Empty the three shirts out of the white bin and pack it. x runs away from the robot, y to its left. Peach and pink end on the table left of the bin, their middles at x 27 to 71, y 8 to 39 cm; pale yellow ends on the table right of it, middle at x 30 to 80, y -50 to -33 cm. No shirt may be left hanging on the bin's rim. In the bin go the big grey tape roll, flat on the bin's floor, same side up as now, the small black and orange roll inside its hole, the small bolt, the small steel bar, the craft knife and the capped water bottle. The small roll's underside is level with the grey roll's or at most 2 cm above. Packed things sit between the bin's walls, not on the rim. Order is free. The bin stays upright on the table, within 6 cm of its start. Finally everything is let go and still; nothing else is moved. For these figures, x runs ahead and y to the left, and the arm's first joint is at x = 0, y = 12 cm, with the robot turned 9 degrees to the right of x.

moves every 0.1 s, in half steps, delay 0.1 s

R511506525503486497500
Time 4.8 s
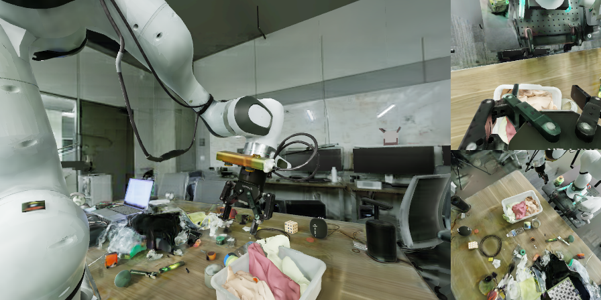C498 R506549365468594489425482563082e435444309

R524514548508474493500
R535520573511460490500
R544522588512454488500
R537516569509464491500
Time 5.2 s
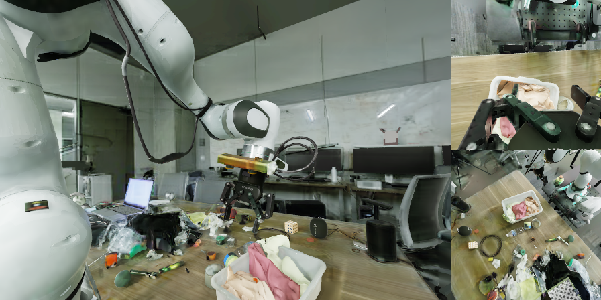C498 R508551371472596489417482553082e437444311

R543516570509462491500
R548516574509458489500
R541510560509466491500
R542514567509462489500
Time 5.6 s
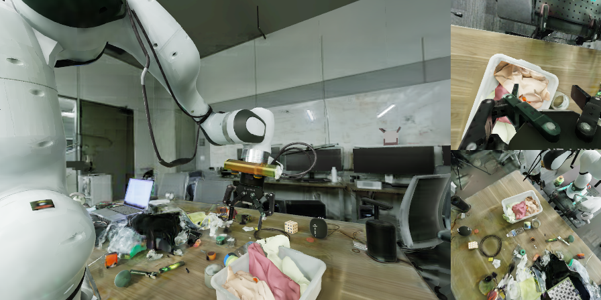C498 R512554381479597490408484536082e440444317

R546516573509458489500
R541512560507466490500
R542514567507464490500
R548516574510458487500
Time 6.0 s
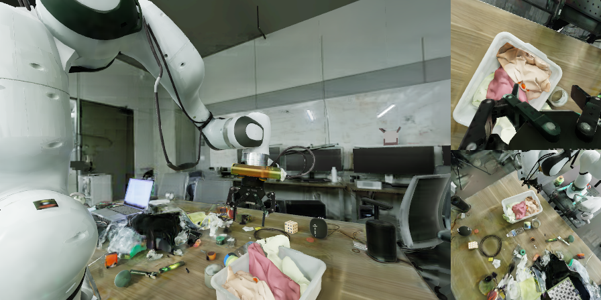C498 R516557390485599492403487519082e443445322

R542510563507466490500
R541512565507464490500
R540512562507466490500
R540512562509466491500
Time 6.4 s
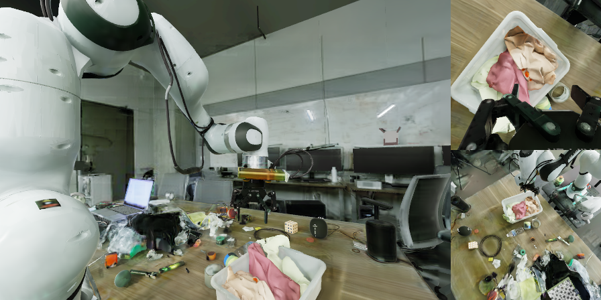C498 R521559399491599494400491502082e446446327

R531508547506474492500
R529506542505478494500
R526504540505480494500
R527502538505480494500
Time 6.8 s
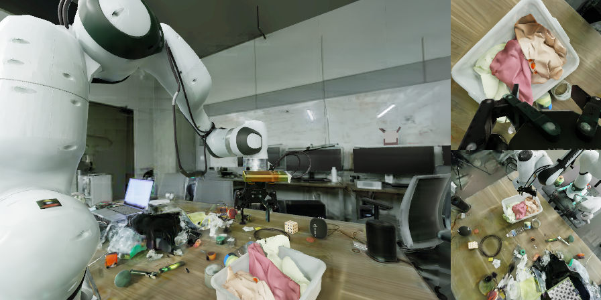C498 R524561405496600496401495489082e448447331

R523502537504482495500
R520502533504484495500
R518502532504486495500
R519502531504486495500
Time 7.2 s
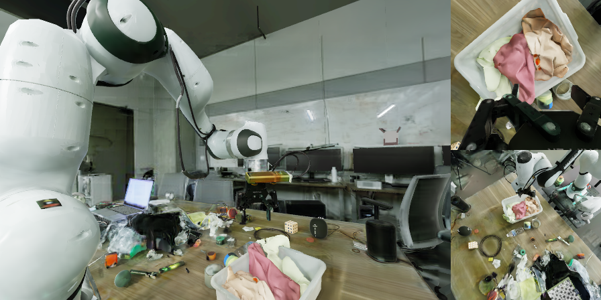C498 R526562409498600498402498482082e449448333

R519502531504486495500
R516500527503490497500
R514498522503492499500
R511498518503494499500
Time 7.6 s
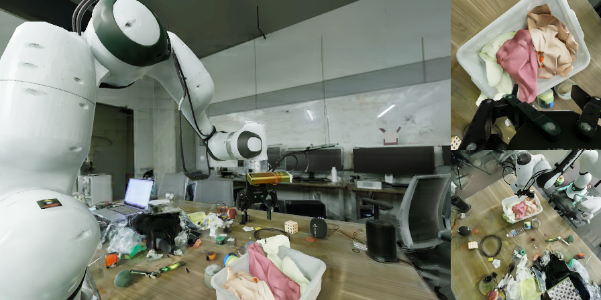C498 R527563411499600499403499477082e450449334

R510496516
R509496515
R507496514
R506498511
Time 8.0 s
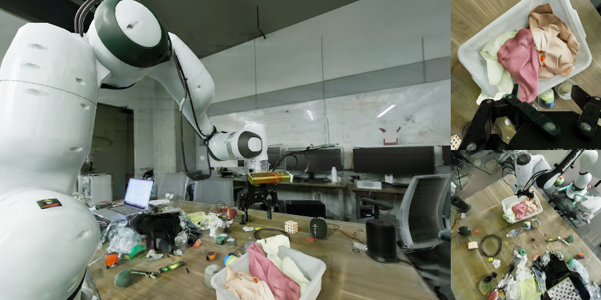C498 R528563412500600499403500476082e450449335

R505500509
R502500505
hold
hold
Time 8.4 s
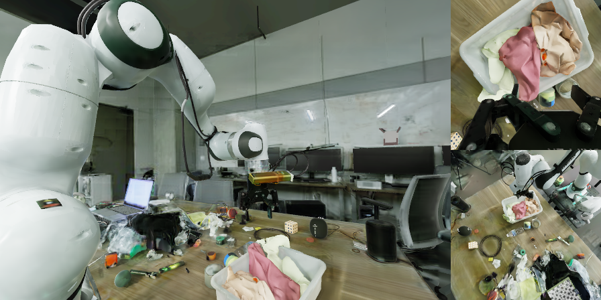C498 R529562413500600500403500475082e451449335

hold
hold
R502522510500496500500
R505546522500492500500
R509570535500488500500
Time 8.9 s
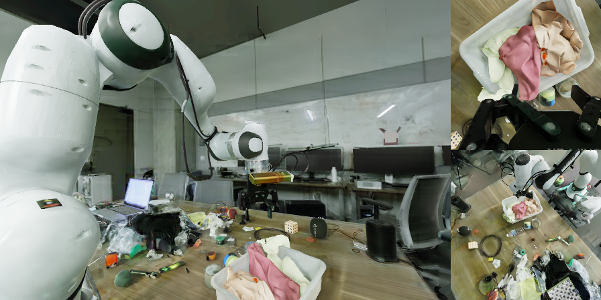C498 R529563414500600500403500474082e451450336

R512586543500486500500
R513586543498486499500
R516588542497486501500
R516588542500484500500
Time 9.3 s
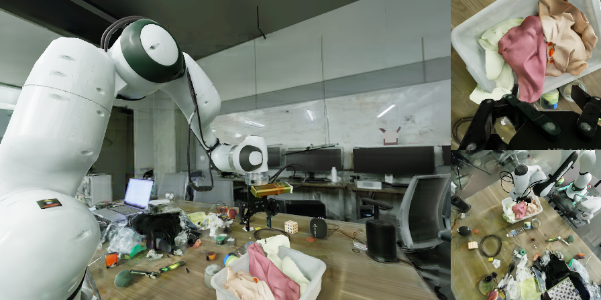C498 R529575419500600500405500467082e456454343

R516582538500486500500
R515586531500488500500
R514588526500492500500
R512586523
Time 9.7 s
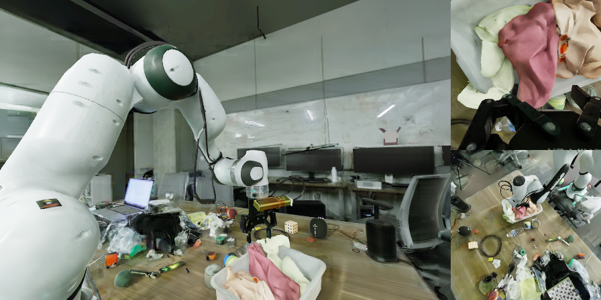C498 R530588424500600500408500461082e461460351

R510590518
R508590512
R507584508
R506560505
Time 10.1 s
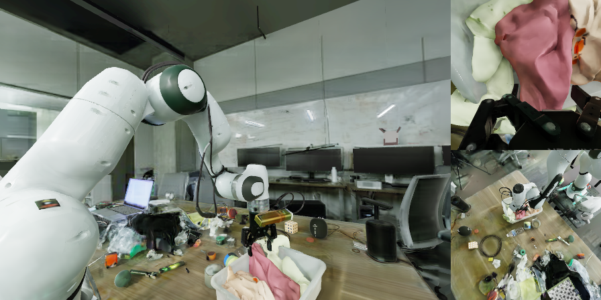C498 R531601426500600500408500460082e465466357

R506550505
R506540507
R504536506
R505534504
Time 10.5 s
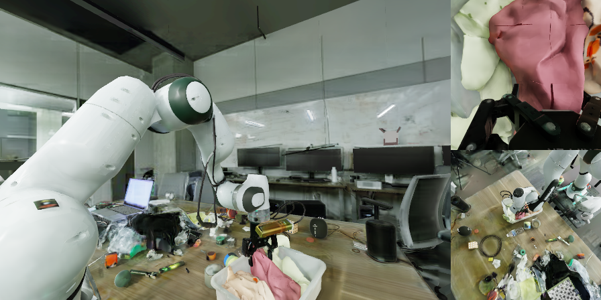C498 R531610426500600500408500460082e468471361

R503530503
R503526503
R503522503
R503518503
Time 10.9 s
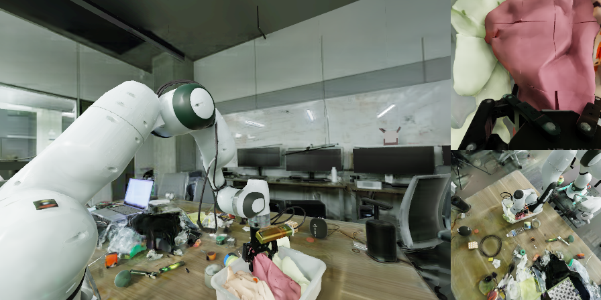C498 R532614426500600499408500460082e469473362

R503516503
R501516503
R501512503502498501460
R501508503502498501460
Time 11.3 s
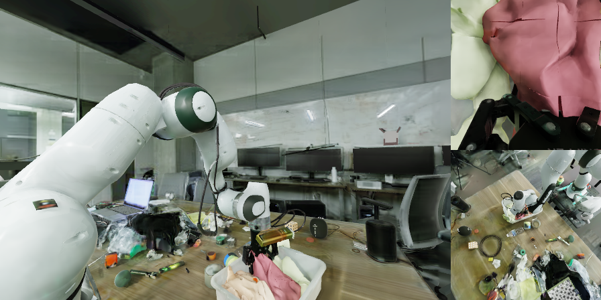C498 R532617426500600500408500460080e470475363

R501504503500498500460
R502504501500500500460
R500506500500500500460
R500506500500500500460
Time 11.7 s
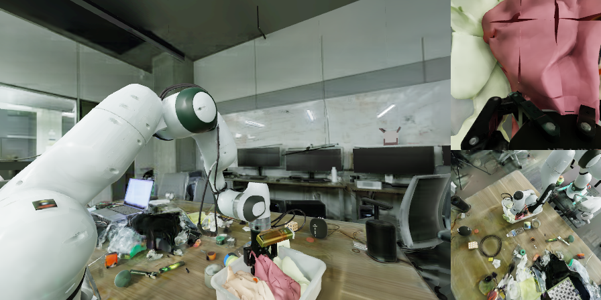C498 R532617427500600500409500459069e470475363

R500504500500500500460
hold
hold
hold
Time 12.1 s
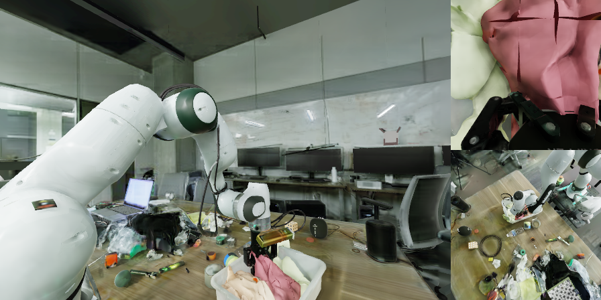C498 R532617427500600500409500459068e471475363

hold
hold
hold
hold
hold
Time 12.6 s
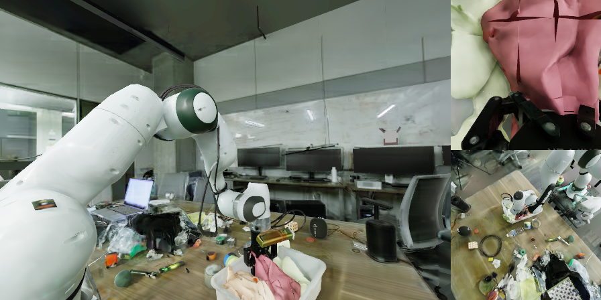C498 R532617427500600500409500459067e471475363

R498500499500500500460
R500496500500500500460
R500496500500500500460
R500496500500500500460
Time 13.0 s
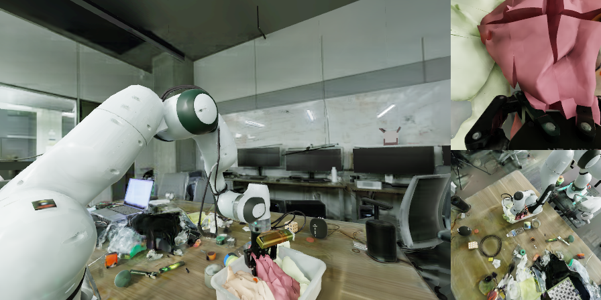C498 R532618427500600500409500459057e471476364

R500494500500500500460
R500494500500500500460
R500462500
R500430500
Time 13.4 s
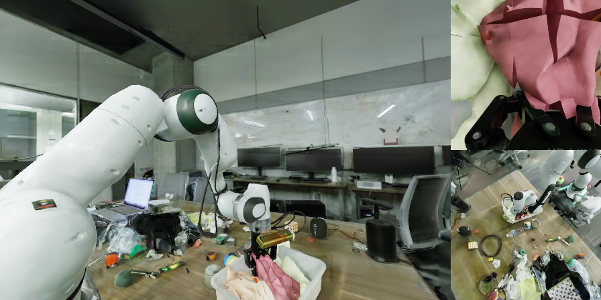C498 R532618427500600500409500459057e471475363

R498384499499498502490
R494348493
R492324490497492503490
R490316484496486500490
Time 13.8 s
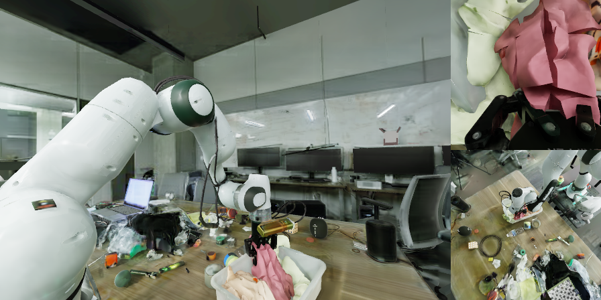C498 R533606429500600502409501459057e468470360

R486318478496484500490
R483324475496482500490
R460336471495480502490
R440344467495478502490
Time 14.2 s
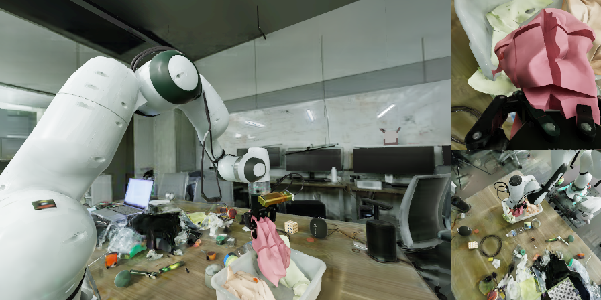C498 R533580429501600502412501453057e461460350

R417382465495480502490
R402416460496482500490
R389446454496482500490
R410468457496486500490
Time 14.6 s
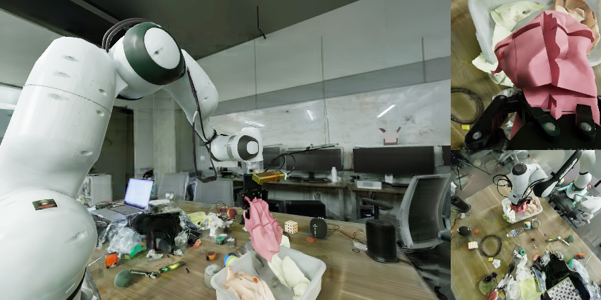C498 R525563428500600502417501445057e454452342

R407480454496488500490
R405486453496490500490
R397490451496488498490
R413490459496492498490
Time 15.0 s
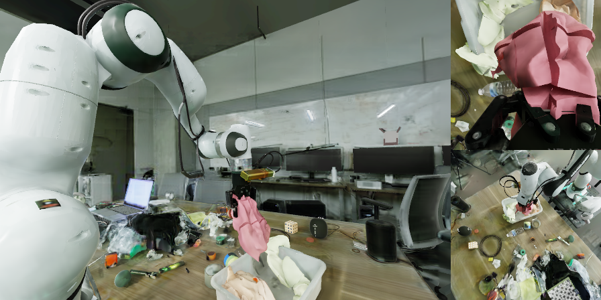C498 R513561425499600501420500440057e448449336

R413488459497492497490
R411490460500494496490
R402490460500492496490
R417492465500496496490
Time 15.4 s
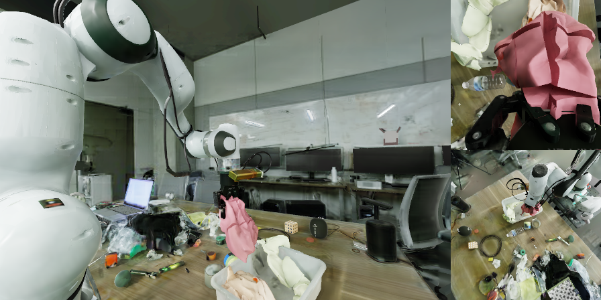C498 R501561422498600500424498435057e443446331

R415490464500496496490
R413490463502496495490
R404492461502496495490
R419492466
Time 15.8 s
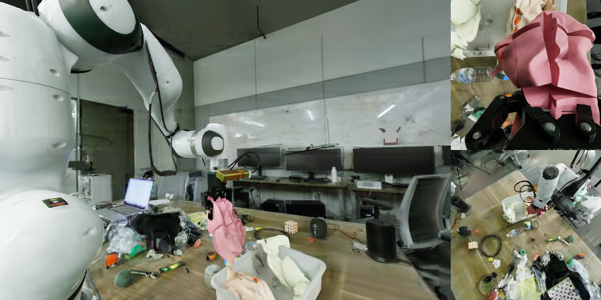C498 R489560420498600499428498431057e438445325

R415492464502498496490
R413492465502498496490
R405494464502496496490
R420494468
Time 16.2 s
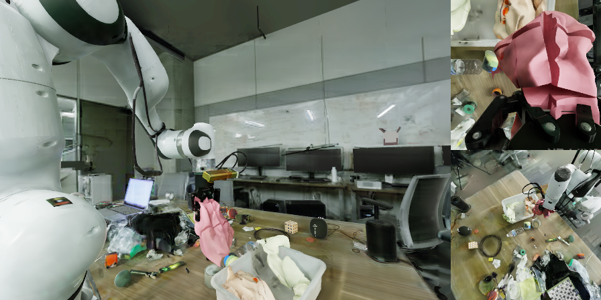C498 R478560417499600498431498428057e433444319

R415494468503498497490
R412492467505498498490
R401494466504498500490
R415494468
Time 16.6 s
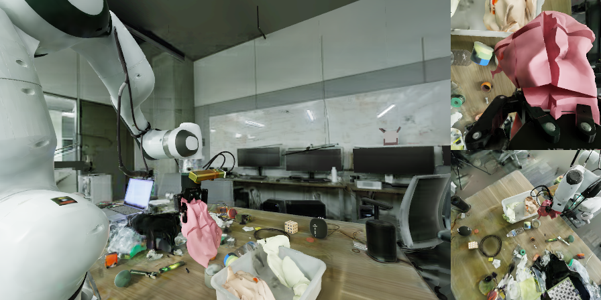C498 R466560414500600498434498425057e429443314

R414494468504500500490
R410496466504500500490
R399498466504498502490
R417498469
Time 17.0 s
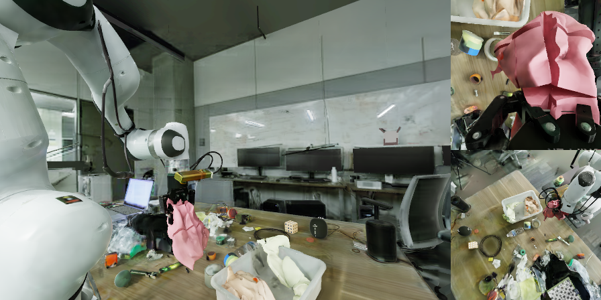C498 R455560411500600498438499422057e426444309

R422514469504500502490
R424530468504500502490
R417546469504498502490
R435536473
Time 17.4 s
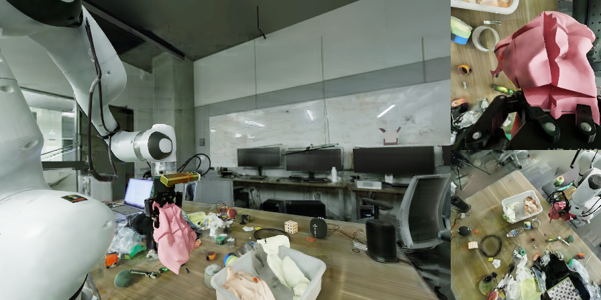C498 R444563409500600498441499419057e424444305

R453552479
R468566483504506500490
R473586486504508502490
R477574487501508503490
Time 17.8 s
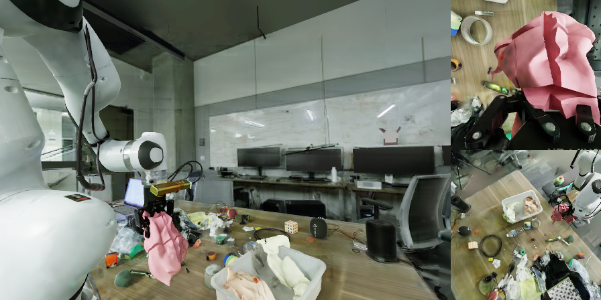C498 R437570407501600500443500418057e423444306

R481580489499506502490
R485584495499506502490
R488594497500506500490
R494578495500506500490
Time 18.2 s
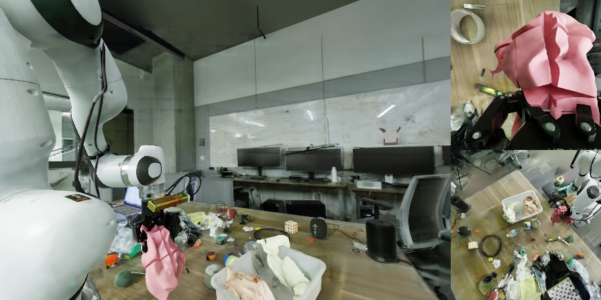C498 R435582406500600500443500418057e426443315

R496584494500506500490
R501586494500506500490
R502592495
R501580494
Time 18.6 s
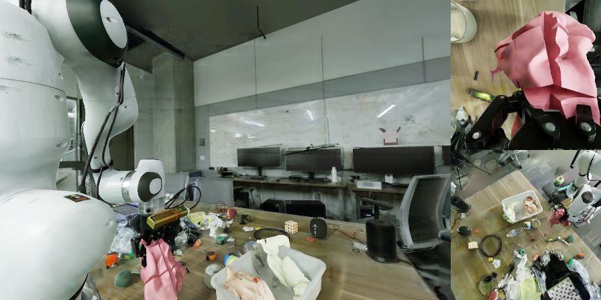C498 R435594406499600501442500418057e430444327

R499574493
R498562495
R501554498
R502546501
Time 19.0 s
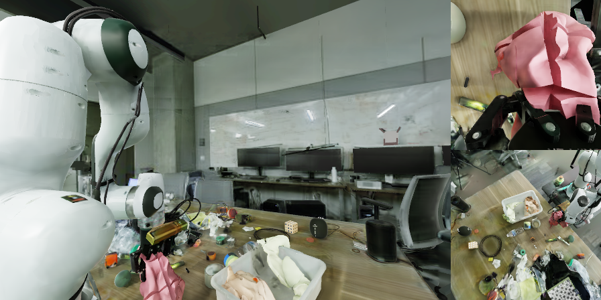C498 R434604405499600500442500418057e434447338

R505538502499506497490
R503532503
R501528503
R499524502
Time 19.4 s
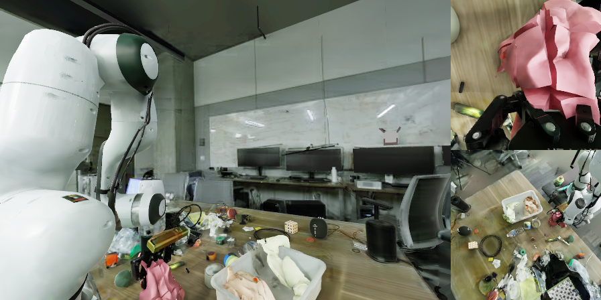C498 R435610405499600500442499419057e437450344

R497524501
R500522500
R500518500
R500512500
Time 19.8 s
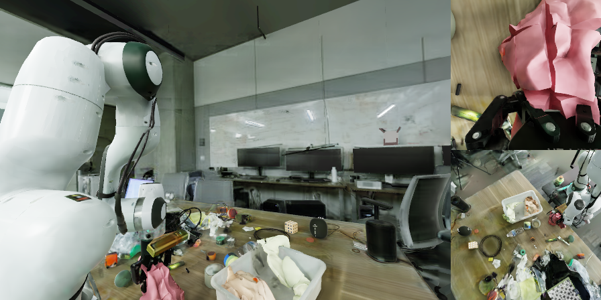C498 R435613406499600500442499419057e438451348

R500506500
hold
hold
hold
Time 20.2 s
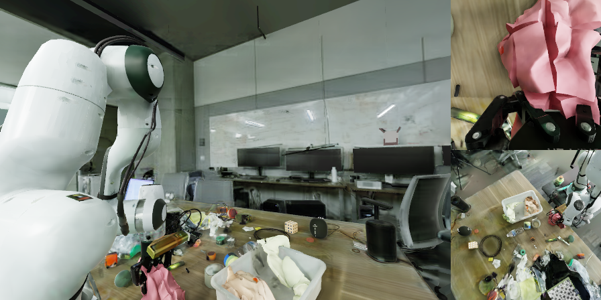C498 R435614406500600500441499419057e438452349

hold
hold
hold
hold
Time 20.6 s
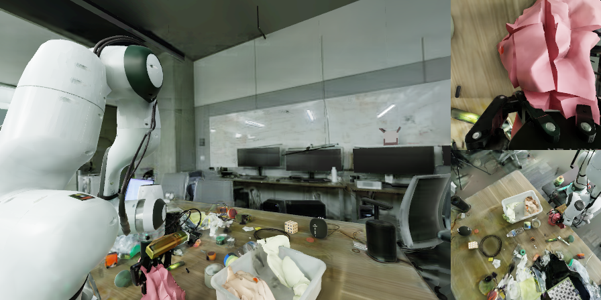C498 R435614406500600500440500420057e438452350

hold
R501500498499500502525
R501500498500500500525
R501500498500500500525
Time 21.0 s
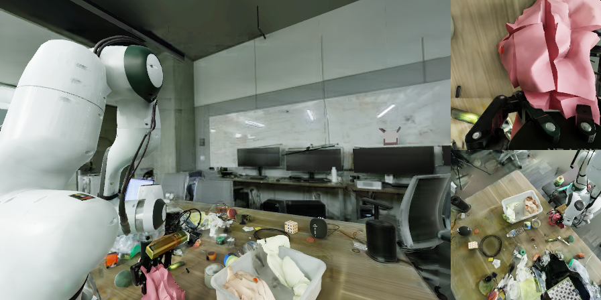C498 R435614406500600500440500420060e438452350

R501500498500500500518
R501500498500500500510
hold
hold
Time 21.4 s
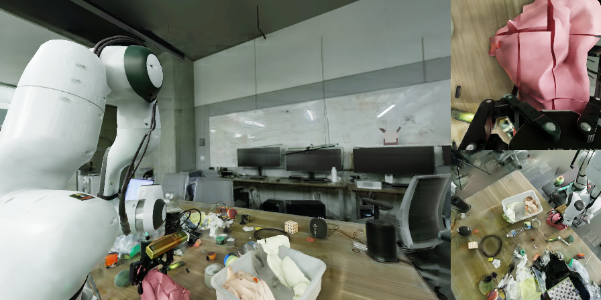C498 R435614406500600500440500420082e438452350

hold
hold
hold
hold
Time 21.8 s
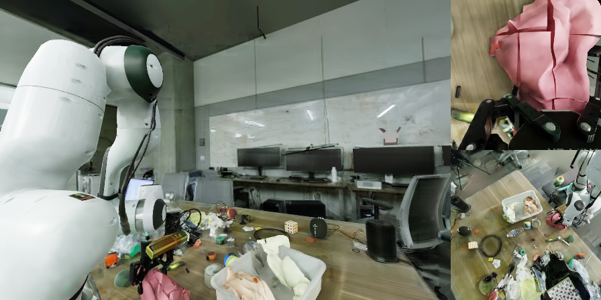C498 R435614406500600500440500420082e438452350

hold
hold
R500468500
R500436500
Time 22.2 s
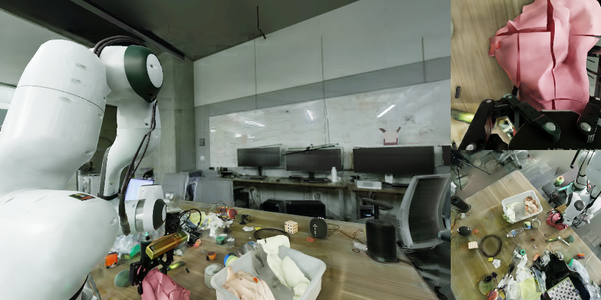C498 R435614406500600500440500420082e437452349

R500390500
R502352495
R515340516499494497460
R525346538499494497460
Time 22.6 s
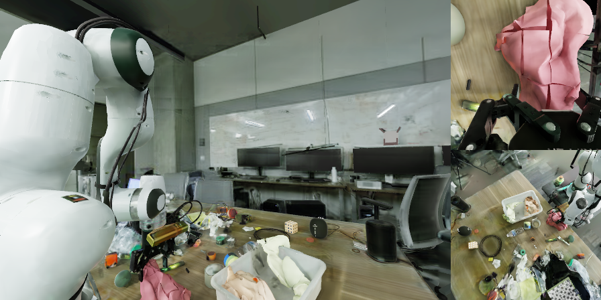C498 R435603408499600500438500421080e435448339

R534390557498494499462
R532432574497496501472
R531470582496496505481
R520492564493494506490
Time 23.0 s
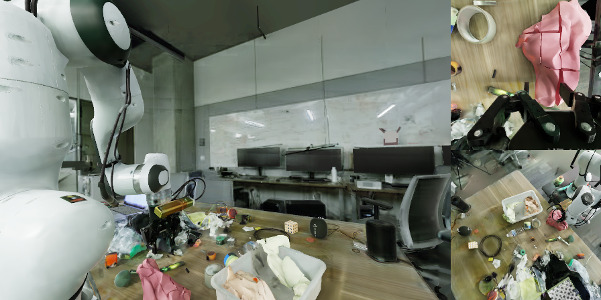C498 R440586417502600503439504421047e430445327

R523504570491494505500
R527506576491494505500
R532504589492494503500
R526502573492494503500
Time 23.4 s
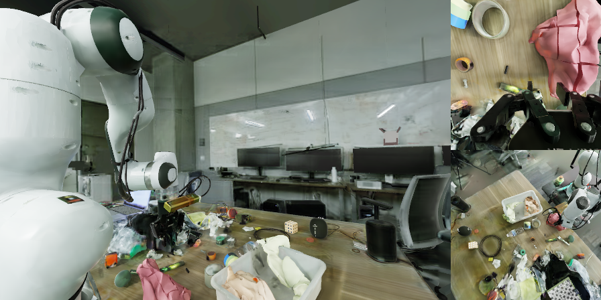C498 R444585427501600503439503421041e434446334

R525504577492494503500
R525504581492494503500
R530502590493494501500
R524500574495494502500
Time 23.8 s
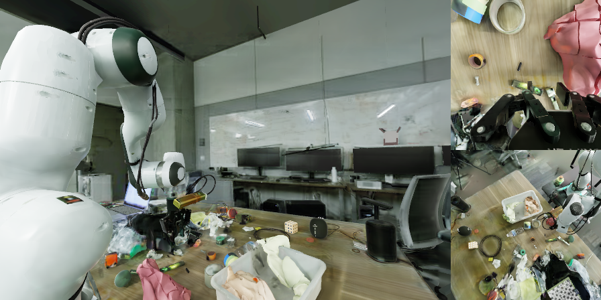C498 R449585438501600503439503421041e438449343

R525502577494496504500
R527502582492496503500
R531500591492494503500
R523500576493494501500
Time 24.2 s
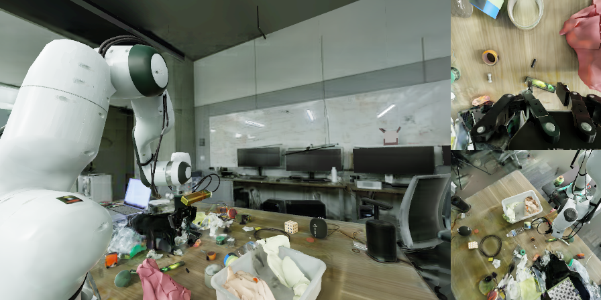C498 R453586448501600503439503421041e441453350

R523504581495494502500
R524506583494492504500
R526504593494492504500
R520504577494494504500
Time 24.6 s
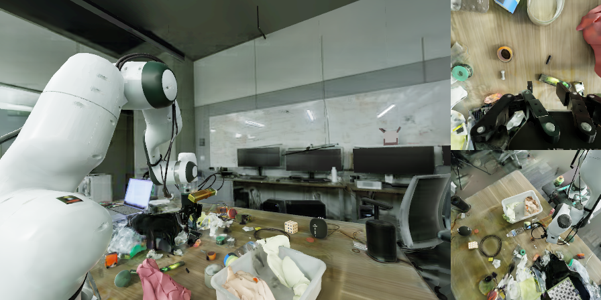C498 R458586459501600503439503421041e445458357

R520516577495494502500
R519528579495492502500
R522536587493492501500
R514530572492492503500
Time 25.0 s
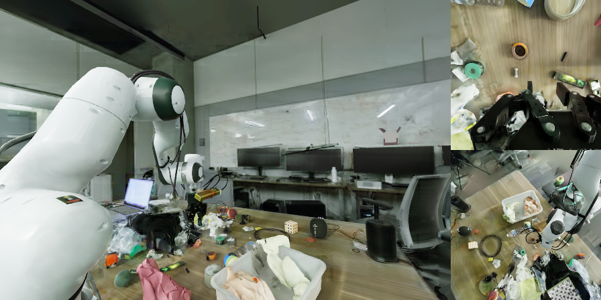C498 R463588469501600503439503421041e448464365

R510546566494492504500
R506560560495492502500
R506572560495492502500
R502558549495494502500
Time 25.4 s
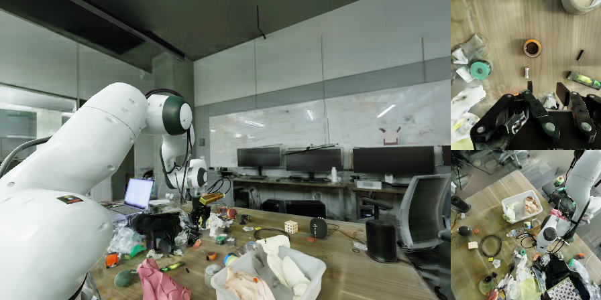C498 R466595477501600502439502421041e451473372

R497566540495494502500
R496572533497494501500
R494578528497492501500
R492566527500492500500
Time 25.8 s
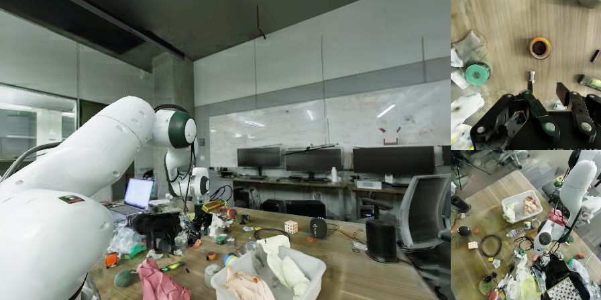C498 R468606480500600500439500421041e452481378

R491560525500494500500
R491550525500494500500
R490544522
R490538522
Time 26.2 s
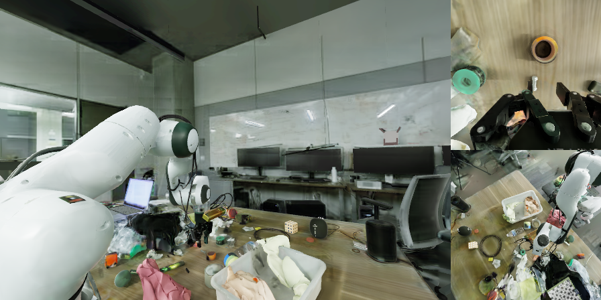C498 R468616481500600499439499421041e453487382

R490532522
R491524520
R491520520
R491518520
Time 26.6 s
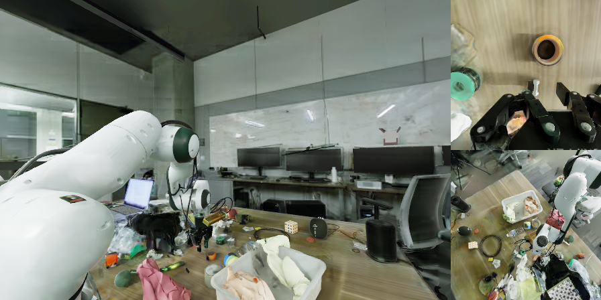C498 R468621481500600499439499420041e454490383

R491514520
R490514517
R490514517
R490510517
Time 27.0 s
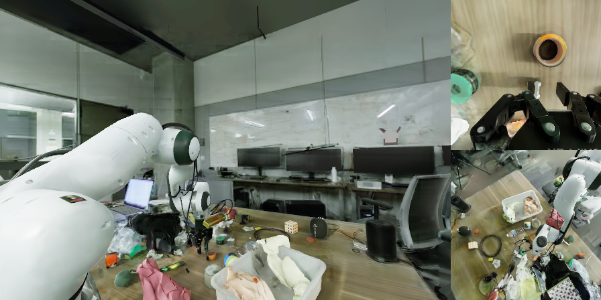C498 R468624481500600499440499420041e454492384

R490506517
R490502517
R490500517
R490500517
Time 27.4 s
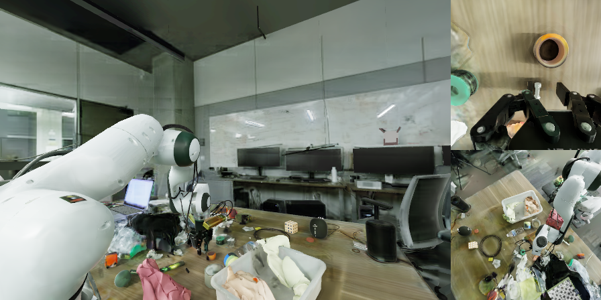C498 R468625481500600499440499420041e454493385

R492500514
R494500508
hold
hold
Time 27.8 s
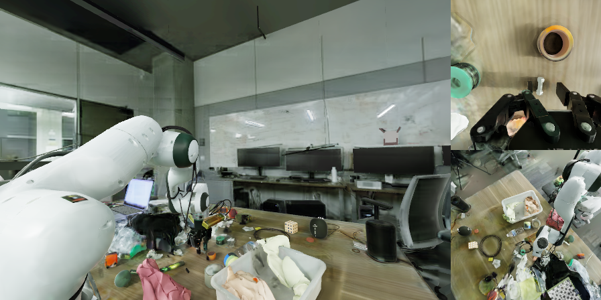C498 R467625484501600500441501419041e453494385

R502500496
R500498496
R498498495
R495498496
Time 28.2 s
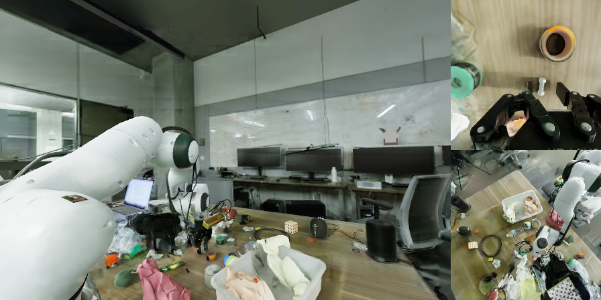C498 R467625484501600500441501419041e453494385

R497498497
R497498497
R496498498
R496498498
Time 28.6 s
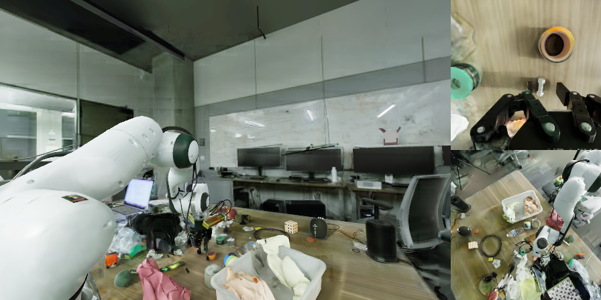C498 R467625483501600500441500419041e453494385

hold
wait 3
R500496504
R503496508
R503500508
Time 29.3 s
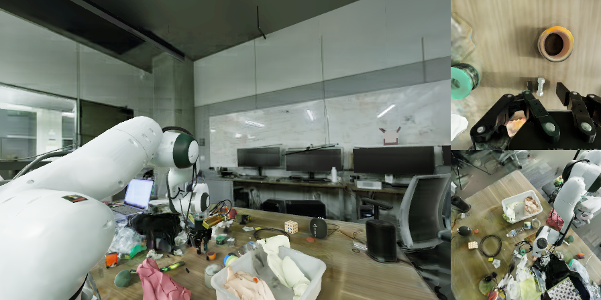C498 R467625483500600499441500419041e453494385

R501506507
R500512504
R500516504
R500518504
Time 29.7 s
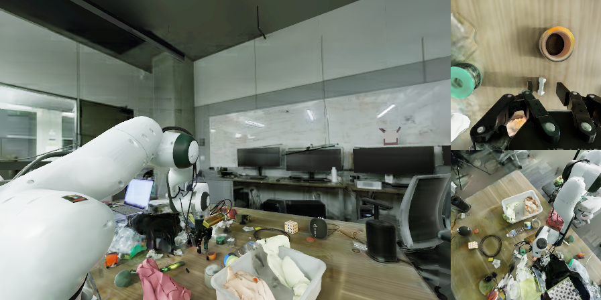C498 R467624484500600499441500419041e453495386

R499520506
R501520507
R501520507
R500516509
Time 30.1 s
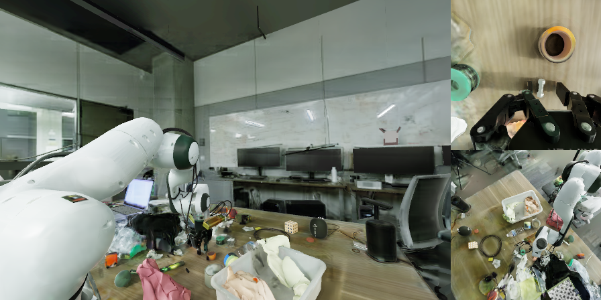C498 R467626483500600499441499419041e453495386

R502514510
R501514507
R501514507
R501514507
R501514507
R500500500
hold
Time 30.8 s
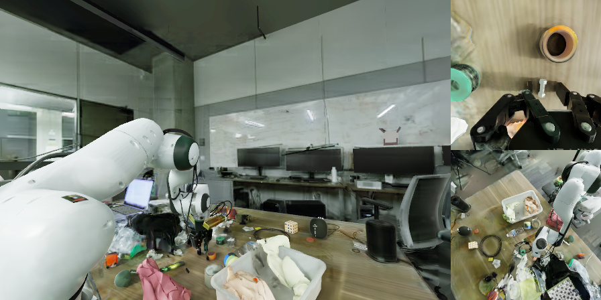C498 R467626484500600499441499419041e453496386

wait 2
R500498500
hold
R500498500500500500460
R500498500500500500460
R501498498500500500463
R499500497500500500472
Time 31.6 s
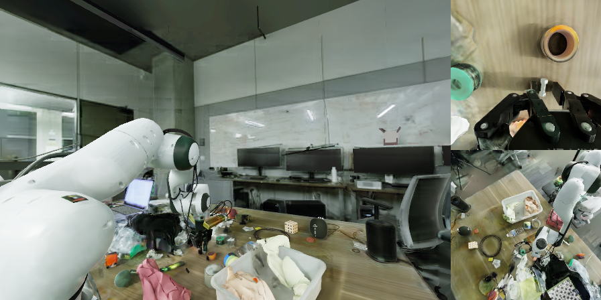C498 R467626484500600499441500419024e453496386

R498502495498500499481
R498502495498500499490
R498502495498500499491
R498502495498500499491
R498502495
R498502495
R498502495
R498502495
R498470495
R498438495
R500390496500506500491
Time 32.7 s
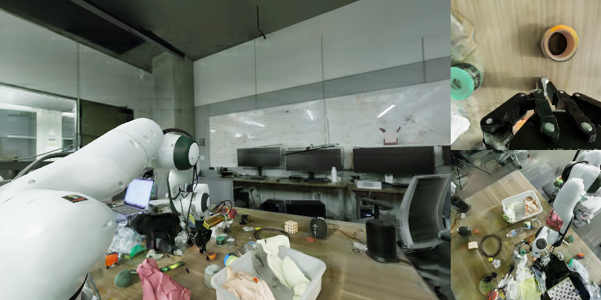C498 R467625484500600499441499419010e453495386

R501348498500512500491
R517330481500520500491
R533330462500528500491
R550372442501526503491
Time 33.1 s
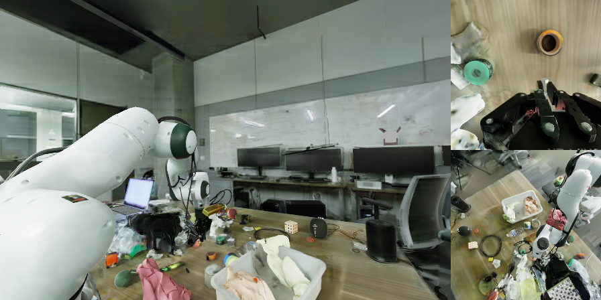C498 R468608484501600499439499421010e452486381

R563412428501524503491
R568444421501522503491
R549468439500518500491
R548476443502514501491
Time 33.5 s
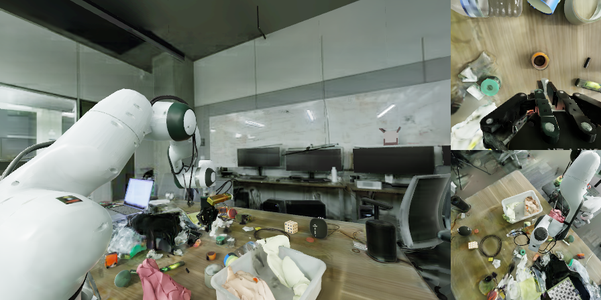C498 R477595475500600498431498427010e453475373

R551478446504514500491
R561480442504514500491
R555478457507512499491
R560478455507510499491
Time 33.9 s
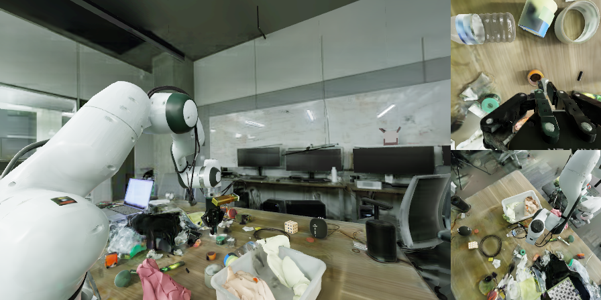C498 R484595466499600495427497432010e456471369

R561480453509510500491
R569480445509510500491
R556480457507508499491
R559480456507510499491
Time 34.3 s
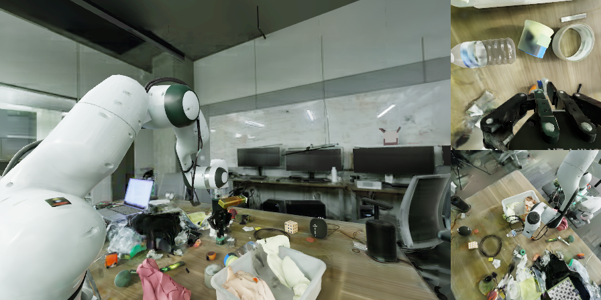C498 R493595458499600496424496435010e458468365

R562480455507510499491
R569480450510510498491
R557480460510508498491
R561480457508508497491
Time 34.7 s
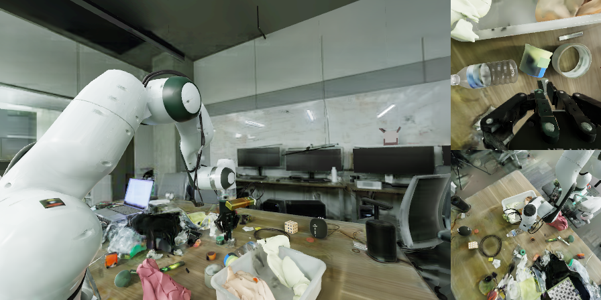C498 R501594449499600495421496439010e459466361

R563480454507510499491
R570480448507510499491
R559480461510508498491
R562482460510508498491
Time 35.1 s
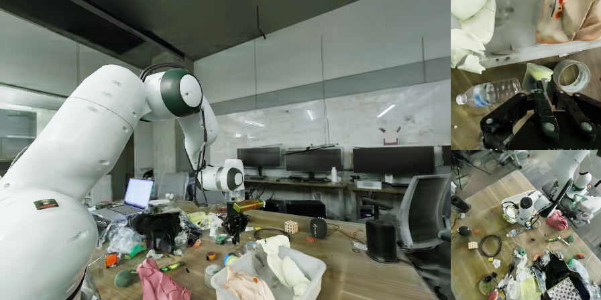C498 R510594441499600495418496442010e461464357

R564482456508510497491
R571482451508510497491
R561480462508508497491
R562484460508508497491
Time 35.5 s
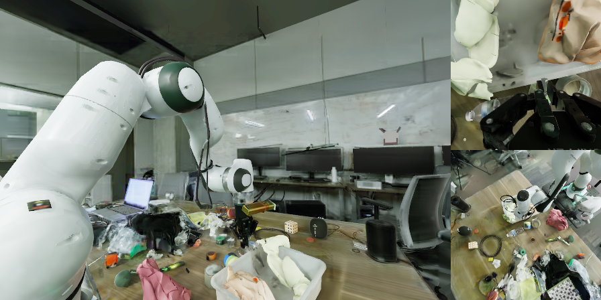C498 R518594433498600495416496446010e463463354

R565488457508510497491
R572492451508512497491
R560492464508510497491
R560506464508510497491
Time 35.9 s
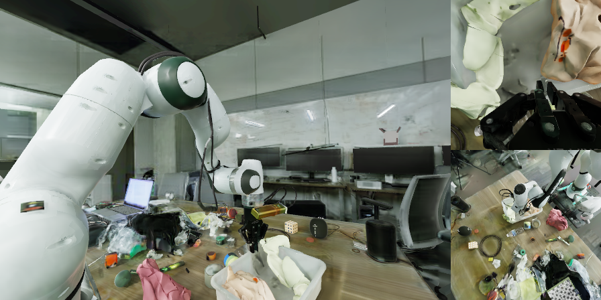C498 R526595424498600495413496450010e466462352

R559520467509510495491
R565536463509510495491
R555532475506508496491
R549550483506504496491
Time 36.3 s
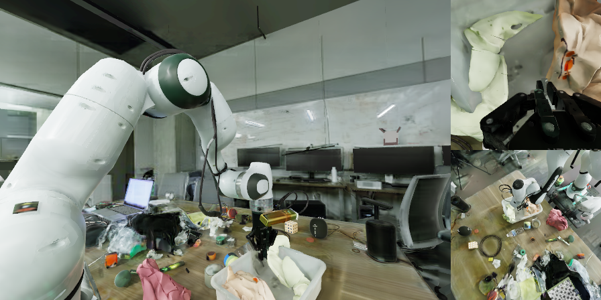C498 R533599417498600496411497455010e468463350

R545564494506502496491
R542574499508502497491
R539564502508502497491
R538558508506500496491
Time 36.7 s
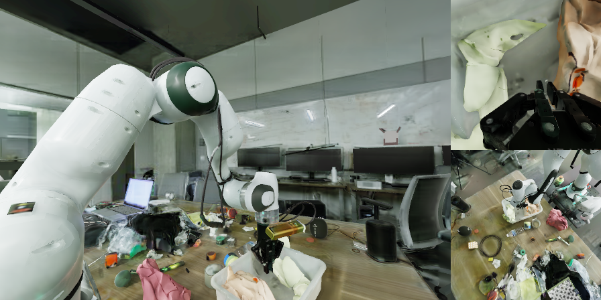C498 R536608412498600496410496456010e472467352

R535550514507500494491
R535542520507500494491
R535536520507500494491
R535530520506500496491
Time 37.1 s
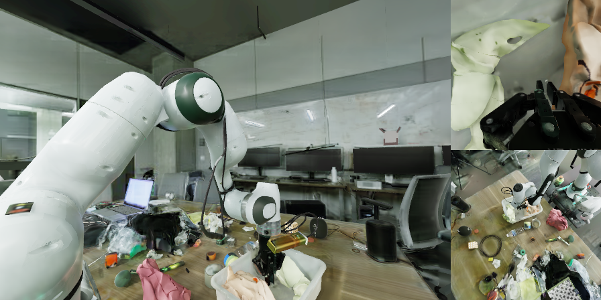C498 R536616411497600497410496456010e476471354

R535526520506500496491
R537522521507502494491
R537520521507502494491
R535516520507502494491
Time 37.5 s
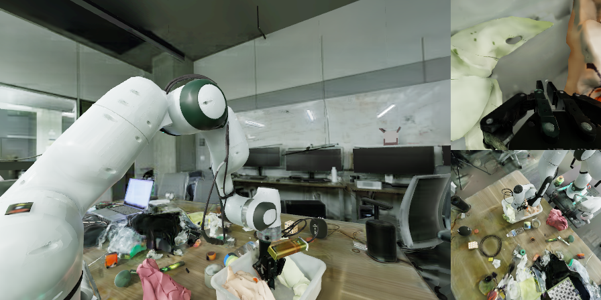C498 R536620411497600497411496456010e477474355

R535514520505502494491
R535512520504502495491
R533508519504502495491
R533504519505502494491
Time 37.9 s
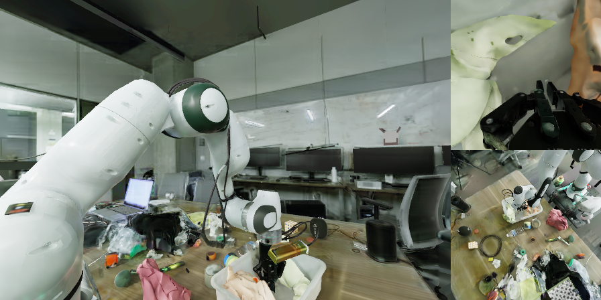C498 R536623411497600497410496456010e478475356

R533502519505502494491
R533500519507502494491
R533498519505502494491
R531498518505502494491
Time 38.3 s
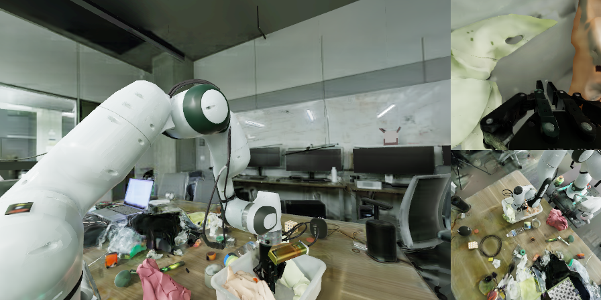C498 R537623411498600497410496456010e479476356

R526500516
R517502512
R507502508
R503502503
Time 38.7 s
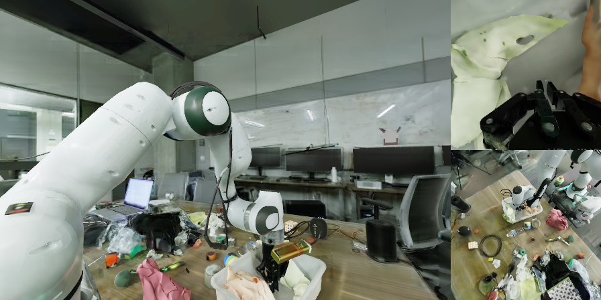C498 R540623413500600499410499457010e479477357

hold
hold
hold
hold
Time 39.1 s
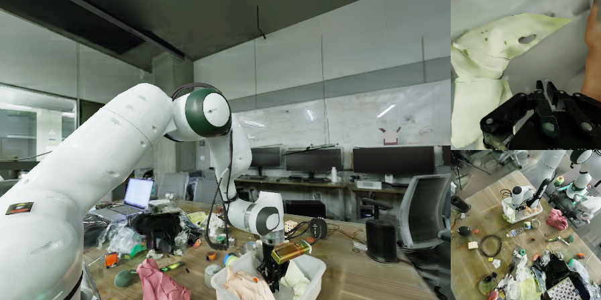C498 R541624413500600499410500457010e479477357

hold
hold
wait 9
R498498499499500502517
R498498499499500502517
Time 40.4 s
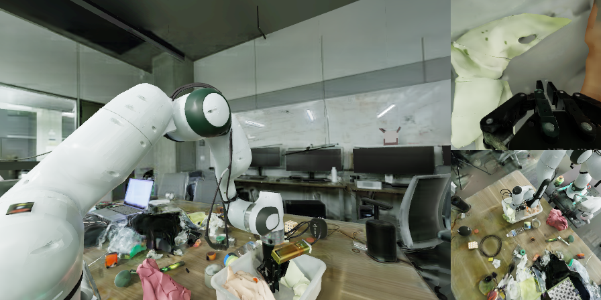C498 R541624413500600499410500456010e479477357

R498498499499500502516
R498498499499500502508
hold
hold
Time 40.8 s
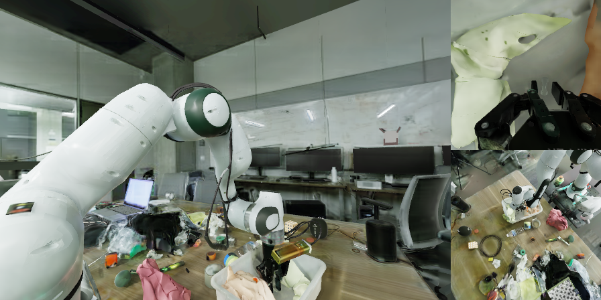C498 R541624413500600499410500456027e479477357

hold
hold
hold
hold
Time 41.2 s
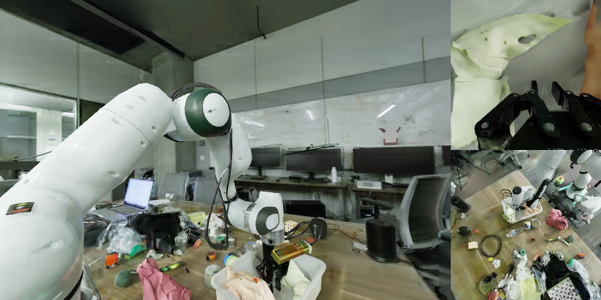C498 R541624413500600499410499456027e479477357

hold
R499466502503500499500
R499436502
R500394500510500493500
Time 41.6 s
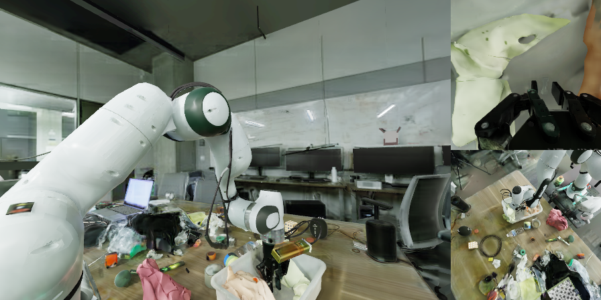C498 R541622414500600499410499456027e478476356

R495362498515502487500
R498346490521502483500
R500340485524504480500
R527384479528504477540
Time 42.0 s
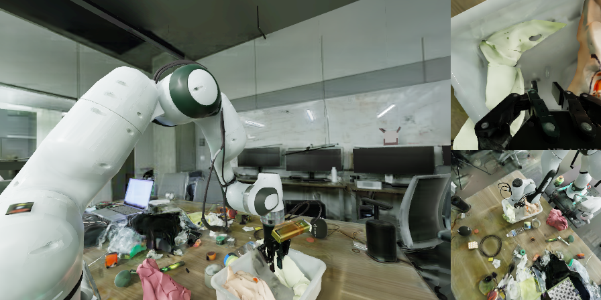C498 R544603416506600505410507457027e473467351

R553428476529504476540
R561470477526504477540
R559524487516502483540
R552560502511500490535
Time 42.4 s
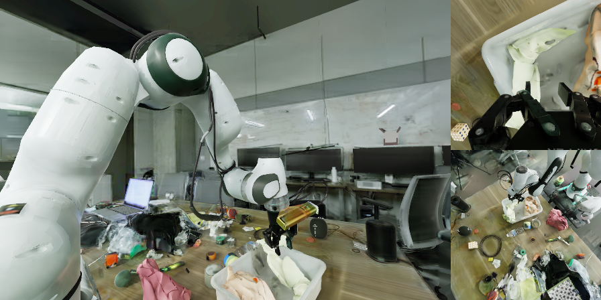C498 R552589413516597517411522461051e469460343

R550584516507500494526
R540576523506500496518
R541584530504500495509
R542588534504500495500
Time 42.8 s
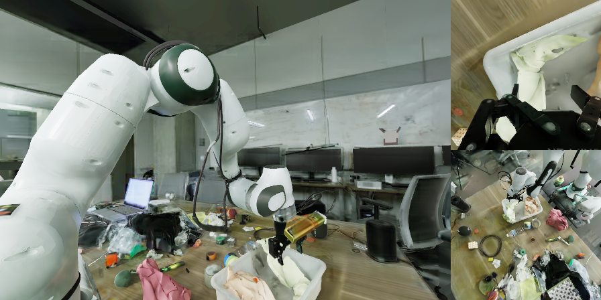C498 R556597411518597519411524461082e474464344

R543598537505500494500
R538582533505500494500
R535584534504500495500
R534578533504500495500
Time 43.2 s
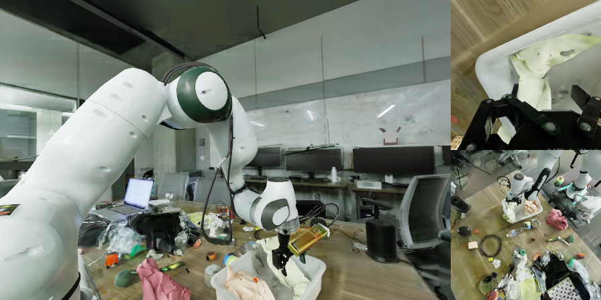C498 R560608414518597519411524462082e480472349

R532574532504498495500
R531568529505498494500
R525560527505498494500
R522548523505500494500
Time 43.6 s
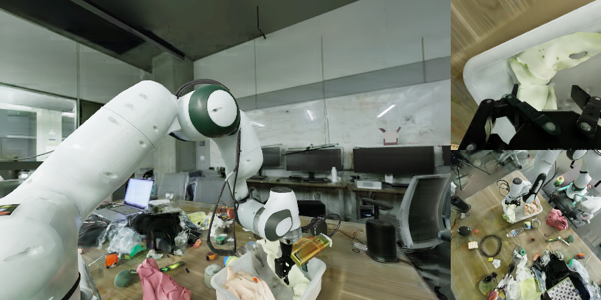C498 R562617416518597519411524462082e484478352

R519538522504500495500
R513528525504500495500
R506520527504500495500
R501516527504500495500
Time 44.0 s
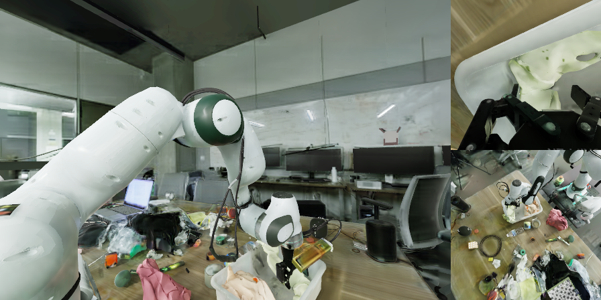C498 R563621417518597519411524462082e486482353

R498516530504500495500
R496516529504500495500
R495516531504502495500
R497516525502502495460
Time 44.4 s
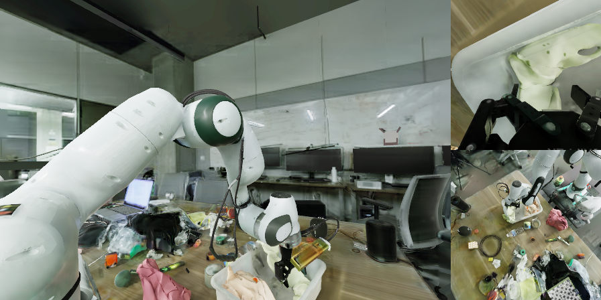C498 R562621419517597520411524461082e486482354

R502516521502504495460
R506516516504504495460
R508516510504506495460
R509516509502506495460
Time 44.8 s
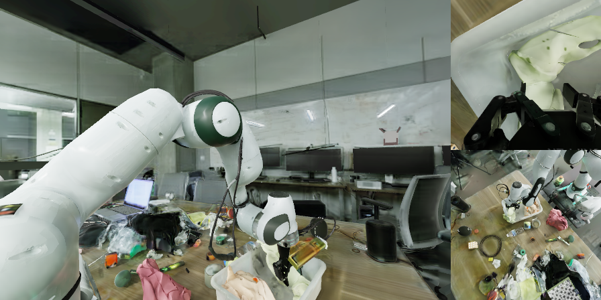C498 R561621421517596520412524459056e486482355

R509516509502506495460
R507516508502504495460
R506514507502502496468
R505512502501502498477
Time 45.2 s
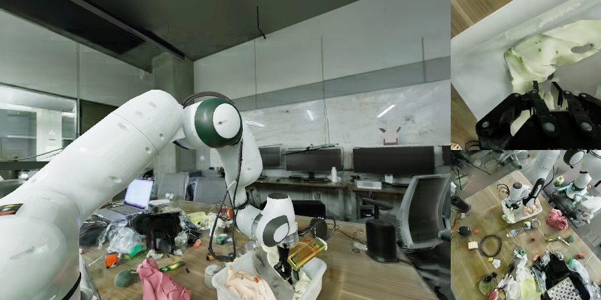C498 R561621422519596521411526462020e486483355

R506510501499500497486
R506508501499500497487
R506506501499500497487
R504506500499498497487
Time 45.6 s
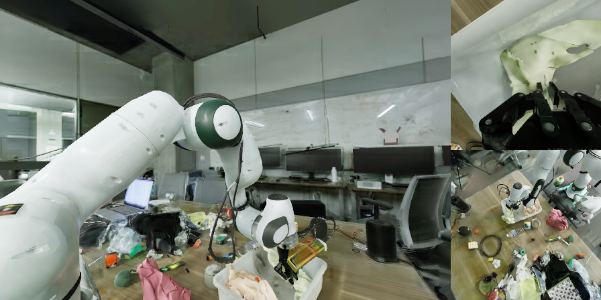C498 R561622422519596521411526463013e486484356

R504506500
R503506499
R503504499
R503504499
R503504499
R503504499
R503504499
R501504498
R501504498
R501504498
R501504498
R501504498
R498476495
R495448491
R489406486
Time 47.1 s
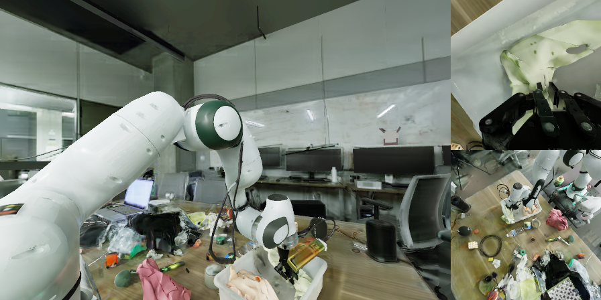C498 R562622422520596521411527462013e485483356

R483366479
R472336470
R465366466496500505490
R457364459495500506490
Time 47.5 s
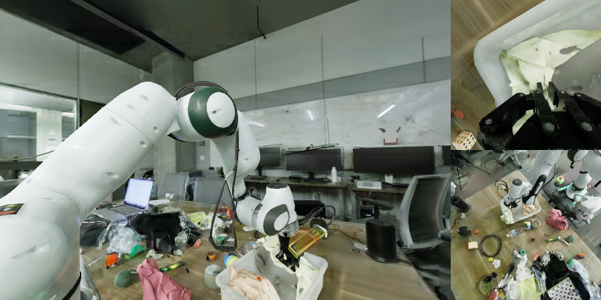C498 R564608424523595523412530463012e482477353

R455408458495500506490
R458442461495500506490
R463468466495500506490
R466484469495500506490
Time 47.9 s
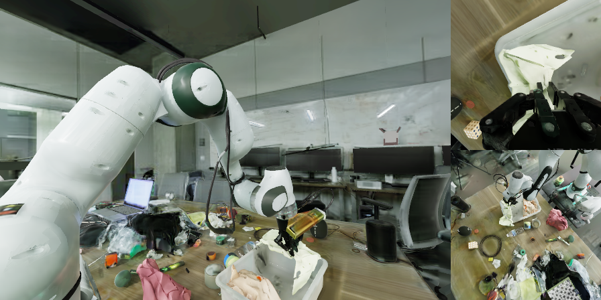C498 R563596422523595523412530463012e477468349

R471488472495500506490
R472484474496500505490
R479482479
R485480484
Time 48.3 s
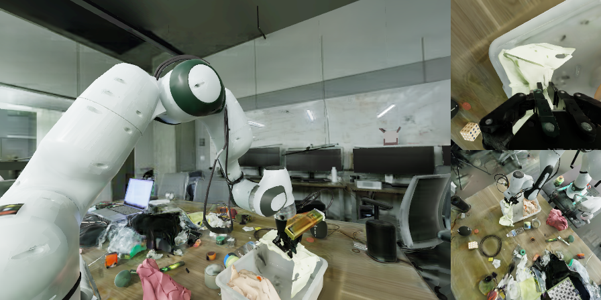C498 R560596420521595521412528462012e476467348

R491486491
R495494498
hold
R499506506
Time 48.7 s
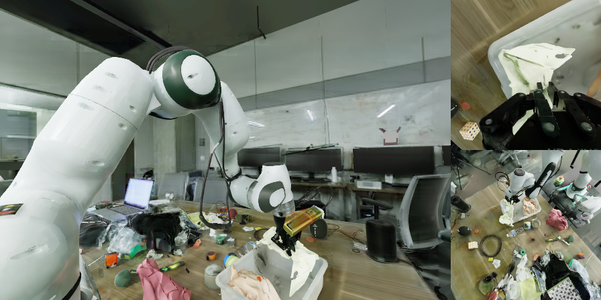C498 R558593418520596520411527462012e474464346

R501506507
R504506506
R506504505
R506504505
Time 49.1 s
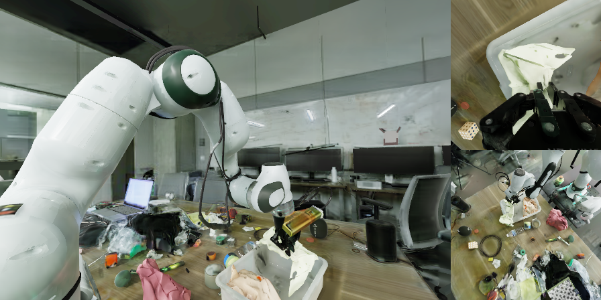C498 R558594418520596521411527462012e474464346

R506504505
R506504505
R506504505
R506504505
R506502505
R506502505
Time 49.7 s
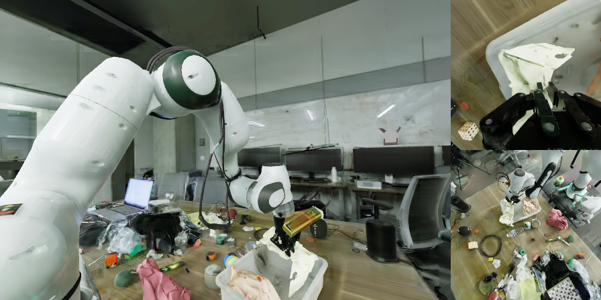C498 R558594418520596520411526462012e474465346

R505500504
R503500503
hold
hold
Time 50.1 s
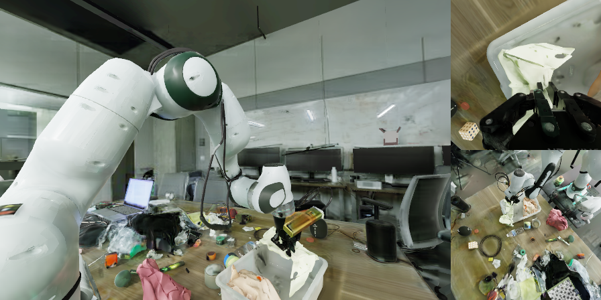C498 R558594418520596521411527462012e474465346

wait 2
R501468503499502502490
R503438503498506504490
R502394505495510506490
R495358502492512512490
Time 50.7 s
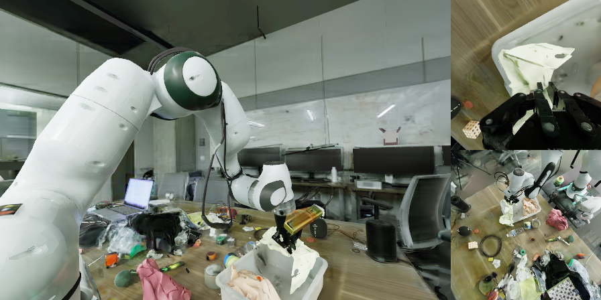C498 R560591420521596521411527464012e473464346

R491334500490514513490
R488324497490516513490
R495330487490518513490
R504338477490518513490
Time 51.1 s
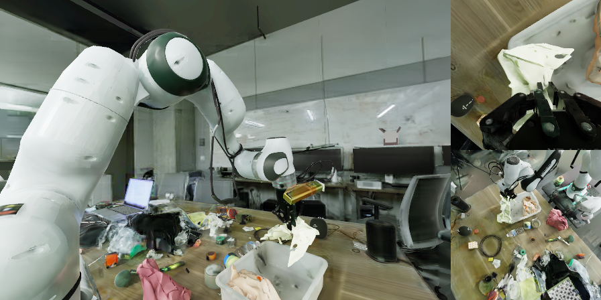C498 R562569422517597518408522469012e468459342

R527364451487520514490
R548386427487520514490
R559428419489518515490
R559460417492514514490
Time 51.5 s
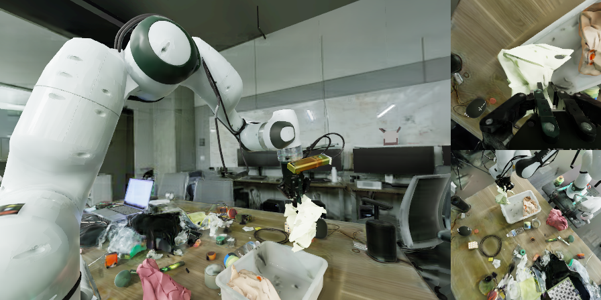C498 R567548415514598512404517478012e465456338

R557482423492512512490
R537496451495506511490
R537500457497504512490
R539500456497502512490
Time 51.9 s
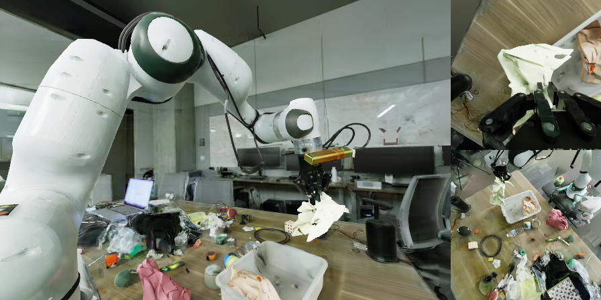C498 R577544403512599507402513486012e468457337

R549498445497502512490
R537496457500500511490
R539496456499500513490
R539496456501500513490
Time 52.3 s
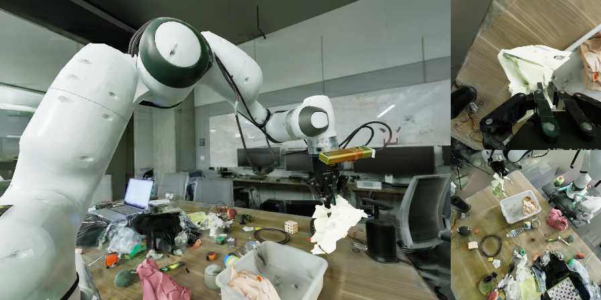C498 R585545394511599504401511490012e473459337

R546494451501502513490
R535494465501500512490
R539496463501500512490
R541496462501500512490
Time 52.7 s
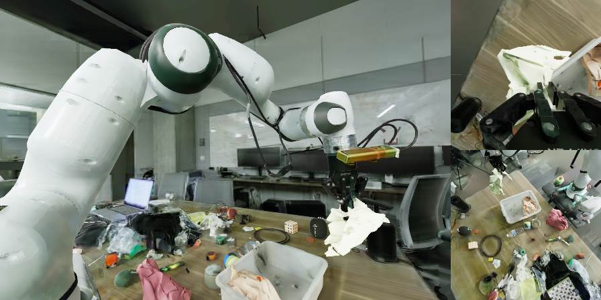C498 R592545385508600501401508494012e478463336

R547496453502500514490
R537496466503498512490
R537508466503500512490
R537522466503500512490
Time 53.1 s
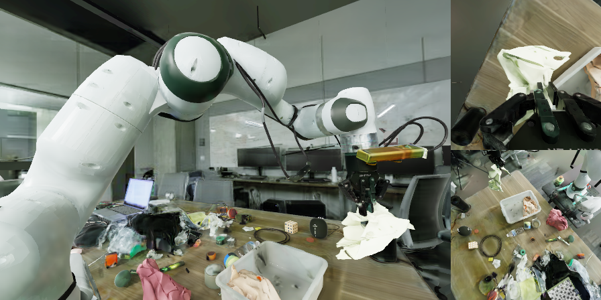C498 R599546376505600499400505498012e483468335

R540532459501502512490
R529524474502498510490
R519540482505496509490
R508554493506494507490
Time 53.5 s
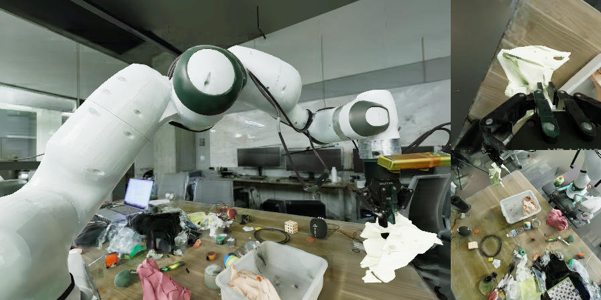C498 R606551367503600497400503502012e489473335

R501570492506492507490
R501554498506492505490
R496562500507492503490
R490568502508494501490
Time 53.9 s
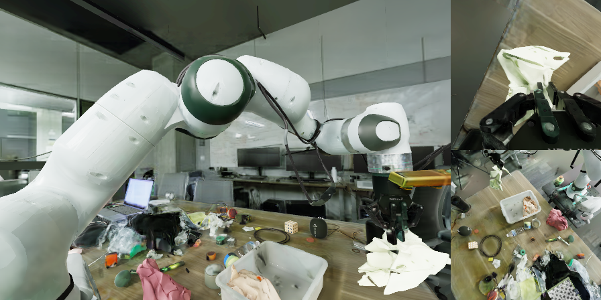C498 R607561364500600497400500502011e492477335

R484580502508494501490
R483562503508494501490
R482566501507494503490
R481568498507494503490
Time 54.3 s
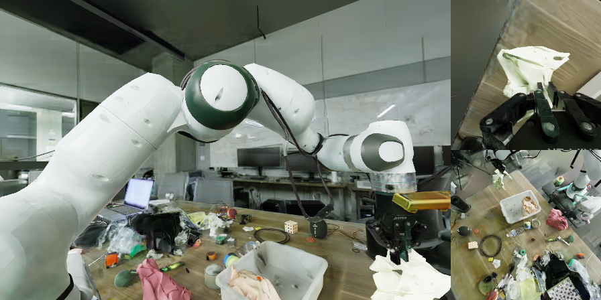C498 R607572363500600497400500502011e494479335

R482580496508494501490
R483562499506494501490
R483566499506494501490
R483570499505494502490
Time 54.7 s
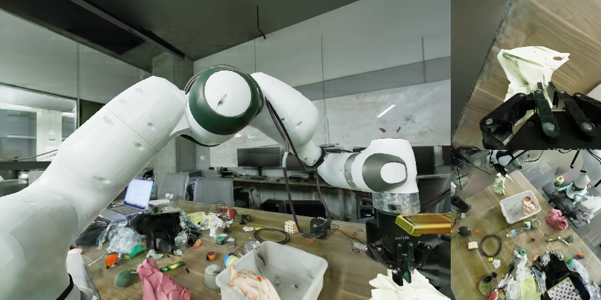C498 R606584361500600497400500502011e495481335

R481580498507494503490
R485562500508494501490
R486568498508494501490
R486570498506494501490
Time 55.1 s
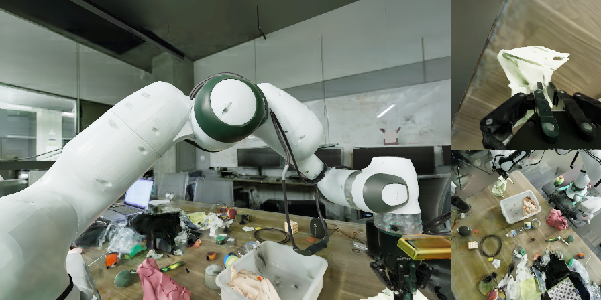C498 R605595359500600497400500501011e497484335

R485576500506496501490
R486562502508496501490
R486556502507496503490
R488546503508494501490
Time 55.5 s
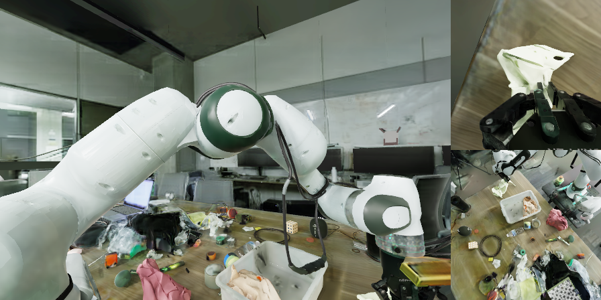C498 R604606357500600497400500501011e499488336

R489540504508494501490
R490534507508494501490
R490528508508496501490
R491522509508496501490
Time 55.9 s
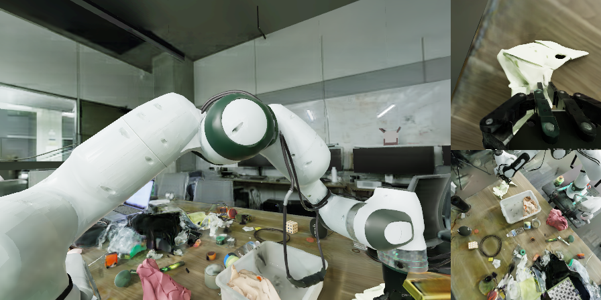C498 R604613356500600497400500501011e501491336

R491518511508496501490
R491516511508496501490
R491516509506496501490
R491518509506496501490
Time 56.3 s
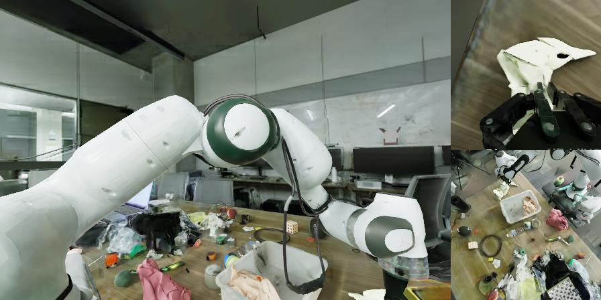C498 R603616356500600497400500501011e501493336

R489516510505496502490
R489512510507496503490
R489508510507496503490
R492502512508496501490
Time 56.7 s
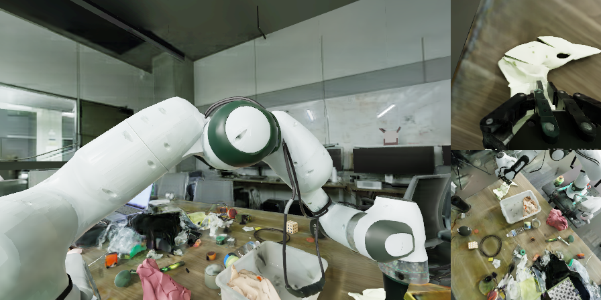C498 R603618355500600497400500501011e502494336

R494498513506494501490
R494496513506494501490
R493496510505496502490
R493498506
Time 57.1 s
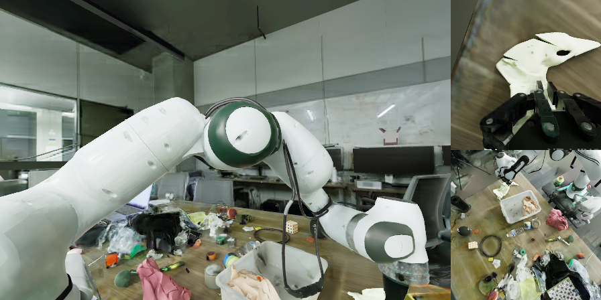C498 R603619356500600499400500500011e502494336

R494496504
R496496500
R496498500
R496498500
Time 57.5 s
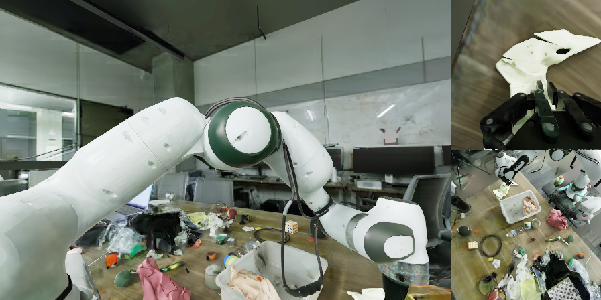C498 R603619357500600500400500499010e502494336

R496496500
R496498500
R496498500
R496496500
R496496498
R496496498
R496496498
R496496498
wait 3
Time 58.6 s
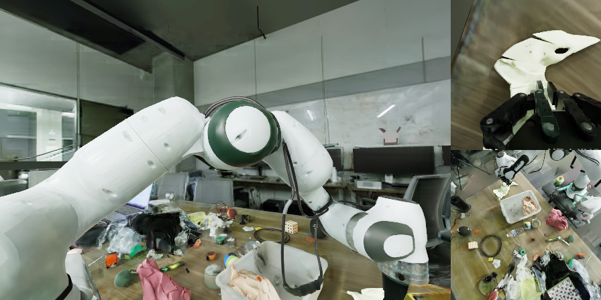C498 R602618357499600500400499499010e502494336

hold
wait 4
R500502500499500497535
R500502500498500499535
R502500501499500497534
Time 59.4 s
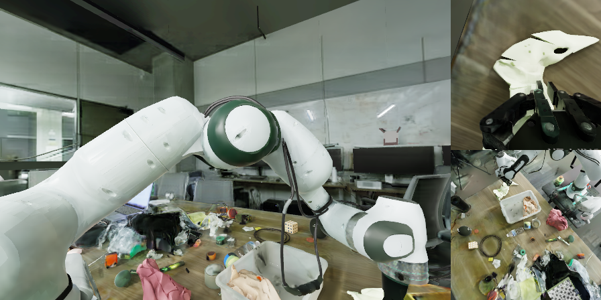C498 R602618357499600500400499499016e501493336

R503500499499500497525
R503500497499500497516
R504500495499500497508
R506500496
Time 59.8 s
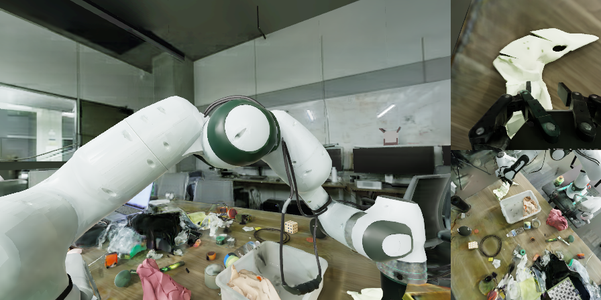C498 R602618357499600500400499499045e501493336

R505502498
R503502497
hold
hold
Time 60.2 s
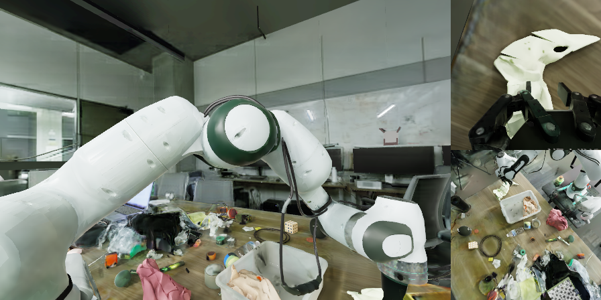C498 R602618357500600500400500499045e501493336

hold
hold
R502468501
R502438501500502500500
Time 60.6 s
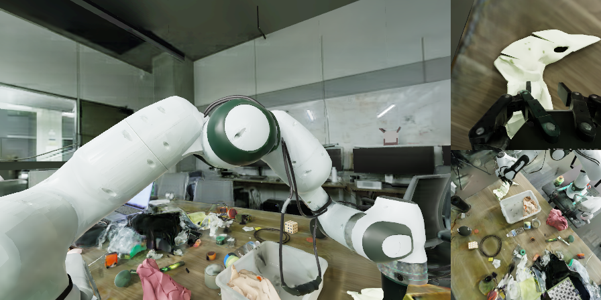C498 R602618357500600500400500499045e501492336

R500394500499508502500
R492362499500516504500
R456360515499524506514
R422372533499530506514
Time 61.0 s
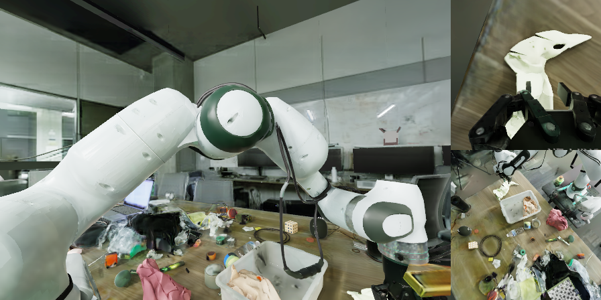C498 R604605357502600501400502503047e498486336

R397416543499526506511
R386452549499522506500
R385476545498518505500
R416490526498514504500
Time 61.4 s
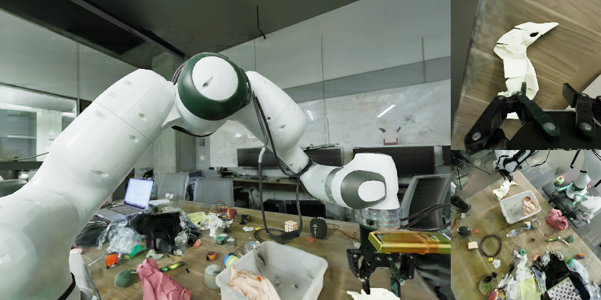C498 R593591365501600501401500514059e489474337

R424494523497512501500
R425494525498512499500
R419494534498514499500
R435494528498510499500
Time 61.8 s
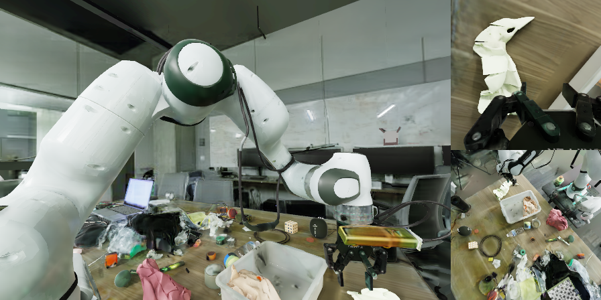C498 R581591370499600501402499520059e482468338

R433492531498510499500
R431492530498512499500
R424492536498514499500
R441492528498512499500
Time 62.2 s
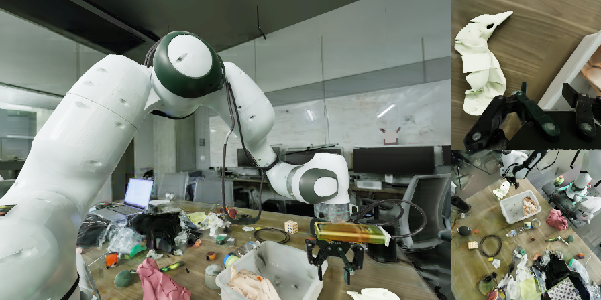C498 R571591376499600501403499525059e477464339

R438492531499512497500
R435490532499512497500
R424492536497514497500
R441492528496512498500
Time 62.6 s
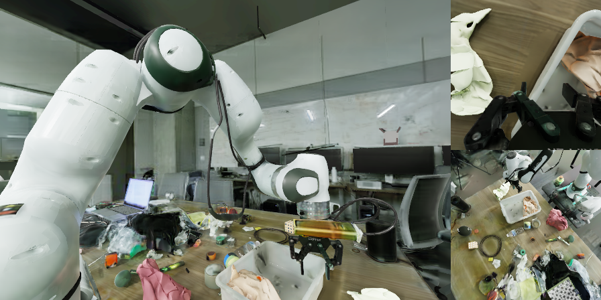C498 R561591382499600501405499530059e472460340

R438490531498512499500
R437490533499512497500
R430490539499514497500
R445490530499510497500
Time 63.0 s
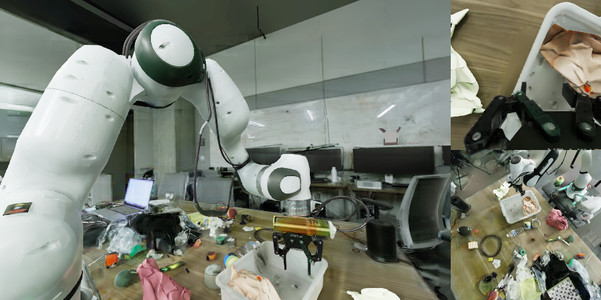C498 R550591388499600500406498535059e467457340

R441490535499512497500
R438490536499512497500
R429492540499514497500
R446492533499510497500
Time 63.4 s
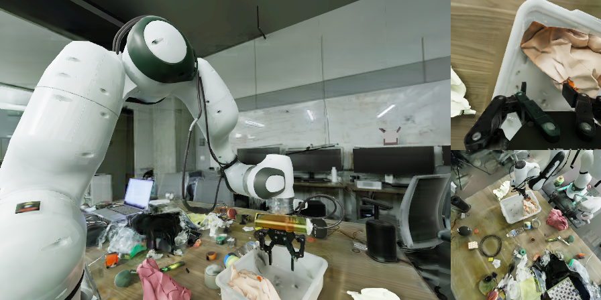C498 R540591393499600500408499540059e462455340

R442490535499512497500
R439490538501512498500
R429490545501514498500
R445490539501510498500
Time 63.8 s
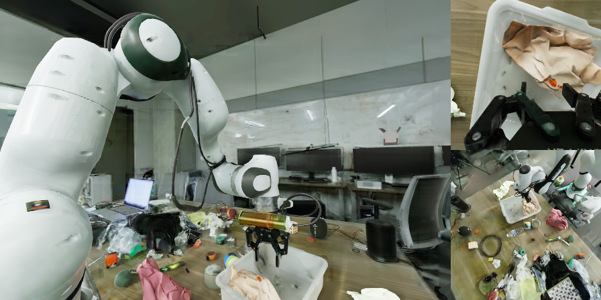C498 R530591398499600500411499545059e458453340

R443490540499512497500
R439490543499512497500
R430492548499514497500
R445492539501510498500
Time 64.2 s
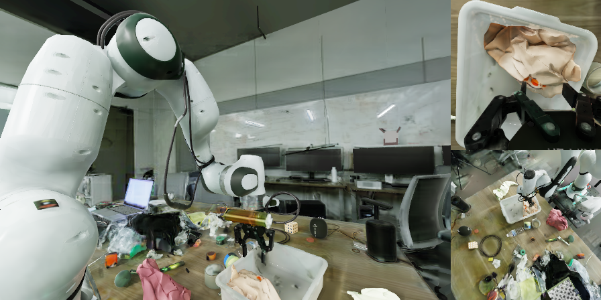C498 R520591404499600500413499550059e455452340

R443492540501512498500
R440490541501512498500
R430490548499514497500
R445490539499510497500
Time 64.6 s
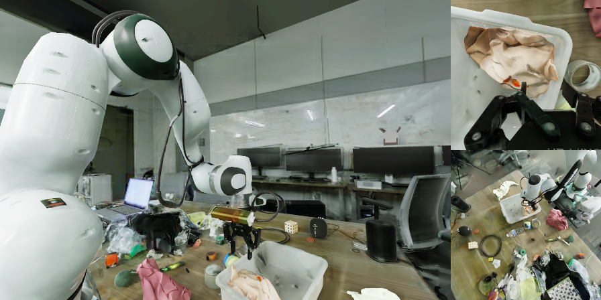C498 R510591410499600500416499554059e452451341

R442490542501512498500
R439492543501512498500
R432492548501514498500
R447492540499510497500
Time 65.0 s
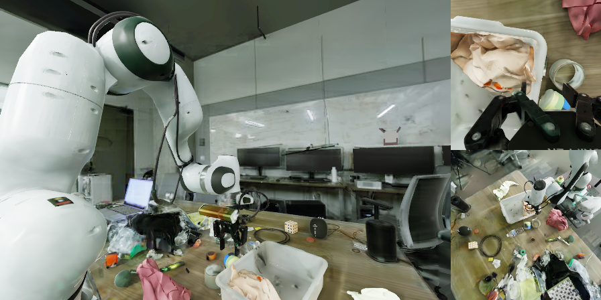C498 R500590416499600500419499559059e449451341

R444492543499512497500
R440492545499512497500
R429492549501514498500
R444492541501510498500
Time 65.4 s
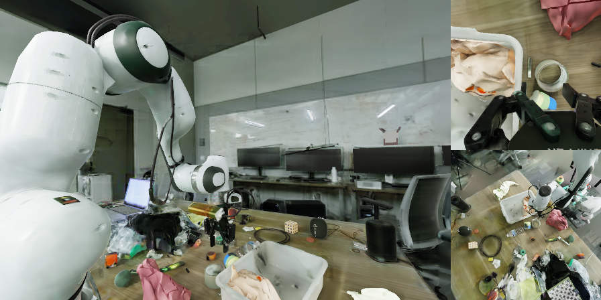C498 R490590422499600500422499563059e446450342

R442492542501512498500
R441492544499512497500
R431492550499514497500
R447492544499512497500
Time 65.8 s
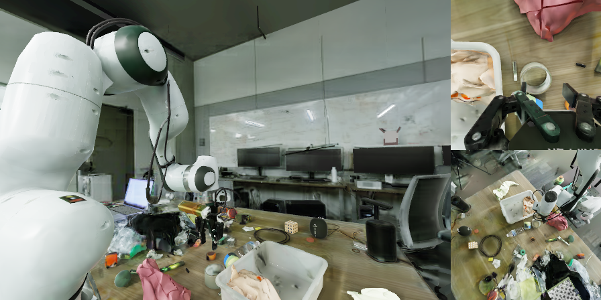C498 R480590427499600500426499567059e444450344

R444492547498512499500
R444494551498512499500
R433494560498514499500
R448496551498512499500
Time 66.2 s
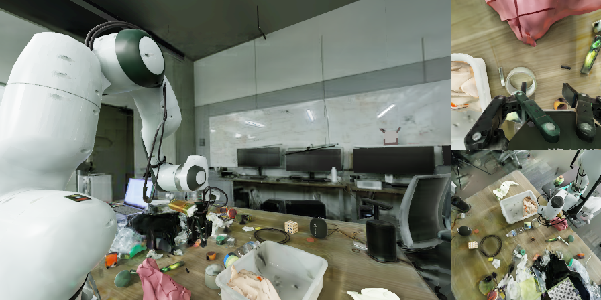C498 R470590432499600501429499571059e441450345

R445500554496512498500
R441504557496512498500
R434504564496514500500
R447506555496510500500
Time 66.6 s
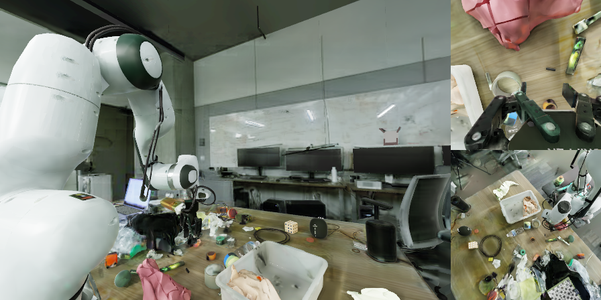C498 R460589438500600503433498575059e439451346

R445514554494512499500
R442522555494516499500
R433530560494518499500
R448526553494514499500
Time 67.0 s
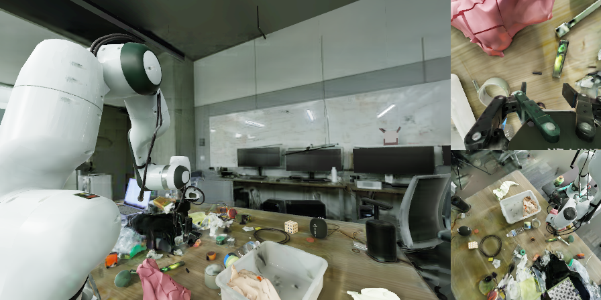C498 R450590443500600503438497578059e437452350

R453542551494510499500
R458558549494510499500
R456572553494510499500
R465560548496508500500
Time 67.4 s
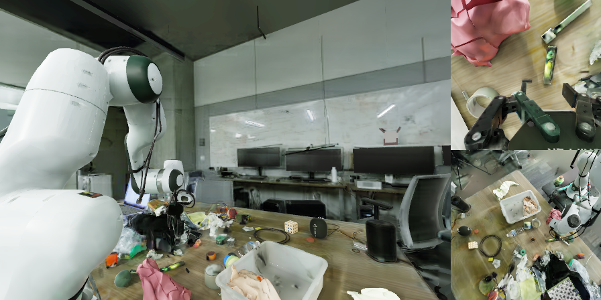C498 R442595447500600501442499581059e435455356

R473572545
R481582542
R486590540
R488580536
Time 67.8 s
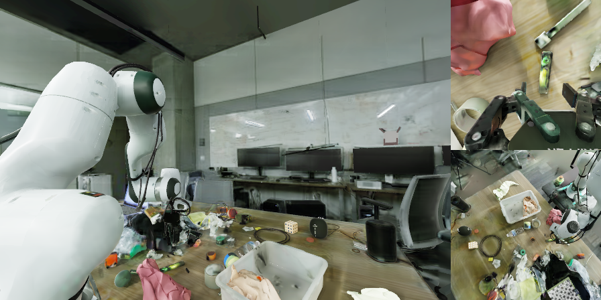C498 R438604450499600500443499582059e434460363

R491574533
R497564531
R499558530
R501552527
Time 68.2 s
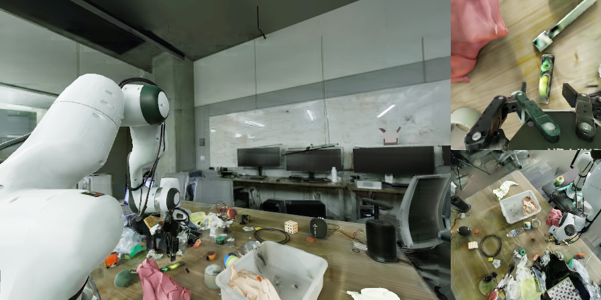C498 R437614451499600500443500583059e434466369

R501546527
R502538525
R502534525
R502532525
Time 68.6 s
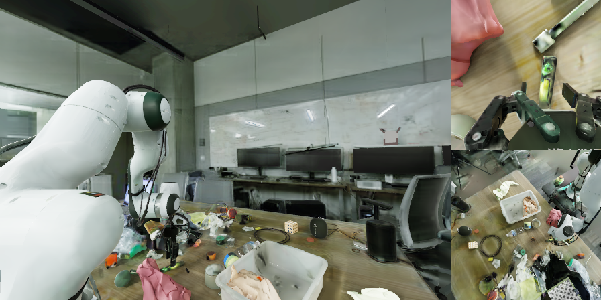C498 R436619451499600500443500582059e435469373

R502528525
R503528523
R503528523
R503524523
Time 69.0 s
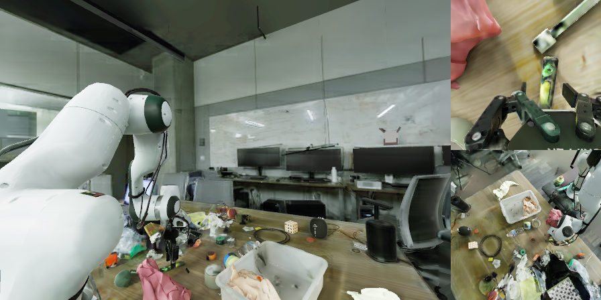C498 R436622451499600500443499582059e435470374

R503520523
R503516523
R503514523
R503512519
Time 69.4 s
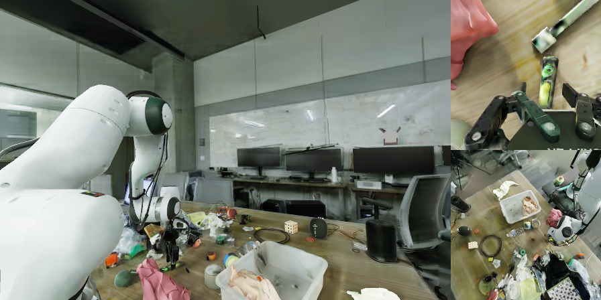C498 R436623452499600500444499583059e435472375

R503510512
R502506505
hold
R502496496
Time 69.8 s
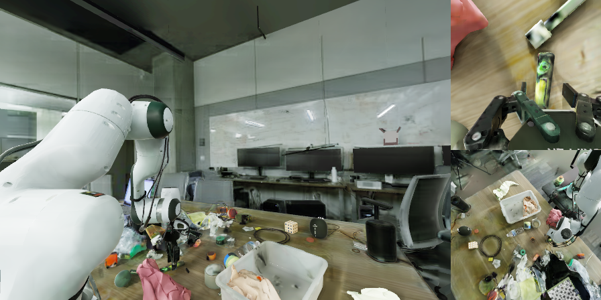C498 R437625455500600501444499583059e435474377

R501494494
R501494494
R501494494
R500494496
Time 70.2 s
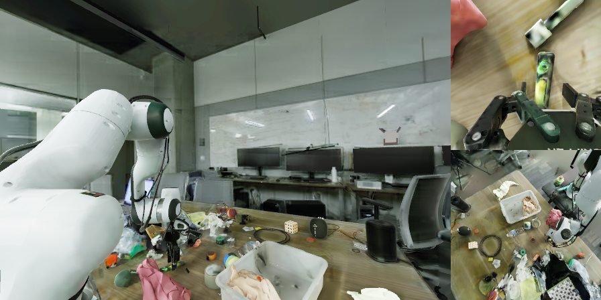C498 R437625455500600500444500583059e435474377

R500494496
R500494496
R499494497
R499494497
R499494497
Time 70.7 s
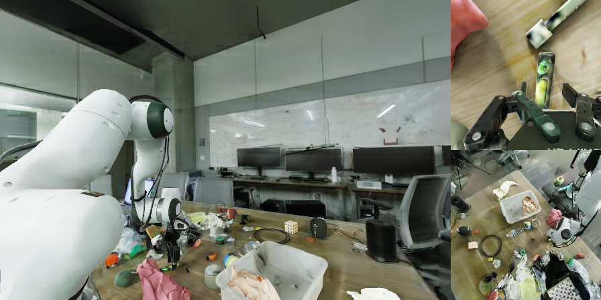C498 R437625455500600500444500583059e435474377

R500496496
R500498496
R500500496
R500502496
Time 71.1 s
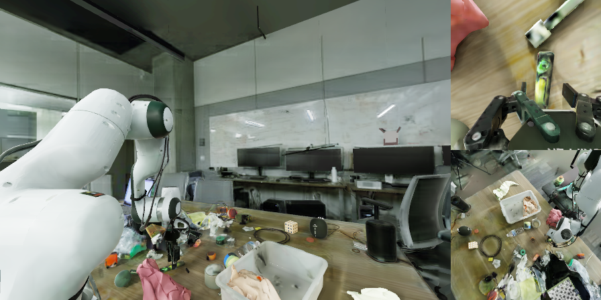C498 R437624455500600500444500583059e435474377

R500502496
hold
hold
hold
hold
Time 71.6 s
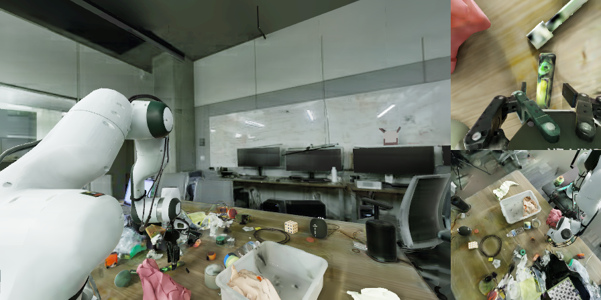C498 R437624454500600499444500583059e435474377

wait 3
R499500502503500499460
R499500502503500499460
R499500502503500499460
R499500502503500499460
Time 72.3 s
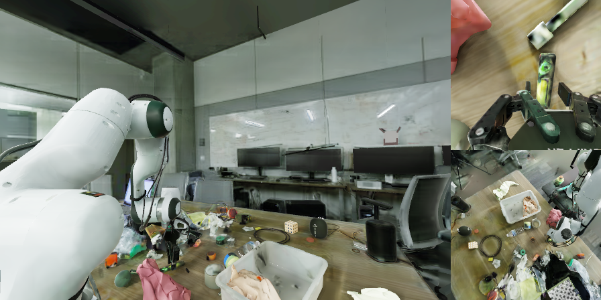C498 R437624454500600499444500583042e435473376

R499500502502500501463
R499500502500500500472
R499500502500500500476
R499500502500500500476
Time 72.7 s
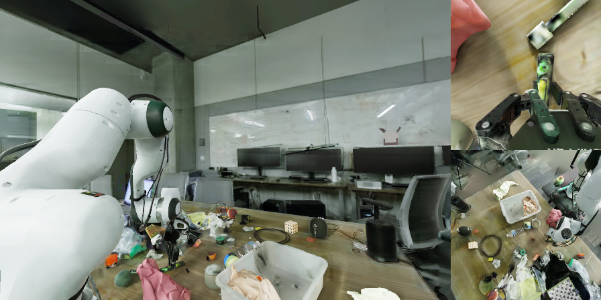C498 R437624454500600500444500583025e435473376

R499500502500500500476
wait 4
R500470500
R500438500
R500394500500496500490
R500360491497494501490
R520346480496490500490
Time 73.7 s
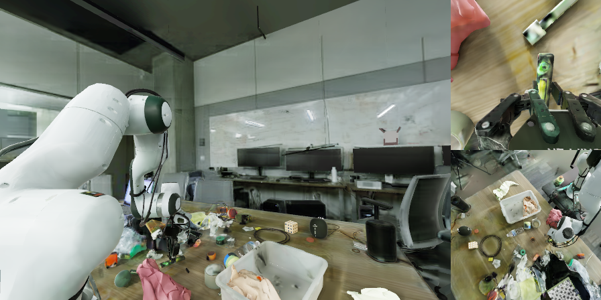C498 R437617456500600502444498583025e435469373

R537346471495488502490
R562386464495486502490
R582424460495488502490
R591456460494488504490
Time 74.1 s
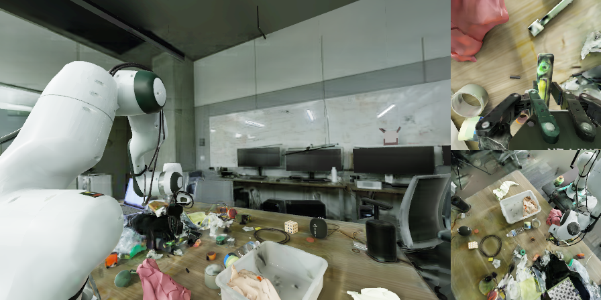C498 R443595456502600503441499581025e435459361

R566482466494490504490
R564492470494492504490
R565496472496492505490
R579494472496490505490
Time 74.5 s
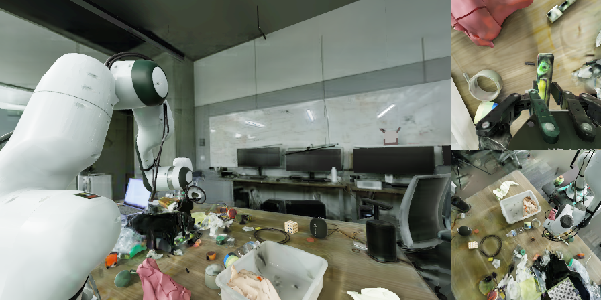C498 R455592452502600502440500580025e439456357

R563494476496492505490
R568494476495492506490
R570496477497490507490
R579496476497490507490
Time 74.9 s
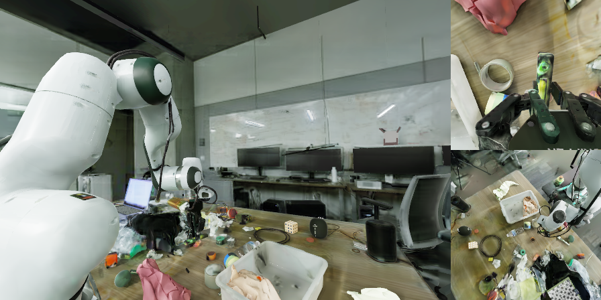C498 R466592449503600501438501578025e442456356

R560496483497492507490
R564494485497492507490
R567494488497492507490
R577494489497492507490
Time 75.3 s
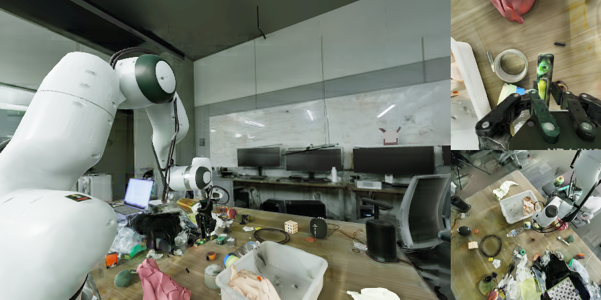C498 R478592446503600501436501577025e445456355

R562496493497492507490
R567500493499492508490
R570504495499492508490
R582506493499492508490
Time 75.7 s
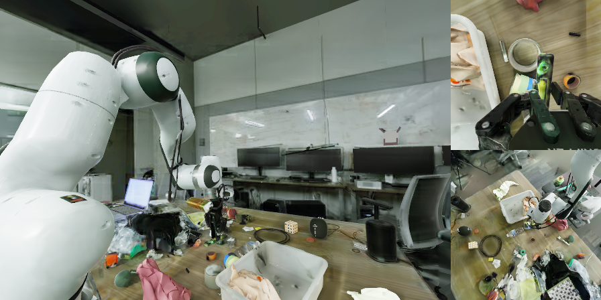C498 R489590443503600501435501576025e448457354

R565508497497492507490
R570510496497492507490
R573512498496492509490
R584512498496490509490
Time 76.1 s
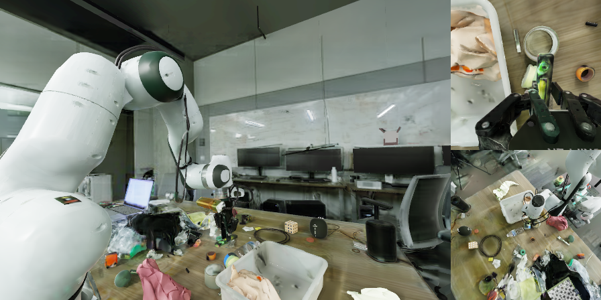C498 R500590440504600501433502574025e451457354

R569510503498492510490
R573512502499492508490
R576512501499492508490
R585512497499490508490
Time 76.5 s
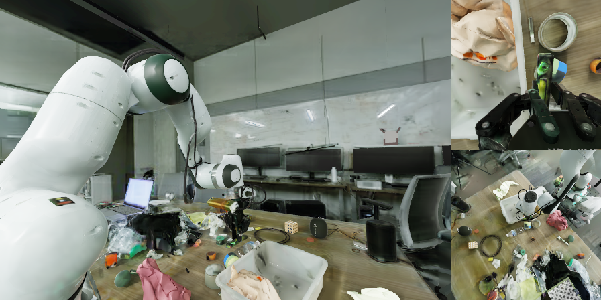C498 R511590438504600501432502573025e455459355

R568512500499492508490
R572516500499492508490
R576522501498492510490
R586526499498490510490
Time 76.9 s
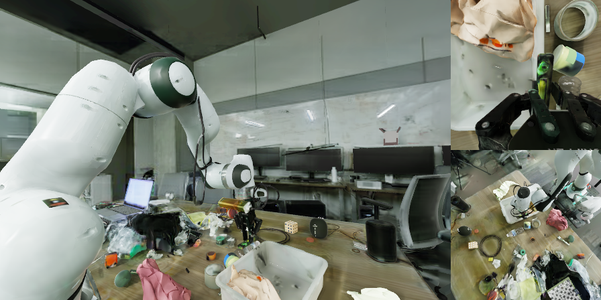C498 R523590436504600500430502572025e459462355

R569524503500492509490
R568540504500492509490
R566554505500492509490
R571566503500490509490
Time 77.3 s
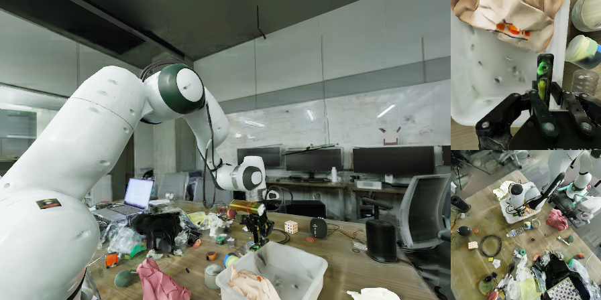C498 R533592433504600500429503570025e464465357

R556556508500492509490
R549570509500494509490
R540582514501494507490
R535592516503494508490
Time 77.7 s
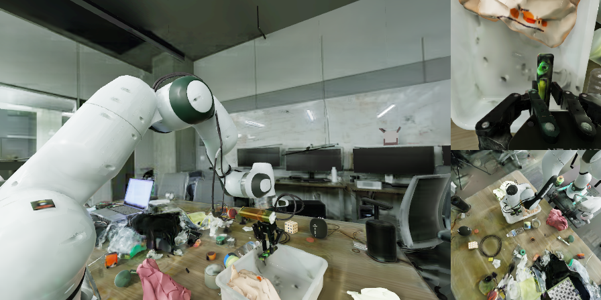C498 R541600431503600498428503569025e469471360

R529580518504494506490
R525576518506496505490
R520568520506496505490
R515562520506496505490
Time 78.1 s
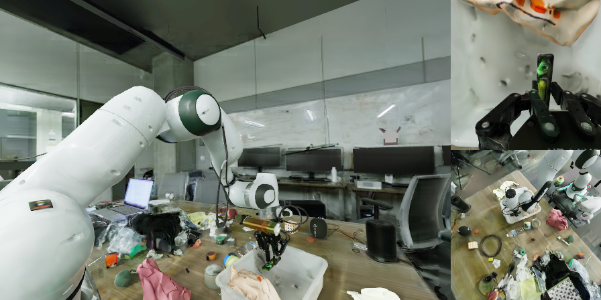C498 R544610431502600498427503569025e473477363

R511556520506496505490
R511550520506496505490
R509544519506496505490
R509538519506496505490
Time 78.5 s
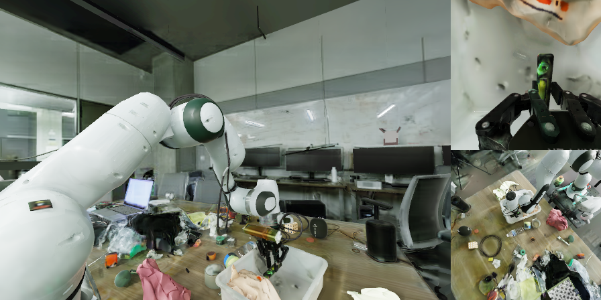C498 R544616431502600498427503568025e475481365

R509536519506496505490
R507532519506496505490
R508532517506496507490
R508532517506498507490
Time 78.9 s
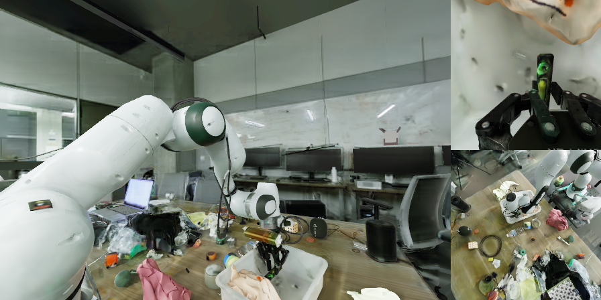C498 R544619431502600497427503568025e476483366

R508528517506498507490
R508524517506498505490
R506520516506496505490
R506518516506496505490
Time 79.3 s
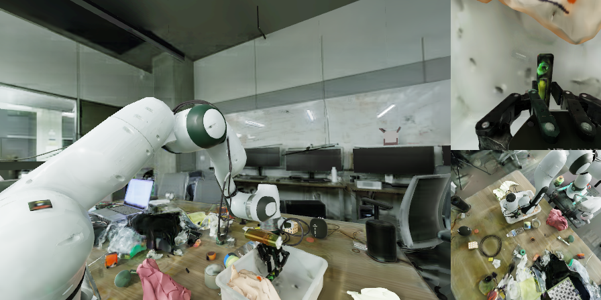C498 R545620431502600497427503568025e476484367

R504518515506496505490
R504518515506496505490
R504516515505498504490
R504512511
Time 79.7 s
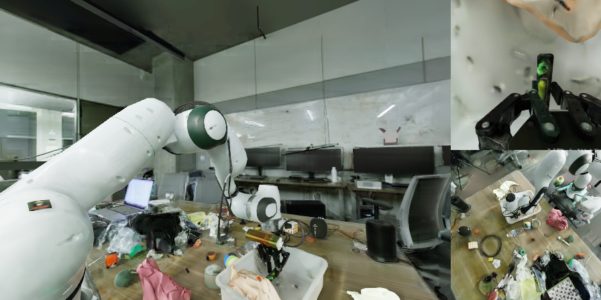C498 R545621432501600499426502568025e477485367

R503508508
R500502504
hold
R498496499
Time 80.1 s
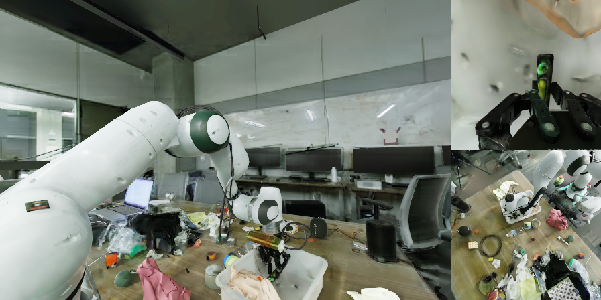C498 R546623433500600500426500567025e478487367

R496496498
R497498497
R497498497
R497498497
R497498497
R497498497
R497498497
R497498497
R497498497
R497498497
R497498497
R497498497
R497498497
R497498497
R499496497
R499496497500500500516
R499496497500500500517
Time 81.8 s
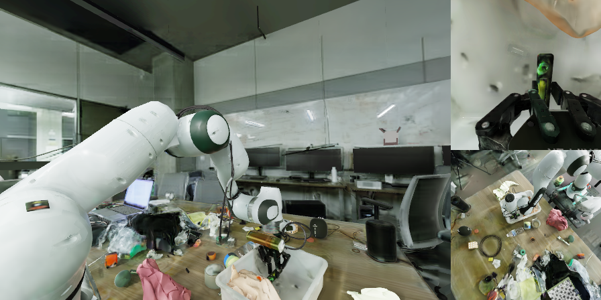C498 R546623434500600500426500567025e478487367

R499496497500500500516
R499498497500500500509
hold
hold
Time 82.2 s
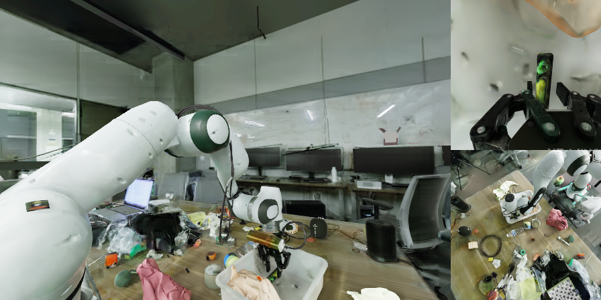C498 R546622434500600500426500567041e478487367

hold
hold
hold
hold
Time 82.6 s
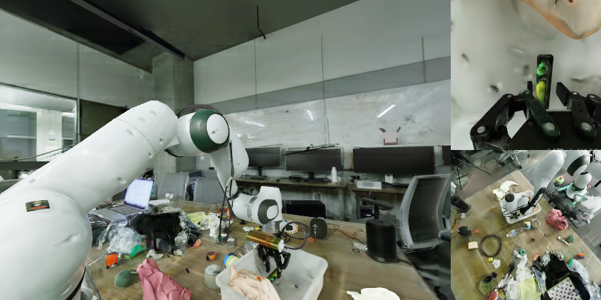C498 R545623433500600500426500567041e478486367

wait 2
R502470501
R502442501
R500400500
R497370497
R481358503499500502540
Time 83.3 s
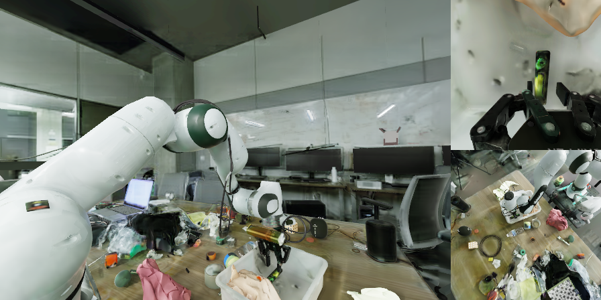C498 R546615434500600501426499568041e476482365

R466358507497500501540
R443392518498498499538
R426428528496500498529
R417458533496502498521
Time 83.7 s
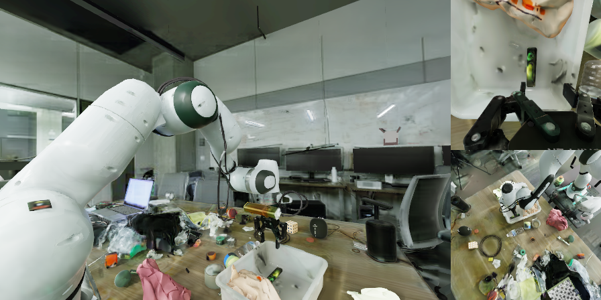C498 R542594437499600502425498567065e470472360

R416480536496502498512
R417492537
R422494537495504498500
R423496540497504497500
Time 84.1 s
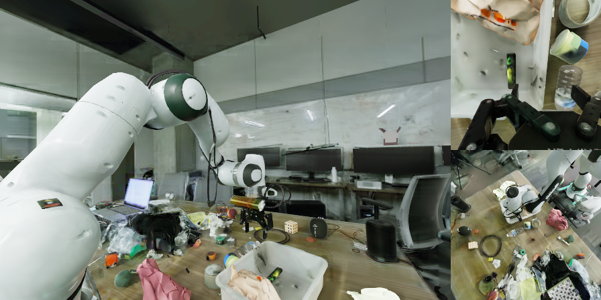C498 R528590443498600502425497566082e464468360

R422498542497504497500
R422498542
R423498544498502495500
R423498544498502495500
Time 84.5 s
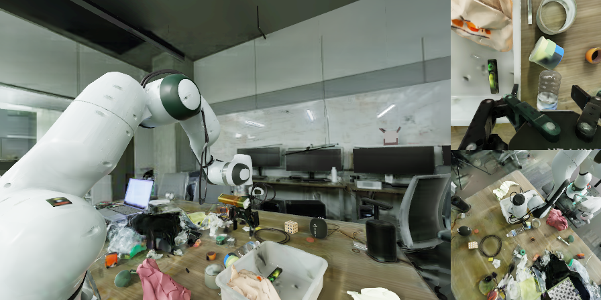C498 R516590450497600501426497567082e459467362

R425498545498502495500
R426500548498502495500
R426502548498502495500
R426504548499502493500
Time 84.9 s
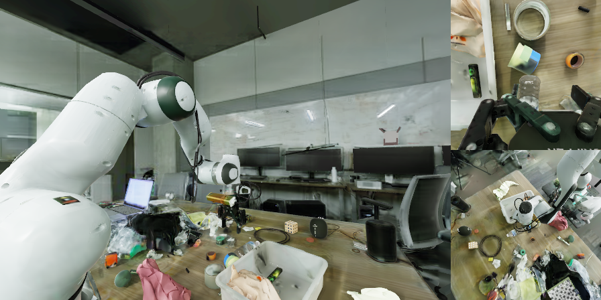C498 R502589457497600501425497567082e455466364

R428516549499502493500
R429526549499502493500
R434536549498502495500
R446558548499502493500
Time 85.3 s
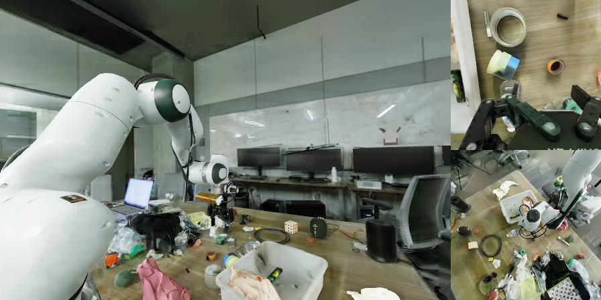C498 R489590463497600500425498566082e451467366

R456576548501502494500
R465588552501504494500
R479600547502504495500
R490606546503502493500
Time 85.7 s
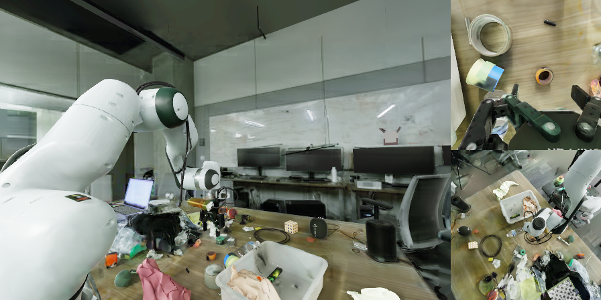C498 R480598465497600499425498567082e449470370

R498604543503502493500
R504582539503502493500
R508572536502502495500
R510562535502502495500
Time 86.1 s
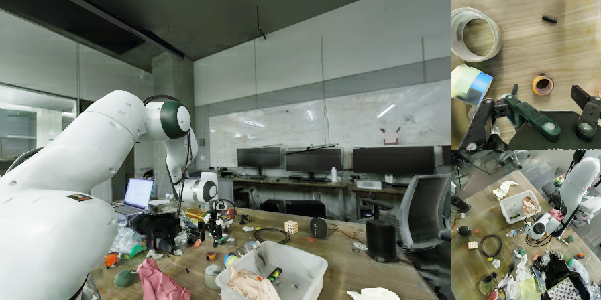C498 R478611467497600499426499567082e449476376

R511556534502502495500
R509552533505502494500
R510548531505502494500
R508544530504502495500
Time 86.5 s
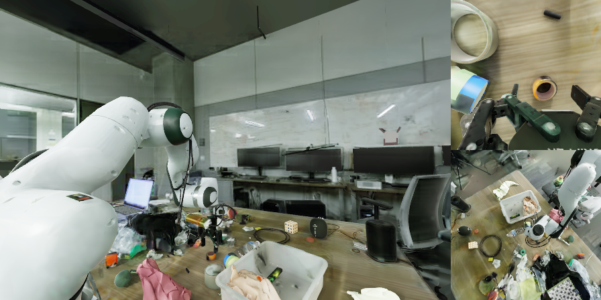C498 R478617467497600499426499567082e450480379

R508540530502502495500
R508536530502502495500
R508532530504502495500
R508532530504502495500
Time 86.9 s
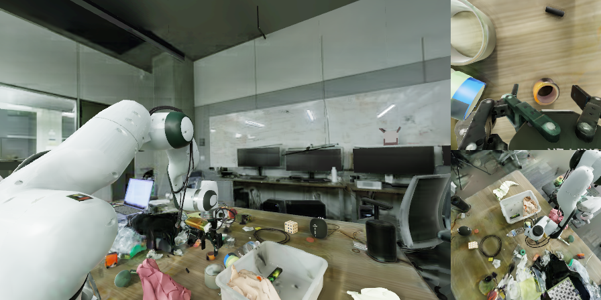C498 R478620467497600498426499567082e450482380

R509532528504502495500
R507528527504502495500
R507524527504502495500
R507520527504502495500
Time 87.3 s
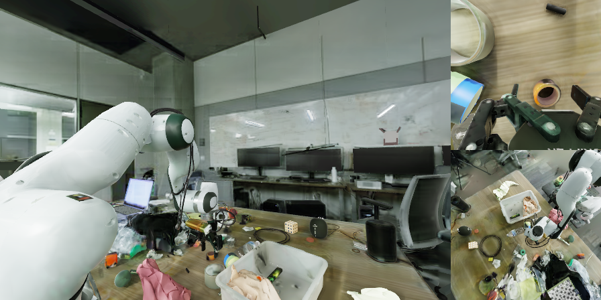C498 R478622468498600498426499567082e450484381

R507518527504502495500
R507518527504502495500
R507518523
R503514517
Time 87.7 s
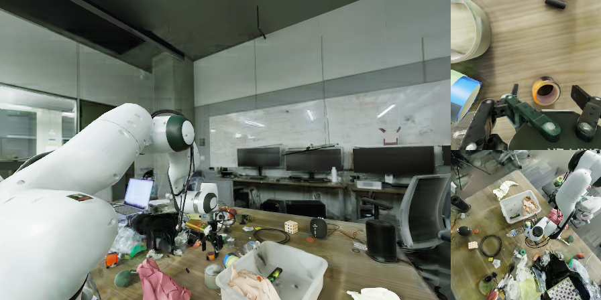C498 R478623469499600500426499567082e451485381

R502508510
R503502503
hold
R501494498
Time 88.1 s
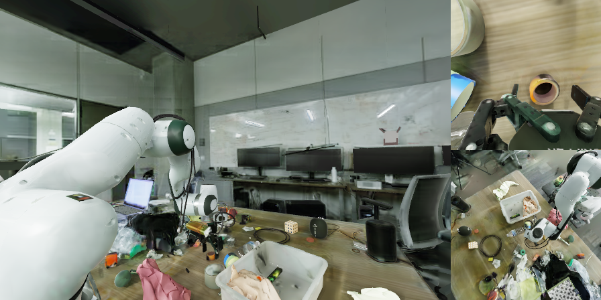C498 R479625471500600500426500568082e451487383

R500496496
R500496496
R498496495
R498496495
R498496495
R498496495
R498496495
R498496495
R498496495
R498496495
R498496495
R498498495
R498498495
R500498496
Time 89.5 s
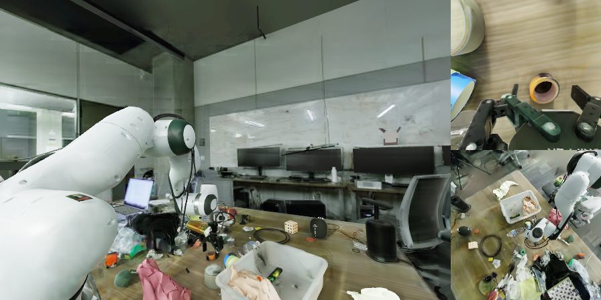C498 R479625471500600501426499568082e451487382

hold
hold
hold
hold
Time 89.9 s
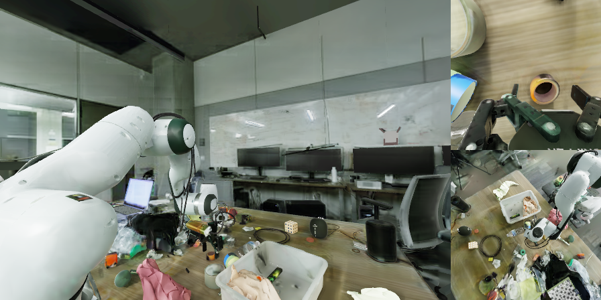C498 R479624471500600500426499568082e451486382

hold
R500502500500498500460
R500502500500498500460
R500502500500498500460
R500502500500500500460
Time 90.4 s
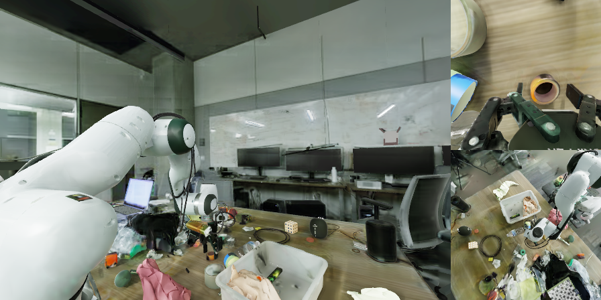C498 R479624471500600500426500568065e451486382

R499500502500500500460
R499500502500500500460
R499500502500500500460
R499500502500500500460
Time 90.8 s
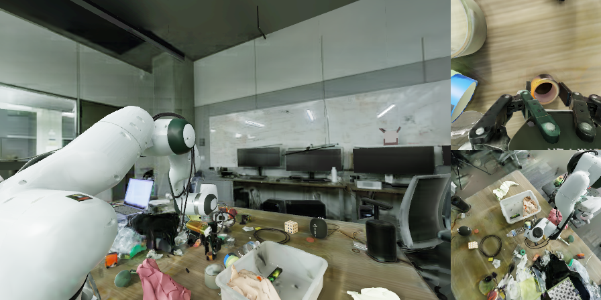C498 R479624471500600500426500568046e451486382

R499500502500500500460
R499500502
R499500502
R499500502
R499500502
R499470502
R500438500
R500394500
R498360495
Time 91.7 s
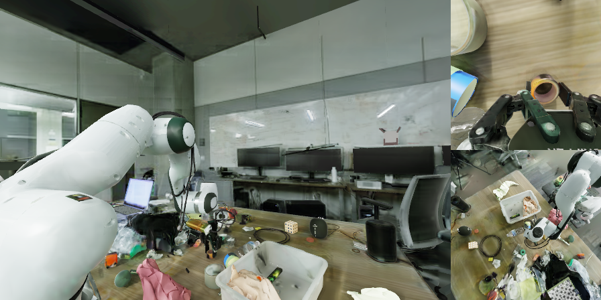C498 R479621472500600501426499568046e451484381

R514348480
R530350463
R551388446
R571428435
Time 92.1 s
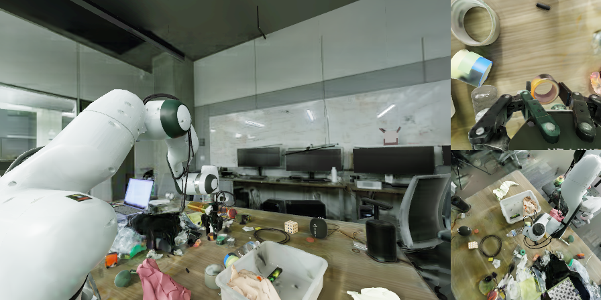C498 R481599472500600502426499568046e450474374

R580458431
R558482445
R556492449
R557496451
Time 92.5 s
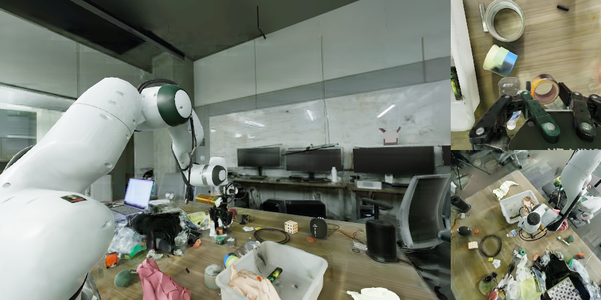C498 R493592464500600501426500568046e452468368

R568494447
R556494459
R561494457
R564494456
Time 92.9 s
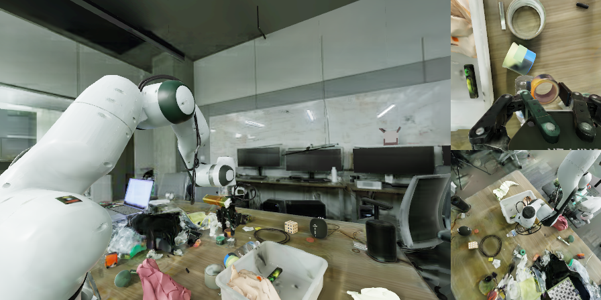C498 R502592458501600500426500568046e455467365

R571496451
R555496461
R557496460
R559496461
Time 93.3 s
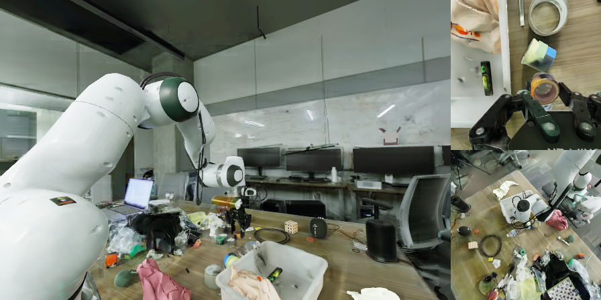C498 R513592451501600499426501567046e458467363

R568496456
R553496465
R558496465
R562496464
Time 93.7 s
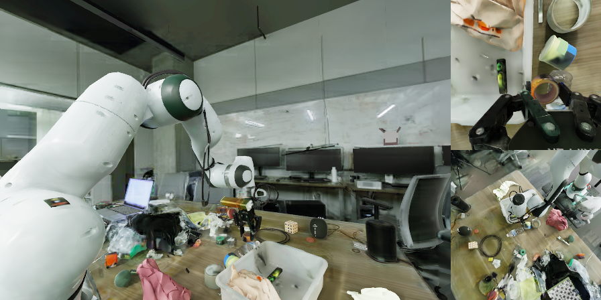C498 R522592445501600499426501567046e461467361

R571496460
R557496471
R563496472
R567496473
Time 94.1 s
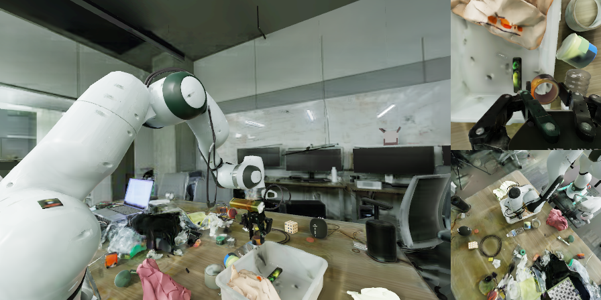C498 R532592438501600499426501567046e465467359

R578496469
R564498479
R568506476
R572514476
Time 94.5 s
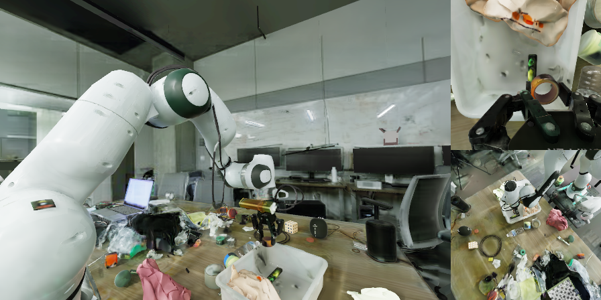C498 R541590432501600500426501567045e468467357

R581522471
R567522482
R567536482
R566550486
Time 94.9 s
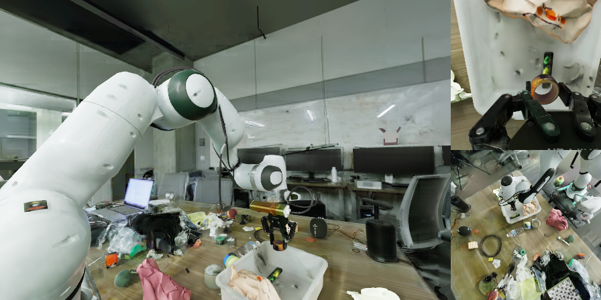C498 R550592426501600500426501567045e472470356

R570562481
R560552490
R552566497
R547576504
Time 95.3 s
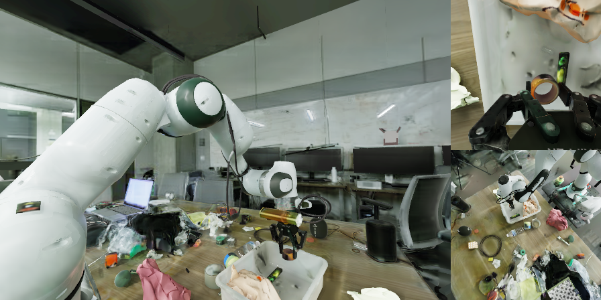C498 R557598420499600498426501567045e476474357

R542588508
R539576511
R534574513
R529564518
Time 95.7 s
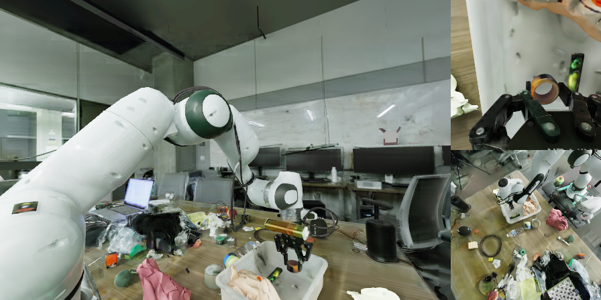C498 R560608418499600498426501567045e480480359

R526556520505500498490
R524550520505500498490
R522544519505500498490
R520538518505500498490
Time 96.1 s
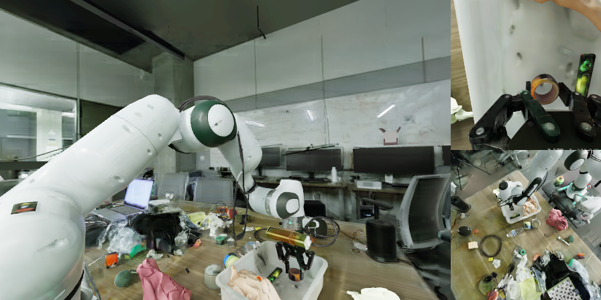C498 R561615418499600497426501567045e482484361

R520534518507502499490
R520532518508502497490
R520528518508502497490
R519528517507502499490
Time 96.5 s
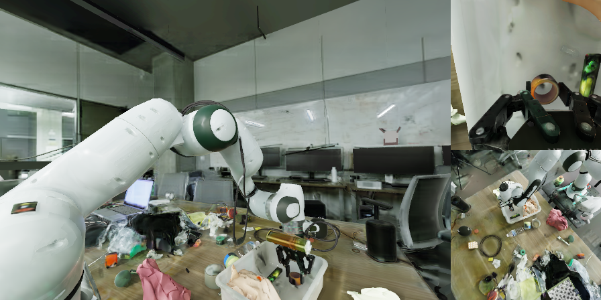C498 R562619418499600497426501567045e483487361

R517528516505502498490
R519524517505500498490
R519520517505500498490
R519516517507500499490
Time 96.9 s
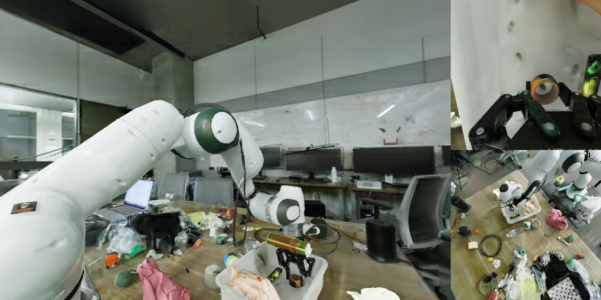C498 R562621418499600497426501567046e484488362

R517514516507502499490
R517514516507502499490
R517514516507502499490
R513512515
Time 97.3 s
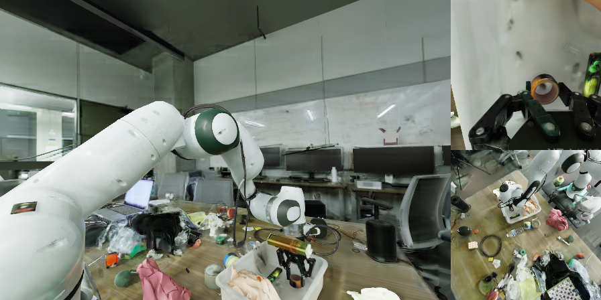C498 R562621419499600498426500567046e484489362

R510510511
R506506507
R503500503
R499498502
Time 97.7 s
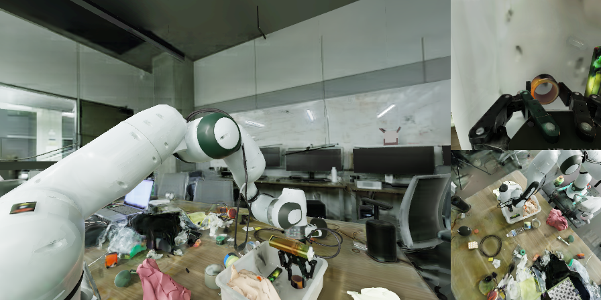C498 R564623421500600500426499567046e485491362

R498496499
R496496498
R496498498
R497498497
R497498497
R497498497
R497498497
R497498497
R497498497
R497498497
R496498498
R496498498
R496498498
R496498498
R496498498498500499516
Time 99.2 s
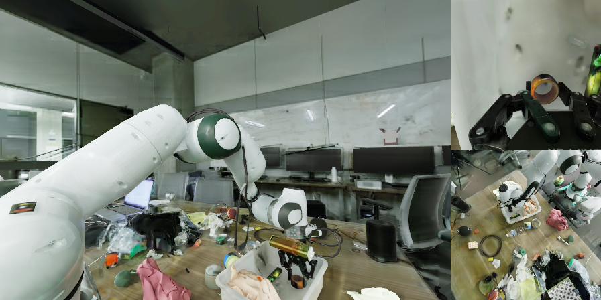C498 R564623421500600501426499567046e485491362

R496498498498500499516
R496498498498500499516
R496496498498500499510
R498496499
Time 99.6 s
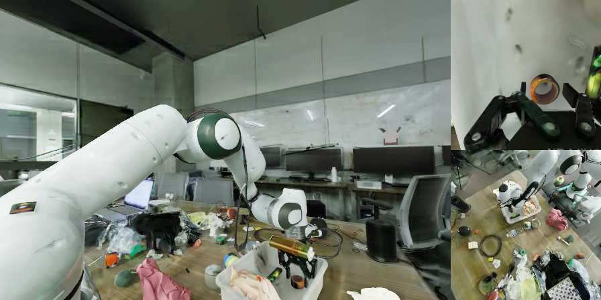C498 R564623421499600501426499567061e485491362

hold
hold
hold
R502502496
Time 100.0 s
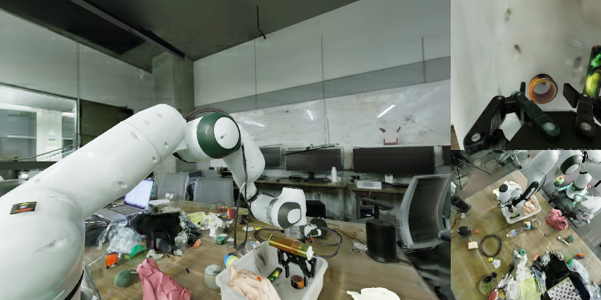C498 R564622421500600501426499567062e485490362

R502502495
R502500496
R503500497
R503470497
R503442499
R501400498
R495370496
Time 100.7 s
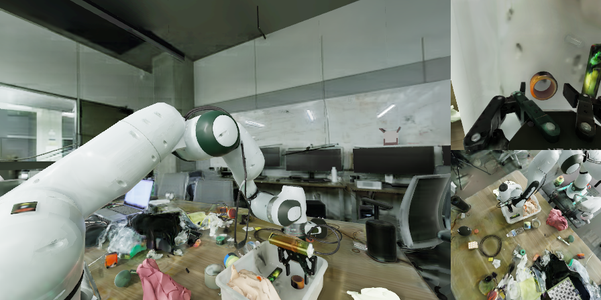C498 R565619421501600501426500567062e484488362

R470358498499500502480
R447362500499500502480
R420398503497500503483
R402434504497502503492
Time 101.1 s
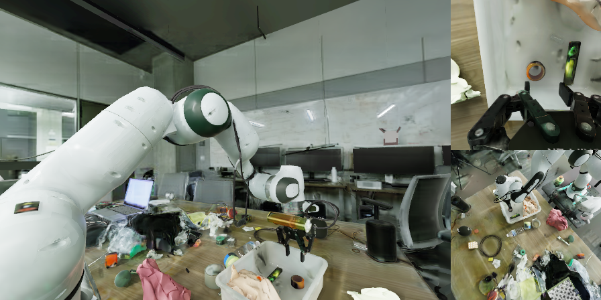C498 R563599423501600502426499567045e478477358

R397462504
R395482503
R401490506
R404494509
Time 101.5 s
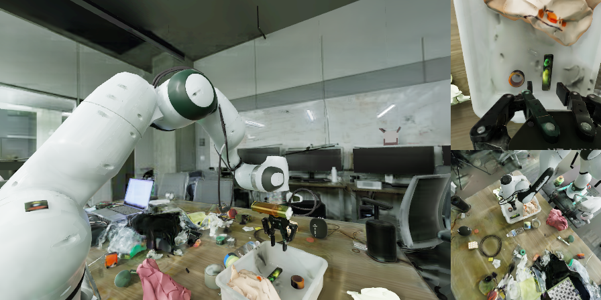C498 R547592425498600500426499567041e470468356

R407494513
R408496515
R409494516
R409494518
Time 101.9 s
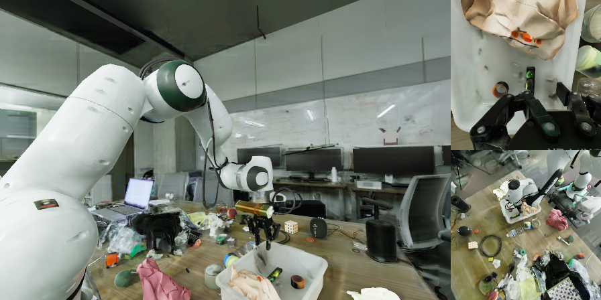C498 R533592427498600499426499567041e464464355

R409494518
R408494520
R407494522
R407494522
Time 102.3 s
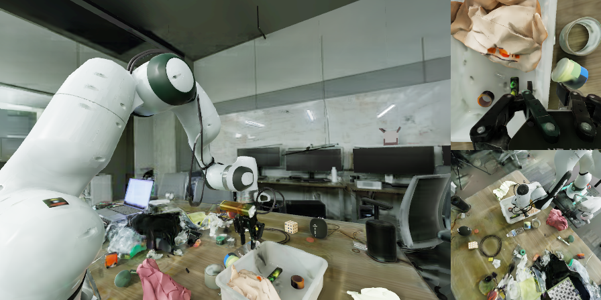C498 R518592430498600499426499567041e458460354

R409494522
R409496522
R410498525
R410502525
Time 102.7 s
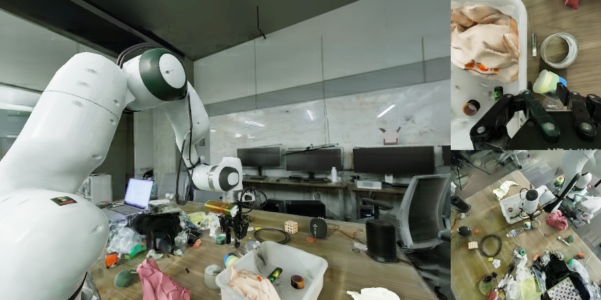C498 R503592432498600499426500567041e453457353

R414516525
R417528524
R423538525
R437556522
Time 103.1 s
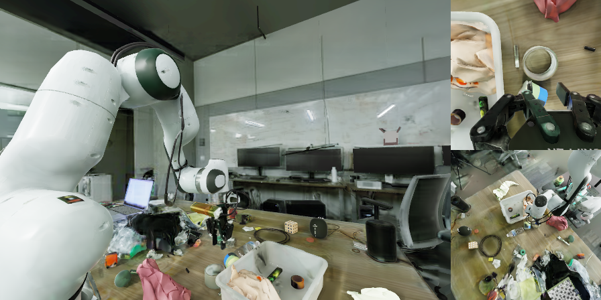C498 R489595435498600499426500567041e449456353

R450570523
R463582523
R479570523
R490566522
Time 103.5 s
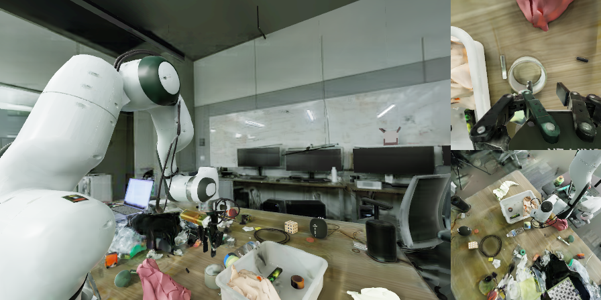C498 R480603435499600499426500567041e447458357

R498558523
R502552525
R502548525
R501542527
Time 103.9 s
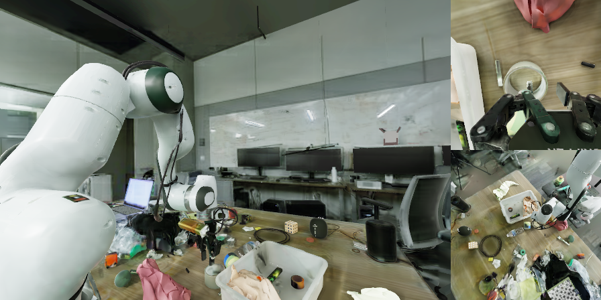C498 R479610435499600499426500567041e448461361

R500536529
R502532529
R502532529
R504526530
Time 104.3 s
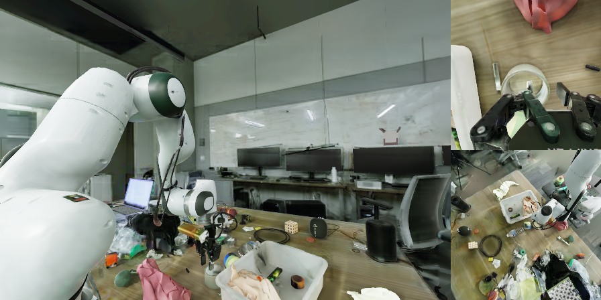C498 R479614434499600499426500567041e449463363

R504526530
R503526532
R503522532
R503520532
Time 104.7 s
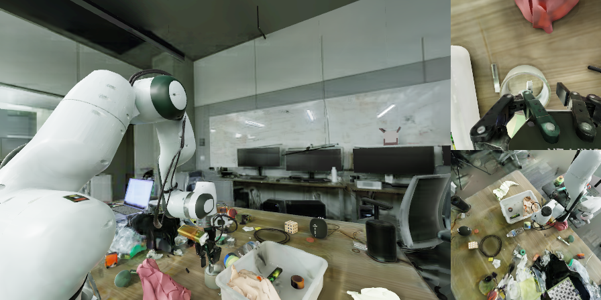C498 R479616434499600499426500567041e449464364

R504516530
R504514530
R504512530
R504512530
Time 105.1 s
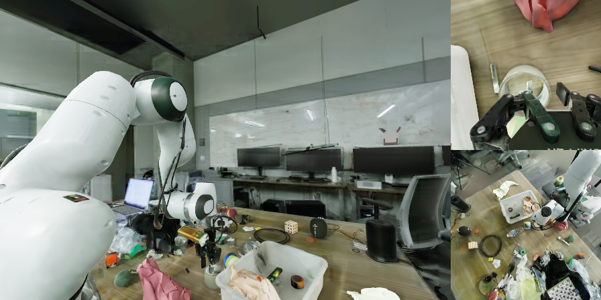C498 R479617435499600499426500567041e450465365

R504512526
R503510517
R503506508
R504502502
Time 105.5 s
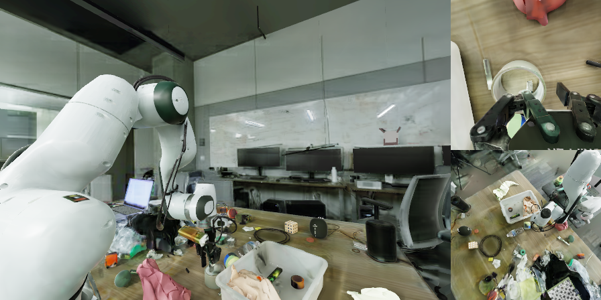C498 R479619438500600500426500567041e450467367

R503498497
R502496496
R500496496
R497496497
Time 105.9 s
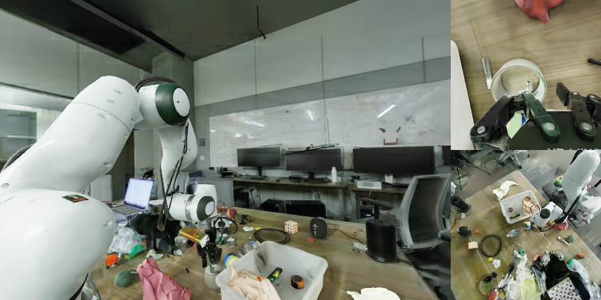C498 R479619438500600500426500568041e451467367

R497496497
R497496497
R499496497
R499496497
R499496497
R499496497
R499496497
R499496497
R500496496
R498498495
R498498495
R498500495
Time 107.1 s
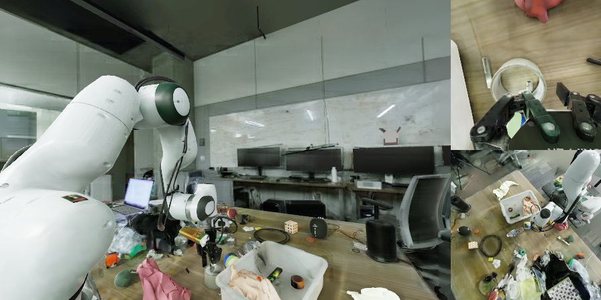C498 R479619439500600501426499568041e451467367

hold
hold
hold
hold
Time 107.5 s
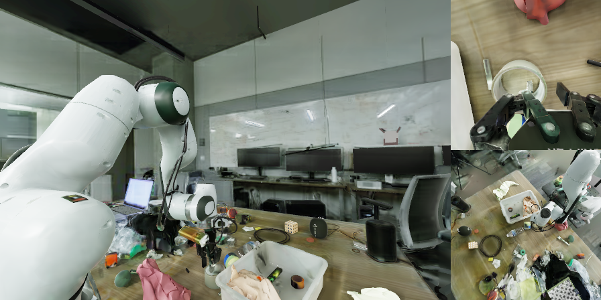C498 R479619438500600500426500568041e451467367

hold
R502500501500500500460
R502500501500500500460
R502500501500500500462
R502500501500500500472
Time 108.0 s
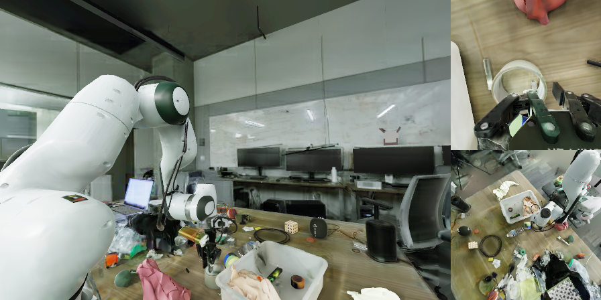C498 R479619438500600500426500568024e451467367

R502500501500500500481
R502500501500500500490
R500502500498500499494
R500502500498500499494
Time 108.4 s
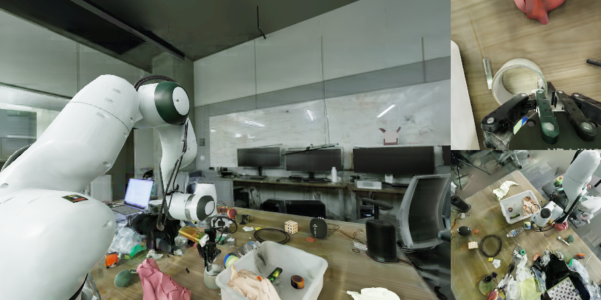C498 R479618438500600500426499568007e450467367

R500502500498500499494
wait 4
R500468500
R500436500
R502390501
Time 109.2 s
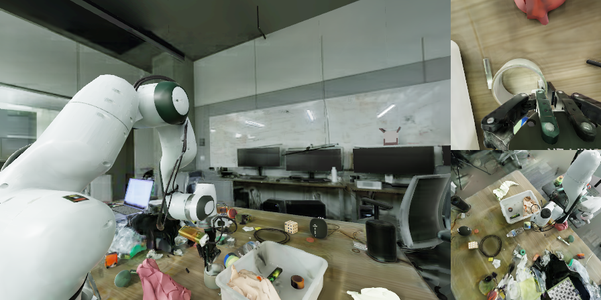C498 R479618438500600500426500567007e450466366

R500352500
R523336493
R543338487
R567378478
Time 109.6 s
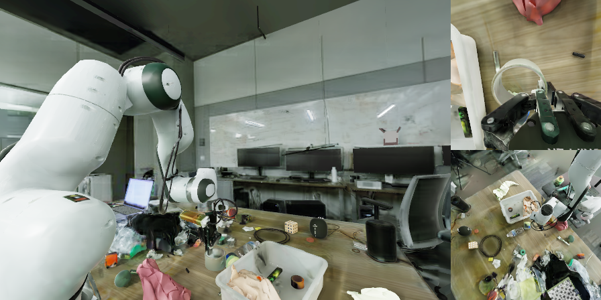C498 R481600439500600500426500568007e447459358

R583420476
R593452478
R572478486
R571488493
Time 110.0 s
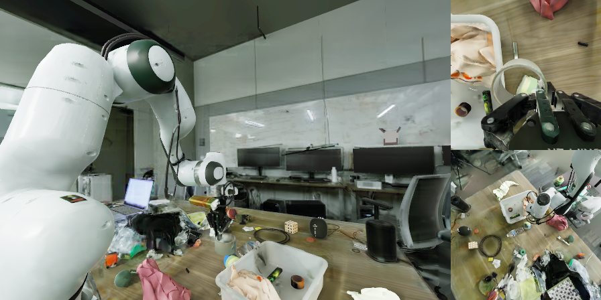C498 R492587436501600500428501569007e447454349

R576492497
R589496498501494503494
R576500501
R580504503
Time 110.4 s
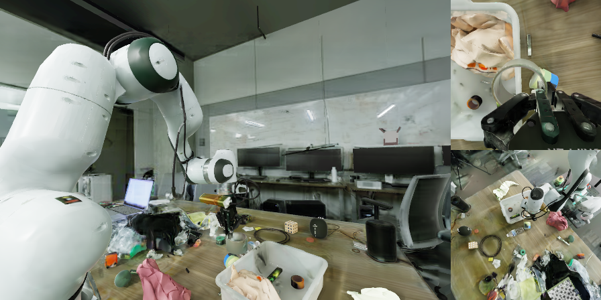C498 R503585433502600500427501568007e450454349

R582506504
R590506505499498506494
R573506509501498507494
R577506509501498507494
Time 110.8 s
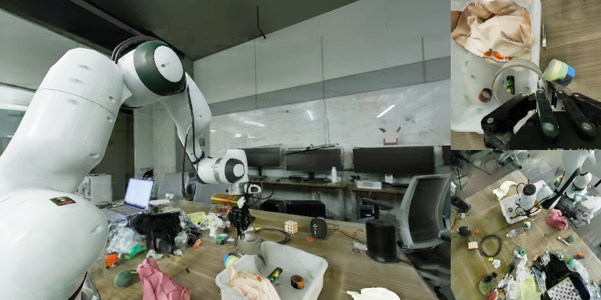C498 R515584431503600499427503568007e454456350

R581506510502498505494
R591506508502498505494
R574506511504498506494
R576510510504498506494
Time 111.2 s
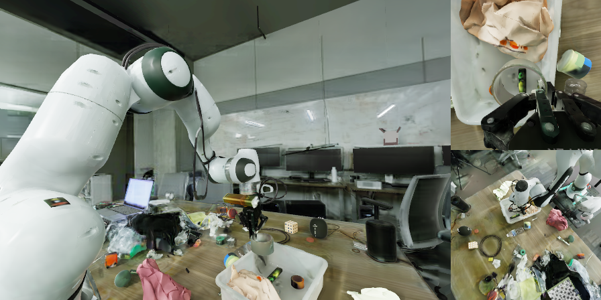C498 R527584429503600498427503568007e458459352

R581514510503498508494
R591518508503498508494
R576516510504498506494
R576532512504496506494
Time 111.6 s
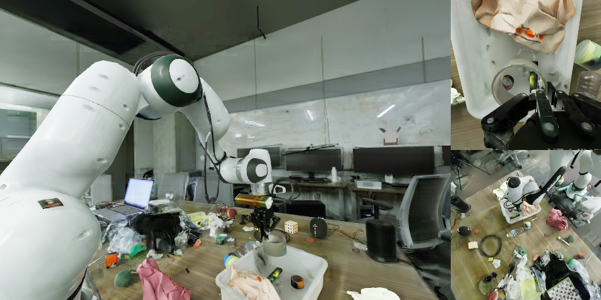C498 R538585427502600498427503568007e463463354

R573546513504496506494
R577558513504496506494
R563550515504498506494
R554564516506498507494
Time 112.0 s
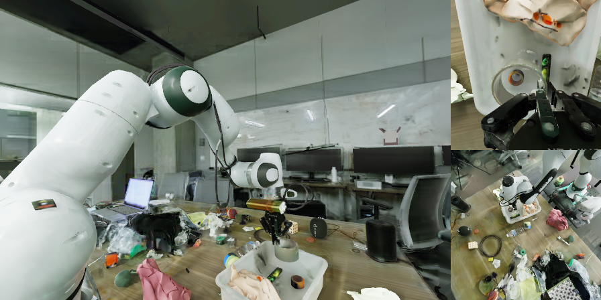C498 R549590426503600498427503568007e468468357

R545576518506498507494
R540586518506498505494
R534574522507498503494
R529572524507498503494
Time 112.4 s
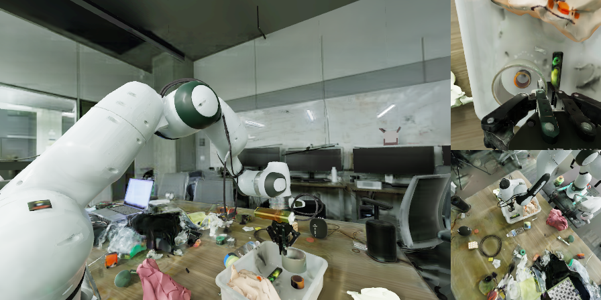C498 R554600424501600496427503568007e473475360

R521562527510498502494
R516556527510498502494
R514550526510498502494
R513544525510498502494
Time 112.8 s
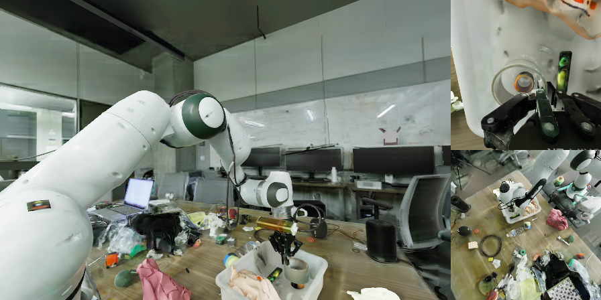C498 R555608424501600495426504568007e476480363

R513538525512498503494
R513532525512498503494
R512530523512500503494
R512528523512500503494
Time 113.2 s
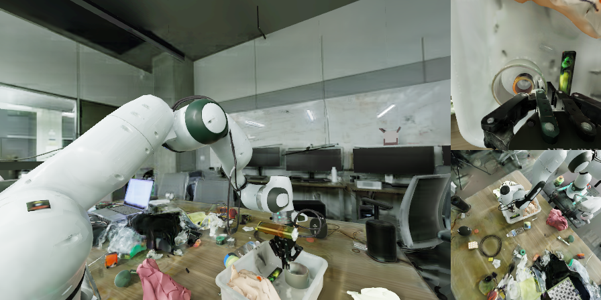C498 R556612425501600495426504567007e477483364

R509532519510500502494
R507536519509500504494
R505536518509500504494
R509530519509500504494
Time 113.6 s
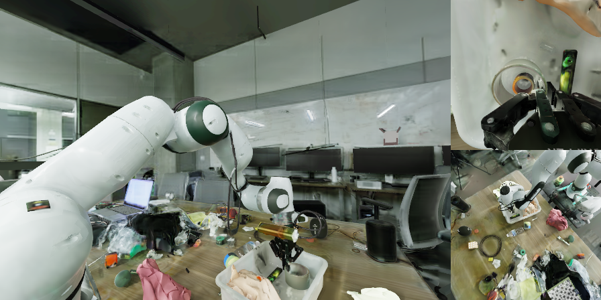C498 R556613425501600495426504568007e478484365

R510520522512500503494
R511512525512500503494
R509510524512500503494
R509510524512498503494
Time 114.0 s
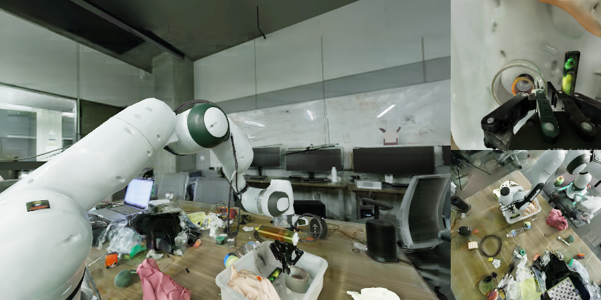C498 R556615425501600496426504568007e478485365

R508510517508498501494
R507508510
R504506506
R500502504
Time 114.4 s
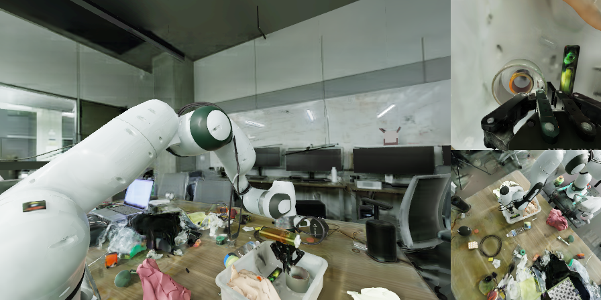C498 R557617427500600500426500567007e480486365

hold
hold
hold
R499498497
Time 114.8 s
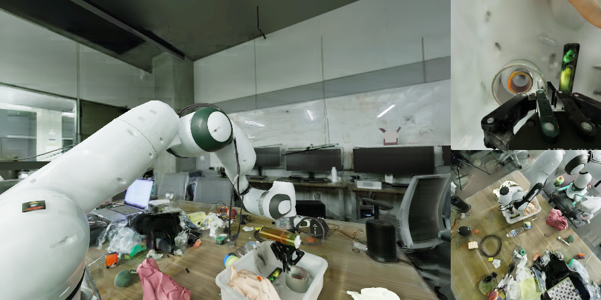C498 R557617428500600500426500567007e480487365

R499498497
R499498497
R499498497
R499498497
R499498497
R499498497
R499498497
R499498497
R499498497
R497498497
R497498497
R499498497500500500517
R497498497500500500517
R497498497500500500516
R497498497500500500507
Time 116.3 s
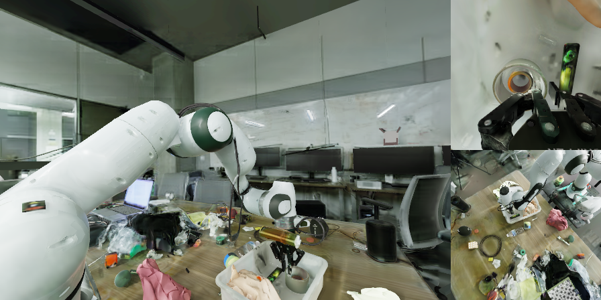C498 R557617428500600500426500567020e480487365

R497498497
R497498497
R497500497
R497500497
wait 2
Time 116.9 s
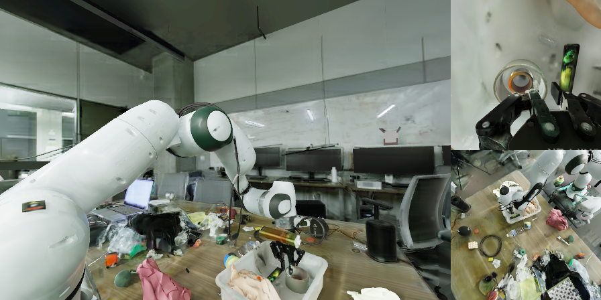C498 R557617428500600500426500567024e480486365

hold
R499468502
R501438503
R500404500500508500500
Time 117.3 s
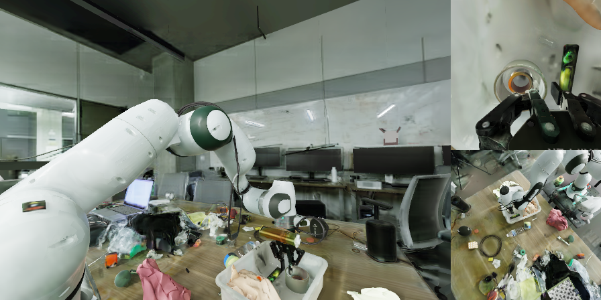C498 R557615428500600500426500567024e479485364

R497384497498514499500
R490384493496530498500
R486392492497544497500
R474414490497552497540
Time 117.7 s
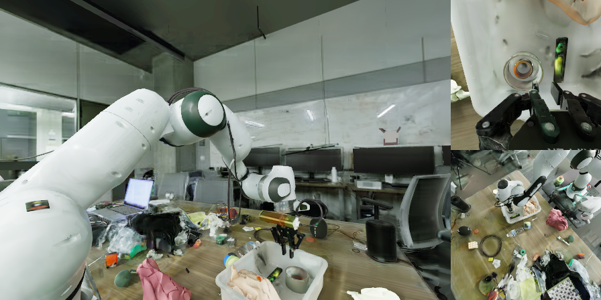C498 R559599429503600502430501572024e475478362

R464432488496556494540
R446450484496558494540
R431462482496558494537
R417474480494556493529
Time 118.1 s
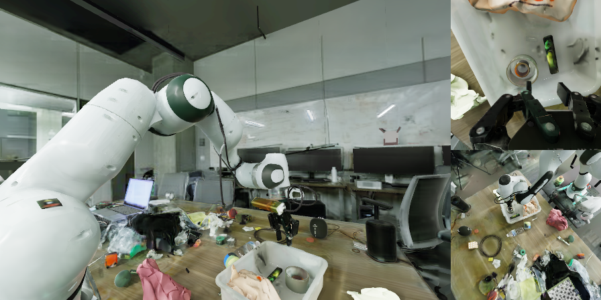C498 R555588428507600501451502587048e468470360

R409482479495556491520
R428490480495542491511
R426494480498542490500
R425494477499546488500
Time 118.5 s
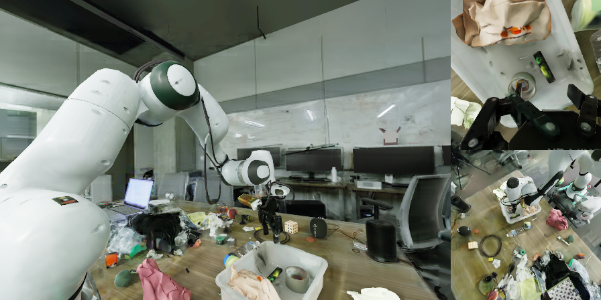C498 R542586427508600497473505596073e459464358

R445496480499538488500
R436494482499540488500
R430492484499544488500
R447492487498536490500
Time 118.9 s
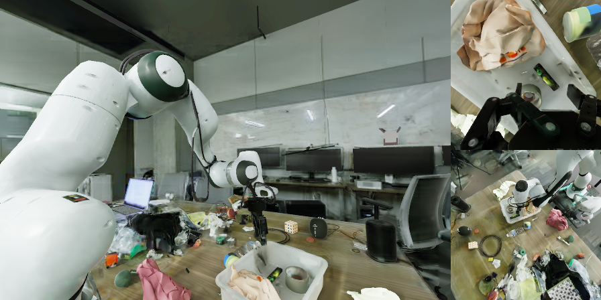C498 R531586425511599495493506600072e453459356

R439492490499538488500
R433492487499542488500
R450492489499534488500
R441492489499538488500
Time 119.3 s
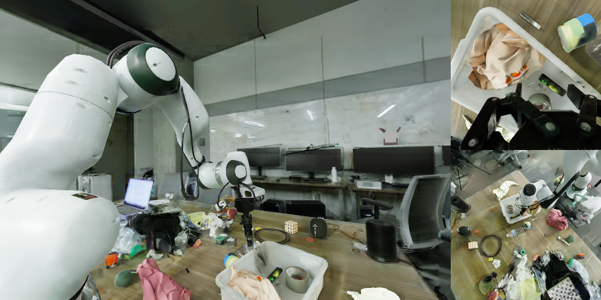C498 R521586423513599492511507599072e448456353

R435490488499544487500
R451490491499536488500
R441490491499538488500
R435488488499544487500
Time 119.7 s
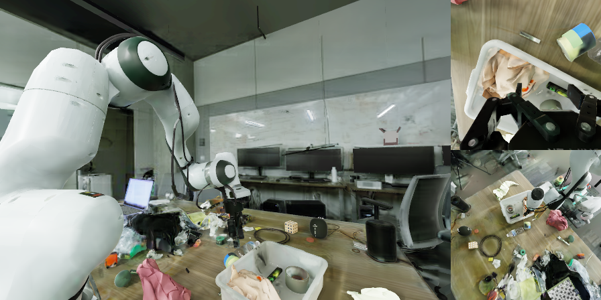C498 R511587422514598489529506596072e444454351

R452488489499536488500
R442486487499538488500
R434486486497544488500
R451484487496536489500
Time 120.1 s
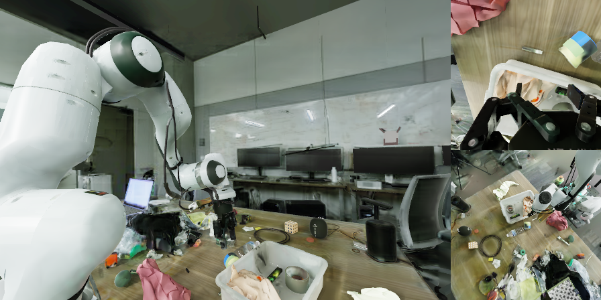C498 R501587421516598487546504589072e441452348

R447488487496540489500
R445492486497544488500
R450502484496550485500
R454512486496552485500
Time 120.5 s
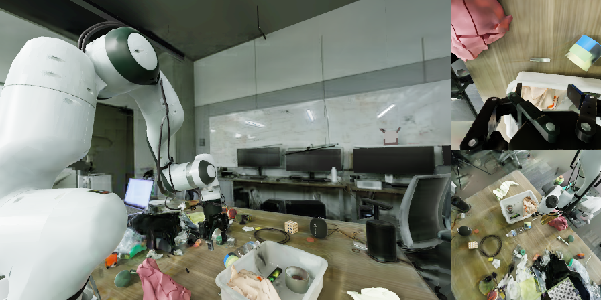C498 R490588419516597484563503578072e438451346

R474538488495538487500
R493560492496524489500
R508564497495514491500
R524580506499508493500
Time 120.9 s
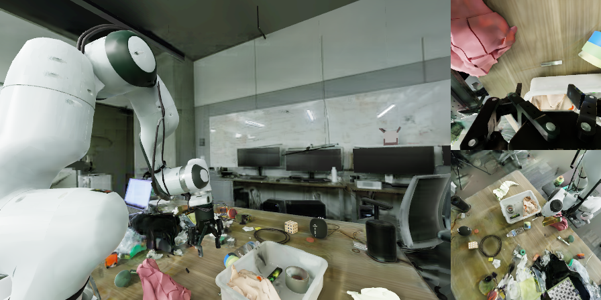C498 R484593416516597480574502567072e436451348

R533590515498506495500
R540598518500506496500
R535576520
R536574523
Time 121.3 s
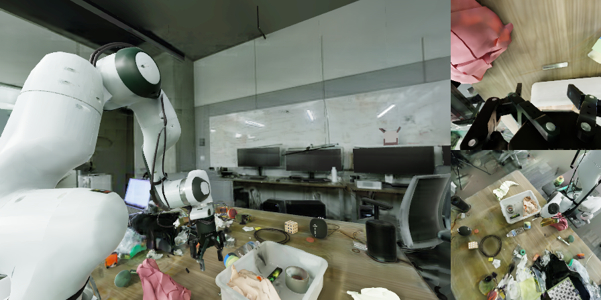C498 R486604414517596479576500565072e436456356

R533568528
R528554530
R529554528
R527552528
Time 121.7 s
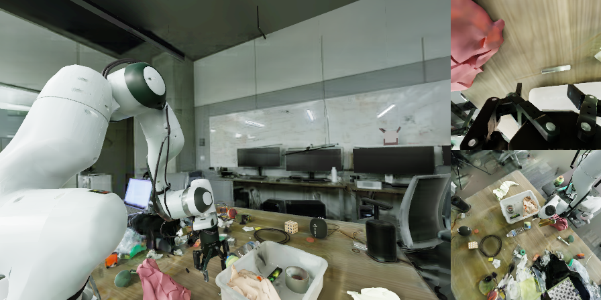C498 R489612413518596479577500564072e437461363

R524550529
R521542527
R519538526
R516534527
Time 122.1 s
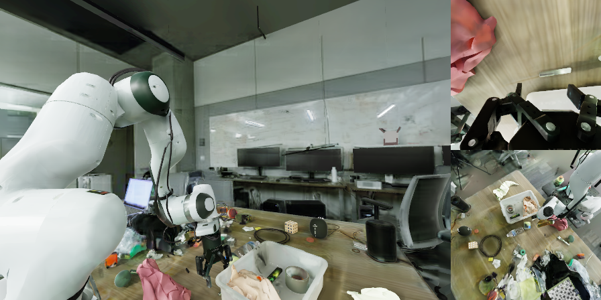C498 R492617413518596478577500564072e438464367

R514534526
R514534526
R514532526
R515532524
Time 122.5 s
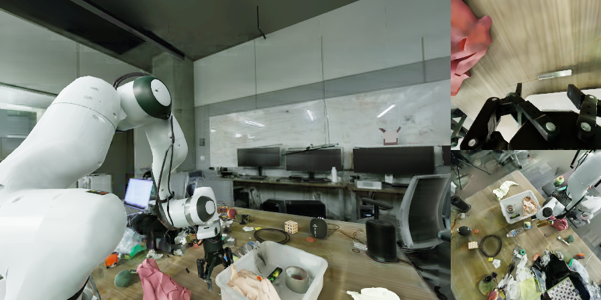C498 R493619414518596478577500564072e438466369

R513532524
R511528525
R511524525
R508520526
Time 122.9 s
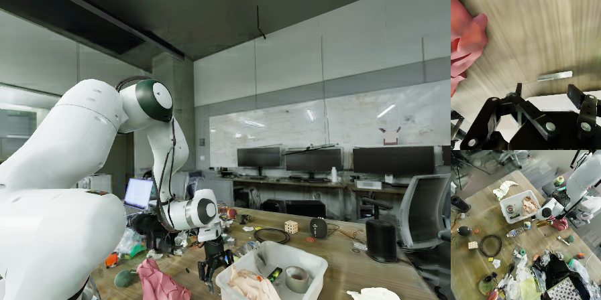C498 R493621414519596478577500564072e439467370

R508518526
R506516525
R506516525
R506516520
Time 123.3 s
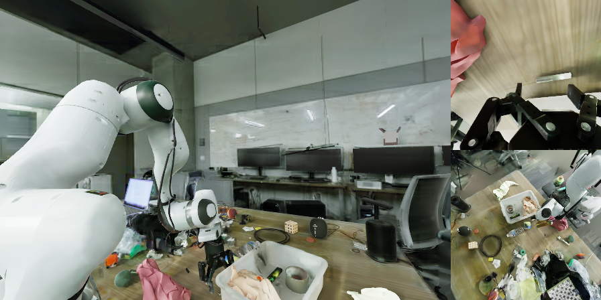C498 R494622415518596479577500564072e439468371

R508512512
R504508506
hold
hold
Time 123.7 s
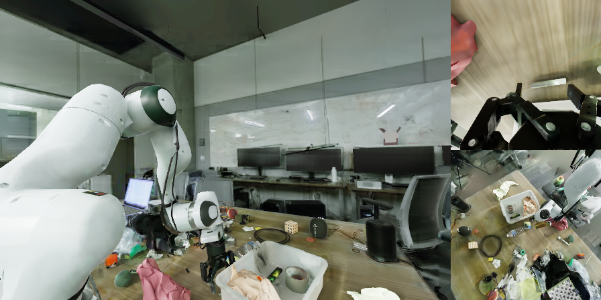C498 R495624417518596479577500564072e440470373

R496494498
R497494497
R497494497
R497494497
R497494497
R497494497
R497494497
R497494497
R497494497
R497494497
R497496497
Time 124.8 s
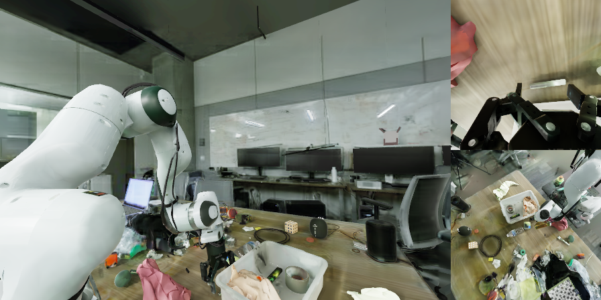C498 R495624417518596479577500564072e440470373

R497498497
R498500495
R498500495
R500500496
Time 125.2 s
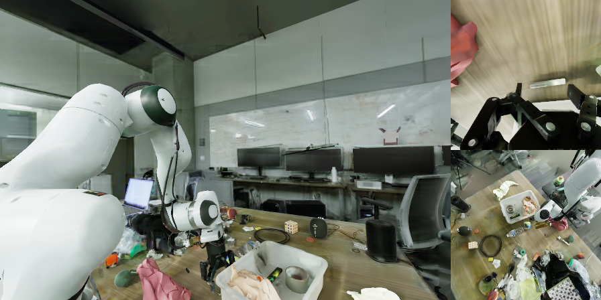C498 R495624417518596479577500564072e440470373

hold
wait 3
R508502501
R514504504
R518506504
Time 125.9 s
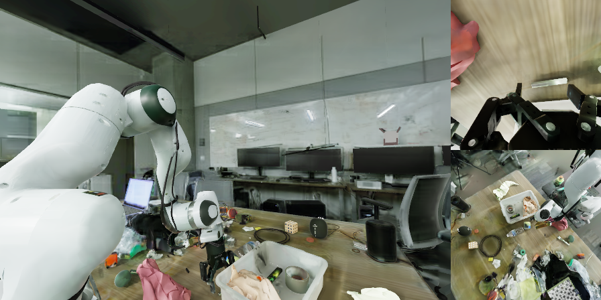C498 R494624417518596478577500564072e440470372

R517508506
R515512507
R512516508
R512520508
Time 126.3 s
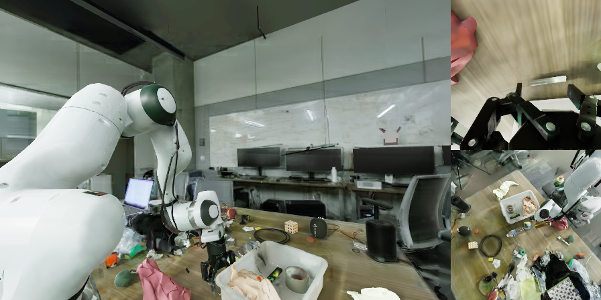C498 R495624416518596478577500564072e440470373

R512524508
R512526508
R512530508
R511532509
R512532512
R511530514
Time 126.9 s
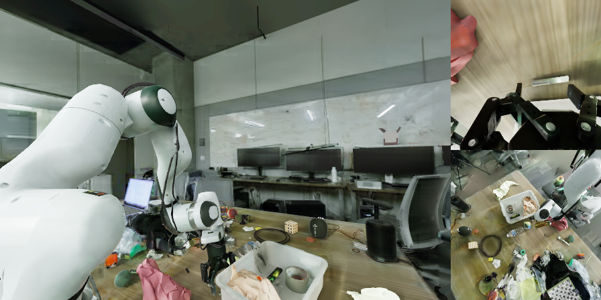C498 R495625415518596477577501564072e440470373

R512526517
R511524518
R511522518
R511522518
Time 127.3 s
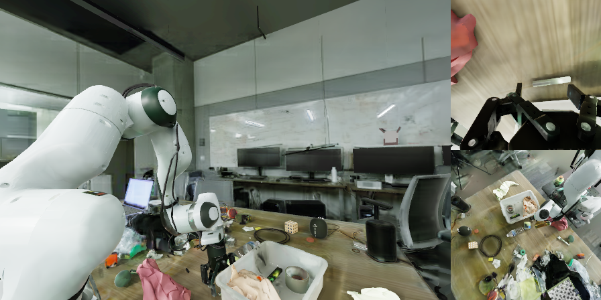C498 R495625415518596477577501564072e441471374

R510522516
R507518510
R504510506
R501506503
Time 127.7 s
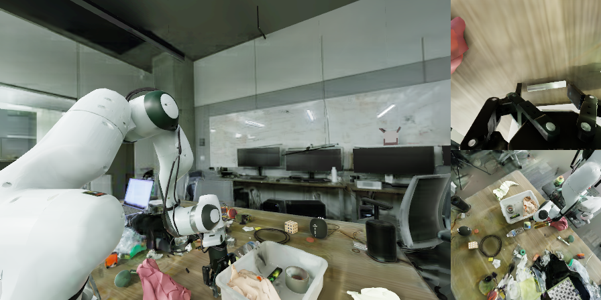C498 R497627417518596479577500564073e441473375

R500506500
R500500500
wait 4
R498498499
R498496499
R498496499500500500473
R498496499500500500473
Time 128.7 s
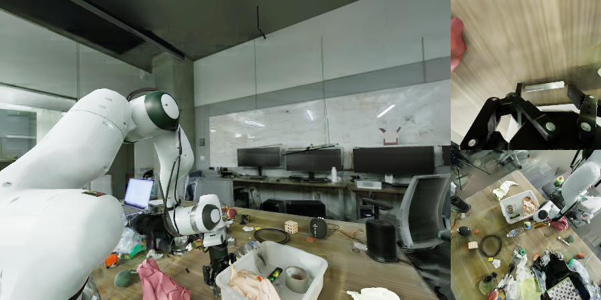C498 R497627417518596479576500565071e442473375

R497492497500500500475
R495492491498500499485
R494492489498500499486
R494492489498500499486
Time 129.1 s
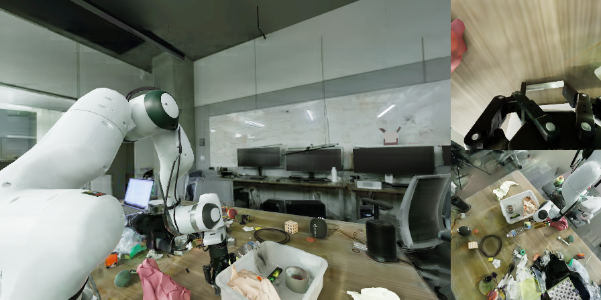C498 R497627418518596479576500565060e441472374

R494492489
R494492489
R494492489
R494492489
R484462491
R474434490
R459390493
R446352489
R452370480
R449360472
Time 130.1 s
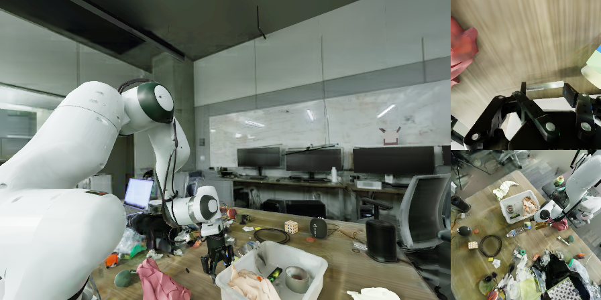C498 R494617422518596480575499566060e439467370

R450354464
R468358459
R480364458498502499490
R499396453498486504490
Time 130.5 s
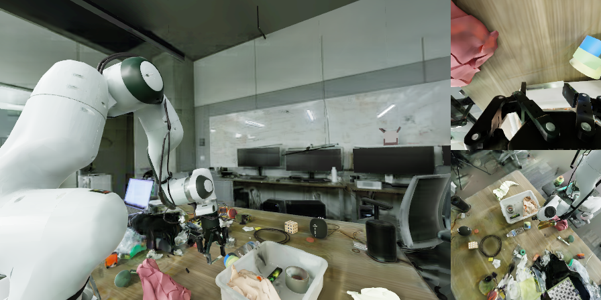C498 R489599423518596480575500567060e436457359

R514424449498472505490
R528452447497458507490
R538468445496452509490
R551478446498450510490
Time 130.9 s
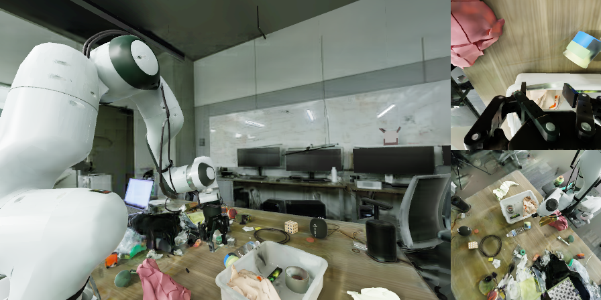C498 R493589420518597483565501576060e438452349

R559482452500448511490
R563486454501446512490
R561486457501446512490
R557488460503446512490
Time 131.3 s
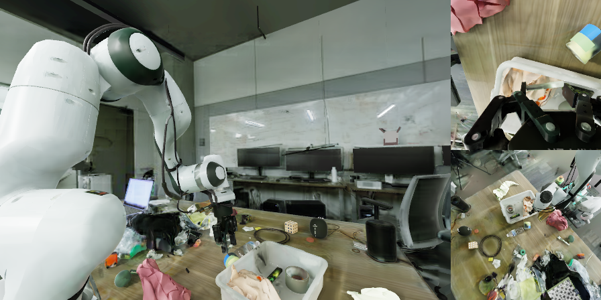C498 R504588416517598486543505590060e441451347

R554488463503446512490
R553490465503446512490
R552490467503448512490
R553492471503448512490
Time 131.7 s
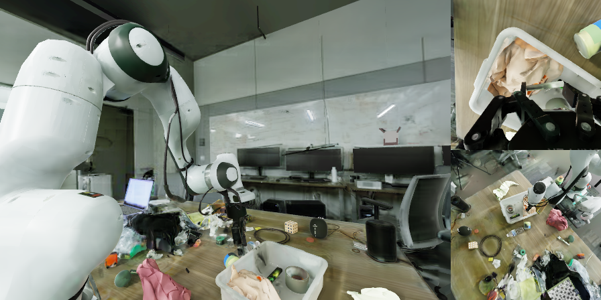C498 R515588411515599491517506598060e445452346

R555492476503448512490
R557494480503446512490
R561496481501446512490
R565498481500446511490
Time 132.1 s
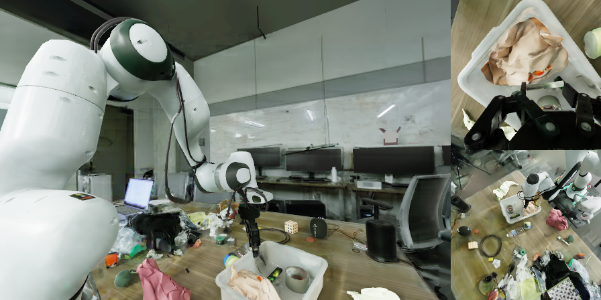C498 R525587407510599497490504599060e449452344

R565500481500448511490
R560506483499448513490
R554508483498448514490
R546516486496450514490
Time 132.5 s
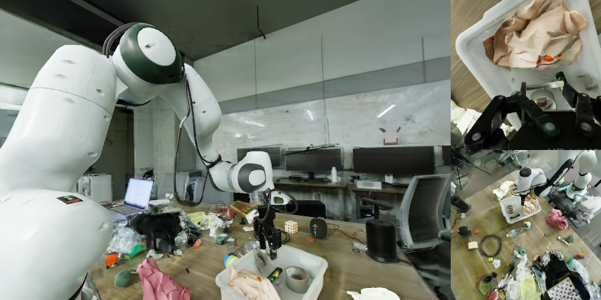C498 R536588404506600500464502593060e455454346

R541522488496452514490
R530546492498466510490
R523568493497480507490
R516570494498492505490
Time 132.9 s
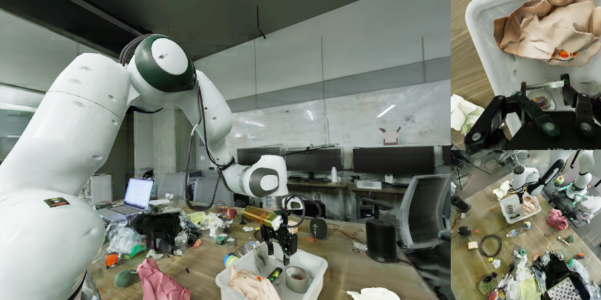C498 R543592402502600501445500583060e461459349

R511578500
R507582503
R505582504
R503564503
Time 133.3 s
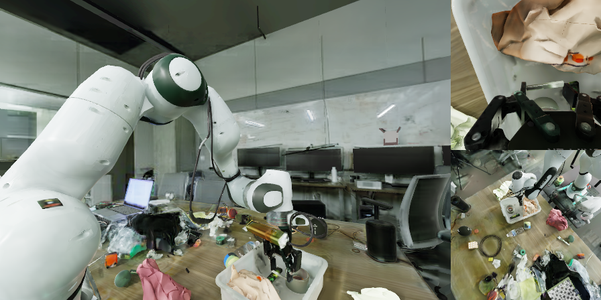C498 R544605401499600500443500582060e466465354

R503554503
R505542504
R505534504
R505530504
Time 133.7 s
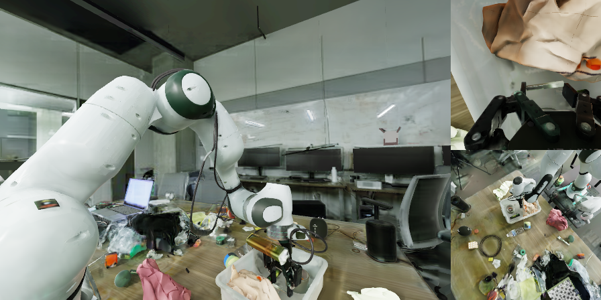C498 R544615401499600500443500582060e470470358

R505524504
R505518504
R503514503
R503510503
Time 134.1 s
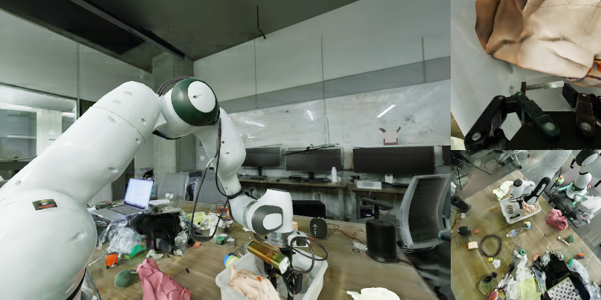C498 R544620401499600500443500582060e472473360

R504506502
R504504502
R504504502
hold
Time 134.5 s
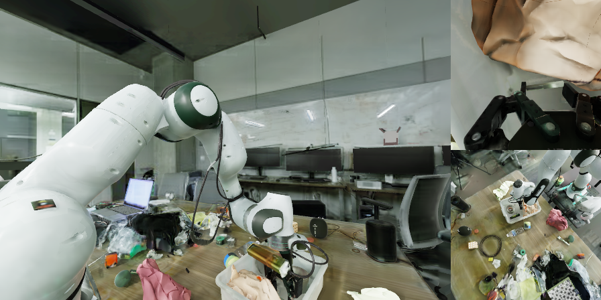C498 R544623401499600500443500582060e473475361

R501498503
R501494503
R501492503
R501490503
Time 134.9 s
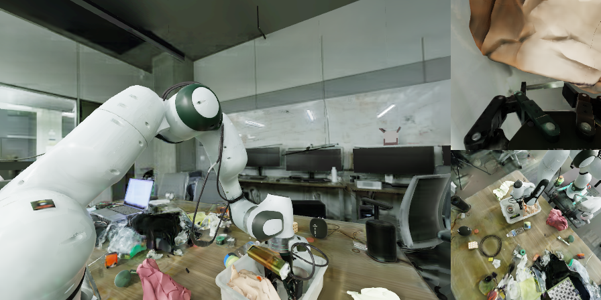C498 R544624401499600500443500582060e474476361

R501490503
R501490503
R499490502
R498492499
R496492498
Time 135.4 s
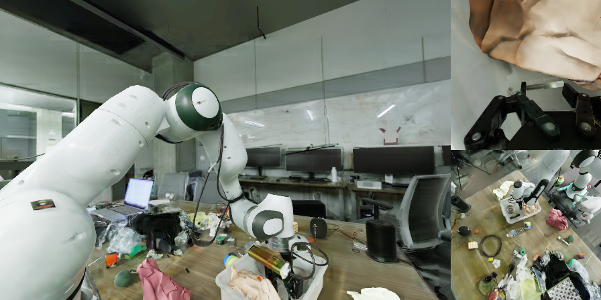C498 R545624402500600500443500582060e474476361

R496492498
R496494498
R496494498
R495496496
R494498495
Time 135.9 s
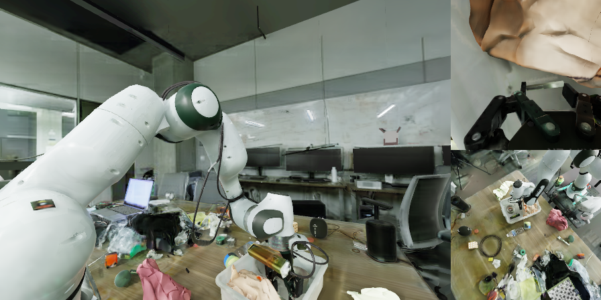C498 R545623402500600501443500582060e474476361

R494500495
R494500495
R495500496
hold
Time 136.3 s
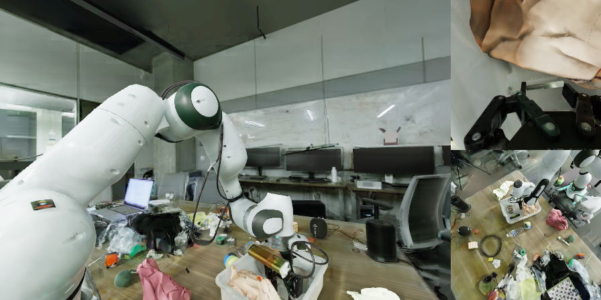C498 R544623402500600500443500582060e474475361

hold
hold
hold
hold
R503500499498498499514
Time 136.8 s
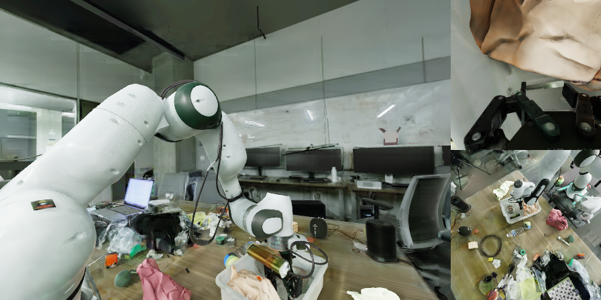C498 R544623402500600500443500582060e473475361

R503500499498498499512
R503500499498500499512
hold
hold
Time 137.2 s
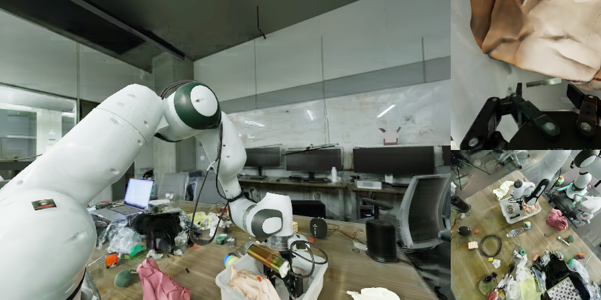C498 R544623402500600500442500582072e473475361

hold
hold
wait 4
R500474500
R499446502500500500500
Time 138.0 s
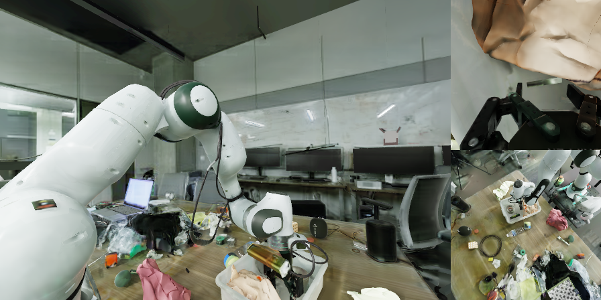C498 R544623401500600500442500581072e473474361

R499404502500490500500
R495370502501482503500
R484350497501474503500
R471344491501468503500
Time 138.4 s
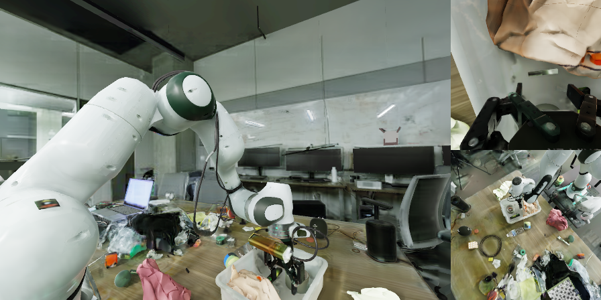C498 R546611402501600499438502578072e469469357

R445376480501466503463
R421408471503466503463
R412440467503468503466
R405478462501468503476
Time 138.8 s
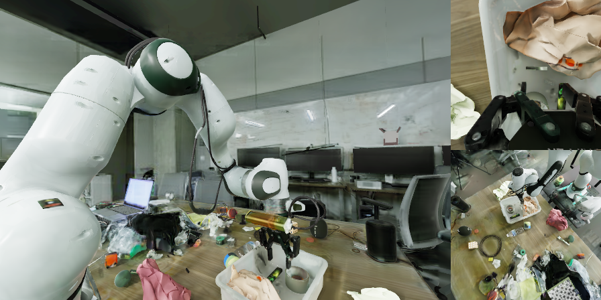C498 R541593401501600499427501568055e462458348

R404504461502466501485
R412518467503468499494
R430544475505478498500
R447562485505486498500
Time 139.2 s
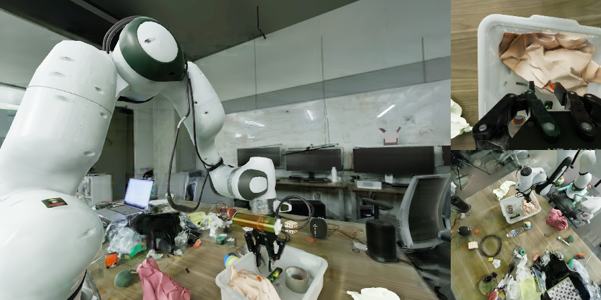C498 R528593395499600497418501558035e457454342

R462570492505490498500
R478556499505494498500
R492556507505496498500
R501552512507498499500
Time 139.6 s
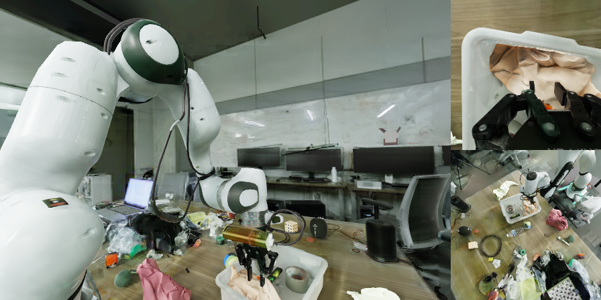C498 R521602392499600496416501554035e457454344

R505550513507498499500
R505548513507498499500
R508542512507498499500
R508536512507498499500
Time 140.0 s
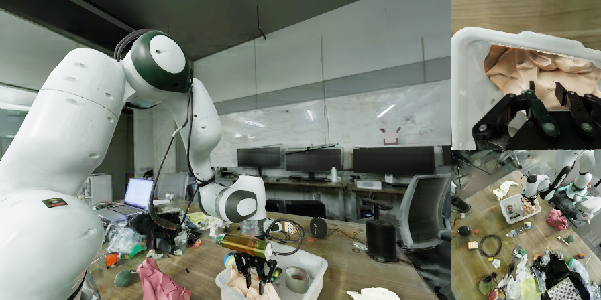C498 R520608391499600496416502554035e459456347

R508532512507498499500
R509530513507498499500
R509524515507500499500
R508524512507500499500
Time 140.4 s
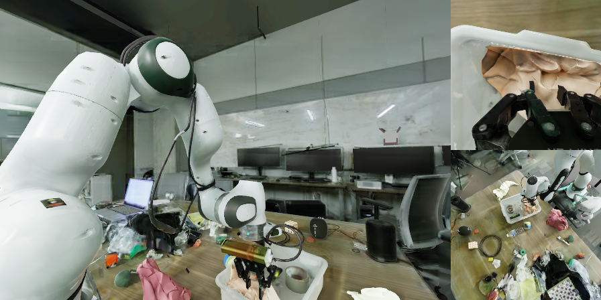C498 R520611391500600497416502553035e460458349

R507528514506500501500
R506528511506498501466
R506526511504498500466
R506524511504498500468
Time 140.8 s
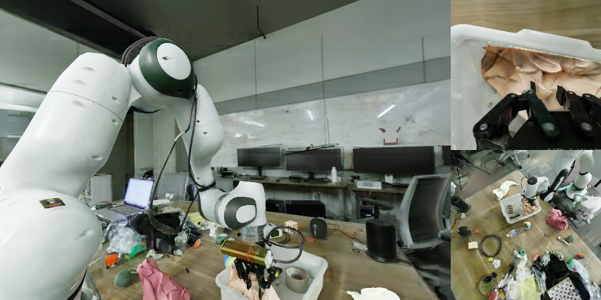C498 R520611391500600497416501554027e460458349

R507522514504498500478
R507520514504500500484
R508520512505500498485
R508518512504500500485
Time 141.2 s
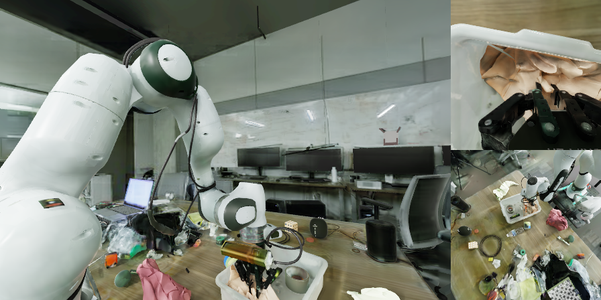C498 R520612392500600498416501554015e461459349

R508518512
R506516511
R506516511
R506516511
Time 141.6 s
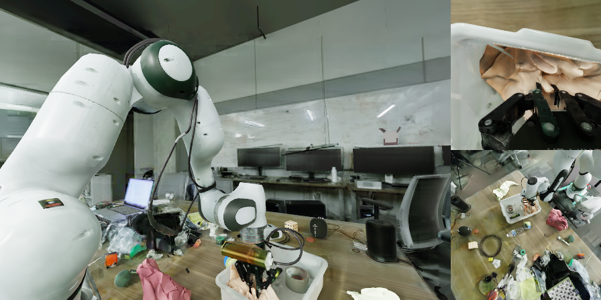C498 R520612392500600498416501554015e461459349

R507516510
R507516510
R507516510
R507514510
R507512510
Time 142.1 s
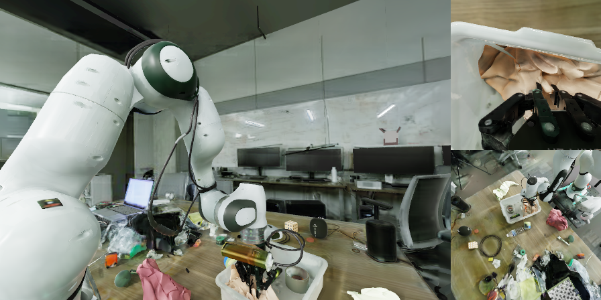C498 R520613392500600498416500554015e461459350

R507512510
R505512509
R505512509
R505510509
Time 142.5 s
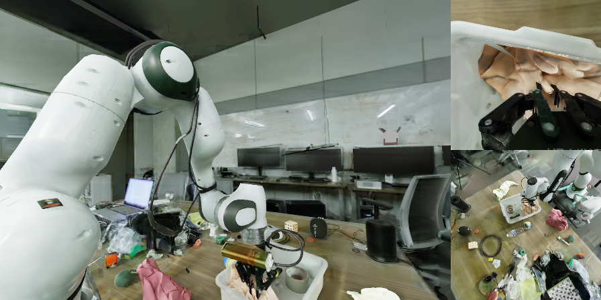C498 R520613392500600498416500554015e461459350

R505510509
R505510509
R505510509
R506510507
R506480507
R505450509
R505404509
R502362505503504499490
R500330500500508500490
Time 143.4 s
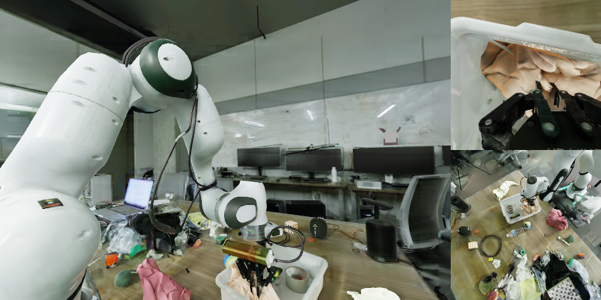C498 R521609393500600499415500553014e460457347

R494360495500510500490
R490358493500512500490
R487358490500516500490
R485346489497518501490
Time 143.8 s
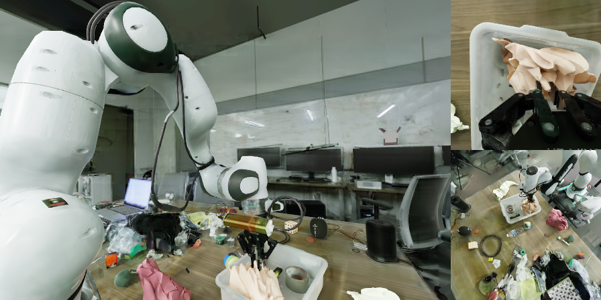C498 R523589395500600500417500556014e452450336

R477336507498520499490
R470334524498522499490
R459366543498520499490
R451400555498520499490
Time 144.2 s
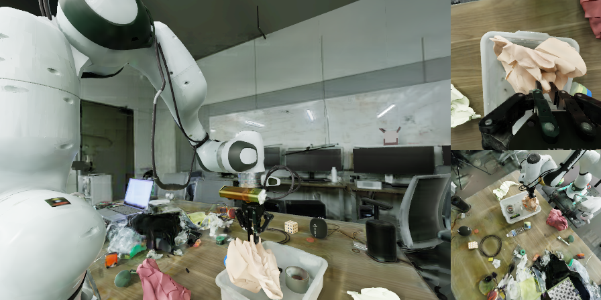C498 R520569397499600501422499562014e445446326

R448428562496518498490
R463456543495514498490
R464470545495512498490
R464478552495514498490
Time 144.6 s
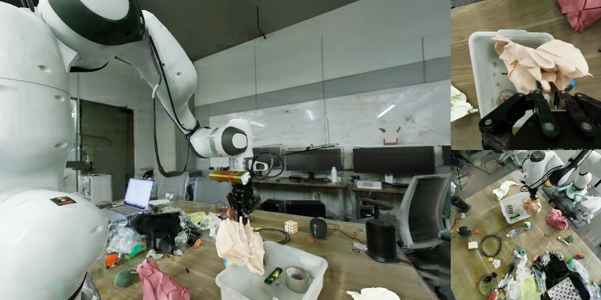C498 R513560407499600502426498567014e442445323

R458482564495514498490
R468486551494512499490
R466488557494512499490
R466490561496512500490
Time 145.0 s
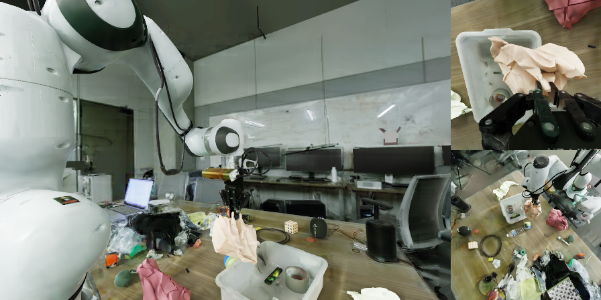C498 R506558415500600502429499570014e441445326

R458490573496514500490
R467488558496512500490
R463488562496514500490
R461488566497514501490
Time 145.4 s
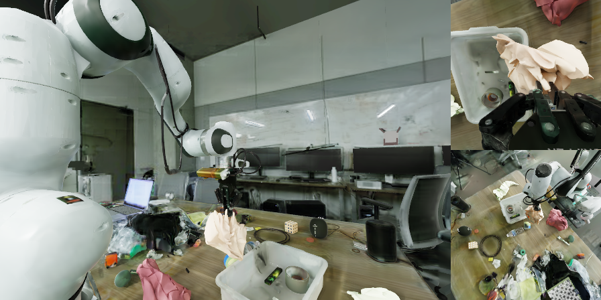C498 R501559424501600501431500572014e442446330

R455488576497516503490
R464488561497512503490
R462490564497514503490
R460490570497514503490
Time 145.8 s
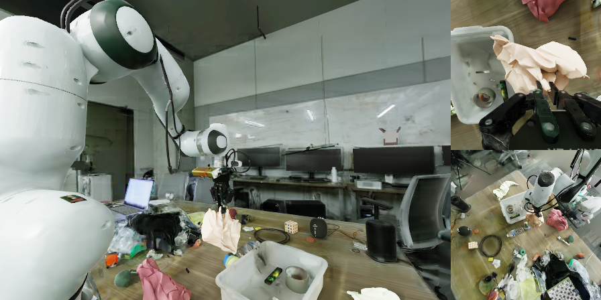C498 R495559434501600501434500575014e442447335

R454488578497516503490
R463488562497514501490
R461490566497514501490
R460490570497514501490
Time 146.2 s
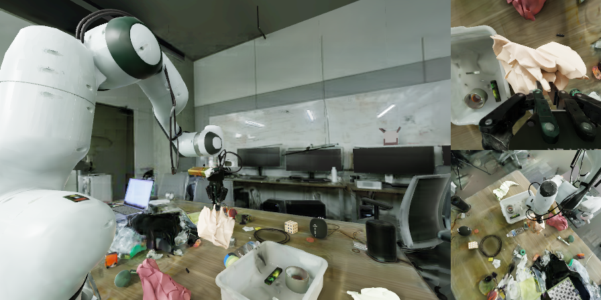C498 R488559444501600501437500578014e442449341

R454490578497516503490
R463488562497512503490
R463504562497514503490
R465518563497514501490
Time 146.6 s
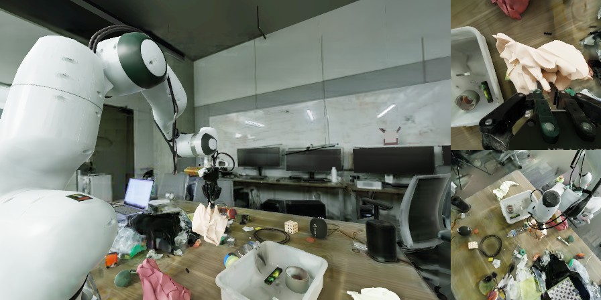C498 R482559453501600501440500580013e442452347

R460530570497516501490
R464552561497514501490
R475568550497510501490
R486580542500508500490
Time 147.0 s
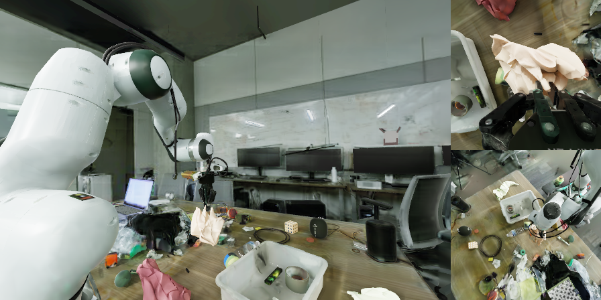C498 R477566460500600499443501582013e442455354

R495556531502508501490
R498558523502508501490
R500560520502506501490
R500570515503506499490
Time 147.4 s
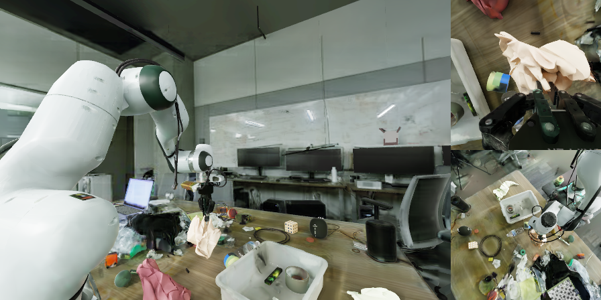C498 R475578463500600498444501583013e444460361

R501554513503506499490
R500560511503506499490
R499564508503506499490
R499570508503506499490
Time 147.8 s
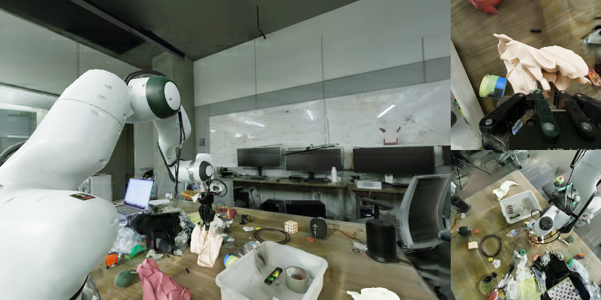C498 R476589464500600498444502583013e445464366

R498556505502506501490
R498552505502506501490
R499542506504506500490
R500534509504506500490
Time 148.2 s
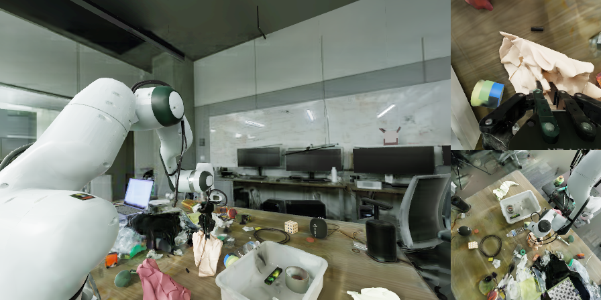C498 R475599464500600498444502583013e446468370

R499530506504506500490
R499524506502506501490
R500518504502506501490
R499514506502506501490
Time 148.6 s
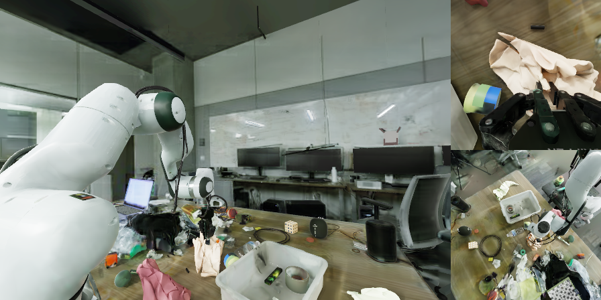C498 R475605464500600498444502583013e446471372

R500512509503506499490
R502512510503506499490
R502512510503506499490
R502506510503506499490
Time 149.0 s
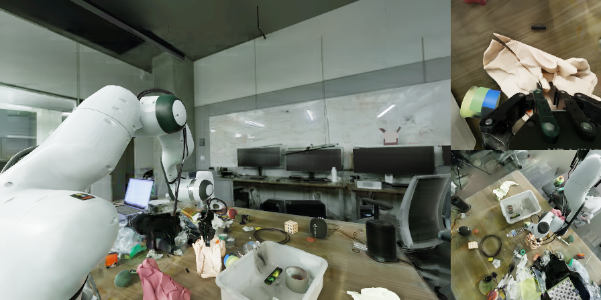C498 R475608463500600498444502583013e446472374

R502500510503506499490
R502496510503506499490
R501492512502506501490
R501492512502506501490
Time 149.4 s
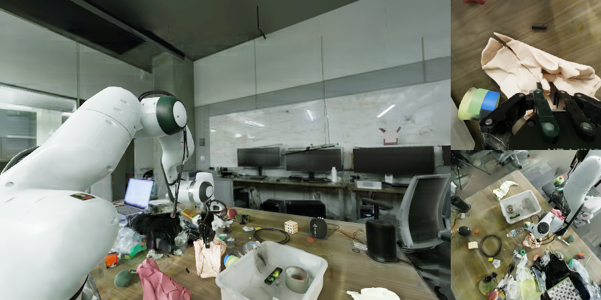C498 R475610463500600498444502583013e447473374

R501492512502506501490
R502494510
R502496505
hold
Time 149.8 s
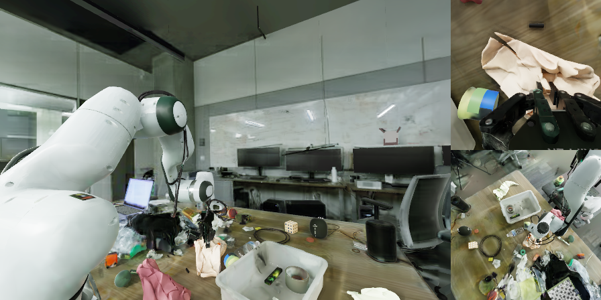C498 R475609464500600499446501584013e447473374

hold
hold
hold
hold
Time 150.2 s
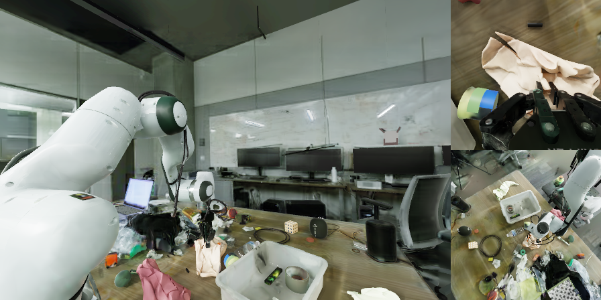C498 R475609465500600499446501584013e447473374

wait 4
R498498499500500500533
R498498499500500500533
R498498499500500500531
R499500497500500500523
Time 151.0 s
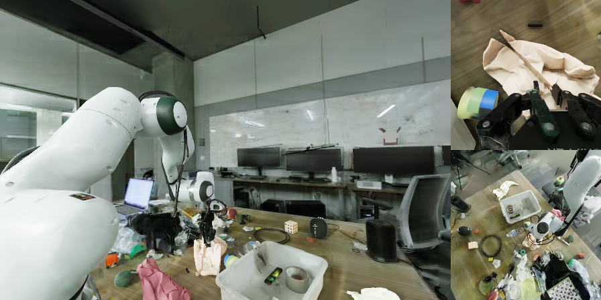C498 R476609465500600499446501584027e447473374

R499500497500500500514
R499502493500500500506
R499508488
R498508490
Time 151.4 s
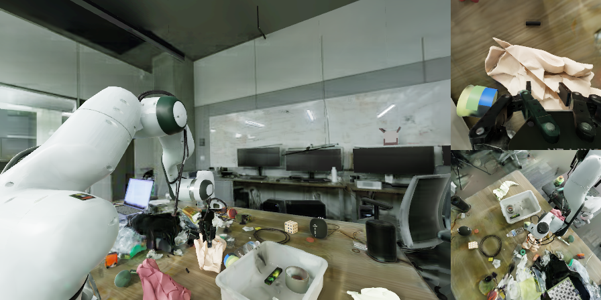C498 R476608466500600500446500584045e447473374

R498508490
R498508490
R499506493
R499506493
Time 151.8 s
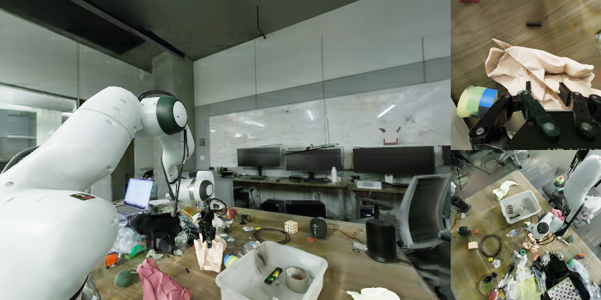C498 R475608465500600500446500584045e447473374

R499506493
R499476493
R501446494
R515410496497490497537
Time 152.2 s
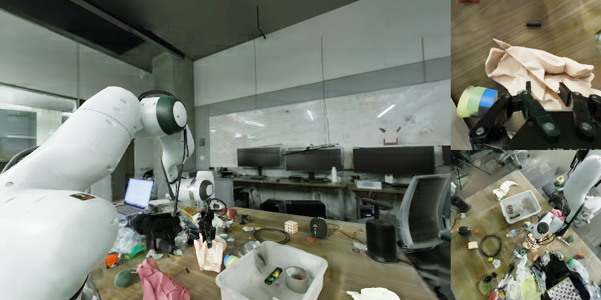C498 R475608465500600500446500584046e447473374

R530378501494480495537
R559388509494476493533
R586412515495476491525
R604444518495478491516
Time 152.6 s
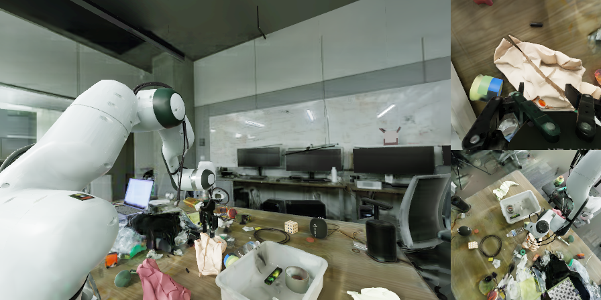C498 R478595466500600498442502581070e447469370

R612470520495480491507
R612486524494480493500
R611494530495480491500
R584498529497484492500
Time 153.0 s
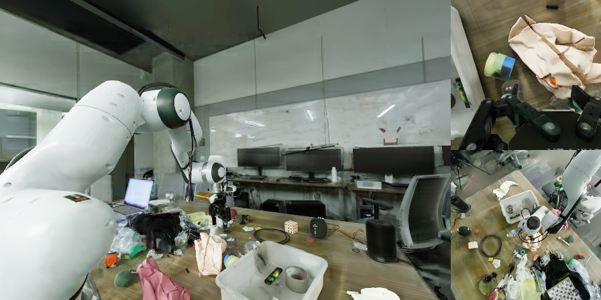C498 R493590467501600496437504578082e451471370

R583504531497482492500
R586508532495480491500
R599510534493478490500
R604526532493478490500
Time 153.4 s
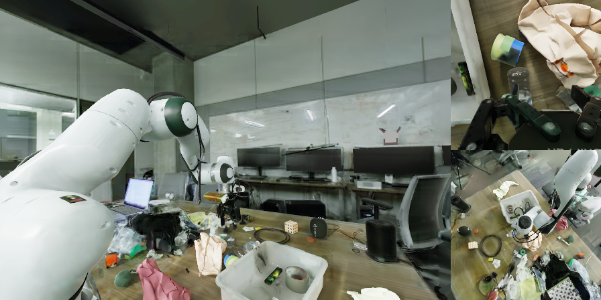C498 R503592469502600495433505574082e456476374

R602540531495480491500
R597552528495480491500
R583566526496484489500
R569574522498486490500
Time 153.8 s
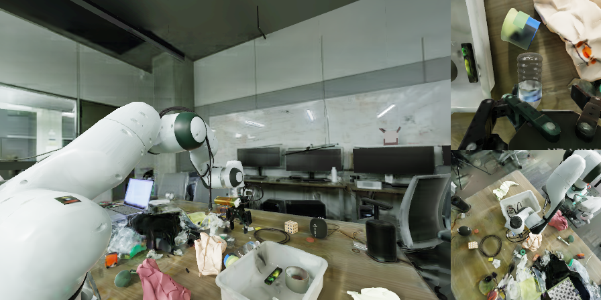C498 R516599471503600494429507570082e461486377

R556574521498488490500
R545552522500488491500
R539544524502490490500
R535536525502490490500
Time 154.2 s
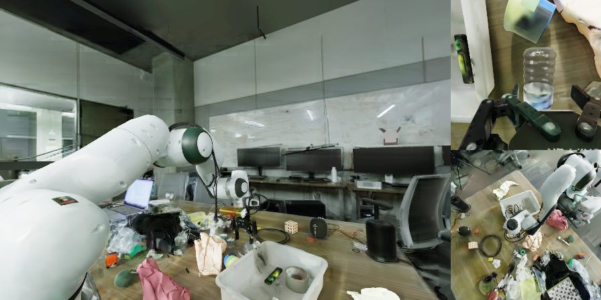C498 R521611470503600491428508569082e465495381

R531532523502490490500
R530528522502490490500
R528522521504490491500
R528516521504490491500
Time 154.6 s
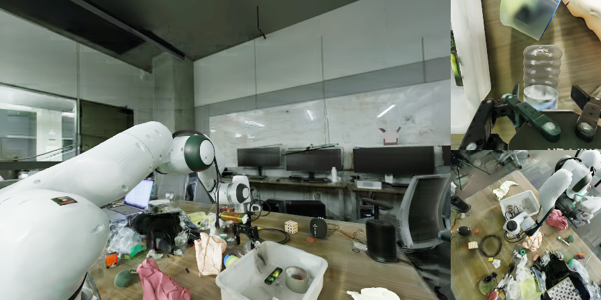C498 R522617470503600491428509569082e466500382

R527512519504490491500
R526510520504490491500
R524506520504490491500
R524506520504490491500
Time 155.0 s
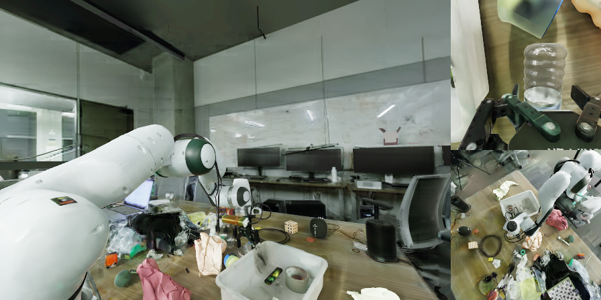C498 R522620470503600491428509569082e466502383

R522506519504490491500
R522502519504490491500
R522498519502490490500
R522494519502490490500
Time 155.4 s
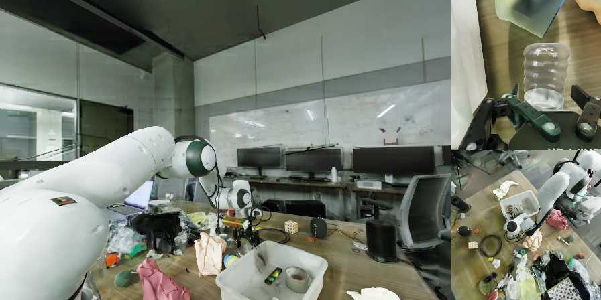C498 R523622470503600491428509569082e467503383

R521492521502490490500
R522490519502490490500
R522490519502490490500
R518492515501492492500
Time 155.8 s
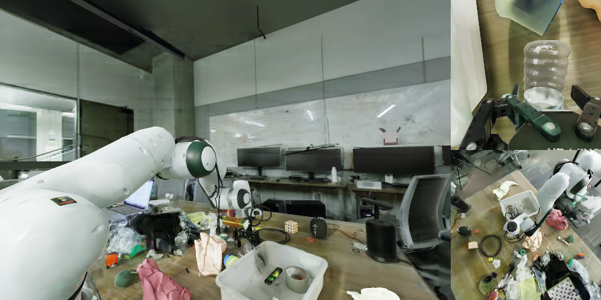C498 R523622471504600492427509568082e467504383

R510496511501494494500
R506500507
hold
hold
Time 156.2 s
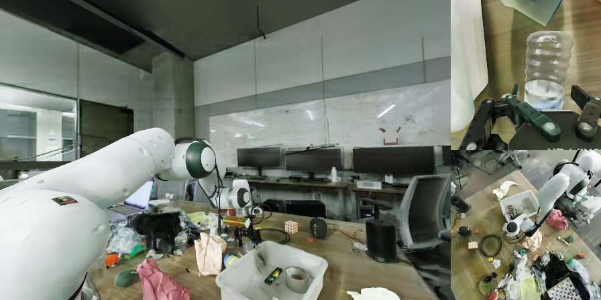C498 R525621473508599492425511566082e466505383

hold
hold
hold
hold
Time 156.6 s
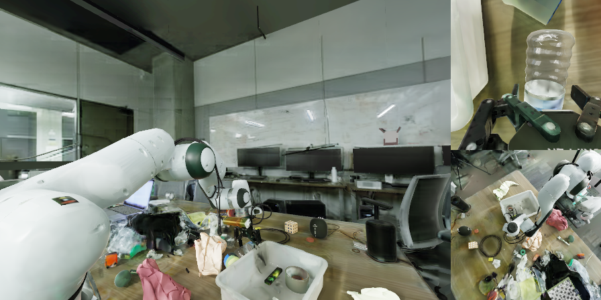C498 R525621473508599492425511566082e466505384

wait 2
R498498499502500501460
R498498499502500501460
R496498498502500501460
R497500497499502502460
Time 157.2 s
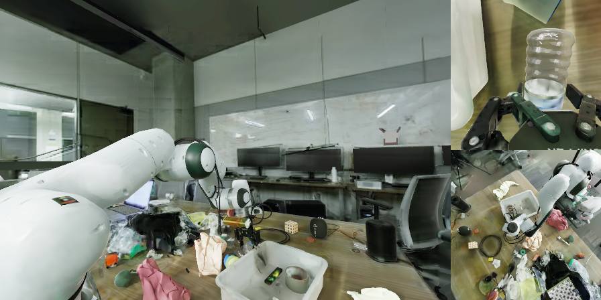C498 R526621473508599493425511566065e466505384

R495500496499502502460
R495500496499502502460
R495500496499502502460
R495500496499502502460
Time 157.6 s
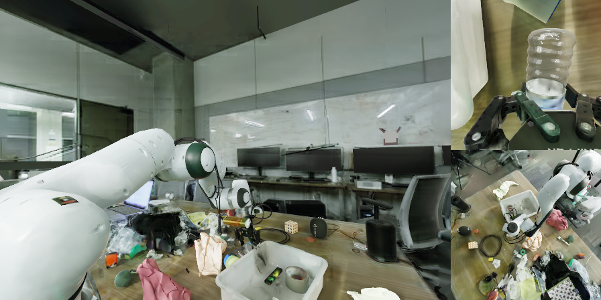C498 R526621473509599493425511566060e466505384

R495500496
R495500496
R495500496
R495500496
R495468498
R493438501
R489394504
R485358509499500502490
R484346506499484502490
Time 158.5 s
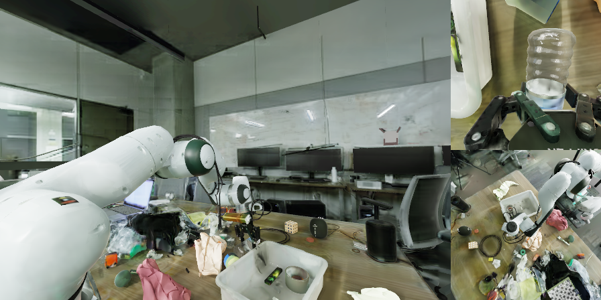C498 R526614474508599493426511566060e466502383

R484352502498468504490
R485380484498454504490
R490404469498448505490
R497432439498444505490
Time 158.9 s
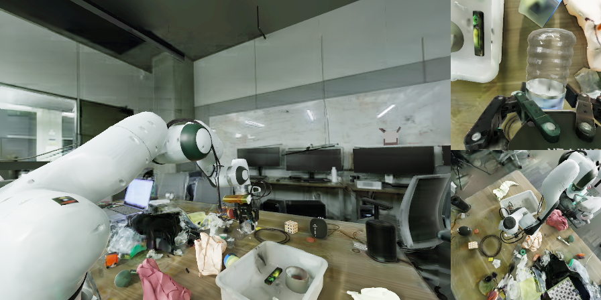C498 R525593476508600495417509556060e464491379

R500448417497444503490
R500464428499456502490
R498474422500460500490
R496480417503460499490
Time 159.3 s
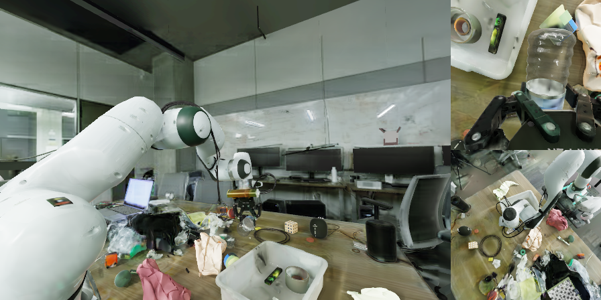C498 R525587466505600495407507535060e464480372

R497484415503462499490
R499486405503458499490
R501484402504456500490
R500484412504460500490
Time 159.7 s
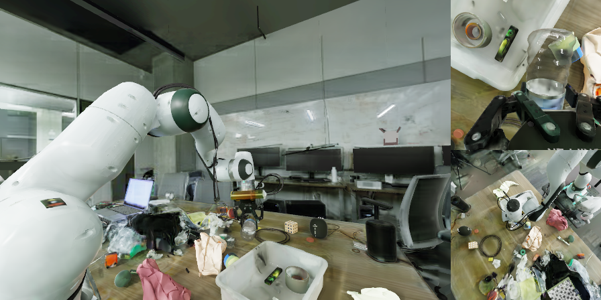C498 R526587454504600495402505518060e464472365

R501484410504458500490
R501484410504456500490
R501484419505460498490
R503484416505460498490
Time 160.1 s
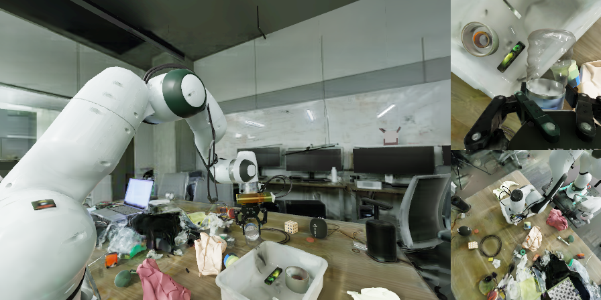C498 R526587440502600496400502499060e464465357

R504484414505458498490
R504484423505460498490
R506482419505458498490
R505482417505458498490
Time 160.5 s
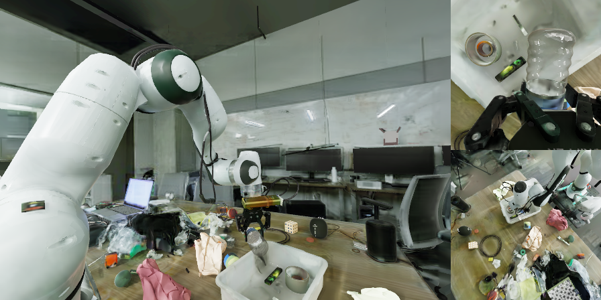C498 R526587427501600497402501481060e463459349

R505482426505462498490
R505484421507460499490
R506484419507458499490
R506484428507462499490
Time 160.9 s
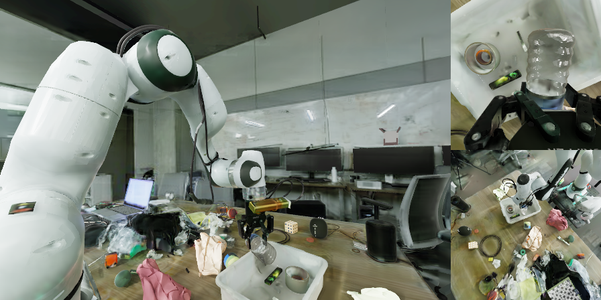C498 R527587414501600496407499462060e461455342

R506492428508458501490
R504500427508454501490
R504498451509464500490
R506522463507476499490
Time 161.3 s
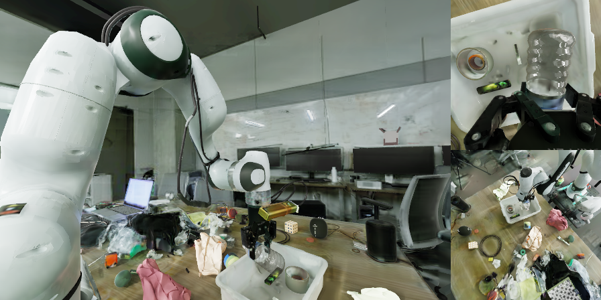C498 R527588401499600496417497444060e459453337

R505542474508484497490
R507548484508488497490
R511566494508492497490
R516580503507494499490
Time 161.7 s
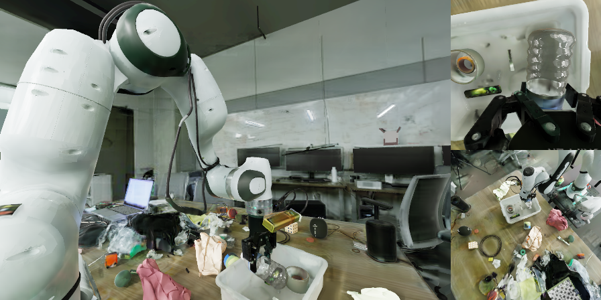C498 R526594394499600497422497438059e460453336

R519588511505496498490
R522574514505496498490
R526568516504498495490
R530556516504498495490
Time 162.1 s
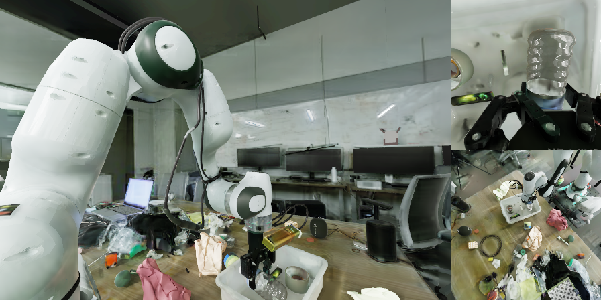C498 R524605393498600498422497437059e466457339

R533548515504498495490
R535542516502498495490
R536536516503496493490
R536530516503496493490
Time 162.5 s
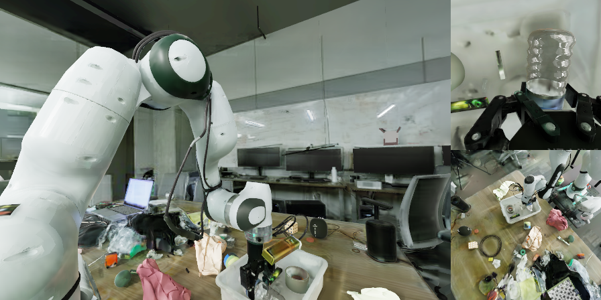C498 R523612393497600499422497437059e470460342

R536526516503496493490
R536524516502496495490
R536518516502496495490
R536518516501496492490
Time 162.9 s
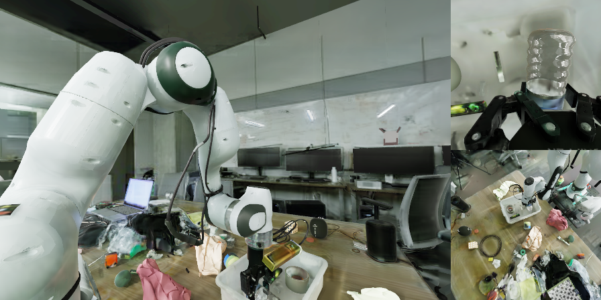C498 R523616393497600499422497437059e472462344

R535518516501496492490
R535514514501496492490
R533510515502498495490
R532506517502498495490
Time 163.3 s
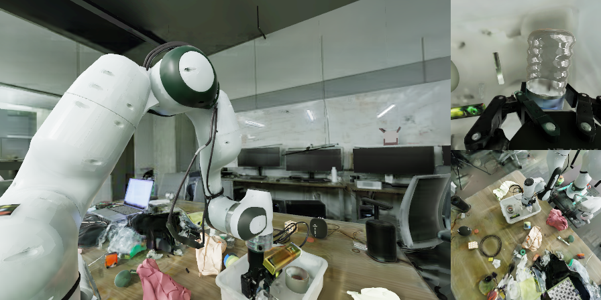C498 R524618393497600499422497437059e473463344

R534504517503498493490
R532504517503498493490
R532504517503498493490
R527504512501496494490
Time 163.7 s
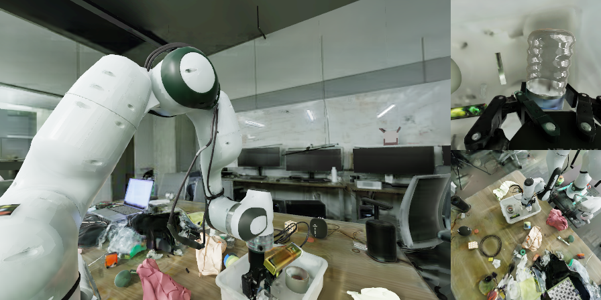C498 R525618394498600500422498437059e474464345

R518504508
R508504506
R503502503
hold
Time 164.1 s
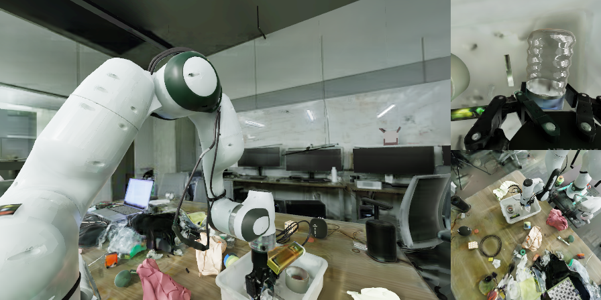C498 R528619395500600500423500436059e474465346

hold
R499496497
R499496497
R499496497
R498496499
R498496499
R498496499
R498496499
R498496499
R498496499
R498496499
R496496498
R496498498
R496498498
R496498498
R496500498
R496500498499502502523
R495500496499502502523
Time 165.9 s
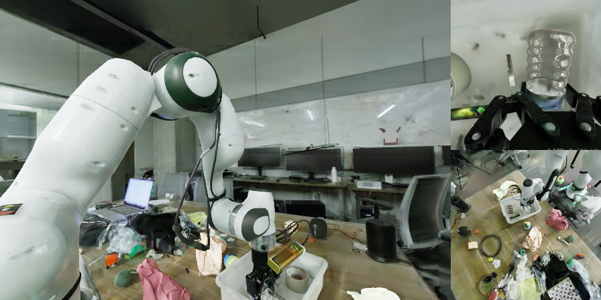C498 R528619395501600500423500436059e474465346

R495500496499502502523
R496500498499502502516
R496500498499502502507
hold
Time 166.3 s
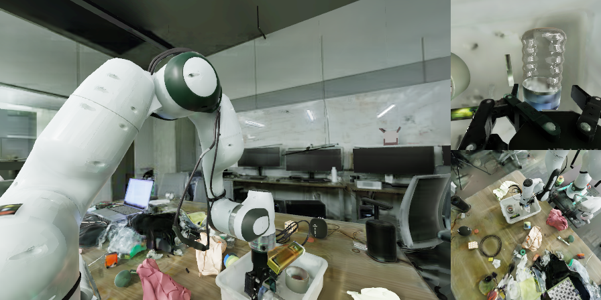C498 R528619395500600500423500436082e474465346

hold
hold
hold
hold
hold
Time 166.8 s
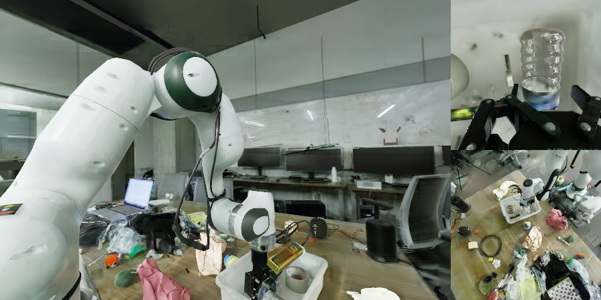C498 R528619395500600499423500436082e474465346

hold
R501478503
R501456503
R501422503
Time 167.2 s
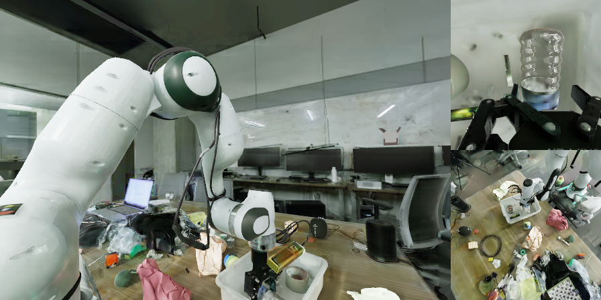C498 R528618395500600499423499436082e473464345

R499396502
R496378500
R493372497
R491372496
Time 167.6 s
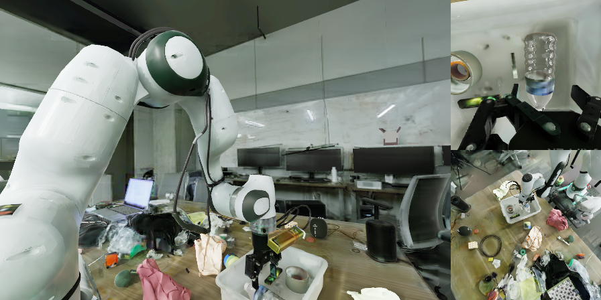C498 R529604396500600498422499437082e467458340

R491374496
R491414496
R493452497504496502500
R493488497504494502500
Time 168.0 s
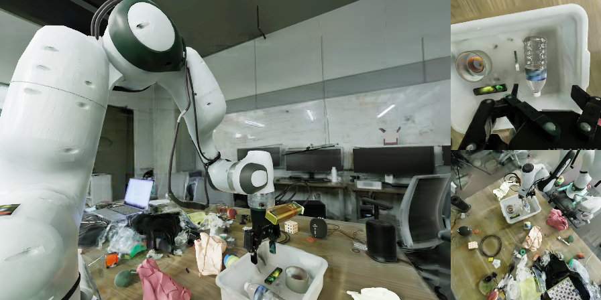C498 R529586395501600498421500438082e458451334

R494506499504494502500
R497510501504494502500
R500508504504494502500
R504506506504496500500
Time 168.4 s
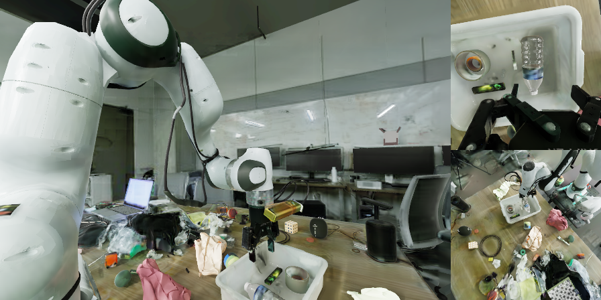C498 R527585394500600498422499438082e456450332

R506504507
R506504507
R504504506
R505504504
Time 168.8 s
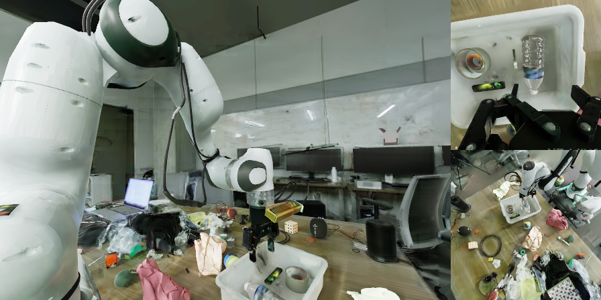C498 R527585395500600500423500436082e456450332

R503504503
R502504501
R502504501
hold
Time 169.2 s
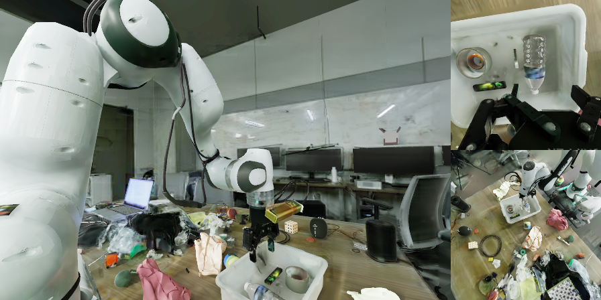C498 R528585395500600500423500436082e456450332

hold
hold
hold
hold
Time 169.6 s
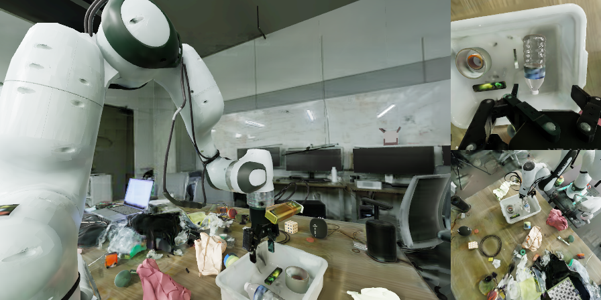C498 R528586395500600500423500436082e456450332

hold
hold
hold
hold
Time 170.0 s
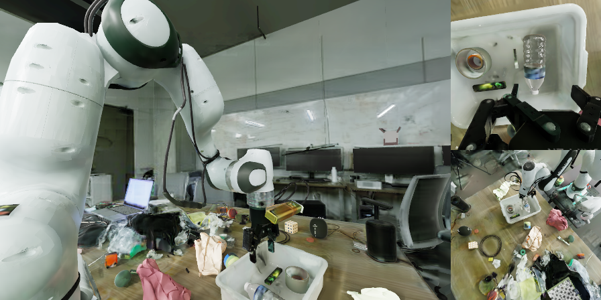C498 R528586395500600500423500436082e456450332

hold
hold
hold
hold
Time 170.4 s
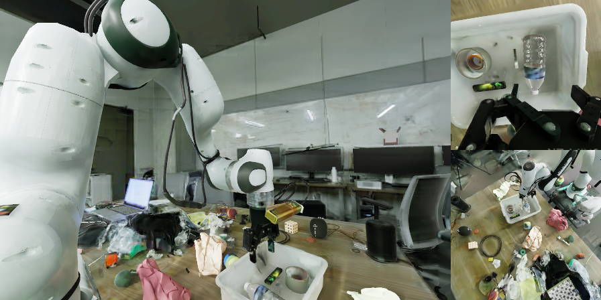C498 R528586395500600500423500436082e456450332

hold
hold
hold
hold
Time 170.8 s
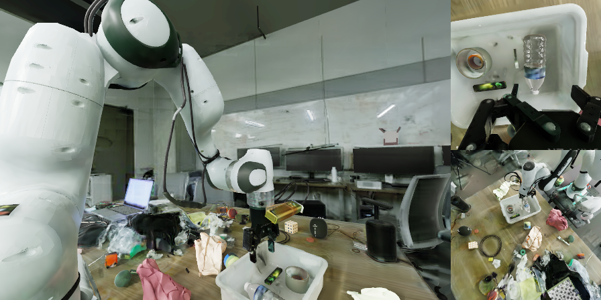C498 R528586395500600500423500436082e456450332

done
